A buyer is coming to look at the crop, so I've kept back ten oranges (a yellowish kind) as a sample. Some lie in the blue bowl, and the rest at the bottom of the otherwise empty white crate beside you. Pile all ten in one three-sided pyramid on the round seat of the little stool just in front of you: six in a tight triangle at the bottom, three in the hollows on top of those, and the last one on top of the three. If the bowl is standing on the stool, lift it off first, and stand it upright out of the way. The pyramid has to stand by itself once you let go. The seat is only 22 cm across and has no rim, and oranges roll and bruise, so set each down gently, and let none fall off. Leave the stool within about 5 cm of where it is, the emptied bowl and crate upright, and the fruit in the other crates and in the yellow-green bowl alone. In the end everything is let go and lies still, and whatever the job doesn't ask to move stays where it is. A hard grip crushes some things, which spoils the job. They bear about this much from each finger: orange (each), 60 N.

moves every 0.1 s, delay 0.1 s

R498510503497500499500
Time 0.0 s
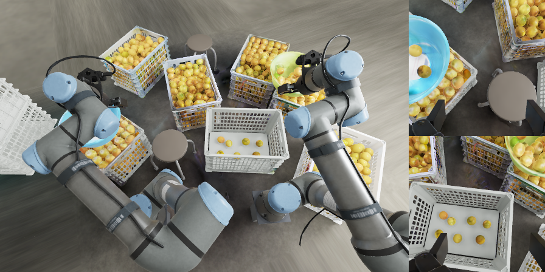C562 R587662385496587549600500508088 L404664371496588547600499509088

R493538509489499498500
R488578515477498496500
R486614513467498494500
R489636502460499493500
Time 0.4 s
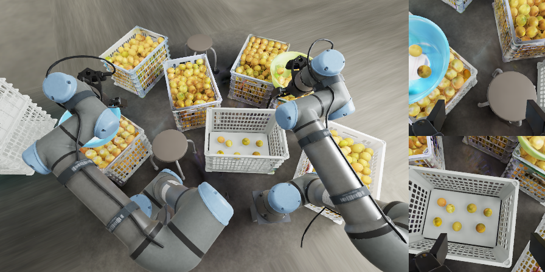C562 R584679389498595533600499510088 L404664371496588547600499509088

R494643485457500494500
R500635469457501496500
R504615459461502497500
R505587459469503498500
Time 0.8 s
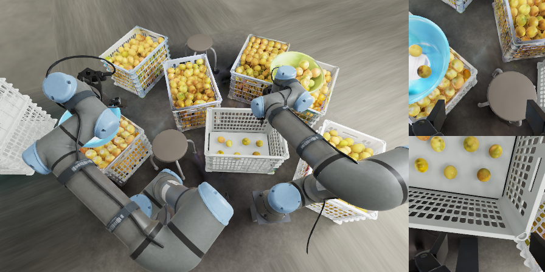C562 R582729383503598480599499511088 L404664371496588547600499509088

R504553470480502499500
R502523485491501500500
R501506496
hold
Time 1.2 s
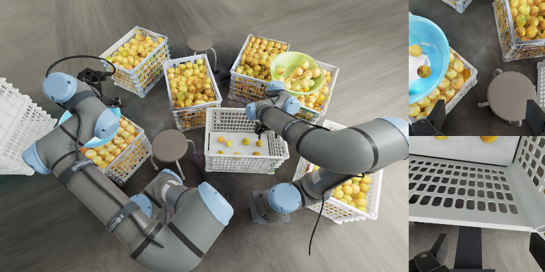C562 R583747374503591458600500509088 L404664371496588547600499509088

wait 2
R500505503
R499520511
R498542521
R498564529
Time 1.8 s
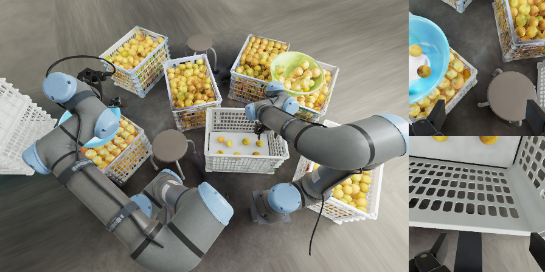C562 R583754377503591458600500508088 L404664371496588547600499509088

R500582531
R502594528
R505602520
R508603511
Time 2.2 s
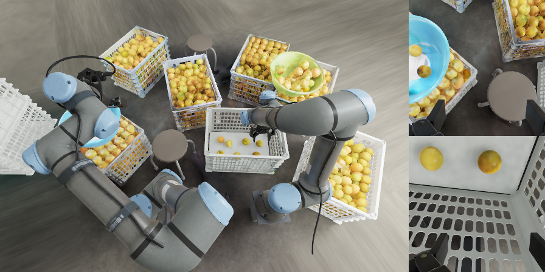C562 R584786387503591458600500508088 L404664371496588547600499509088

R510598502
R511585496
R509567492
R506542493
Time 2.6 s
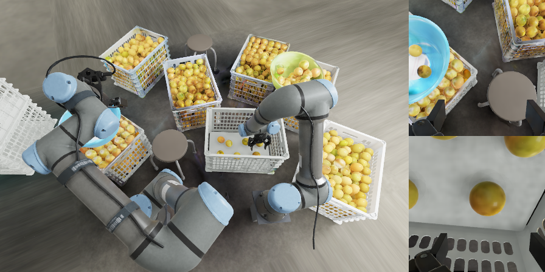C562 R587818386503591458600500508088 L404664371496588547600499509088

R503519497
R501504500
hold
hold
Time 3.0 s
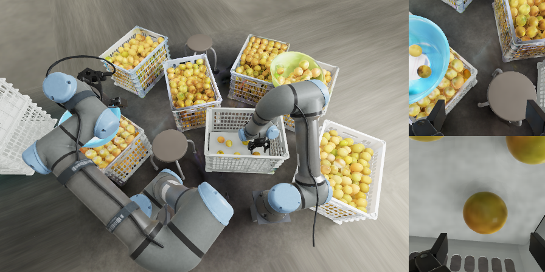C562 R588823385503591458600500508088 L404664371496588547600499509088

hold
R500506501500500499489
R499512502500500499489
R499517502500500500489
R499517502
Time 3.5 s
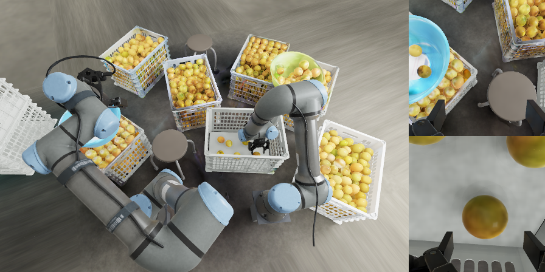C562 R588826385504590458600500508076 L404664371496588547600499509088

R499517501
R499513501
R499512500
R499511501
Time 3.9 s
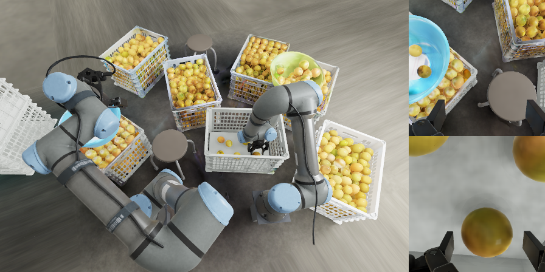C562 R588831386503590458600500508076 L404664371496588547600499509088

R500510501500500500460
R500507501500500500460
R500503500500500500460
R500502500500500500460
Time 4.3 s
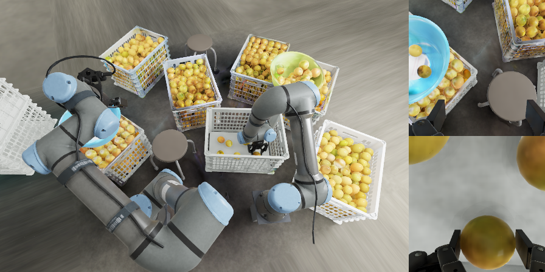C562 R588834386503590458600500508053 L404664371496588547600499509088

R500501500500500500460
R500501500500500500460
R500501500500500500460
hold
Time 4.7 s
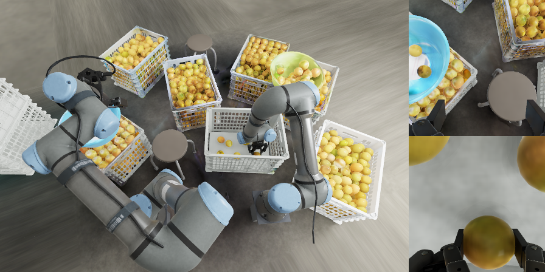C562 R588834386503590458600500508053 L404664371496588547600499509088

R500478500
R500455500
R497437500
R495437500
R487439499
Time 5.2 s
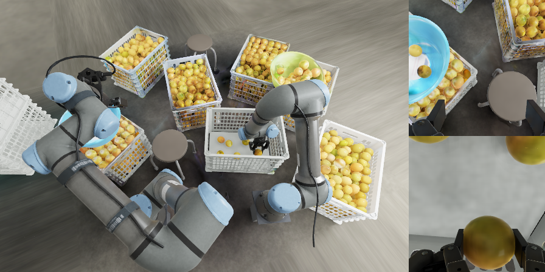C562 R587819385504590457600500508053 L404664371496588547600499509088

R481440499
R475442499
R475442499
R475442499
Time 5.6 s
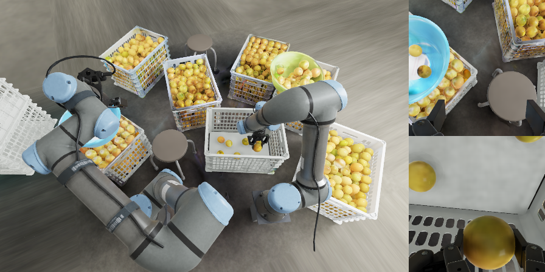C562 R581797385504590457600500508053 L404664371496588547600499509088

R476442499
R475442499
R475442499
R475442499
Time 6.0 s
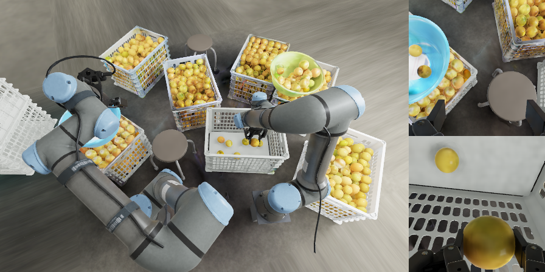C562 R571774384504590457600500508053 L404664371496588547600499509088

R475442499
R484463499
R493483500
hold
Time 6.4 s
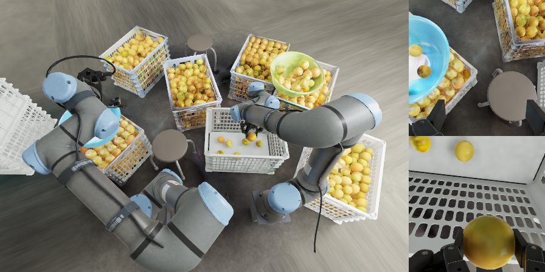C562 R565760384504590457600500508053 L404664371496588547600499509088

hold
R492499504
R470497515501500500490
R437496527
R403495534502500500490
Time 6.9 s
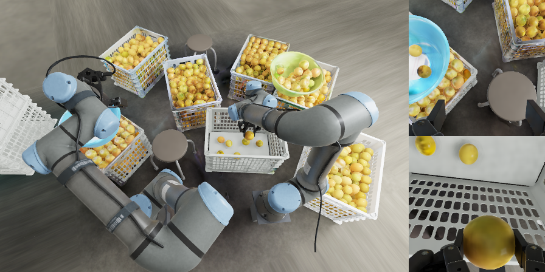C562 R558759388503591458600500508053 L404664371496588547600499509088

R373495532
R350496522
R398498509
R392499496
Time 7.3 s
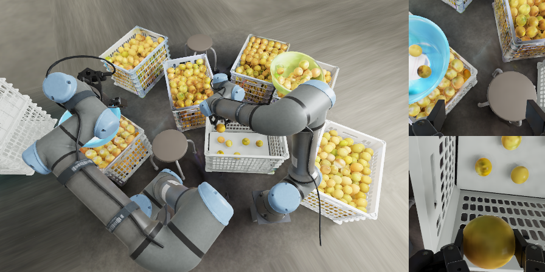C562 R514757399503591460600500508053 L404664371496588547600499509088

R377500483
R389500484
R398502472
R398503461
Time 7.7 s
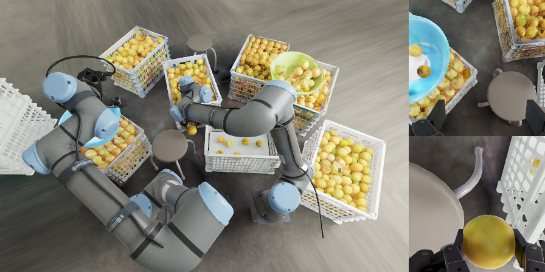C562 R476757395504591459600500508053 L404664371496588547600499509088

R372503446499500500490
R406504449
R442503464498500500490
R475501483
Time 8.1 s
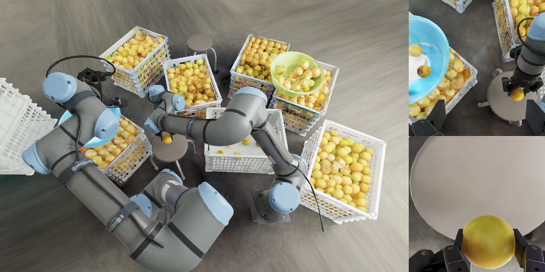C562 R436759378504591458600500508053 L404664371496588547600499509088

R494501496
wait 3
L497501502
L488503507498500500500
L473507515496500499500
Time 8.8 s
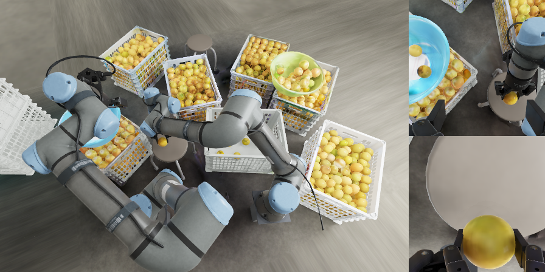C562 R434759377503591458600500508053 L404664372496588547600499509088

L459513524494499499500
L447520531492499499500
L438530538490499499500
L430540543489500499500
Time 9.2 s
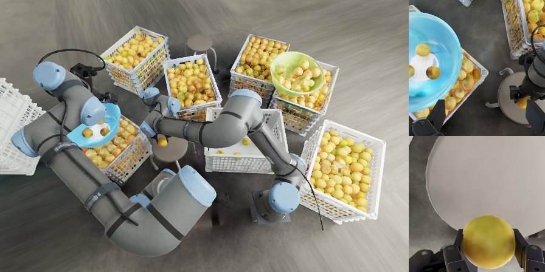C562 R434759377503591458600500508053 L389669381497592540599499510088

L426552546489500498500
L424563547488500498500
L426574546487500498500
L429584545487500499500
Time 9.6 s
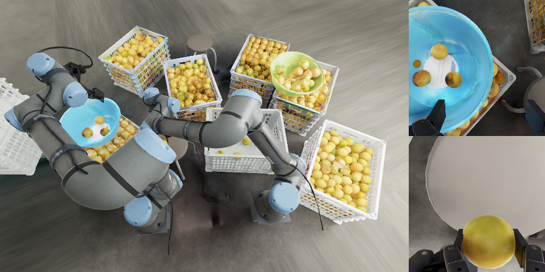C562 R434759377503591458600500508053 L359692400499597523599499510088

L436591541488500499500
L444593535488500499500
L453591529489501499500
L462585523490501500500
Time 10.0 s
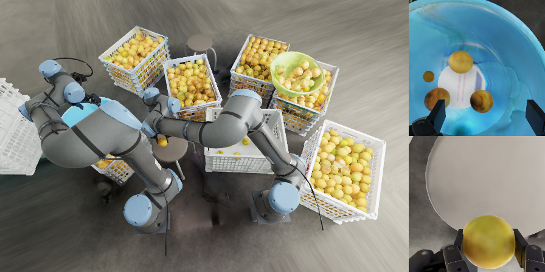C562 R434759377503591458600500508053 L340721413500599510599499510088

L471573517493501500500
L480557512494501500500
L488535507497500499500
L495516503
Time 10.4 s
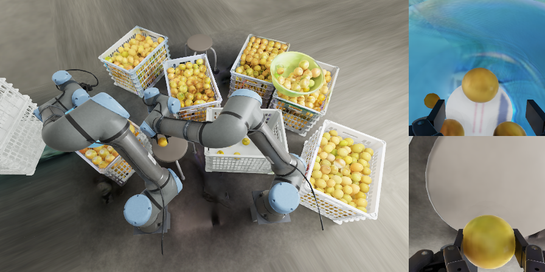C562 R434759377503591458600500508053 L330746419500600501600500509088

L499504500
hold
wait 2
R500506500
R500512500
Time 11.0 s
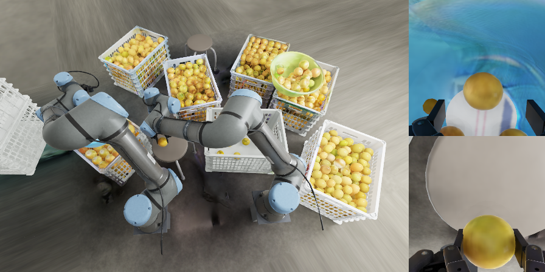C562 R434759377503591458600500508053 L330749419500600500600500509088

R500516500
R500516500
R500516500
R500517500
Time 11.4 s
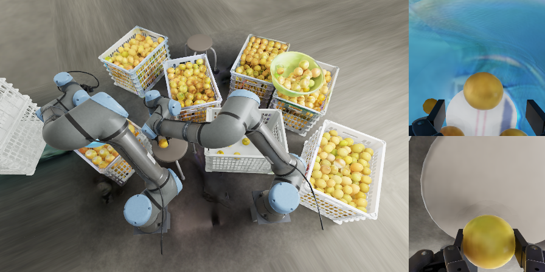C562 R434765377503591458600500508053 L330749419500600500600500509088

R500511500
R500507500
R500503500
R500503500
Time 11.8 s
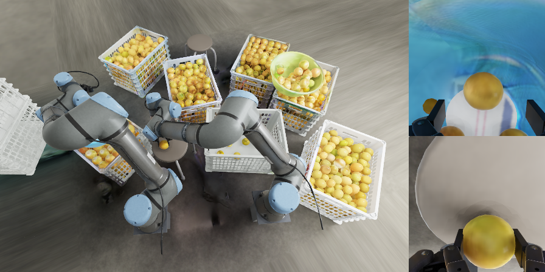C562 R434768377503591458600500508053 L330749419500600500600500509088

hold
R500501500500500500515
R500501500500500500515
R500501500500500500515
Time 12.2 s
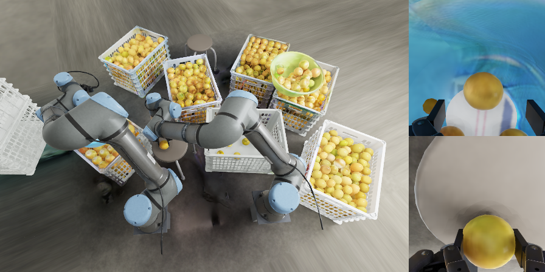C562 R434768377503591458600500508056 L330749419500600500600500509088

R500501500500500500512
hold
hold
R504477501
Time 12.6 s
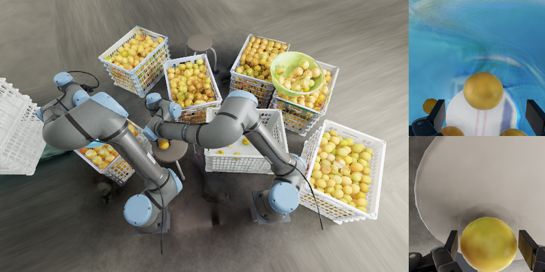C562 R434769377503591458600500508068 L330749419500600500600500509088

R507454501500499500500
R525443505502491501506
R539451508503483503506
R553460510503478504506
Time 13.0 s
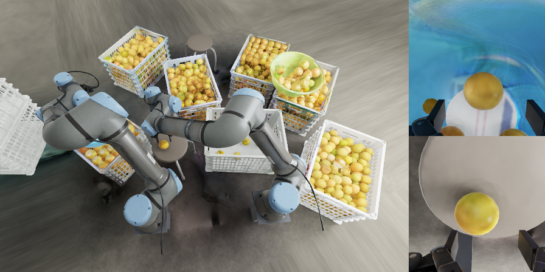C562 R442754378507591460598501518073 L330749419500600500600500509088

R554461509503478504500
R555461509503478503500
R555461509504478503500
R555461510504478504500
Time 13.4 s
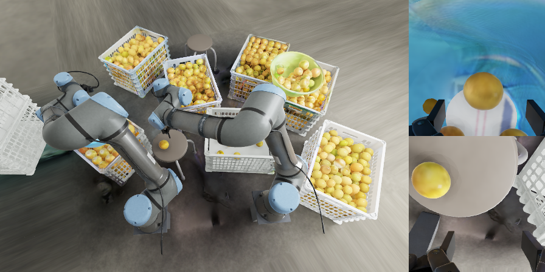C562 R459742381513593465591503542074 L330749419500600500600500509088

R555462510504479504500
R555462510503479504500
R555462510503478503500
R556461509503478503500
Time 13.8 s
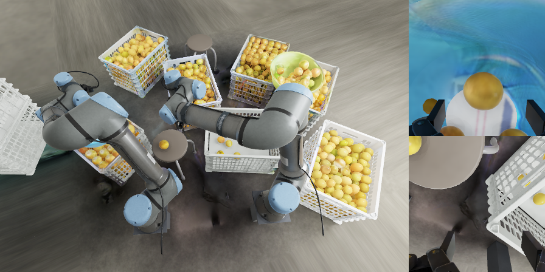C562 R479729384517595473576505565074 L330749419500600500600500509088

R556461509503478503500
R556462509503479504500
R555462510503478504500
R535476506503486502500
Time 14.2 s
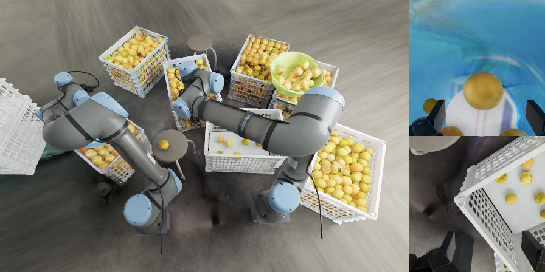C562 R502714387520597483552505585074 L330749419500600500600500509088

R515488503501494501500
hold
hold
hold
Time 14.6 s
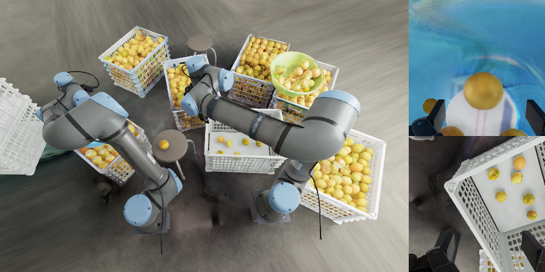C562 R506711387520597484548504588074 L330749419500600500600500509088

hold
R501500501
R504503503500498501500
R508506506500496502500
R513510509499493503500
R517513512498491504500
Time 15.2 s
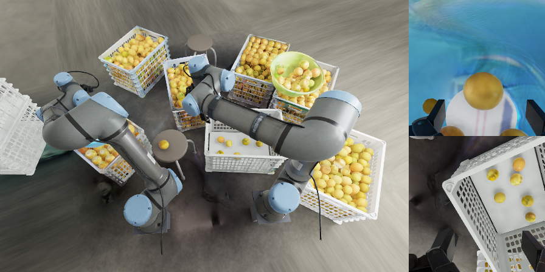C562 R507712389519597485545505589074 L330749419500600500600500509088

R522516514498489505500
R525518516498487507500
R529520516498485507500
R532521517498484508500
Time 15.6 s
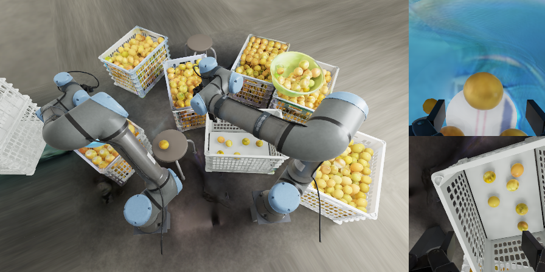C562 R517719395513598485528511595074 L330749419500600500600500509088

R535523516499483508500
R538523516499483508500
R540524514500482508500
R541524513500481508500
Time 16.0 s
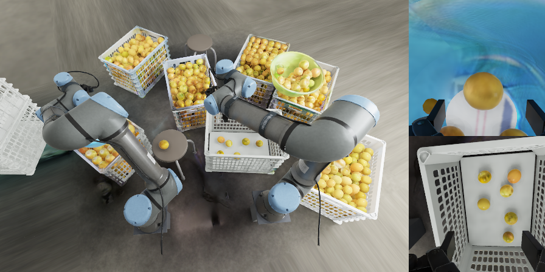C562 R528727400508599486509513599074 L330749419500600500600500509088

R542524510501481508500
R542523508502481508500
R541522506502481507500
R540520504503482507500
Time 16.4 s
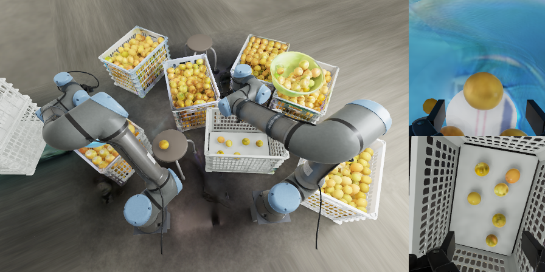C562 R545737403500599489480511597074 L330749419500600500600500509088

R538519502503483506500
R536518500503484506500
R532515500503485504500
R529513499503487504500
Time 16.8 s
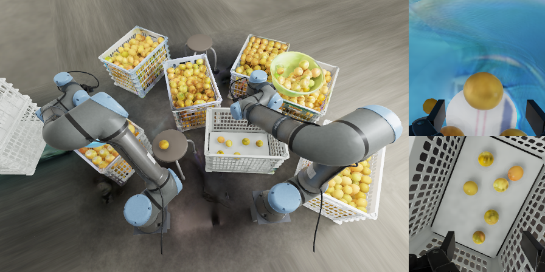C562 R559743403495600492460505591074 L330749419500600500600500509088

R525511498503489503500
R521509497503491503500
R515506497502493502500
R509503498501496501500
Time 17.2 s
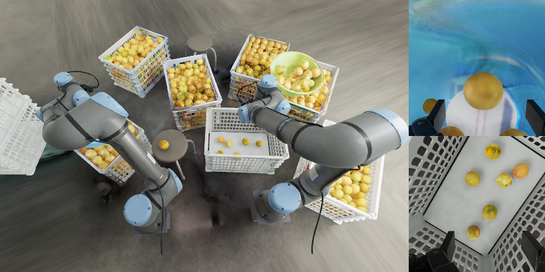C562 R566747403493600495450501586074 L330749419500600500600500509088

R503501499
hold
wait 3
R500505503
R499519511
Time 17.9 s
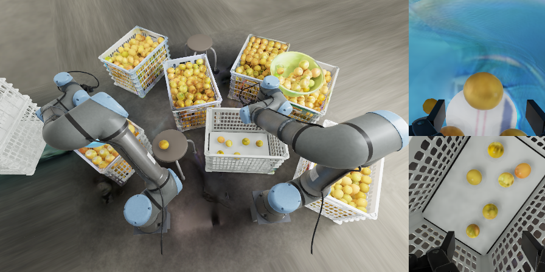C562 R567747402493600495448500585074 L330749419500600500600500509088

R498541521
R497563528
R499581530
R502594527
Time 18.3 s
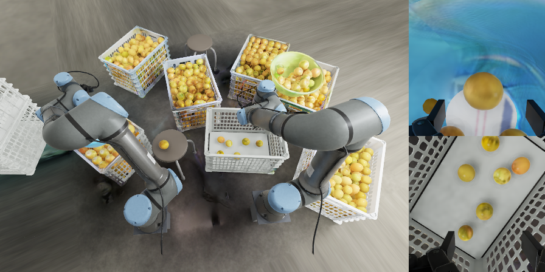C562 R566767411493600495448500585074 L330749419500600500600500509088

R505602521
R508603512
R511598503
R512585496
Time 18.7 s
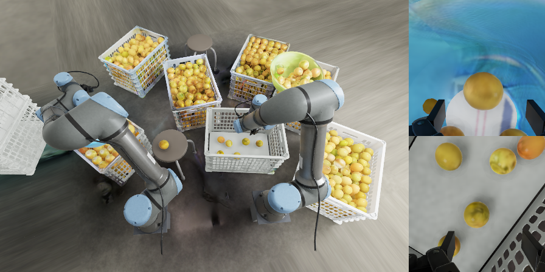C562 R569804417493600495448500585074 L330749419500600500600500509088

R511567492
R507542493
R504519497
R501505500
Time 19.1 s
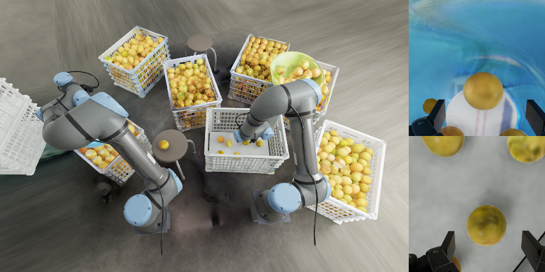C562 R572821414493600495448500585074 L330749419500600500600500509088

hold
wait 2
R500507500
R500513500
R500517500
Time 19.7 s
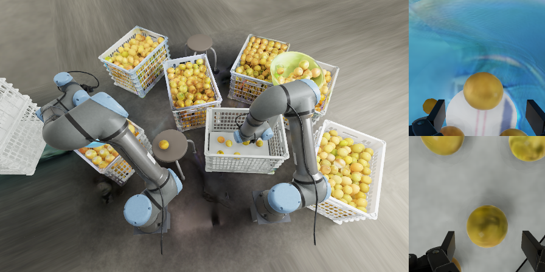C562 R572824414493600495448501585074 L330749419500600500600500509088

R500517500
R499517500
R499517501
R499511501
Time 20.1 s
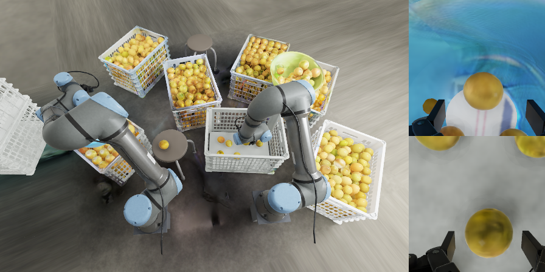C562 R572830414493600495448501585074 L330749419500600500600500509088

R500509501
R500509500
R500510500501500500460
R500507500501500500460
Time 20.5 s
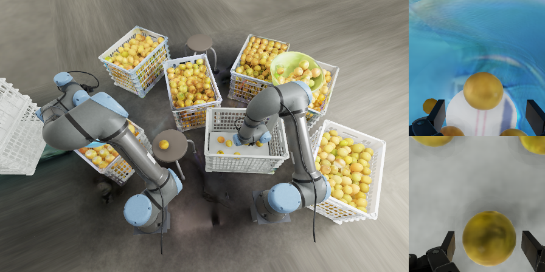C562 R572833414493600495448500585074 L330749419500600500600500509088

R500503500500500500460
R499501499499500500460
R499501499499500500460
R499500499500500500460
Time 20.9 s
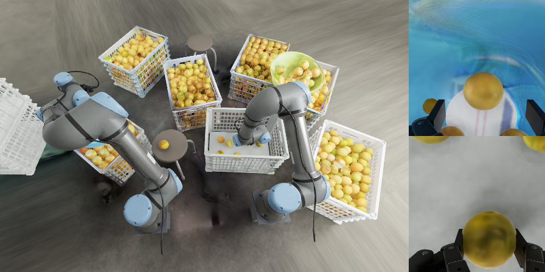C562 R572834415493600495448500585053 L330749419500600500600500509088

R500500499500500500460
hold
R500480500
R500460500
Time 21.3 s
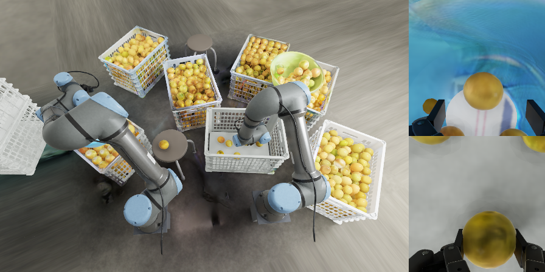C562 R572833414493600495448501585053 L330749419500600500600500509088

R499443501
R499443501
R500443501
R500443501
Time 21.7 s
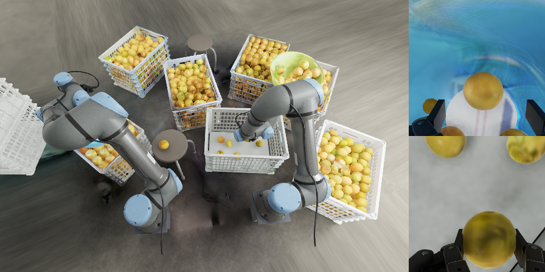C562 R572813414493600495448501585053 L330749419500600500600500509088

R500463501
R500483501
hold
hold
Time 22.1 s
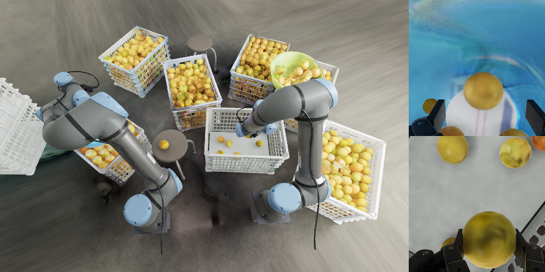C562 R572804414493600495448500585053 L330749419500600500600500509088

hold
L500506500500500500488
L499512499500500500488
L499517498500500500489
L499517497
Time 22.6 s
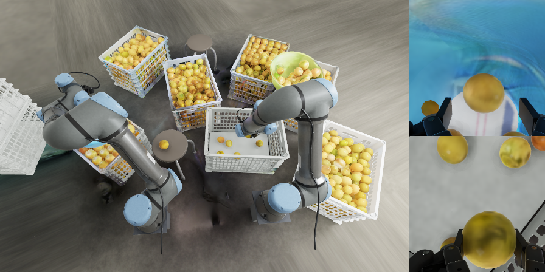C562 R572804414493600495448500585053 L329752419500600500600500510075

L500517497
L499516497
L500512498
L500511499
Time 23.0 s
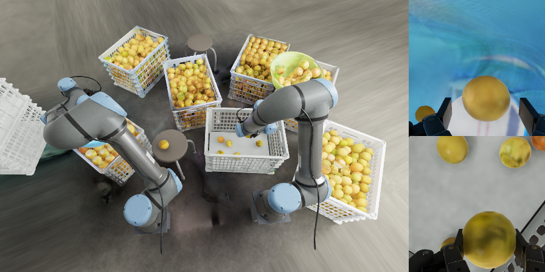C562 R572804414493600495448500585053 L329758418500600500600500510075

L500511500
L500510500500501500460
L500507500500501500460
L500503500500500500460
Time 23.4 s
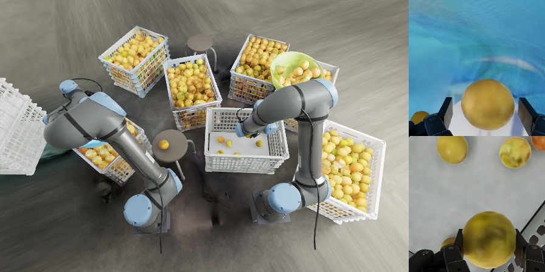C562 R572804414493600495448500585053 L329761418500600500600500509057

L500502500500500500460
L500501500500500500460
L500501500500500500460
L500501500500500500460
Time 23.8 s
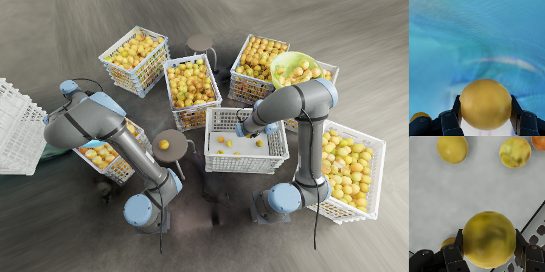C562 R572804414493600495448500585053 L329761418500600500600500509052

hold
L502480499
L504458499
L517449495500492501490
L528457493500485501490
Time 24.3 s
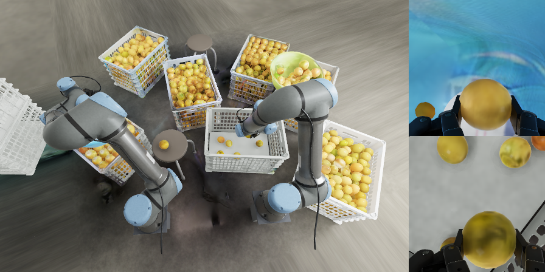C562 R572804414493600495448500585053 L331750417500600500599500511052

L540467489500480500490
L541468488500480500490
L543469487500480500490
L543469487500480500490
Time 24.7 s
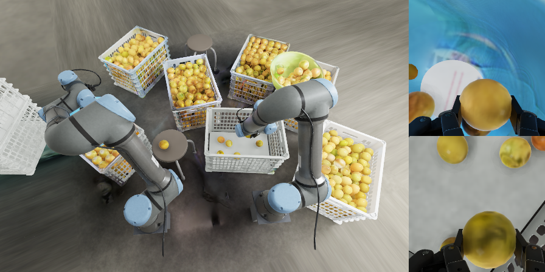C562 R572804414493600495448500585053 L343740413500600500595500533052

L543469488500480500490
L543470488500480500490
L543470488500480501490
L543470487500480501490
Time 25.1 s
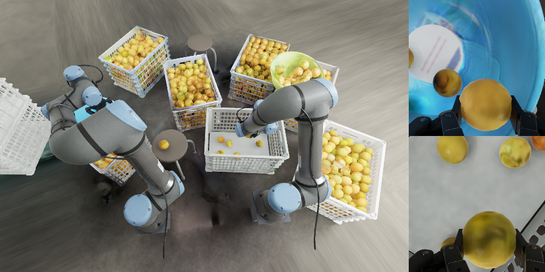C562 R572804414493600495448500585053 L359730408500600500583500556052

L543469487500479500490
L542469487500479500490
L543470487501480500490
L543470487500480500490
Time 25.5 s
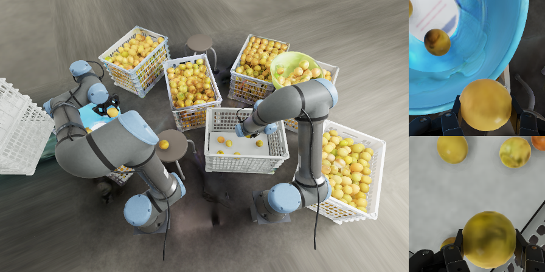C562 R572804414493600495448500585053 L376717403500600500563500577052

L528481491500487500490
L512491497500494500490
hold
hold
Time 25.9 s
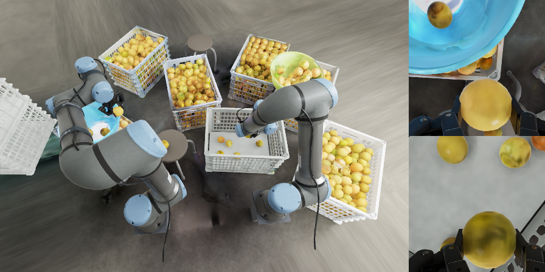C562 R572804414493600495448500585053 L382713400500600500554500584052

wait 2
L508505501
L529521503500499500490
L558543503500497500490
L586562498500496500490
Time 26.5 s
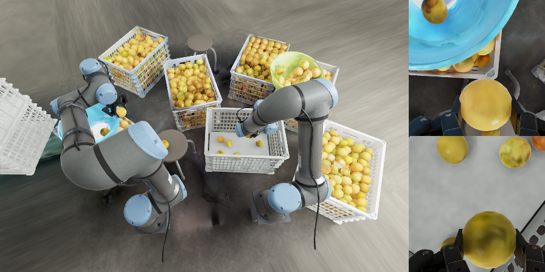C562 R572804414493600495448500585053 L389717401500600500554500584052

L602572487500495500490
L610575473500494500490
L605571460500494500490
L592561453500495500490
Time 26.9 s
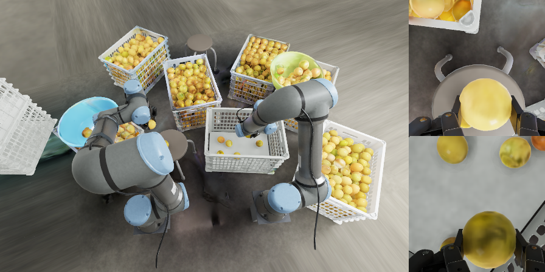C562 R572804414493600495448500585053 L425743394500600500548500588052

L570546455500496500490
L544528467
L519512484
L505503496
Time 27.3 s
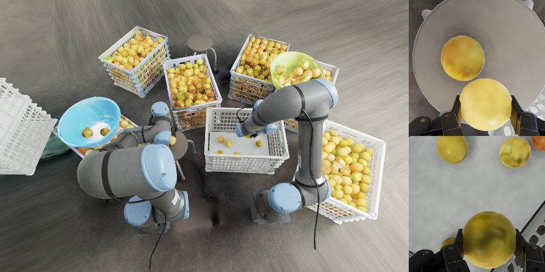C562 R572804414493600495448500585053 L448759379500600500544500590052

hold
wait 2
L500506501
L501512501
L501517500
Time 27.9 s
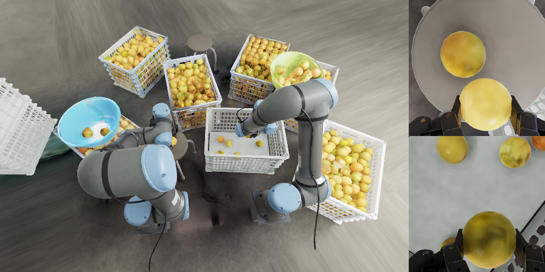C562 R572804414493600495448500585053 L448760379500600500544500590052

L501517500
L501517500
L501517500
L501512500
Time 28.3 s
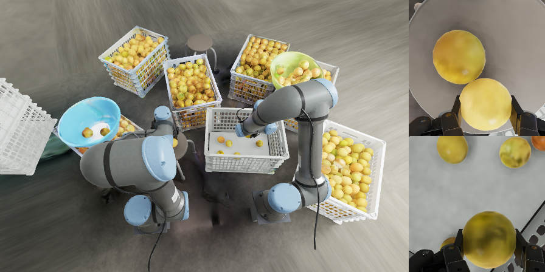C562 R572804414493600495448500585053 L449766379500600500544500590052

L501508500
L501505500
L500504500
L500502499
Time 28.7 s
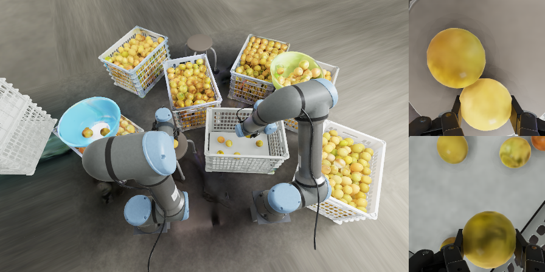C562 R572804414493600495448500585053 L449769379500600500544500590052

L500501499500500500515
L500501499500500500515
L500500500500500500515
L500500500500500500509
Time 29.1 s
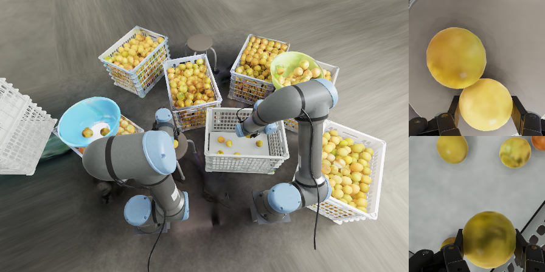C562 R572804414493600495448500585053 L449769379500600500544500590067

hold
hold
L498478500
L496457501
L479448504
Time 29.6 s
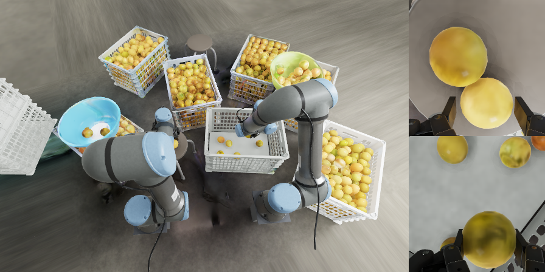C562 R572804414493600495448500585053 L448763379500600500544500590067

L465457506
L452464507500500500509
L452465508500500500509
L451467508500500500509
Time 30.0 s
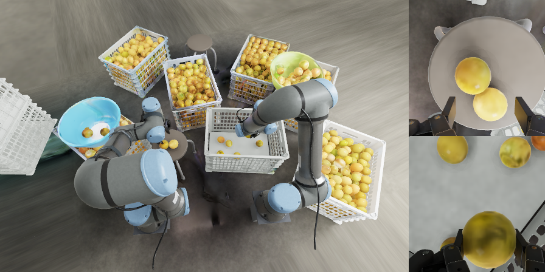C562 R572804414493600495448500585053 L436750381500600500544500590072

L451467508
L450466507
L450466507
L450466507
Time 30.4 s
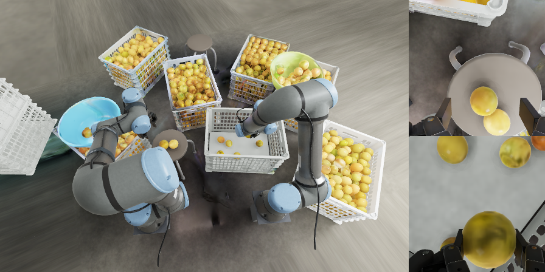C562 R572804414493600495448500585053 L416736384500600500544500590076

L450467507
L450467507
L451467507
L451467507
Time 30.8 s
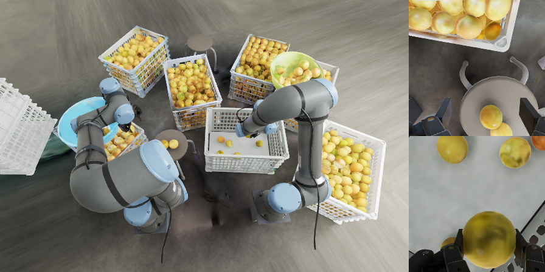C562 R572804414493600495448500585053 L401726387500600500544500590076

L451467507
L468479505
L486491502
hold
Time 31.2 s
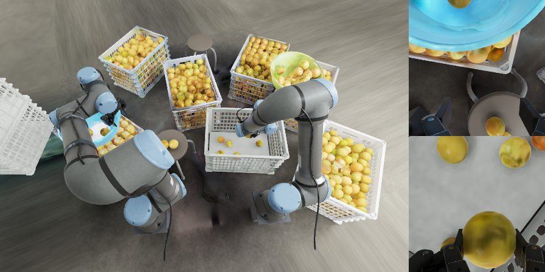C562 R572804414493600495448500585053 L386716390500600500544500590076

hold
L488508504
L456529514
L417556521
L394576519
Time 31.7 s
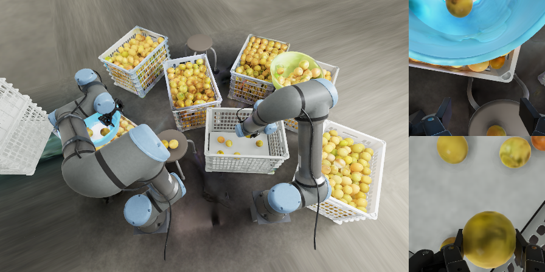C562 R572804414493600495448500585053 L377722393500600500544500590076

L398580509
L427561501
L465530498
L491507499
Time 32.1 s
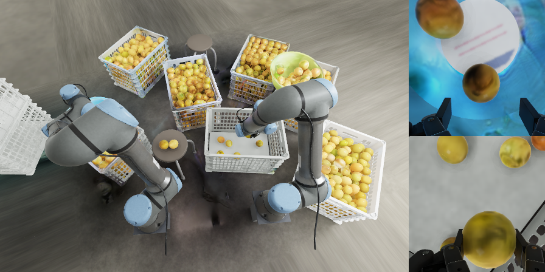C562 R572804414493600495448500585053 L345747396500600500544500590076

hold
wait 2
L500505501
L500511501
L501517500
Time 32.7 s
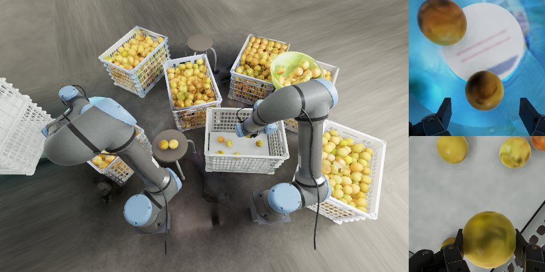C562 R572804414493600495448500585053 L344749397500600500544500590076

L501518500
L501519500
L501518500
L502513499
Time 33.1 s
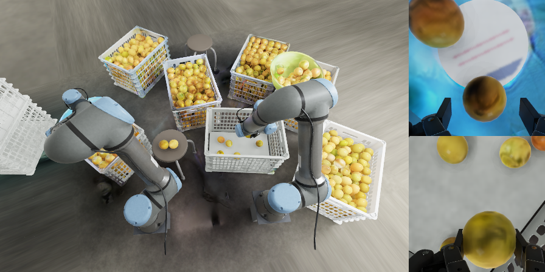C562 R572804414493600495448500585053 L344755397500600500544500590076

L501510500
L501511500
L501511500500500500460
L501508499500500500460
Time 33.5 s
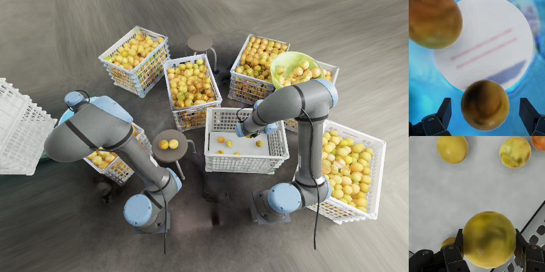C562 R572804414493600495448500585053 L344758397500600500544500590075

L501504500500500500460
L501503500500500500460
L501502500500500500460
L501502499500500499460
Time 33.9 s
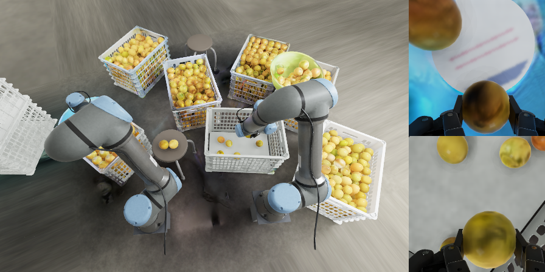C562 R572804414493600495448500585053 L344760397499600500544500590049

L501501499499500499460
L501501500
L500479500
L502459500
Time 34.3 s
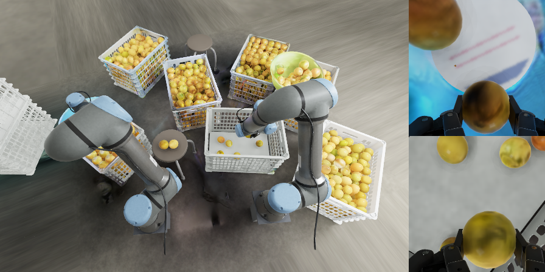C562 R572804414493600495448500585053 L345759396500600499544500590049

L514446500501506500490
L526451500501513500490
L537456499500518500490
L540458498500519500490
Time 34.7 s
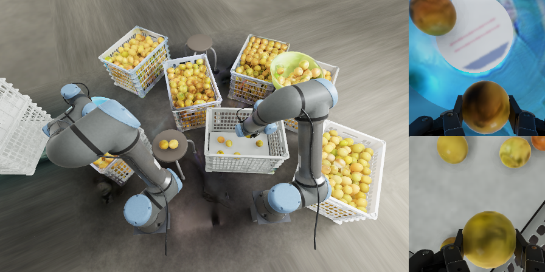C562 R572804414493600495448500585053 L350743396500600500553500585049

L541458498500519500490
L540459498500519500490
L540459498500519500490
L540458498500519501490
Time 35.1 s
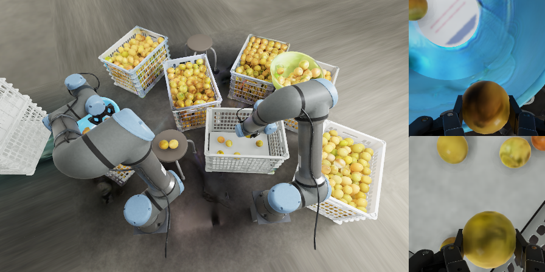C562 R572804414493600495448500585053 L365728395500600500571500570049

L526472499500512500490
L511487500500505500490
hold
hold
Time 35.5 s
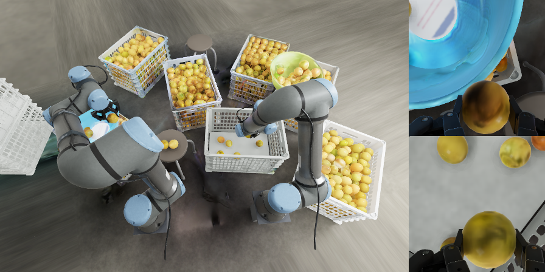C562 R572804414493600495448500585053 L373720395500600500580500560049

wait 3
L508505503500502500490
L533522510500508500490
L567544518500517500490
L599563517500524500490
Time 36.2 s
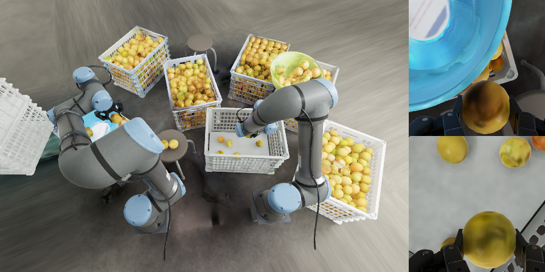C562 R572804414493600495448500585053 L384726398500600500585500553049

L617570508500528500490
L622571493500529500490
L613564481500527500490
L591551474499523500490
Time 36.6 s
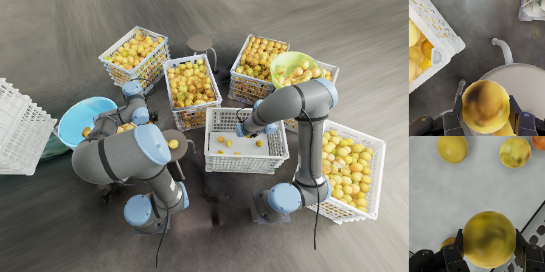C562 R572804414493600495448500585053 L426751397500600501598500520049

L559532478499515500490
L526514488500507500490
L507504497
hold
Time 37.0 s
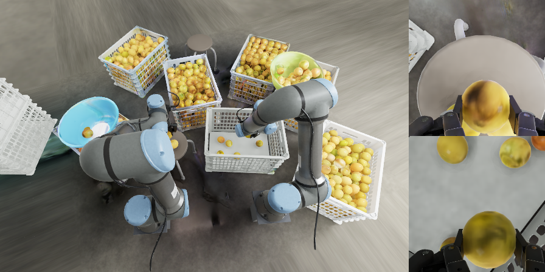C562 R572804414493600495448500585053 L440759391500600500600500507049

hold
hold
L500506500
L500512500
L500517499
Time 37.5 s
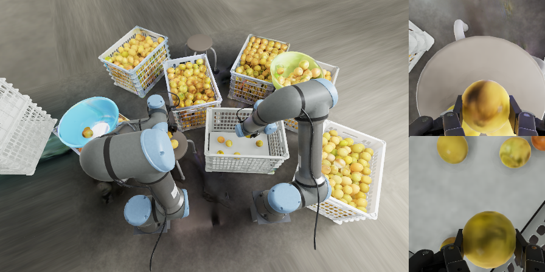C562 R572804414493600495448500585053 L440760391500600501600500507049

L500518499
L500518499
L500517499
L500512499
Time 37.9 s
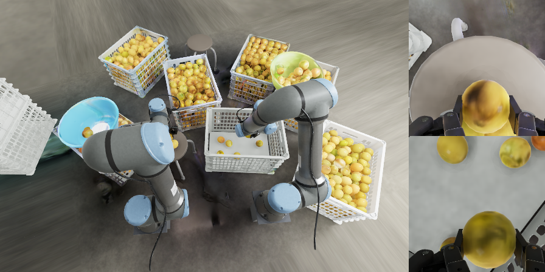C562 R572804414493600495448500585053 L440767391500600501600500507049

L500508499
L500504499
L500502499
L500501499499500500515
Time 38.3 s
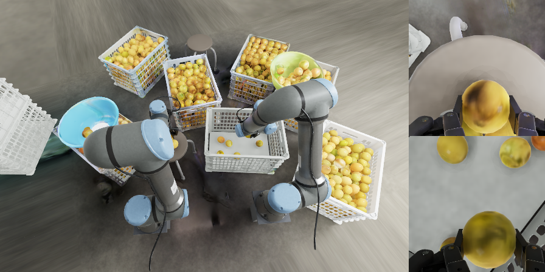C562 R572804414493600495448500585053 L440768391500600501600500507049

L500501499499500500515
L500500500500500500515
L500500500500500500509
hold
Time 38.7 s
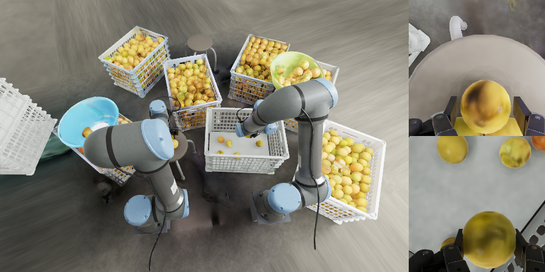C562 R572804414493600495448500585053 L440769391500600500600500507064

hold
L497476501
L494452501500501500500
L477440501501506500513
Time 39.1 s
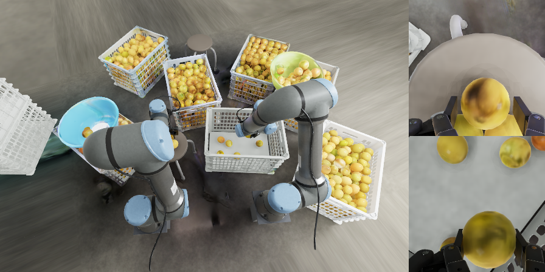C562 R572804414493600495448500585053 L440761391500600500600500507064

L463447500500511500513
L452453501500513500512
L451453501500513500500
L450454501501513500500
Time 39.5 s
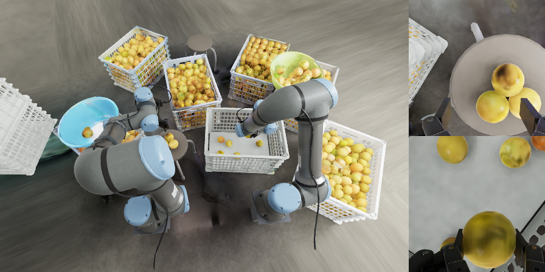C562 R572804414493600495448500585053 L425743391500600500600500492077

L450454501500514500500
L451454501500514500500
L451454500500513500500
L469470500500508500500
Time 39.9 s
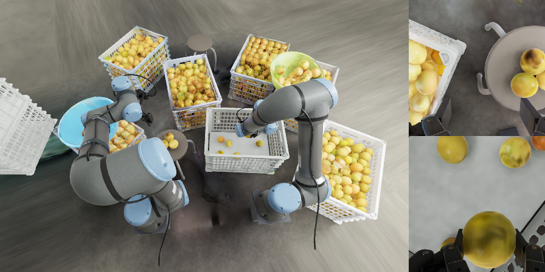C562 R572804414493600495448500585053 L409729392500600500597500477077

L487487500500503500500
hold
hold
hold
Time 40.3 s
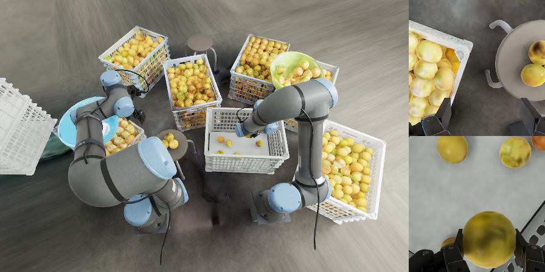C562 R572804414493600495448500585053 L404723392500600500596500473077

L483503506
L437511519
L374525529
L398521520
L376532508
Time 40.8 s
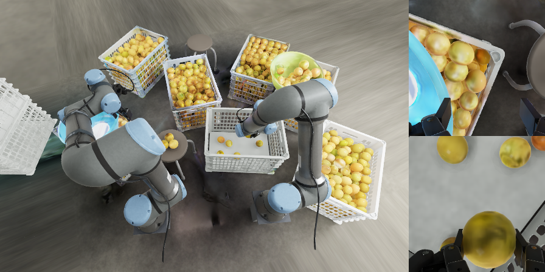C562 R572804414493600495448500585053 L371730400500600500596500473077

L357542492
L372538492
L398536480
L432526482
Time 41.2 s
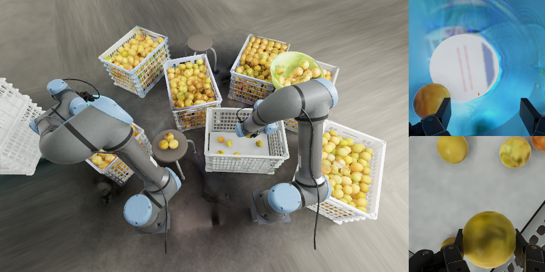C562 R572804414493600495448500585053 L334741399500600500596500473077

L441522483
L486506496
hold
hold
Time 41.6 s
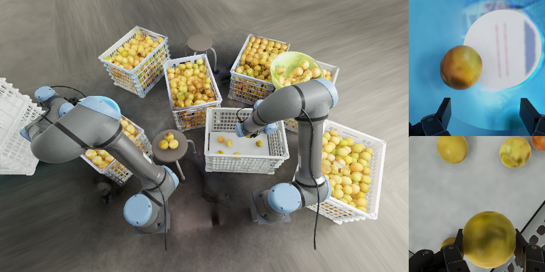C562 R572804414493600495448500585053 L318747395500600500596500473077

hold
hold
hold
hold
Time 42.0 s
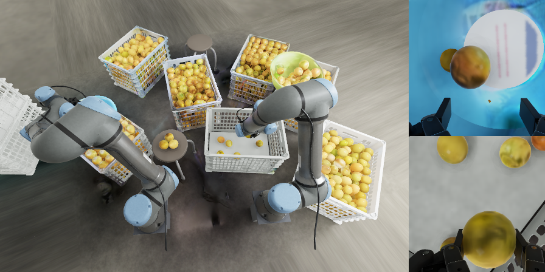C562 R572804414493600495448500585053 L318747395500600500596500473077

hold
hold
hold
hold
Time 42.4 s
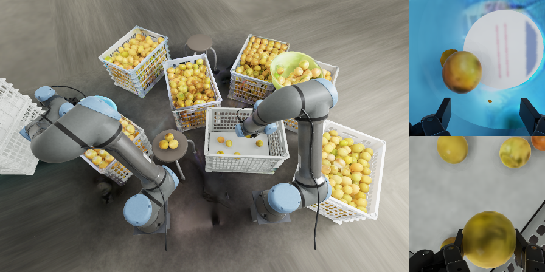C562 R572804414493600495448500585053 L318747395500600500596500473077

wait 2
L499500502500504500500
L497500507500512500500
L495501513500523500500
L494501518500531500500
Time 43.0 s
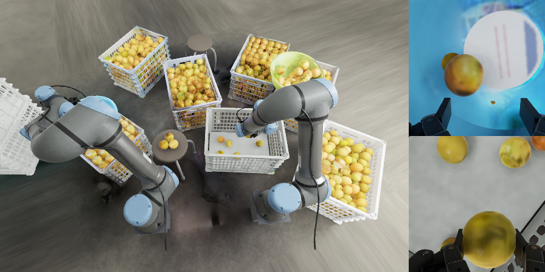C562 R572804414493600495448500585053 L317747397500600500592500460077

L494502520500533500500
L495501519500530500500
L497502513500520500500
L498501506500510500500
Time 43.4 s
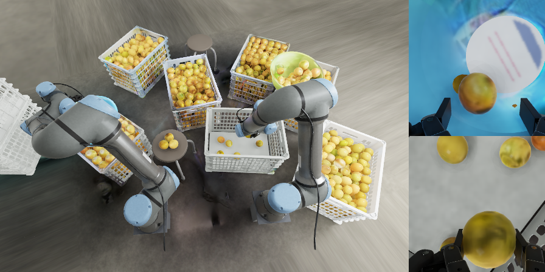C562 R572804414493600495448500585053 L315747403500600500573500432077

hold
hold
hold
hold
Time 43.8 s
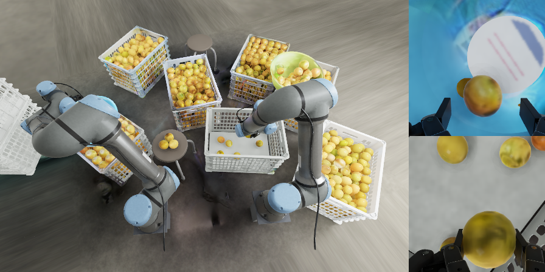C562 R572804414493600495448500585053 L315748404500600500569500428077

L497502497
L493505494
L493510494
L497515497
L500518499
L501518500
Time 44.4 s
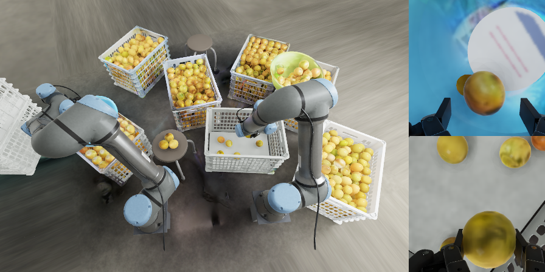C562 R572804414493600495448500585053 L313751403500600500569500428077

L501517499
L501514499
L501513499
L500513500
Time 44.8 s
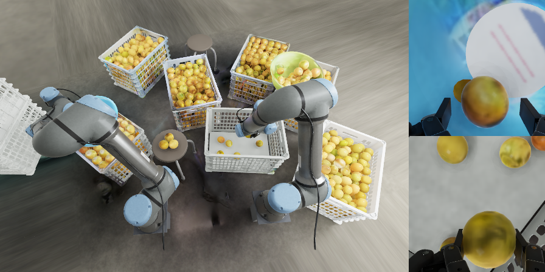C562 R572804414493600495448500585053 L313757403500600500569500428077

L500511500500500500460
L500507500500500500460
L501503499500500500460
L501502499500500499460
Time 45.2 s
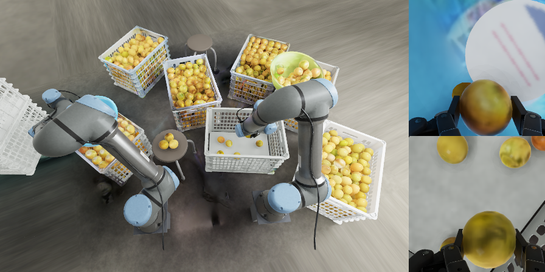C562 R572804414493600495448500585053 L313760403499600500569500428052

L501501499500500499460
L501501499500500499460
L500501500500500500460
hold
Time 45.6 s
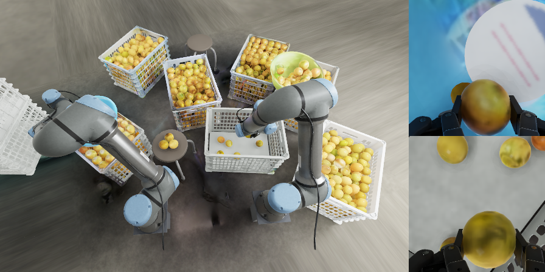C562 R572804414493600495448500585053 L313760403500600500569500428052

L502479499
L504457499
L519445495500492500490
L531450493500485501490
L543457489500480500490
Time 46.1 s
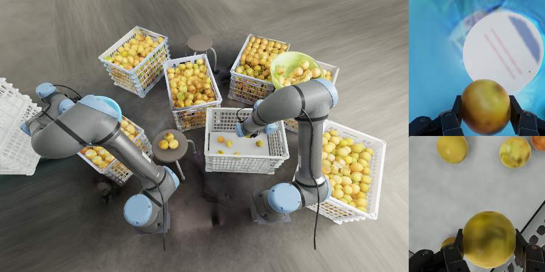C562 R572804414493600495448500585053 L317747402500600500573500432052

L544459489500481500490
L546460488500481500490
L546461489500480501490
L546460488500480501490
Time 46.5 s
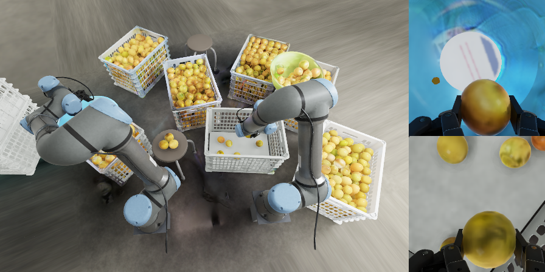C562 R572804414493600495448500585053 L333733397500600500587500451052

L546460489501480500490
L546460488501481500490
L546461489500481500490
L546461488500481500490
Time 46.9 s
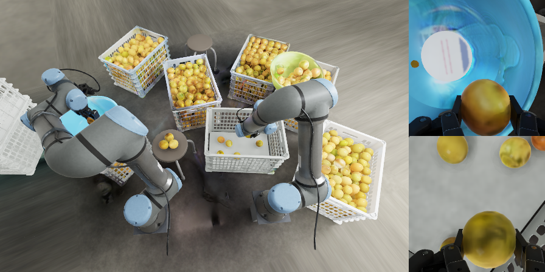C562 R572804414493600495448500585053 L351717392500600500597500477052

L546461488500480500490
L546461488500480500490
L547460488500480500490
L530474492500488500490
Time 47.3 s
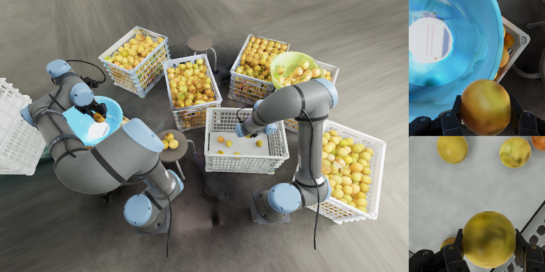C562 R572804414493600495448500585053 L368703387500600499600500502052

L512487497501495500490
hold
hold
hold
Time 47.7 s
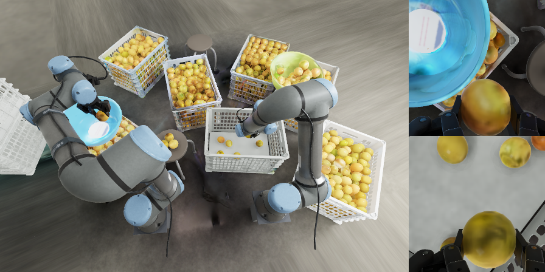C562 R572804414493600495448500585053 L371700386501600500600499507052

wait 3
L506505502
L521519506
L543541510
L566560509
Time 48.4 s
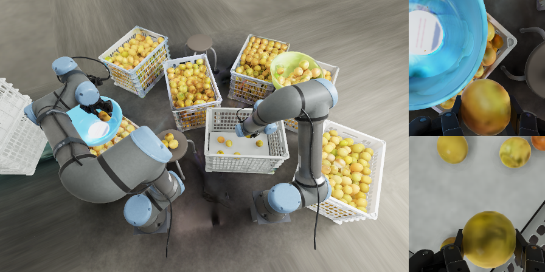C562 R572804414493600495448500585053 L375704388500600500600500507052

L583573504
L596580493
L601582480
L600578466
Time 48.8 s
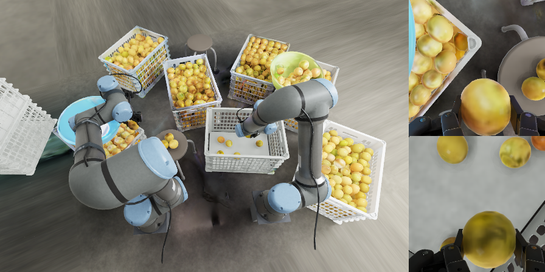C562 R572804414493600495448500585053 L405730387500600500600500507052

L591570456
L575557453
L556543457
L534526470
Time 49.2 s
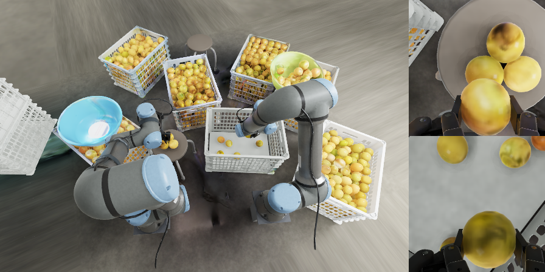C562 R572804414493600495448500585053 L436754372500600500600500507052

L516512485
L504503496
hold
hold
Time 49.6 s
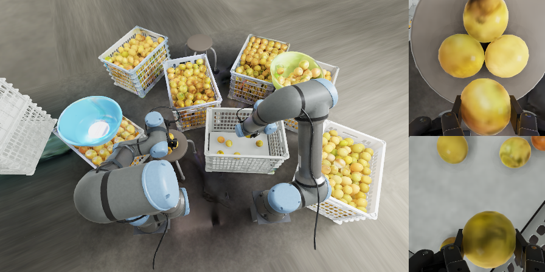C562 R572804414493600495448500585053 L442759367500600500600500507052

hold
L500507499
L500513499
L500517499
L500517499
L501517499
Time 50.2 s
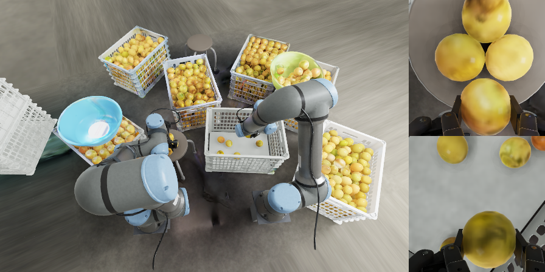C562 R572804414493600495448500585053 L442763367500600500600500507052

L501516499
L501511499
L500507499
L500504499
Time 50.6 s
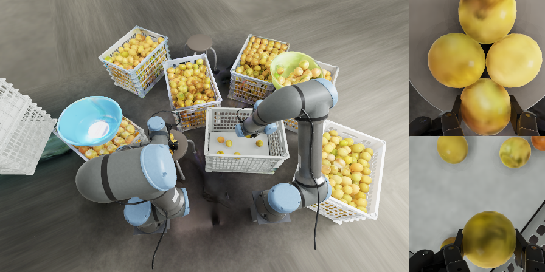C562 R572804414493600495448500585053 L442768367500600500600500507052

L500503499
L500501499499500500515
L500501499499500500515
L500501499500500500515
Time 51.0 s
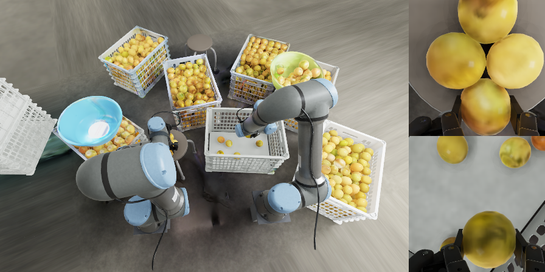C562 R572804414493600495448500585053 L442768366500600500600500507055

L500500500500500500509
hold
hold
R492480499 L499481500
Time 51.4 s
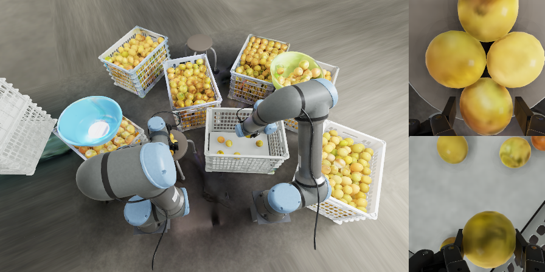C562 R572804414493600495448500585053 L442768366500600499600500507067

R484460497 L497463499
R468450494 L486454491501494501500
R460457491 L476459484500488501500
R454462490 L466464476500482500521
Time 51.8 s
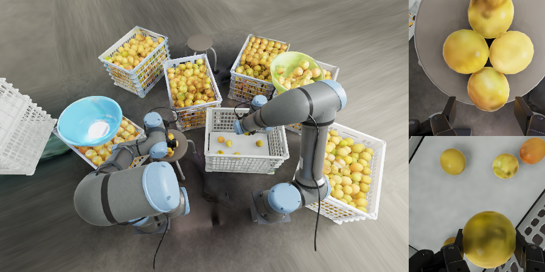C562 R565791413493600495448500585053 L439757364500600500599500511067

R456462490 L463465473500481500521
R456462490 L459466472501480500519
R455462491 L459467471500480500506
R455462491 L459467470500479499500
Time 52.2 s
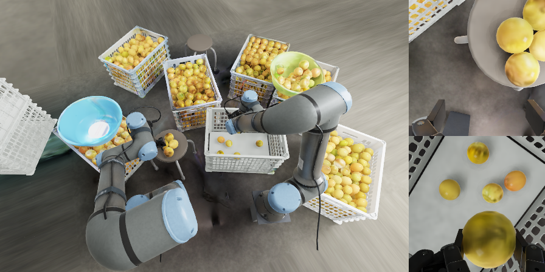C562 R549778410493600495448501585053 L425744355500600500594500534088

R455462491 L459466471500480500500
R455462491 L459466471500480500500
R455462491 L459466472500480500500
R455462491 L459466471500479500500
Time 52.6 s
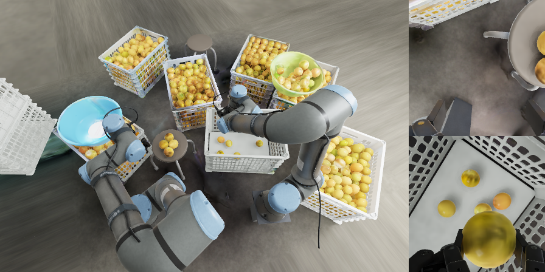C562 R530763406493600495448501585053 L408730344500600500580500560087

R455462490 L459466471500480500500
R471476494 L474478482500488500500
R487489497 L489491492500495500500
hold
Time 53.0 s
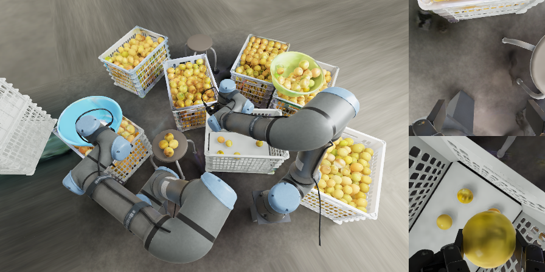C562 R519753404493600495448500585053 L398722337500600500569500573087

hold
L495499500
L479495500
L456489499
L431485495
L411484486500499500500
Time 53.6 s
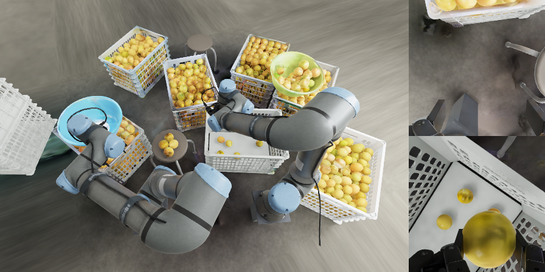C562 R519753404493600495448500585053 L388720337500600500569500573087

L394486473
L383489457500498500500
L377494439
L380500420
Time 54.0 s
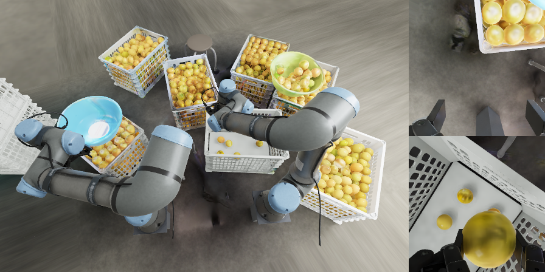C562 R519753404493600495448500585053 L343715324500600500567500574087

L389507405500499500500
L403512396
L421516396
L440517403500499500500
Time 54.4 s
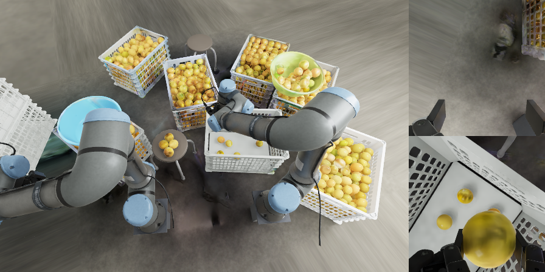C562 R519753404493600495448500585053 L309717293500600500567500575087

L459515422
L476510450
L490504478
L498501494
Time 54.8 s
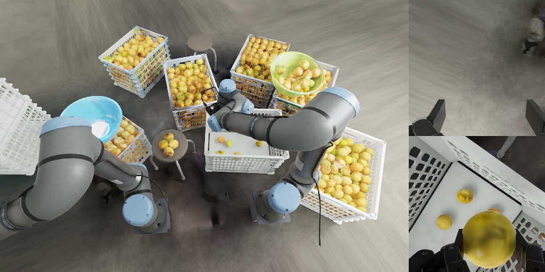C562 R519753404493600495448500585053 L295722268500600500566500575087

hold
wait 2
R482501501
R435503499
R377508490
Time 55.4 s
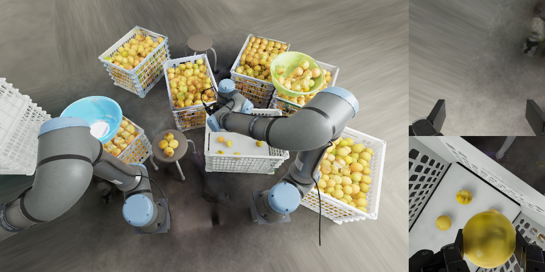C562 R515753405493600495448500585053 L294722267500600500566500575087

R340514472
R392512475
R408513468
R437511473
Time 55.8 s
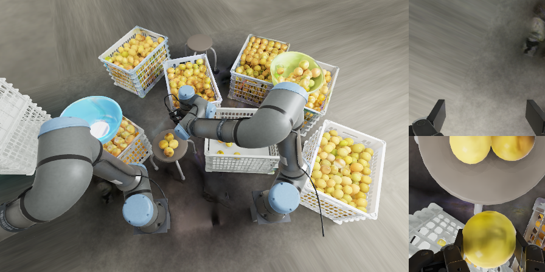C562 R469756398493600495448500585053 L294722267500600500566500575087

R446509477
R489505493
R501502500
R501502500
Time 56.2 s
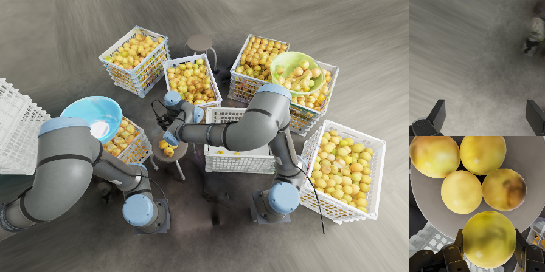C562 R455758392493600495448500585053 L294722267500600500566500575087

hold
R501502501
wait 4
R500506500
R501512500
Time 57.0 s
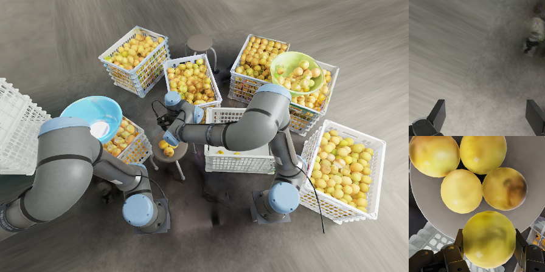C562 R455759392493600495448500585053 L294722267500600500566500575087

R501517499
R502517499
R501517500
R501516500
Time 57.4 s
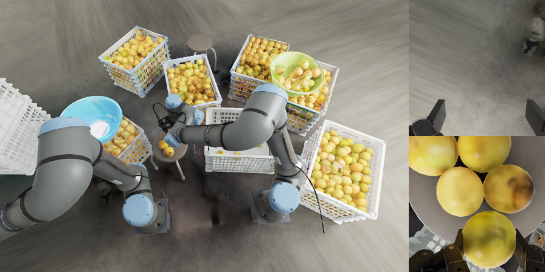C562 R455765392493600495448500585053 L294722267500600500566500575087

R501512500
R501508499
R500504500
R500502500
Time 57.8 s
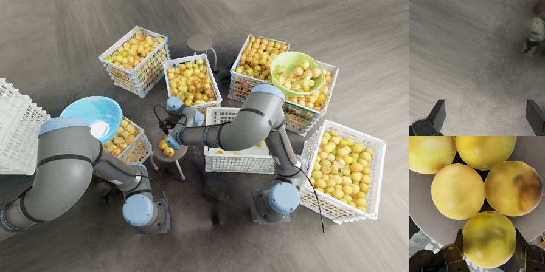C562 R455768392493600495448500585053 L294722267500600500566500575087

R500501500500500500515
R500500500500500500515
R500500500500500500515
R500500500500500500512
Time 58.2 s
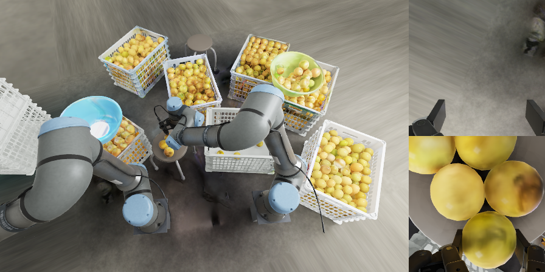C562 R455768392493600495448500585067 L294722267500600500566500575087

hold
hold
R500482500
R500465500
R499450500500500501505
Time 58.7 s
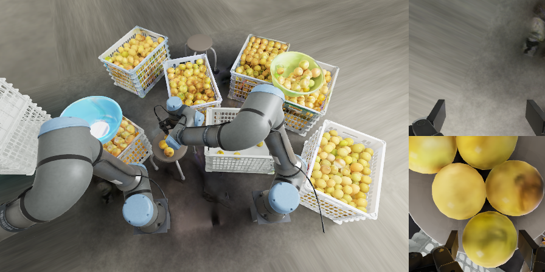C562 R455764392493600495448501585067 L294722267500600500566500575087

R499449500500500501505
R499467500500500501505
R499484501
hold
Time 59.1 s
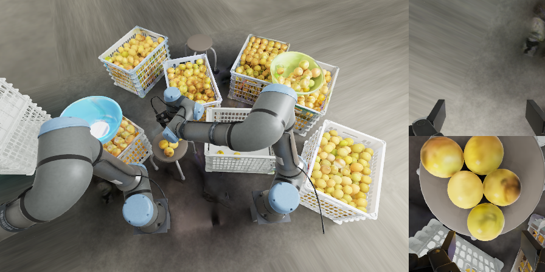C562 R455751392493600495448500585073 L294722267500600500566500575087

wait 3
R515497507501502499500
R556492525502508497500
R616488544503517494500
R594490534502514495500
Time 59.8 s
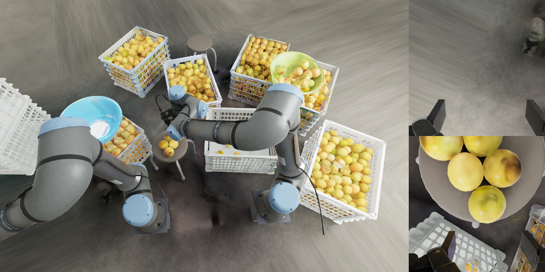C562 R467750397495600497453500588073 L294722267500600500566500575087

R623490529503518494500
R658492518503523492500
R643493514502521493500
R642496494501521492500
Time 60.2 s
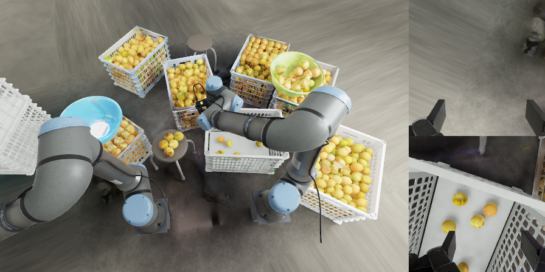C562 R525745407504600501481500598073 L294722267500600500566500575087

R650501474501522491500
R632501474501519493500
R606503465501517494500
R588505461500515494500
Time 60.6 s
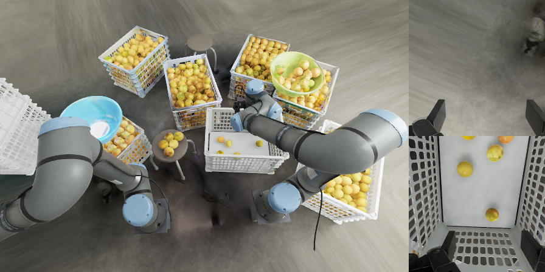C562 R564746399512599500501500600073 L294722267500600500566500575087

R589506458500515494500
R538503479499506497500
R509501494
hold
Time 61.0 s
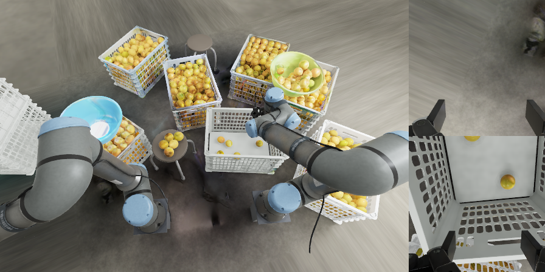C562 R588747387517598497514500599073 L294722267500600500566500575087

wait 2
R499503503
R499511510
R498523520
R499536529
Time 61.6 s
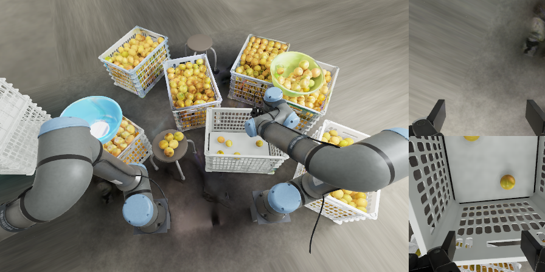C562 R588749389517598497514500599073 L294722267500600500566500575087

R499549535
R502561537
R504572536
R508579532
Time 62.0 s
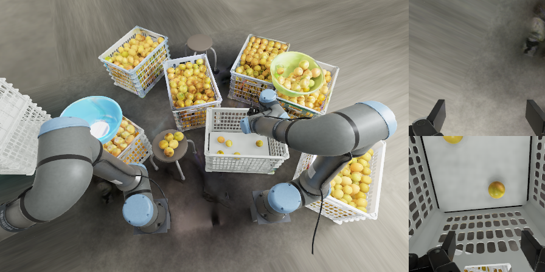C562 R588768402517598497514500599073 L294722267500600500566500575087

R511584526
R514585519
R515583511
R515576505
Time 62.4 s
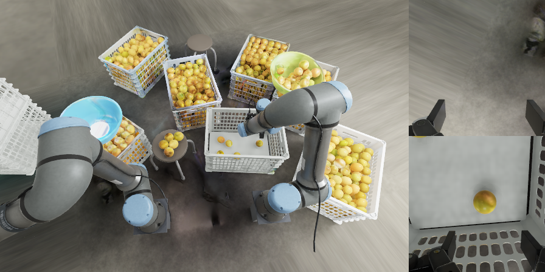C562 R592798411517598497514500599073 L294722267500600500566500575087

R514565499
R512550497
R508531496
R504514498
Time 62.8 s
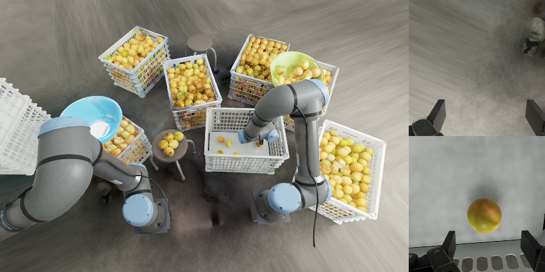C562 R597821411517598497514500599073 L294722267500600500566500575087

R501503499
hold
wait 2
R501507499
R501513499
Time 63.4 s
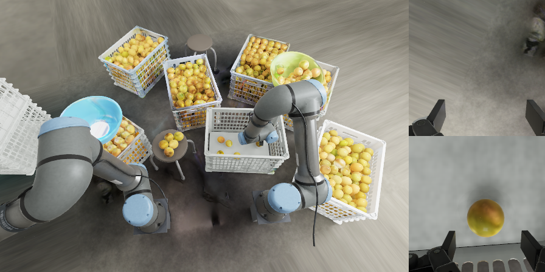C562 R597822411518598497514500599073 L294722267500600500566500575087

R501517500
R500517500
R500517500
R500517500
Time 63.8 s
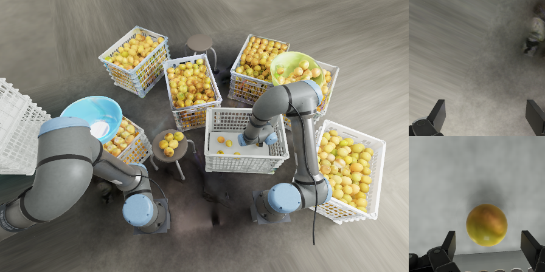C562 R597828410518598497514500599073 L294722267500600500566500575087

R500513500
R500511500
R500511500
R500510500500500500460
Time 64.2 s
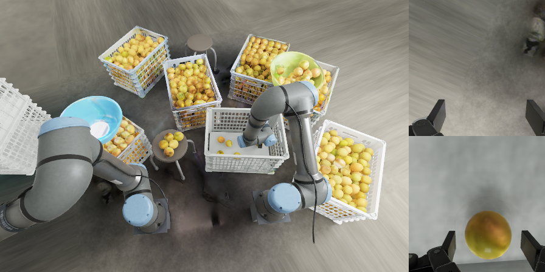C562 R597832410518598497514500599073 L294722267500600500566500575087

R500507500500500500460
R500503500500500500460
R500501500500500500460
R500501500500500500460
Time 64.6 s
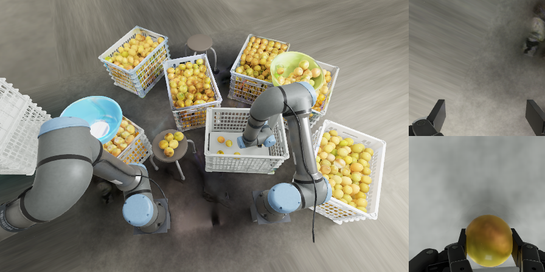C562 R597834410517598497514500599047 L294722267500600500566500575087

R500501500500500500460
R500501500500500500460
hold
R500476500
R500452500
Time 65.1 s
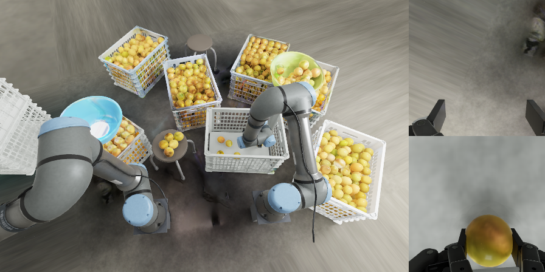C562 R597834410518598497514501599047 L294722267500600500566500575087

R500433500501503500490
R500433500501506500490
R500434500501508500490
R500433500500508501490
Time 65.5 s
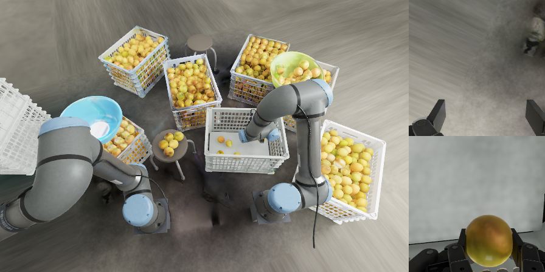C562 R597812410518598497519500598047 L294722267500600500566500575087

R499433500500508501490
R499433500500508500490
R495434500500508500490
R491434500500508500490
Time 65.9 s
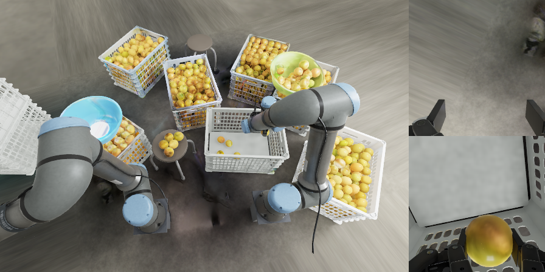C562 R597788410517598494529500596047 L294722267500600500566500575087

R484435499500508500490
R480437498501507500490
R473439497501507500490
R469441496501508501490
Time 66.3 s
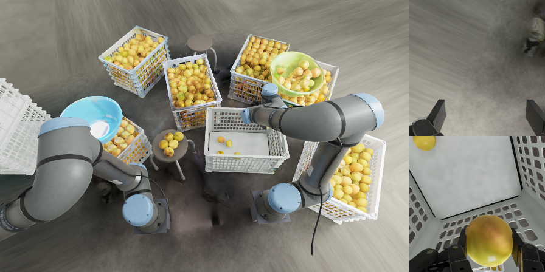C562 R590763409516598493539500592047 L294722267500600500566500575087

R465443496500508500490
R464444495500508500490
R463444495500507500490
R463444495501507501490
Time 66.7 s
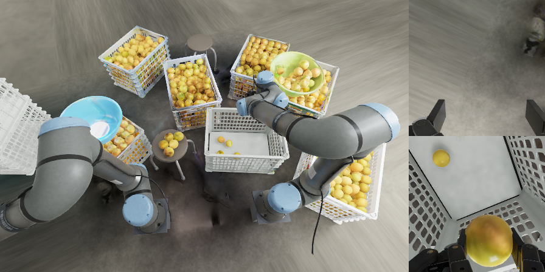C562 R579745408516598491547500588047 L294722267500600500566500575087

R477464497500505500490
R490484499
hold
hold
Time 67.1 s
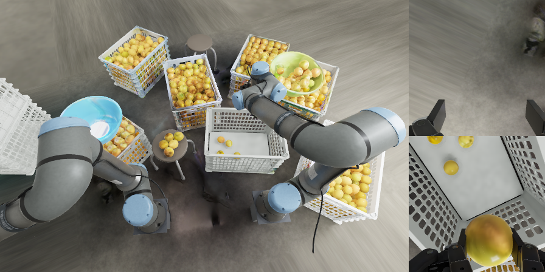C562 R571733407515598490552500586047 L294722267500600500566500575087

hold
R490500504
R461501515501500501490
R417503528
R373508534
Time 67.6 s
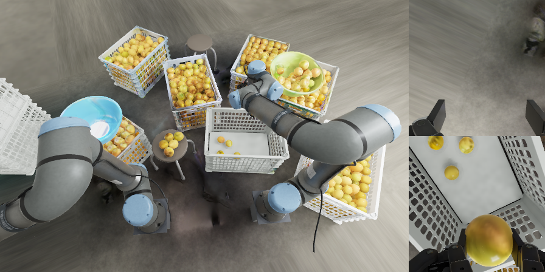C562 R563733411515599491552500586047 L294722267500600500566500575087

R337515527
R387513512
R373518497
R352526479
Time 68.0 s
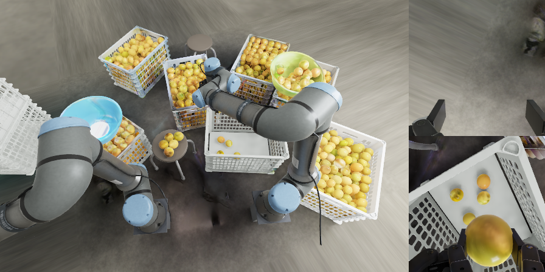C562 R516738420514599492552500586047 L294722267500600500566500575087

R366522480
R376528463
R374532447
R388528452
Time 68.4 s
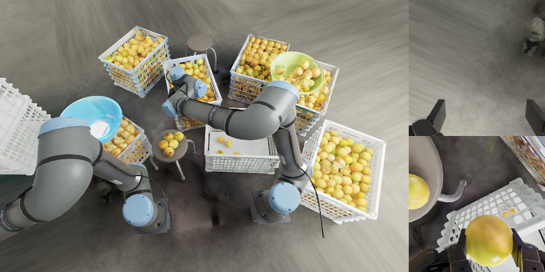C562 R468746412514599492552500585047 L294722267500600500566500575087

R413527450
R429525451
R427524449
R470512476
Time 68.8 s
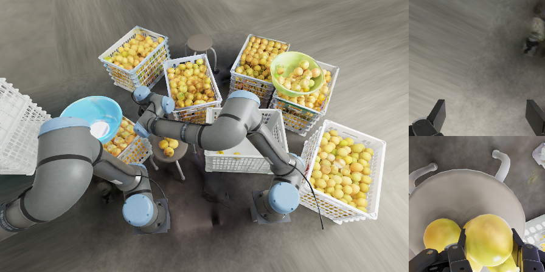C562 R432757394514599492552500586047 L294722267500600500566500575087

R493503494
hold
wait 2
R500507499
R500513499
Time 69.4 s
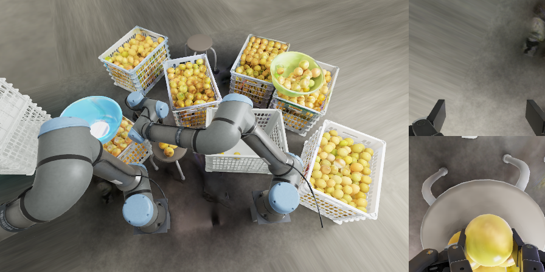C562 R427759390515599491552500586047 L294722267500600500566500575087

R500518499
R500518499
R500517499
R500517499
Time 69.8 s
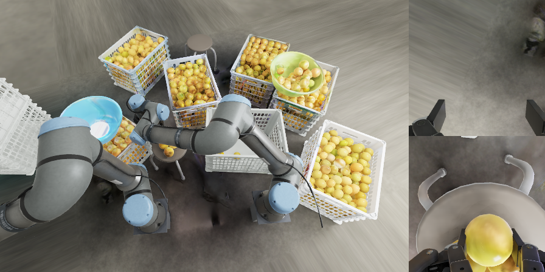C562 R427764390514599491552500586047 L294722267500600500566500575087

R501513499
R501509499
R501504500
R500503500
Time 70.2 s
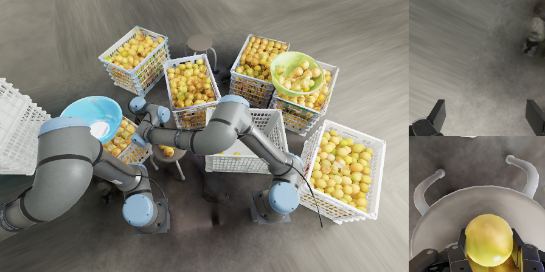C562 R427768390514599491552500586047 L294722267500600500566500575087

R500502500499500499515
R500501500499500499515
R500500500500500500515
R501500500500500500511
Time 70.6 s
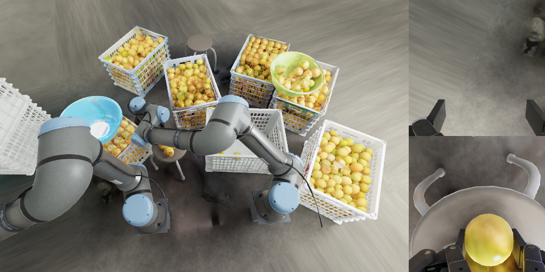C562 R427769390515598491552500586056 L294722267500600500566500575087

hold
R499498500
R502478499
R505456499
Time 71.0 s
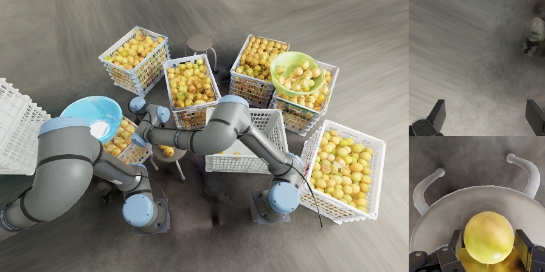C562 R428768390515598491552500586061 L294722267500600500566500575087

R522446495500500500514
R537454492500500501514
R550463488500500500514
R551464488
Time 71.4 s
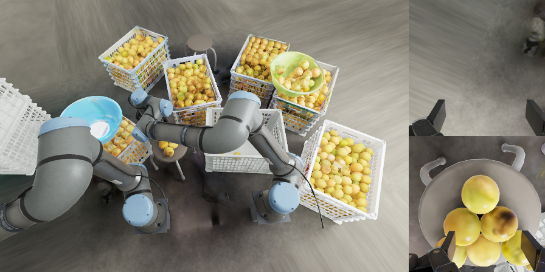C562 R437752388515598491552500586074 L294722267500600500566500575087

R551464487
R552465487
R551465487
R552465488
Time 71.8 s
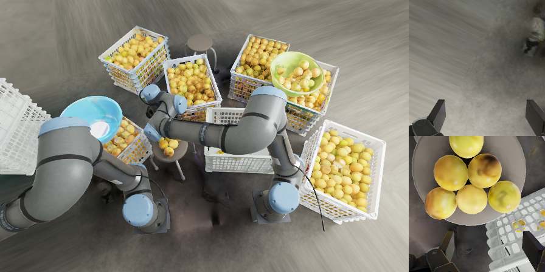C562 R455739382515598491552500586075 L294722267500600500566500575087

R552465488
R552465488
R552466487
R552466488
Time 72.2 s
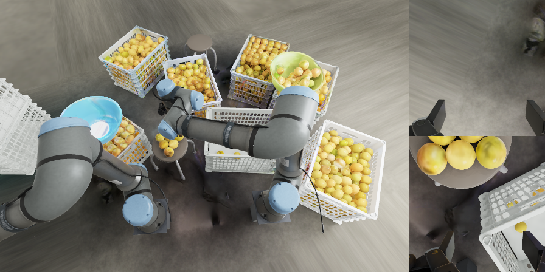C562 R476725377515598491552500586075 L294722267500600500566500575087

R552466488
R552465488
R552465487
R552466487
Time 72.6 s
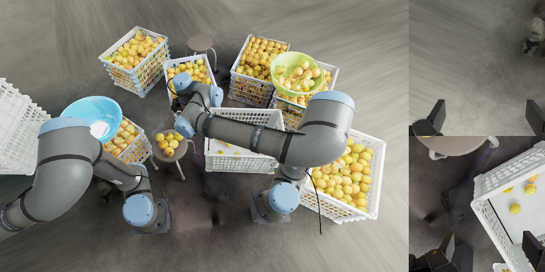C562 R494712372515598491552500586075 L294722267500600500566500575087

R552466487
R551466488
R533478492
R514491497
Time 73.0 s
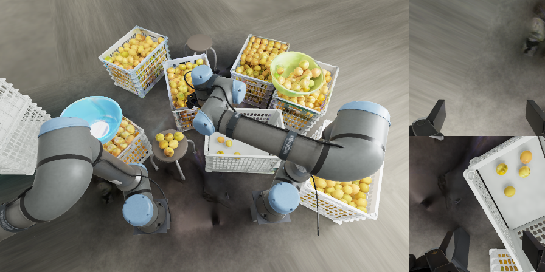C562 R510702368515598491552500586075 L294722267500600500566500575087

hold
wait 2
R499506502500501500500
R497521510499506500500
R494543522497514499500
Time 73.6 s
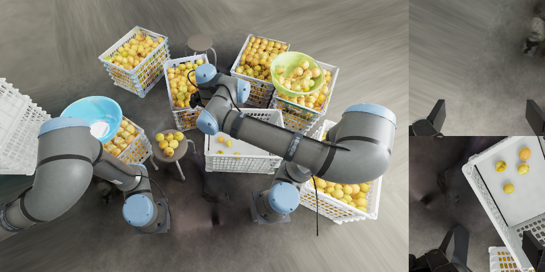C562 R511702368515598491553500585075 L294722267500600500566500575087

R495566533495522498500
R499587541493528498500
R509605544492533497500
R521619544491537497500
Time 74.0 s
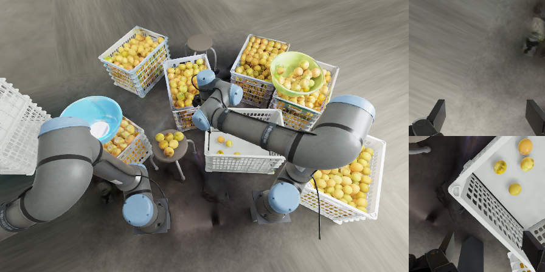C562 R510726380512597481574504567075 L294722267500600500566500575087

R535627538490539496500
R547630528490540497500
R556628516489540496500
R561620503489539496500
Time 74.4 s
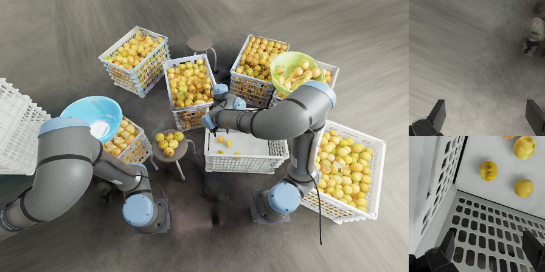C562 R524772393503594465597506523075 L294722267500600500566500575087

R561608491489536496500
R556592482491532497500
R547574478492527498500
R536554479494521499500
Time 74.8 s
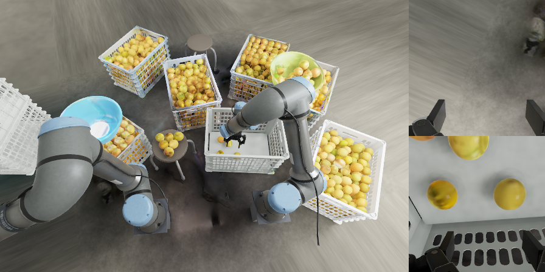C562 R547813388487588455597502475075 L294722267500600500566500575087

R522533485496513499500
R510514493498505499500
R502504498
hold
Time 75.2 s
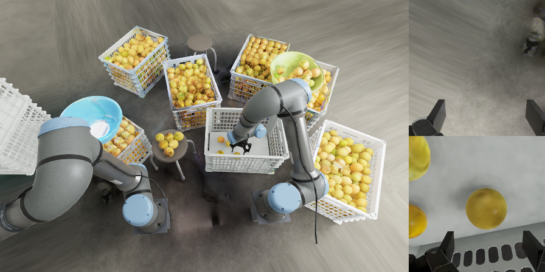C562 R552821385482587453593500464075 L294722267500600500566500575087

hold
hold
R500506500
R500512500
R500516500
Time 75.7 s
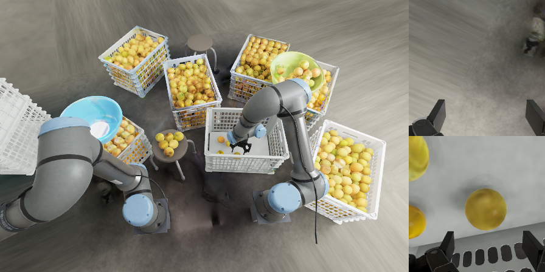C562 R552823385482587453593500465075 L294722267500600500566500575087

R500517500
R500517500
R499517500
R499512500
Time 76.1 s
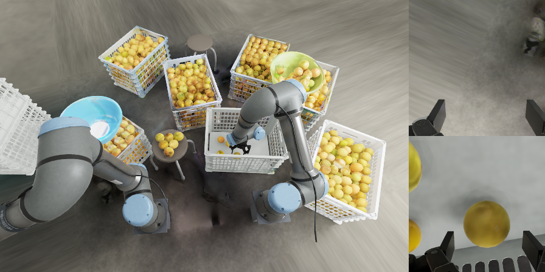C562 R552829384482587453593500464075 L294722267500600500566500575087

R499511501
R500510500
R500510500500500500460
R500506500500500500460
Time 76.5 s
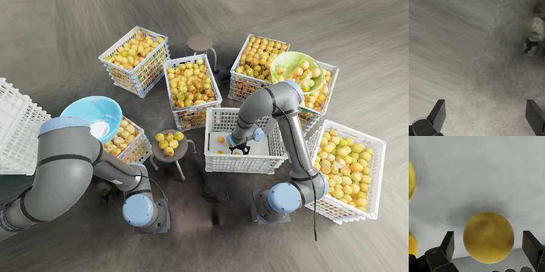C562 R552833385483587453593500464075 L294722267500600500566500575087

R500503501500500500460
R500501500500500500460
R500501500500500500460
R500500500500500500460
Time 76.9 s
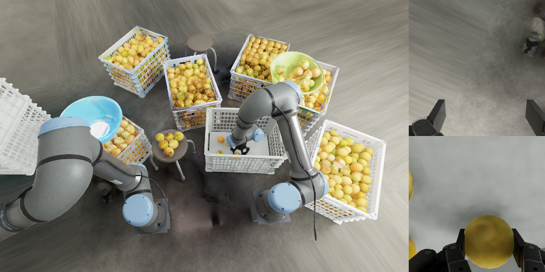C562 R552834385483587453593500465050 L294722267500600500566500575087

R500500500500500500460
hold
R500478500
R500455500
R500437501504500499490
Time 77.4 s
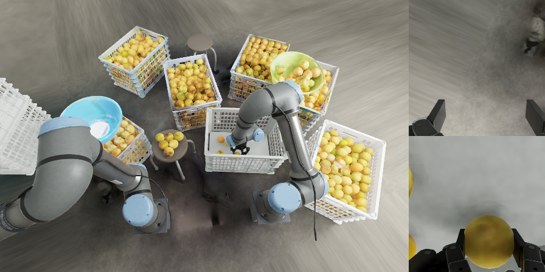C562 R552827384483586453593499465050 L294722267500600500566500575087

R500437502508500498490
R500438501511500497490
R499437502511500496490
R499437502511500496490
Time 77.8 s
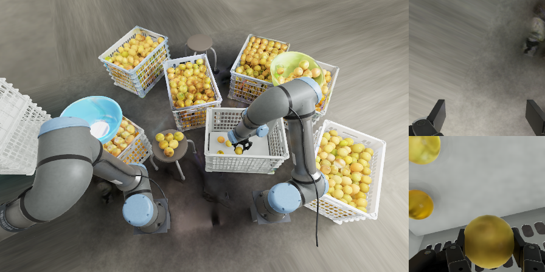C562 R552805385486592463593500464050 L294722267500600500566500575087

R500437502510500496490
R500438501510500497490
R500438501510500497490
R500438501511500496490
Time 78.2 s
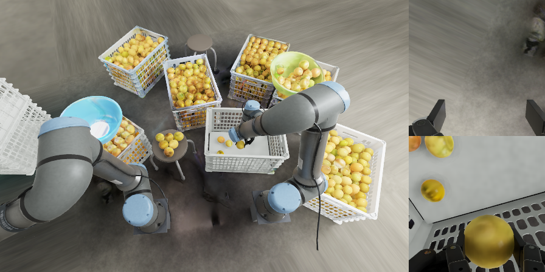C562 R552785385490596473593500464050 L294722267500600500566500575087

R500437501511500496490
R500460500507500498490
R500483500503500500490
hold
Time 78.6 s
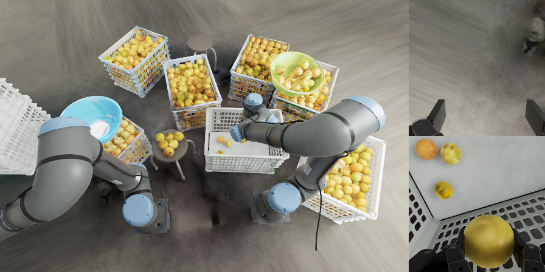C562 R552766386494598484593500464050 L294722267500600500566500575087

hold
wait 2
R490498505500500499490
R462492518502500498490
R421484532503500496490
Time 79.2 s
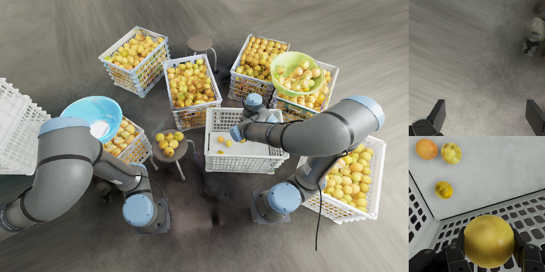C562 R550766387494599484593500464050 L294722267500600500566500575087

R380477536505500496490
R349473527507500496490
R396481512505500498490
R389481498505500498490
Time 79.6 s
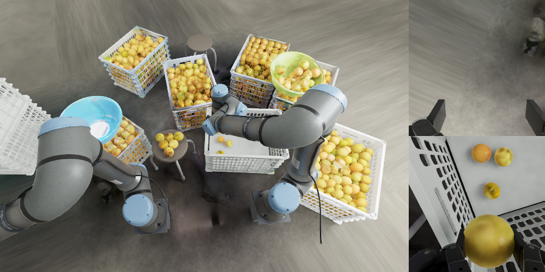C562 R508758398499600490593498464050 L294722267500600500566500575087

R377479484505500498490
R389481485505499499490
R407484475505500500490
R420486471504500500490
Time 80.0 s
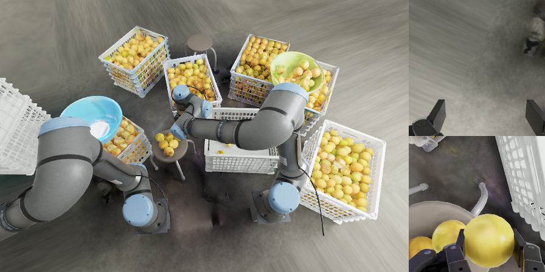C562 R469752395501600496593498464050 L294722267500600500566500575087

R416484468504500501490
R465494484
R492499495
hold
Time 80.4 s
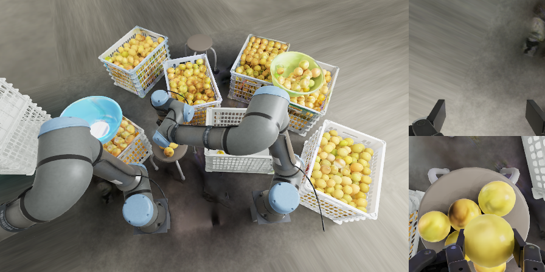C562 R448748387500600500593500464050 L294722267500600500566500575087

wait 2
R499506500
R499512500
R500517500
R500517499
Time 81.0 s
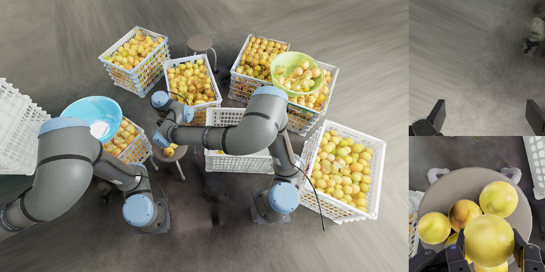C562 R448751387500600500593500464050 L294722267500600500566500575087

R500517499
R500516499
R501512500
R500508500
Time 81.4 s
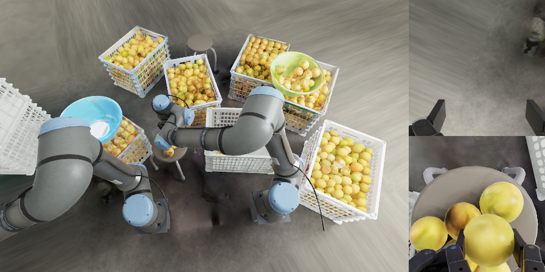C562 R448756387500600500593500464050 L294722267500600500566500575087

R500504500
R501503500
R501501500500500500515
R501501500500500500515
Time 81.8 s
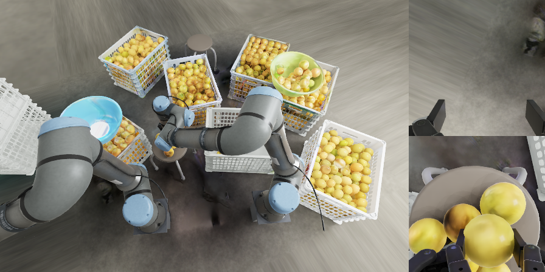C562 R448758387500600500593500464050 L294722267500600500566500575087

R500500500500500500515
R500500500500500500512
hold
hold
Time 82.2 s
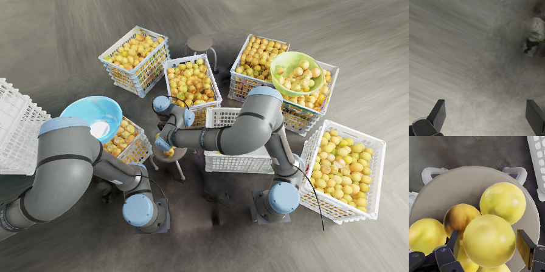C562 R448758387500600500593500464064 L294722267500600500566500575087

R503478500
R505457500
R511452502501492501500
R515467503502484503500
R522479504503478503509
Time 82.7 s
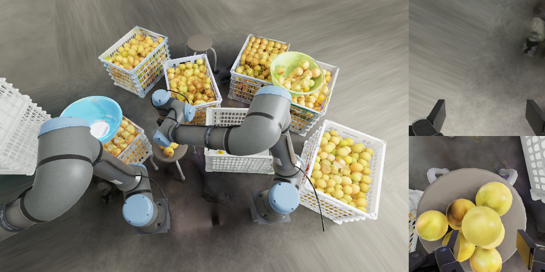C562 R450746387500600500595500469064 L294722267500600500566500575087

R523481504503479504509
R525481505503479503509
R525482504503479504500
R524481504503479503500
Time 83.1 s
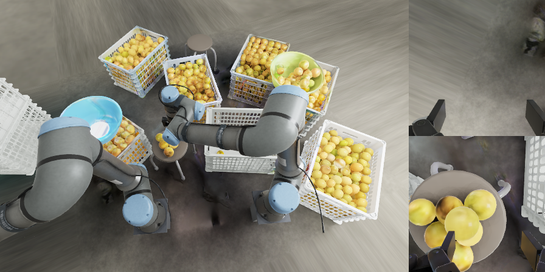C562 R459740389495600503600505496073 L294722267500600500566500575087

R524481504503479503500
R524481504503479503500
R525482504503479504500
R525481504503479504500
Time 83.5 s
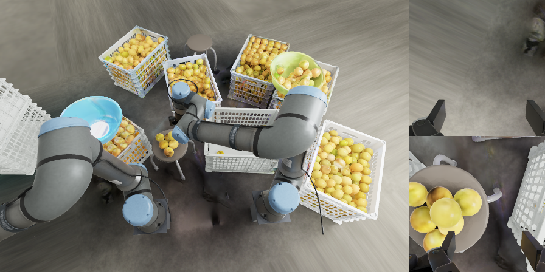C562 R469733390490599505596508526073 L294722267500600500566500575087

R525481504503479503500
R525481503503479503500
R524482503503480503500
R525482503503479504500
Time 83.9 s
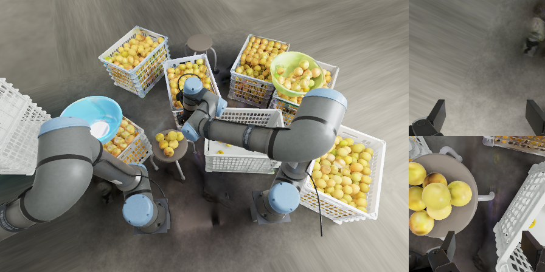C562 R478727391485599505585510551073 L294722267500600500566500575087

R524482504503479504500
R525482504503479503500
R524481504503479503500
R525482503503479503500
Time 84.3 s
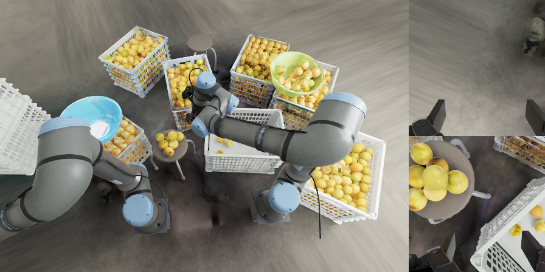C562 R486721392480598505571511570073 L294722267500600500566500575087

R525482503503479504500
R526482503503479503500
R526482503503479503500
R516488502502487502500
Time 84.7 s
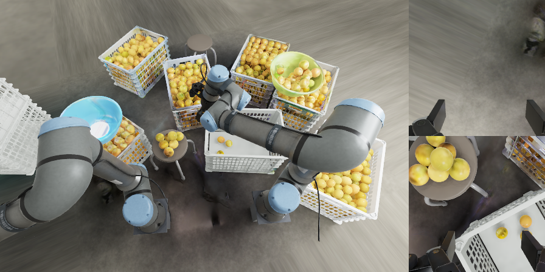C562 R495715393476597502549510586073 L294722267500600500566500575087

R506493501501495501500
hold
hold
hold
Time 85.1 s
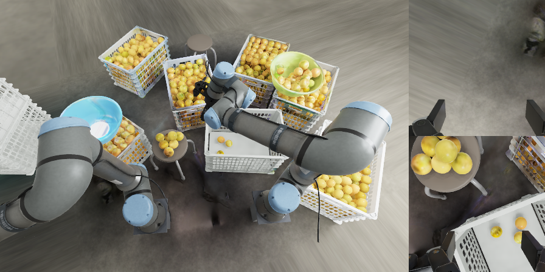C562 R498713393475597501542510590073 L294722267500600500566500575087

hold
R499502502
R500512508500497500500
R500527516501494500500
R503544524501490500500
R505558529501488500500
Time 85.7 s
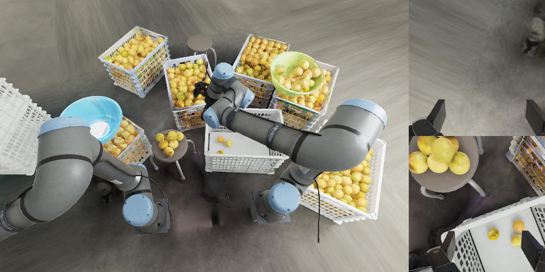C562 R498718397474597501538509592073 L294722267500600500566500575087

R510570533500486500500
R516581533501484500500
R523589532501483501500
R530595529501482502500
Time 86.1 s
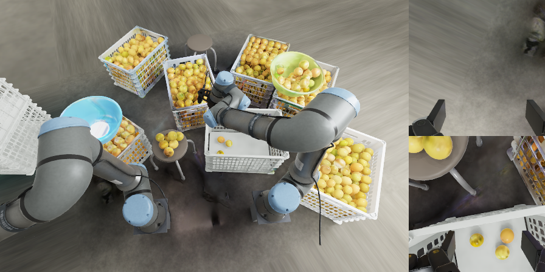C562 R503748410474597497518507598073 L294722267500600500566500575087

R536598524501481502500
R541599517502481503500
R544597509502482503500
R546592502502483504500
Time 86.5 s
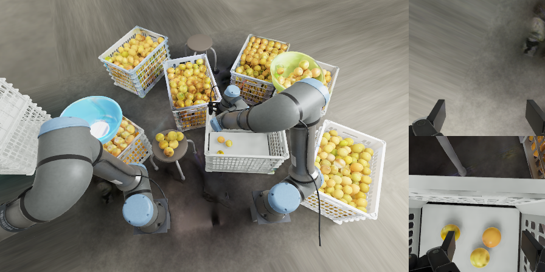C562 R517783417472596493494505600073 L294722267500600500566500575087

R546585496502483503500
R544576491502485504500
R539565488501487503500
R532552486501490503500
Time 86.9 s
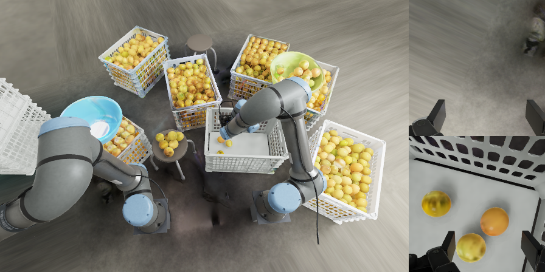C562 R531808415469595491476502597073 L294722267500600500566500575087

R524538487501492502500
R516524491501495502500
R508511495
R503504498
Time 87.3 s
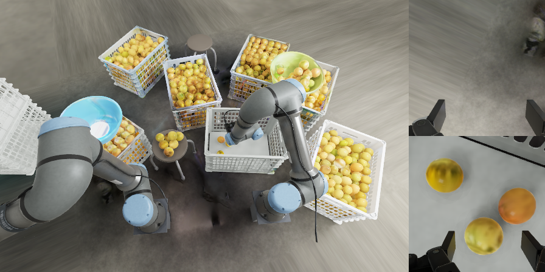C562 R539821411467594489467500594073 L294722267500600500566500575087

R501501499
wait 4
R500507499
R500513499
R500517500
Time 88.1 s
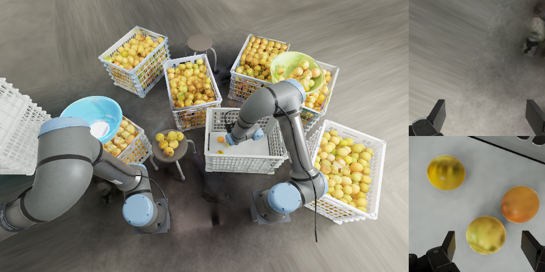C562 R539823411467594489467500594073 L294722267500600500566500575087

R500516500
R499516501
R499516501
R499512501
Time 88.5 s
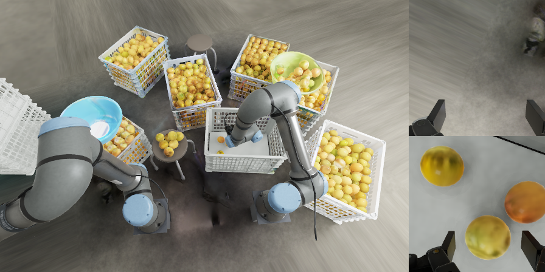C562 R539829411467594489467500594073 L294722267500600500566500575087

R500510500
R500510500
R500509500500500500460
R499507500500500500460
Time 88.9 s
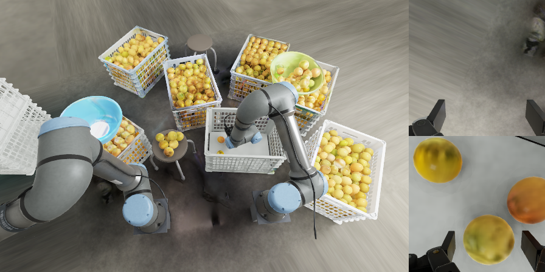C562 R539833411467594489467500594073 L294722267500600500566500575087

R499502500500500500460
R499501500500500500460
R500500500500500500460
R500500500500500500460
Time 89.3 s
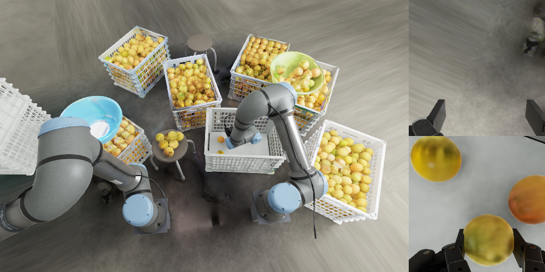C562 R539834411467594489467500594051 L294722267500600500566500575087

R500500500500500500460
hold
R500477500
R500453500
R500433501501499498490
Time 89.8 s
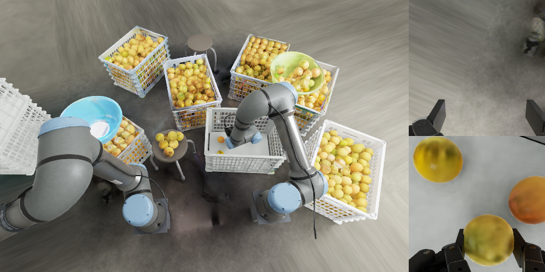C562 R539830411468594488467500594051 L294722267500600500566500575087

R500433502502498496490
R499434501503497495490
R498434501503497495490
R493435499503498495490
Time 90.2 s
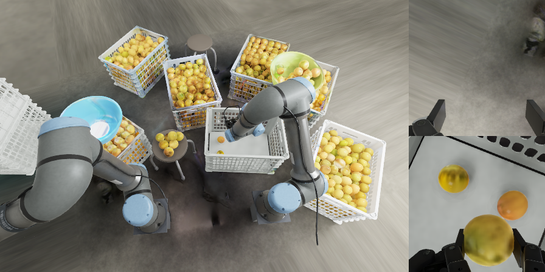C562 R539803411473596490464500593051 L294722267500600500566500575087

R488435498503498495490
R477439495503497495490
R470442493503497495490
R460449490503497495490
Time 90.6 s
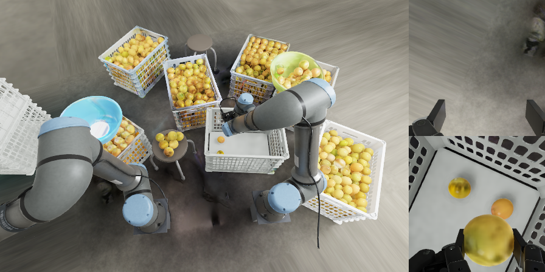C562 R534784410479597492462500592051 L294722267500600500566500575087

R456452490503497495490
R452457489503497495490
R451458489503497495490
R450459488503498496490
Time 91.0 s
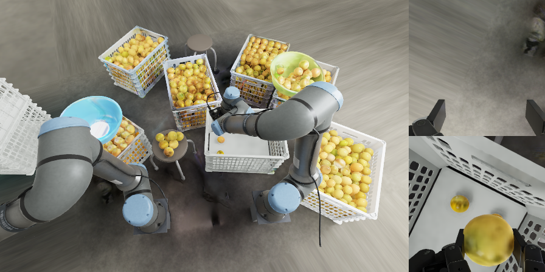C562 R516766406487599494458500591051 L294722267500600500566500575087

R450458488502497496490
R450458488502497496490
R449458488503497495490
R450458488503498495490
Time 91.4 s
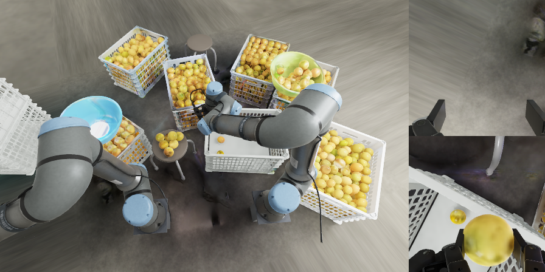C562 R500753402492600496455500589051 L294722267500600500566500575087

R450458488503498495490
R450458488502497496490
R450458487503497496490
R468473492502498497490
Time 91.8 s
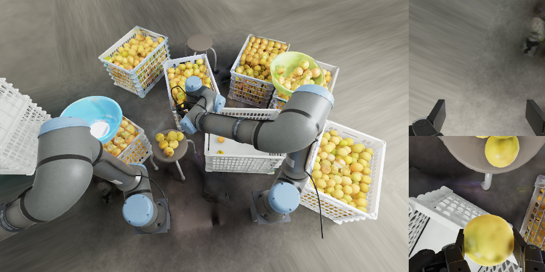C562 R482738398498600499452500588051 L294722267500600500566500575087

R486489496
hold
hold
hold
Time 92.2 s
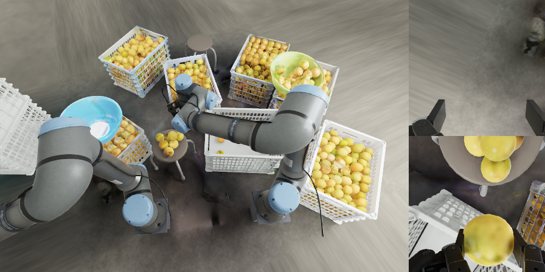C562 R476733397500600500451500587051 L294722267500600500566500575087

R473507497500502500490
R414525486500505500490
R363545469500508500490
R398535473500506500490
R434528475500504500490
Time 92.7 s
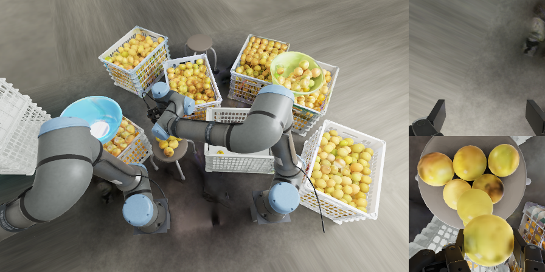C562 R445743391500600500457500590051 L294722267500600500566500575087

R477511489
R480508492
hold
hold
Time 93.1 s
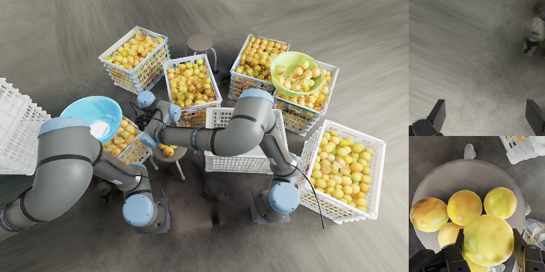C562 R434748387500600500459500591051 L294722267500600500566500575087

hold
R500505501
R500511500
R500517500
R501519500
R501518500
R501518500
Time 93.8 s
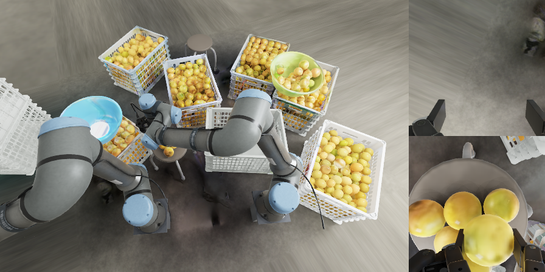C562 R434754387500600500459500591051 L294722267500600500566500575087

R501513500
R500510500
R500505500
R501504500
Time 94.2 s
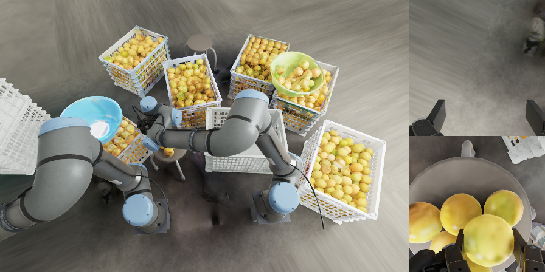C562 R434757387500600500459500591051 L294722267500600500566500575087

R501502499500500500515
R501502499500500500515
R500501500500500500515
R500500500500500500512
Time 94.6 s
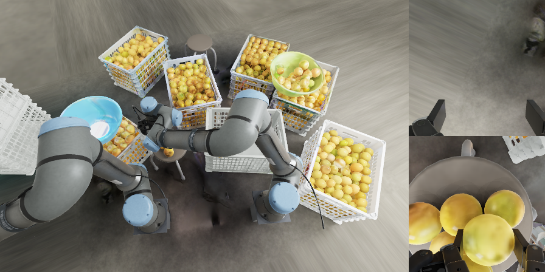C562 R434758387500600500459500591060 L294722267500600500566500575087

hold
hold
R502479500
R504459500
R515450500497495503500
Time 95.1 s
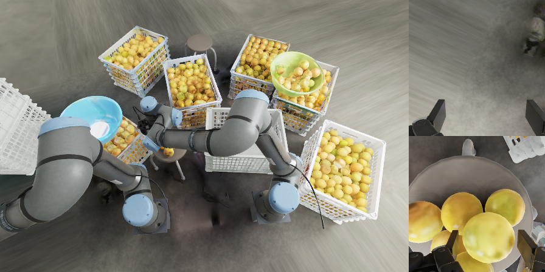C562 R435752387501600500459500591066 L294722267500600500566500575087

R526459500494489507500
R537468500491485509508
R539469500491485509508
R541470500492485509508
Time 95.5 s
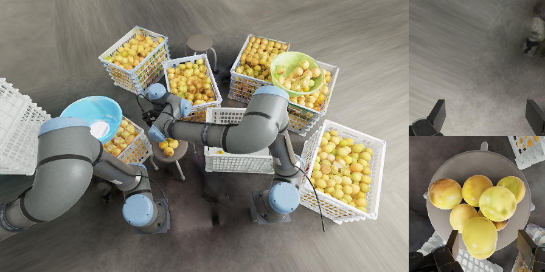C562 R444740387493599492447503585070 L294722267500600500566500575087

R542470499492485509500
R541471499492484509500
R541471499491484508500
R541471499491484508500
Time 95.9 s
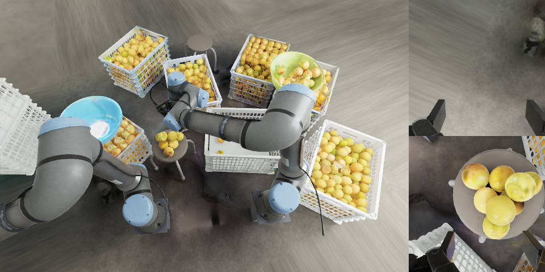C562 R461728386484596478429505571074 L294722267500600500566500575087

R541470500491485509500
R541470500492485509500
R542471500492485509500
R527481499495490505500
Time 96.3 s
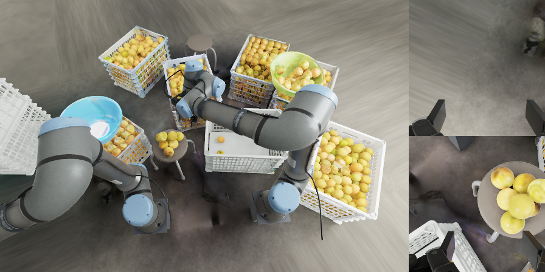C562 R474720386480592466418504557074 L294722267500600500566500575087

R511490500498496503500
R499498500
hold
hold
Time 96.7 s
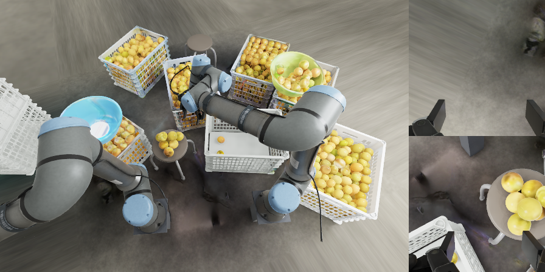C562 R479716385479590462415502552074 L294722267500600500566500575087

hold
R500500501
R499505505500503501500
R499511510500505502500
R500519515500509502500
R501525519499510502500
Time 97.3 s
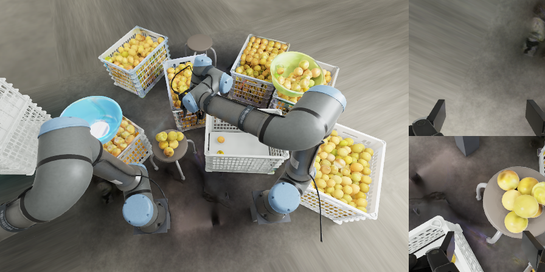C562 R478718388476590463417501556074 L294722267500600500566500575087

R502530523499513503500
R504534526499515504500
R507536528499517505500
R510539529498518506500
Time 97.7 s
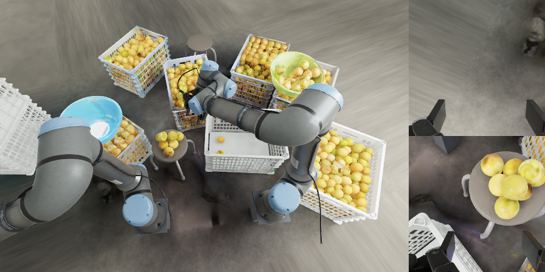C562 R479728396466588467427497569074 L294722267500600500566500575087

R513540529498519506500
R517540528498520507500
R521539527498521507500
R526538524497521508500
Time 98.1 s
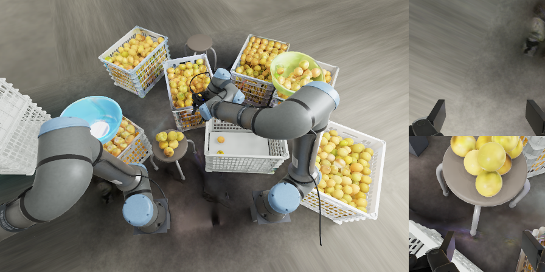C562 R484742407451584476447493584074 L294722267500600500566500575087

R529536521497521508500
R532533517496520509500
R534530513496520509500
R536527509496519509500
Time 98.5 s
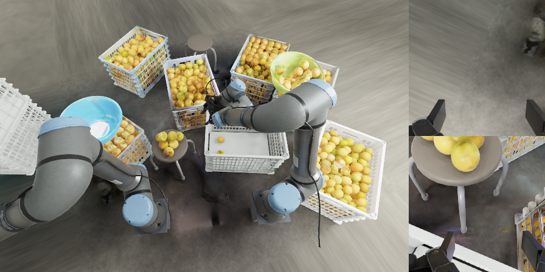C562 R496755414436576489474492596074 L294722267500600500566500575087

R537523505497519508500
R537519502497517509500
R536515498496516509500
R534513495496514509500
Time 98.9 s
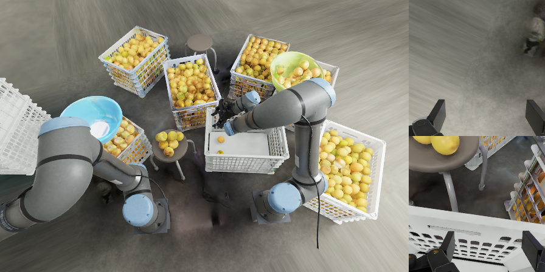C562 R510762415427568502497494600074 L294722267500600500566500575087

R532510493497513507500
R529507491497512507500
R526505491498510506500
R522504491498508506500
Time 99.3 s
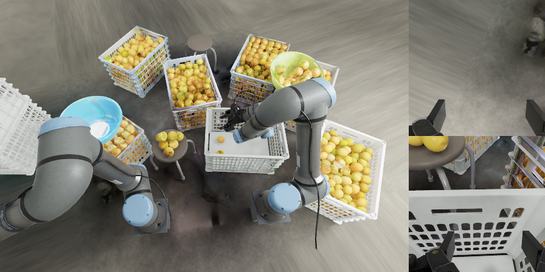C562 R520764412422561512513498599074 L294722267500600500566500575087

R518503492498506504500
R513501493498505503500
R507501496499503502500
R503501498
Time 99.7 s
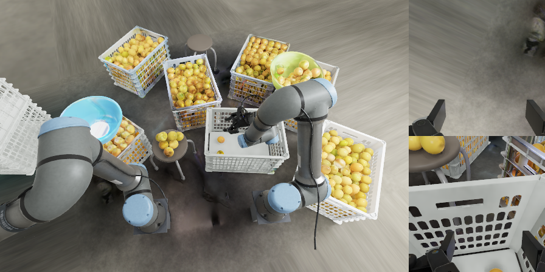C562 R525764410420558516520500598074 L294722267500600500566500575087

R501502500
hold
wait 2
R499506503
R497521510
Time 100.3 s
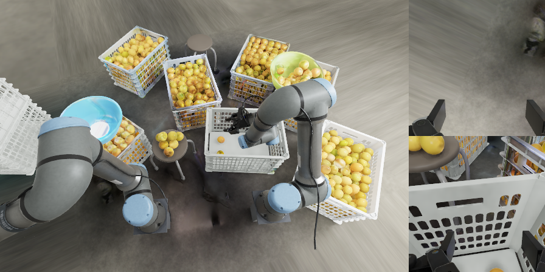C562 R526765410420557516520500598074 L294722267500600500566500575087

R495541519
R493563525
R493579525
R495589520
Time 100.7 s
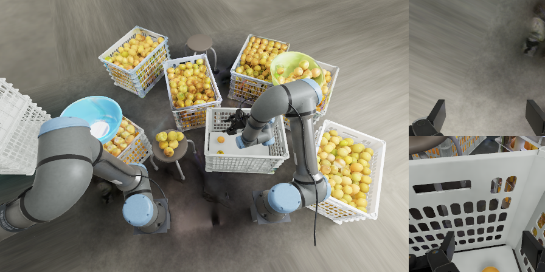C562 R523785418420557516520500598074 L294722267500600500566500575087

R498591512
R500586505
R501571499
R502546498
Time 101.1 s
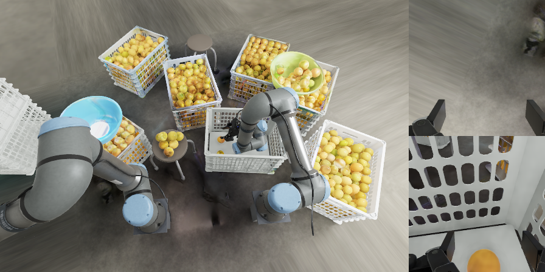C562 R523816421420557516520500598074 L294722267500600500566500575087

R501521498
R501505499
R500500500
hold
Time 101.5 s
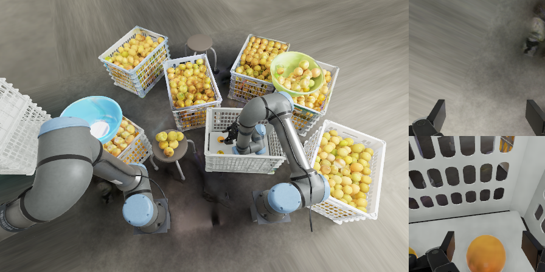C562 R523821420420557516520500598074 L294722267500600500566500575087

hold
R500506500
R500512500
R500517500
R500517500
R500516500
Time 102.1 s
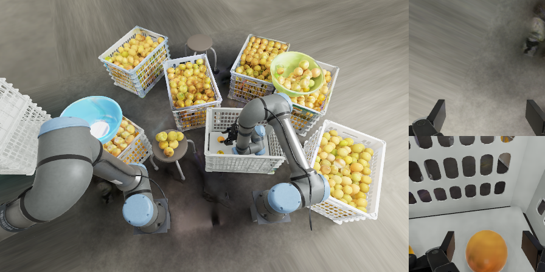C562 R523825420420557516520500598074 L294722267500600500566500575087

R500516499
R500512499
R500511500
R500511500
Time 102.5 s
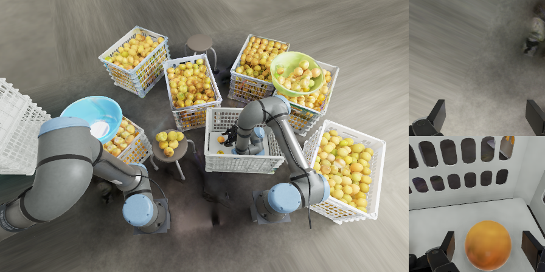C562 R523830420420557516520500598074 L294722267500600500566500575087

R500510500500500500460
R500507500500500500460
R499503500500500500460
R500501500500500500460
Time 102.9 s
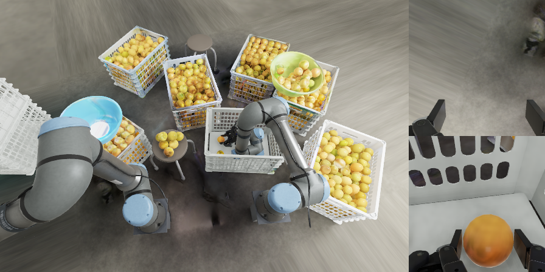C562 R523833420420557516520500598048 L294722267500600500566500575087

R500501500500500500460
R500501500500500500460
R500501500500500500460
hold
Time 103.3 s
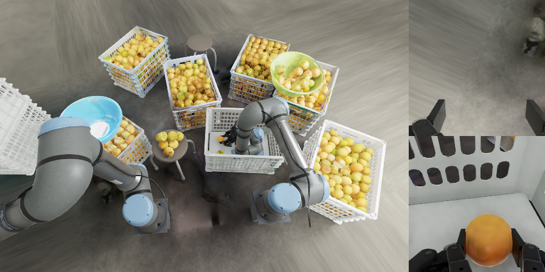C562 R523833420420557516520500598048 L294722267500600500566500575087

R500476500
R500453500
R500433500
R500433501
R500432501
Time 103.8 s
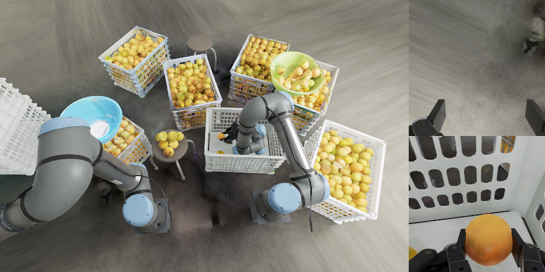C562 R523818420420557516520500598048 L294722267500600500566500575087

R499433502
R500433501
R500433501
R500433500
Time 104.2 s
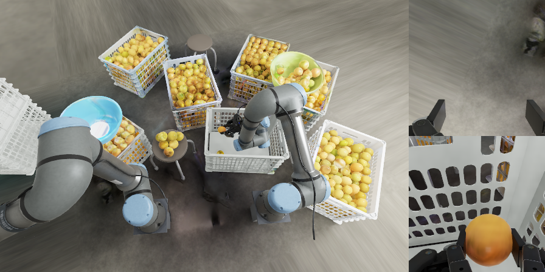C562 R523794420420557516520500598048 L294722267500600500566500575087

R499433501
R493445496497505497490
R486456493494510494490
R479469488491514491490
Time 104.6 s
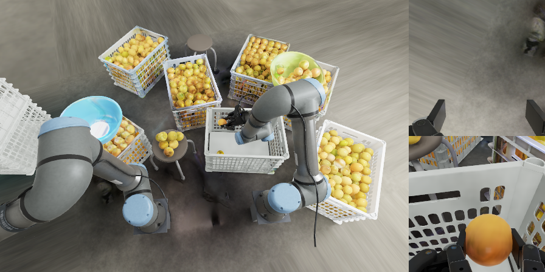C562 R522772420421559518523502597048 L294722267500600500566500575087

R477473488491515490490
R475476486490516489490
R475476485490516489490
R475475485490516490490
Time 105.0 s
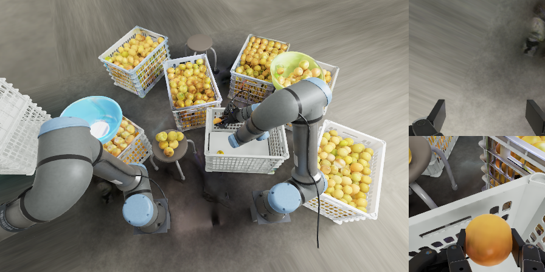C562 R513762414436573524544510589048 L294722267500600500566500575087

R476475485490516490490
R476475486490517490490
R476476486490516490490
R475475486490516490490
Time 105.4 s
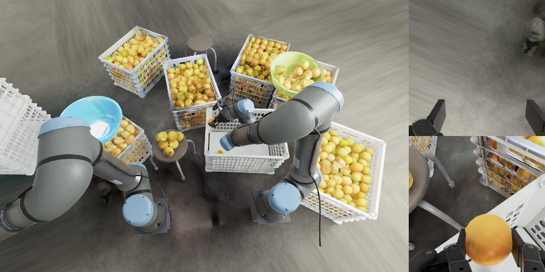C562 R505755410449582525561514578048 L294722267500600500566500575087

R475475485490516490490
R475474485490517490490
R475475486490516490490
R475475486490516490490
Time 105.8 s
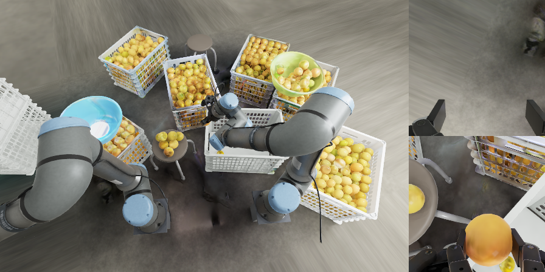C562 R495745404467592521579514559048 L294722267500600500566500575087

R475475485490516490490
R475474485490517490490
R475474485490516490490
R475474485490516490490
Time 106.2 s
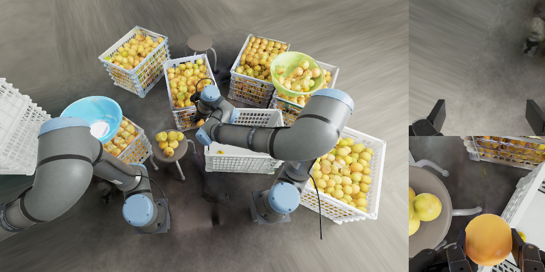C562 R487738399481597515590511542048 L294722267500600500566500575087

R475476485490516490490
R476477485490516490490
R475477485490516490490
R484485490493510493490
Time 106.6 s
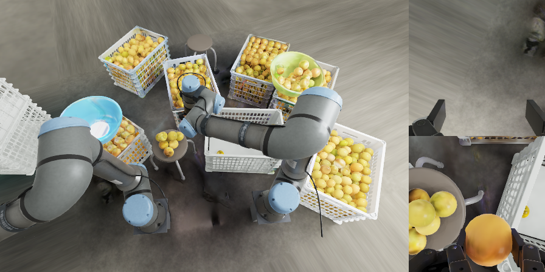C562 R477728394498600503598502520048 L294722267500600500566500575087

R492493496497505497490
hold
hold
hold
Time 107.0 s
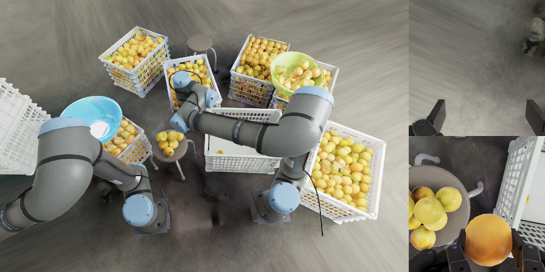C562 R475726392500600500599500515048 L294722267500600500566500575087

hold
R478512491
R431540466
R392567439
R420550451
R448536463
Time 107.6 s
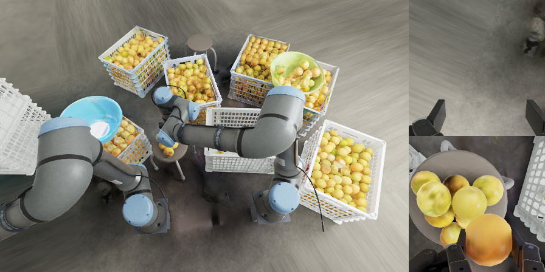C562 R451741380500600500599500515048 L294722267500600500566500575087

R481513486
R485510489
hold
hold
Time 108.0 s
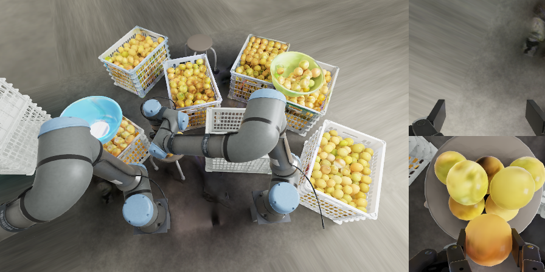C562 R442747374500600500599500515048 L294722267500600500566500575087

hold
R500505500
R500511500
R500517500
R501519499
R501519499
R501518499
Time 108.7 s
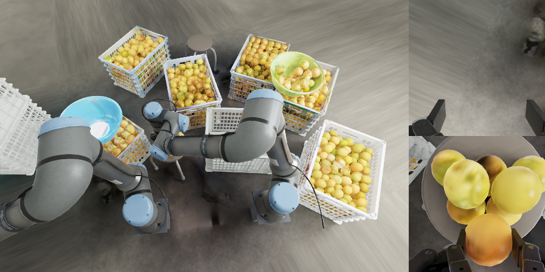C562 R442752374500600500599500515048 L294722267500600500566500575087

R500514500
R500510500
R500505500
R500503500
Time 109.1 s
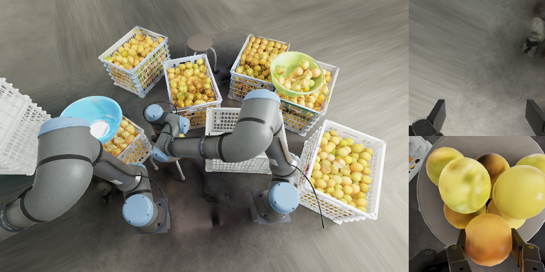C562 R442756374500600500599500515048 L294722267500600500566500575087

R501503499500500500515
R501503499500500500515
R501502499500500500515
R500500500500500500511
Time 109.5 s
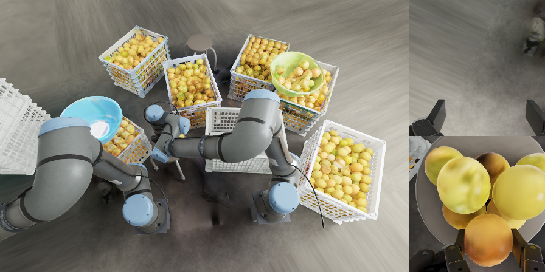C562 R442757374500600500599500515057 L294722267500600500566500575087

hold
hold
R500483500
R500466500
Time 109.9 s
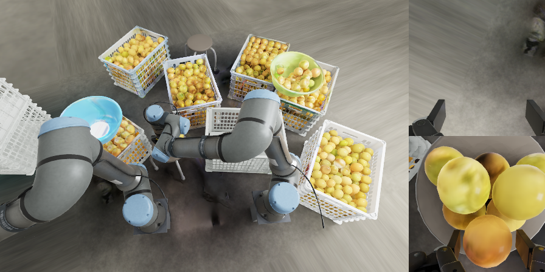C562 R442756374500600500599500515063 L294722267500600500566500575087

R499451500498503500512
R499451500496505501512
R499468500496505501511
R500486500
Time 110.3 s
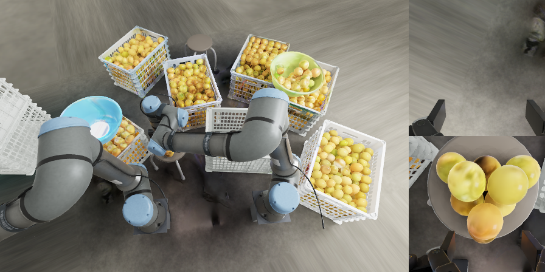C562 R442740374499600496599501511075 L294722267500600500566500575087

hold
hold
hold
R507501504499502500500
R528504513495506500500
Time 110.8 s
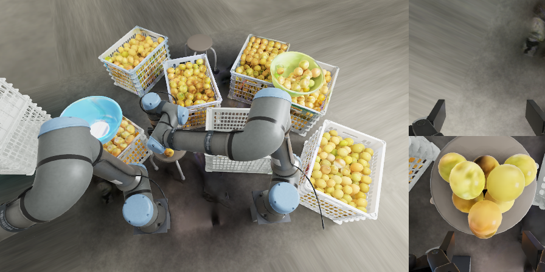C562 R442740374499600496599501510075 L294722267500600500566500575087

R558509524490513500500
R587512530485520501500
R606514528482525502500
R617513520479529503500
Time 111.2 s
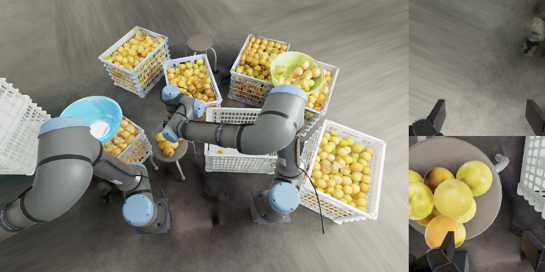C562 R465743381497598483600502492075 L294722267500600500566500575087

R618510509478531505500
R612507498479531506500
R599504489481529507500
R580502484484526508500
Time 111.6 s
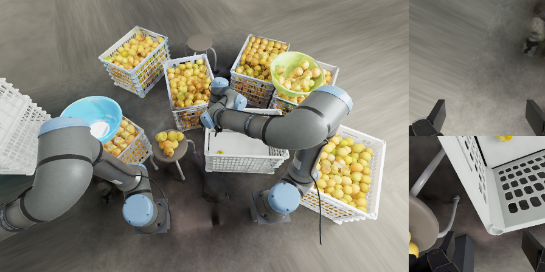C562 R506747383480590462589501455075 L294722267500600500566500575087

R559500484488521507500
R536500488493514505500
R515499495497506502500
R503500498
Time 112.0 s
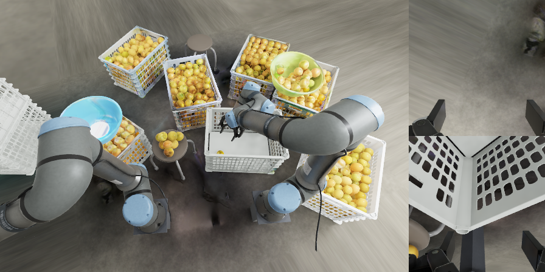C562 R526747378463582457576500435075 L294722267500600500566500575087

hold
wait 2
R499505502
R495519509
R490540518
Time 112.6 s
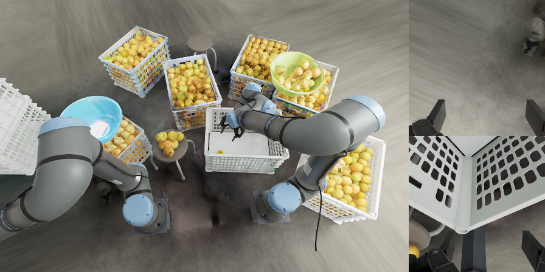C562 R526748378462582457575500434075 L294722267500600500566500575087

R487562526
R486580528
R488593525
R491601519
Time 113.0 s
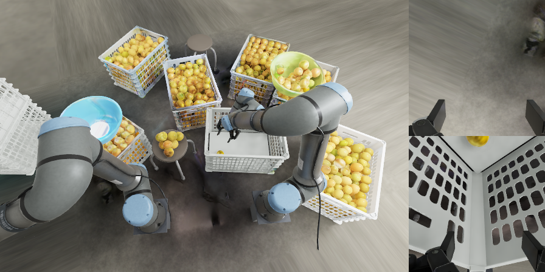C562 R522771387462582457575500434075 L294722267500600500566500575087

R496603511
R500599503
R504587497
R505568494
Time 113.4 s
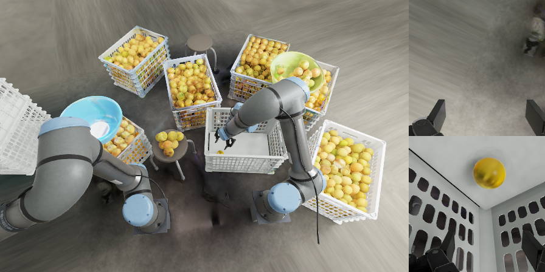C562 R520807390462582457575500434075 L294722267500600500566500575087

R504544495
R502520498
R501506500
hold
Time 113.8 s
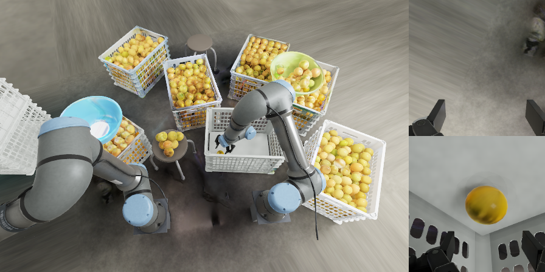C562 R522821389462582457575500434075 L294722267500600500566500575087

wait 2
R501507500
R501512499
R500517500
R500517500
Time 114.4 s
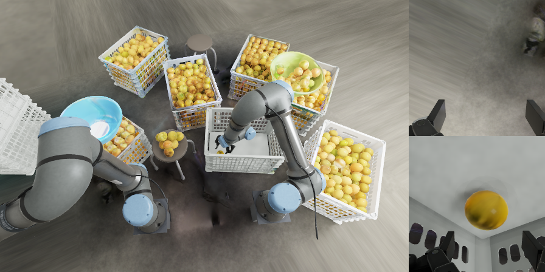C562 R522824389462582457575500434075 L294722267500600500566500575087

R500517500
R500516500
R500513500
R500512500
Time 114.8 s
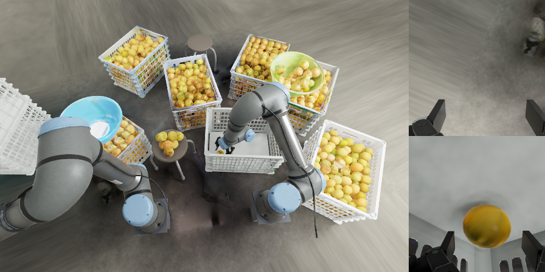C562 R522830389462582457575500434075 L294722267500600500566500575087

R500511500
R500509500500500500460
R500506500500500500460
R500503500500500500460
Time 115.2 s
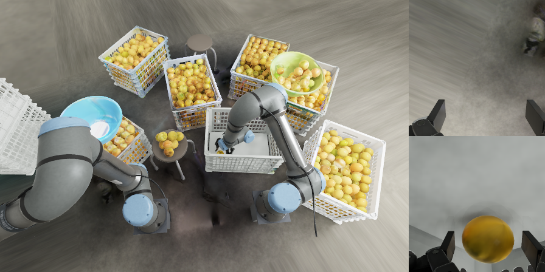C562 R522833389462582457575500434067 L294722267500600500566500575087

R500502500500500500460
R500501500500500500460
R500501500500500500460
R500501500500500500460
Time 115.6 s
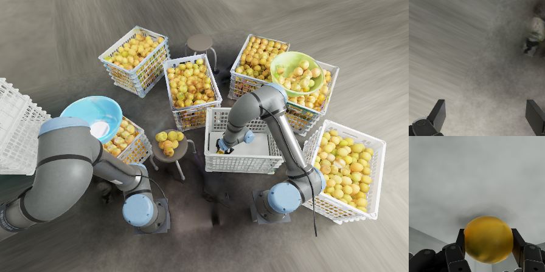C562 R522834389462582457575500434050 L294722267500600500566500575087

hold
R500477500
R500453500
R500434500504503496490
R500434501507506492490
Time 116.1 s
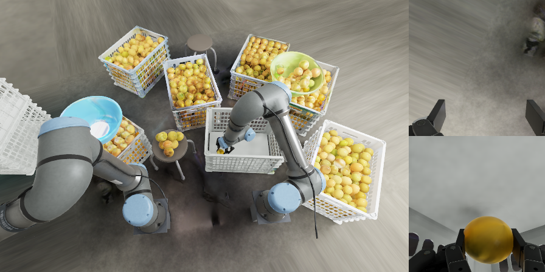C562 R522824389463582457575500434050 L294722267500600500566500575087

R499435501509508489490
R499435502509507490490
R497435501509507490490
R495435501509507490490
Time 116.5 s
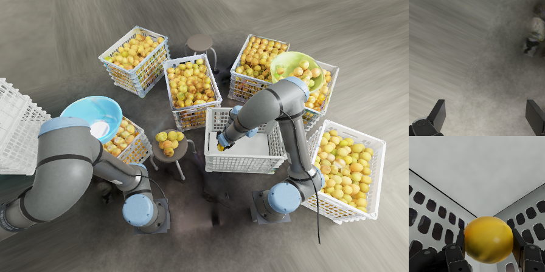C562 R522801389470590468569497428050 L294722267500600500566500575087

R490435500509508489490
R488437499509508489490
R483437498509508490490
R481438498509507490490
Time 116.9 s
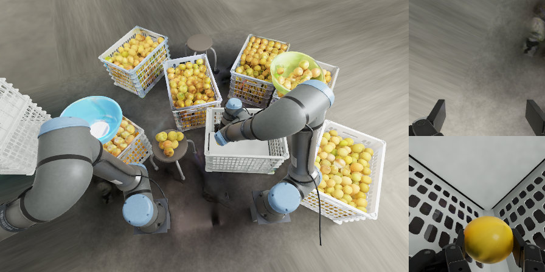C562 R518775389482597483560497420050 L294722267500600500566500575087

R478439498509507490490
R476439499510507490490
R484461499506505494490
R493482500503502498490
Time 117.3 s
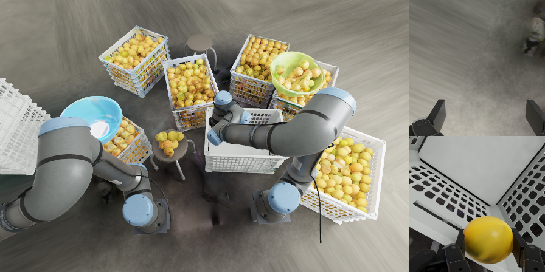C562 R511757389492599493554498416050 L294722267500600500566500575087

hold
hold
hold
hold
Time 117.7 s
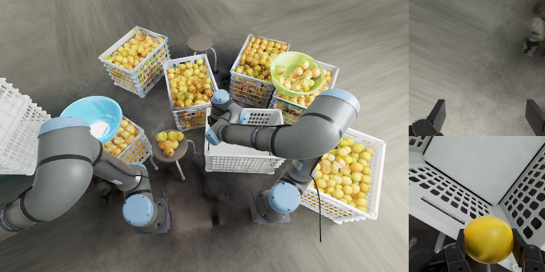C562 R510754389493600494553499415050 L294722267500600500566500575087

R492497501
R471492504500500499490
R441485506501499498490
R414480505502498497490
R397477499502498497490
R388475490502498496490
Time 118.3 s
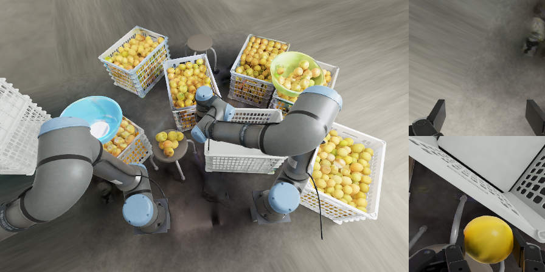C562 R488749391496600496554499416050 L294722267500600500566500575087

R390476480503499497490
R401479474503498497490
R422484474502499498490
R450491480
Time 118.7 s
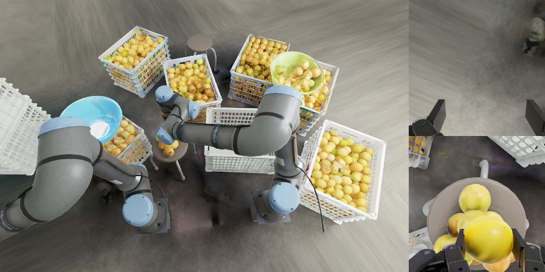C562 R450740385499600499555500417050 L294722267500600500566500575087

R478496490
R495500497
hold
hold
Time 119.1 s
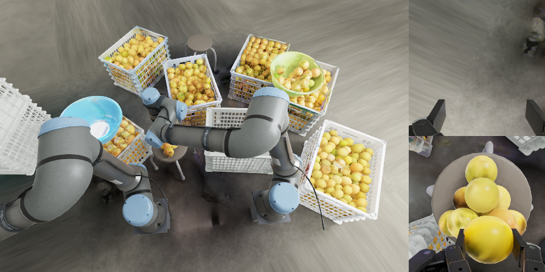C562 R441738382500600499556499417050 L294722267500600500566500575087

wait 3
R500506500
R500512500
R500517500
R500518500
R500518500
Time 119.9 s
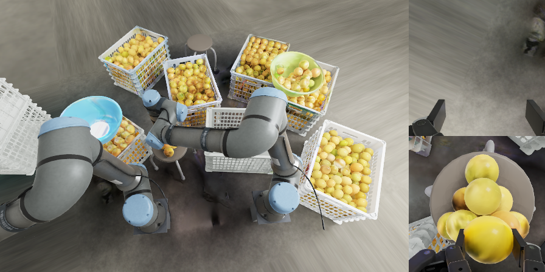C562 R441742382500600499556499417050 L294722267500600500566500575087

R500517499
R500513499
R500509499
R500504500
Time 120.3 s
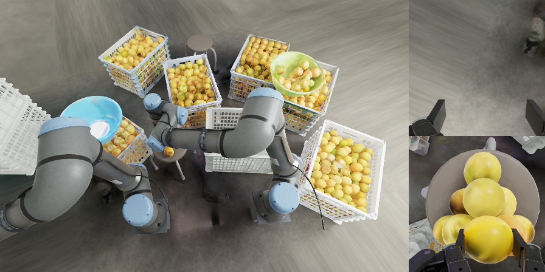C562 R441748382500600499556499417050 L294722267500600500566500575087

R501502500
R501501500501500500515
R501501500501500500515
R500501499500500500515
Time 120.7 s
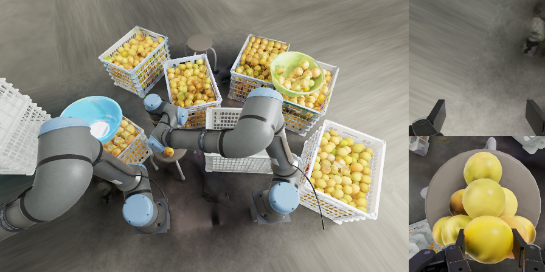C562 R441748382500600500556500417052 L294722267500600500566500575087

R500499499500500500512
hold
hold
R501479500
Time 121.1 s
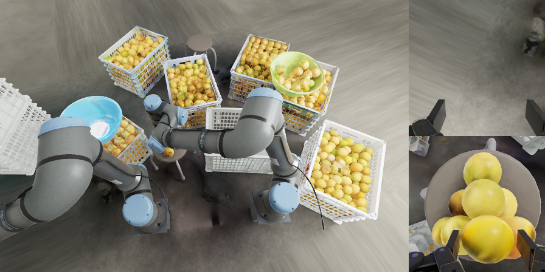C562 R441748382501600500556500417065 L294722267500600500566500575087

R503459500
R517449500
R531457500
R543464500500500500522
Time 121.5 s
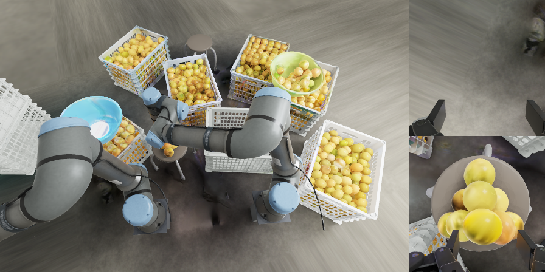C562 R446734381500600500556500417065 L294722267500600500566500575087

R545466501500500500522
R547467501500500500522
R547467501500500500510
R530480500
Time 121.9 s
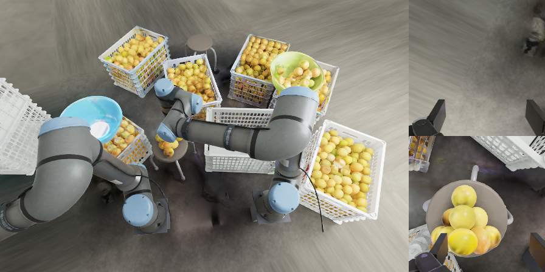C562 R463721381500600500556500417087 L294722267500600500566500575087

R513492500
hold
hold
hold
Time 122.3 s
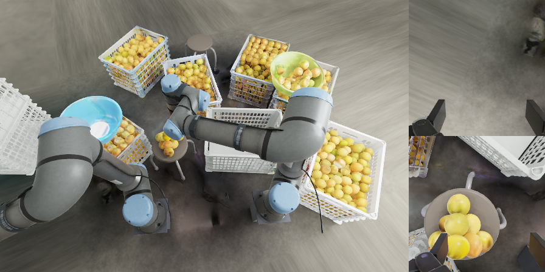C562 R466719381500600500556500417087 L294722267500600500566500575087

hold
hold
hold
hold
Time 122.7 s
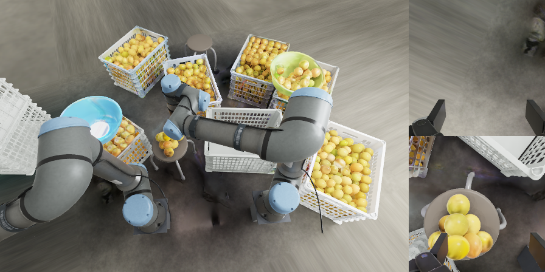C562 R466719381500600500556500417087 L294722267500600500566500575087

hold
hold
hold
hold
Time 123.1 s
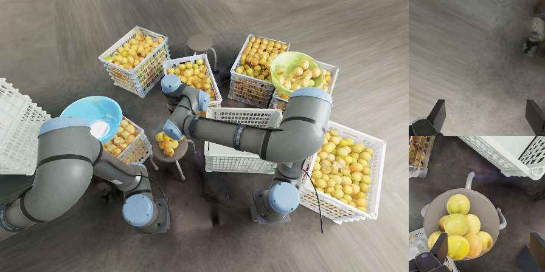C562 R466719381500600500556500417087 L294722267500600500566500575087

hold
hold
hold
hold
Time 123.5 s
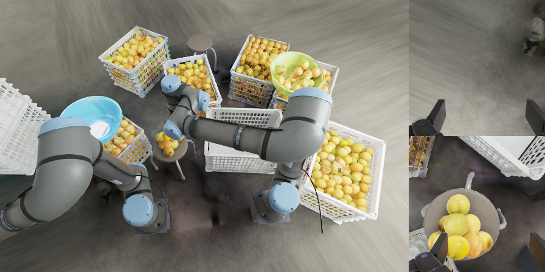C562 R466719381500600500556500417087 L294722267500600500566500575087

done
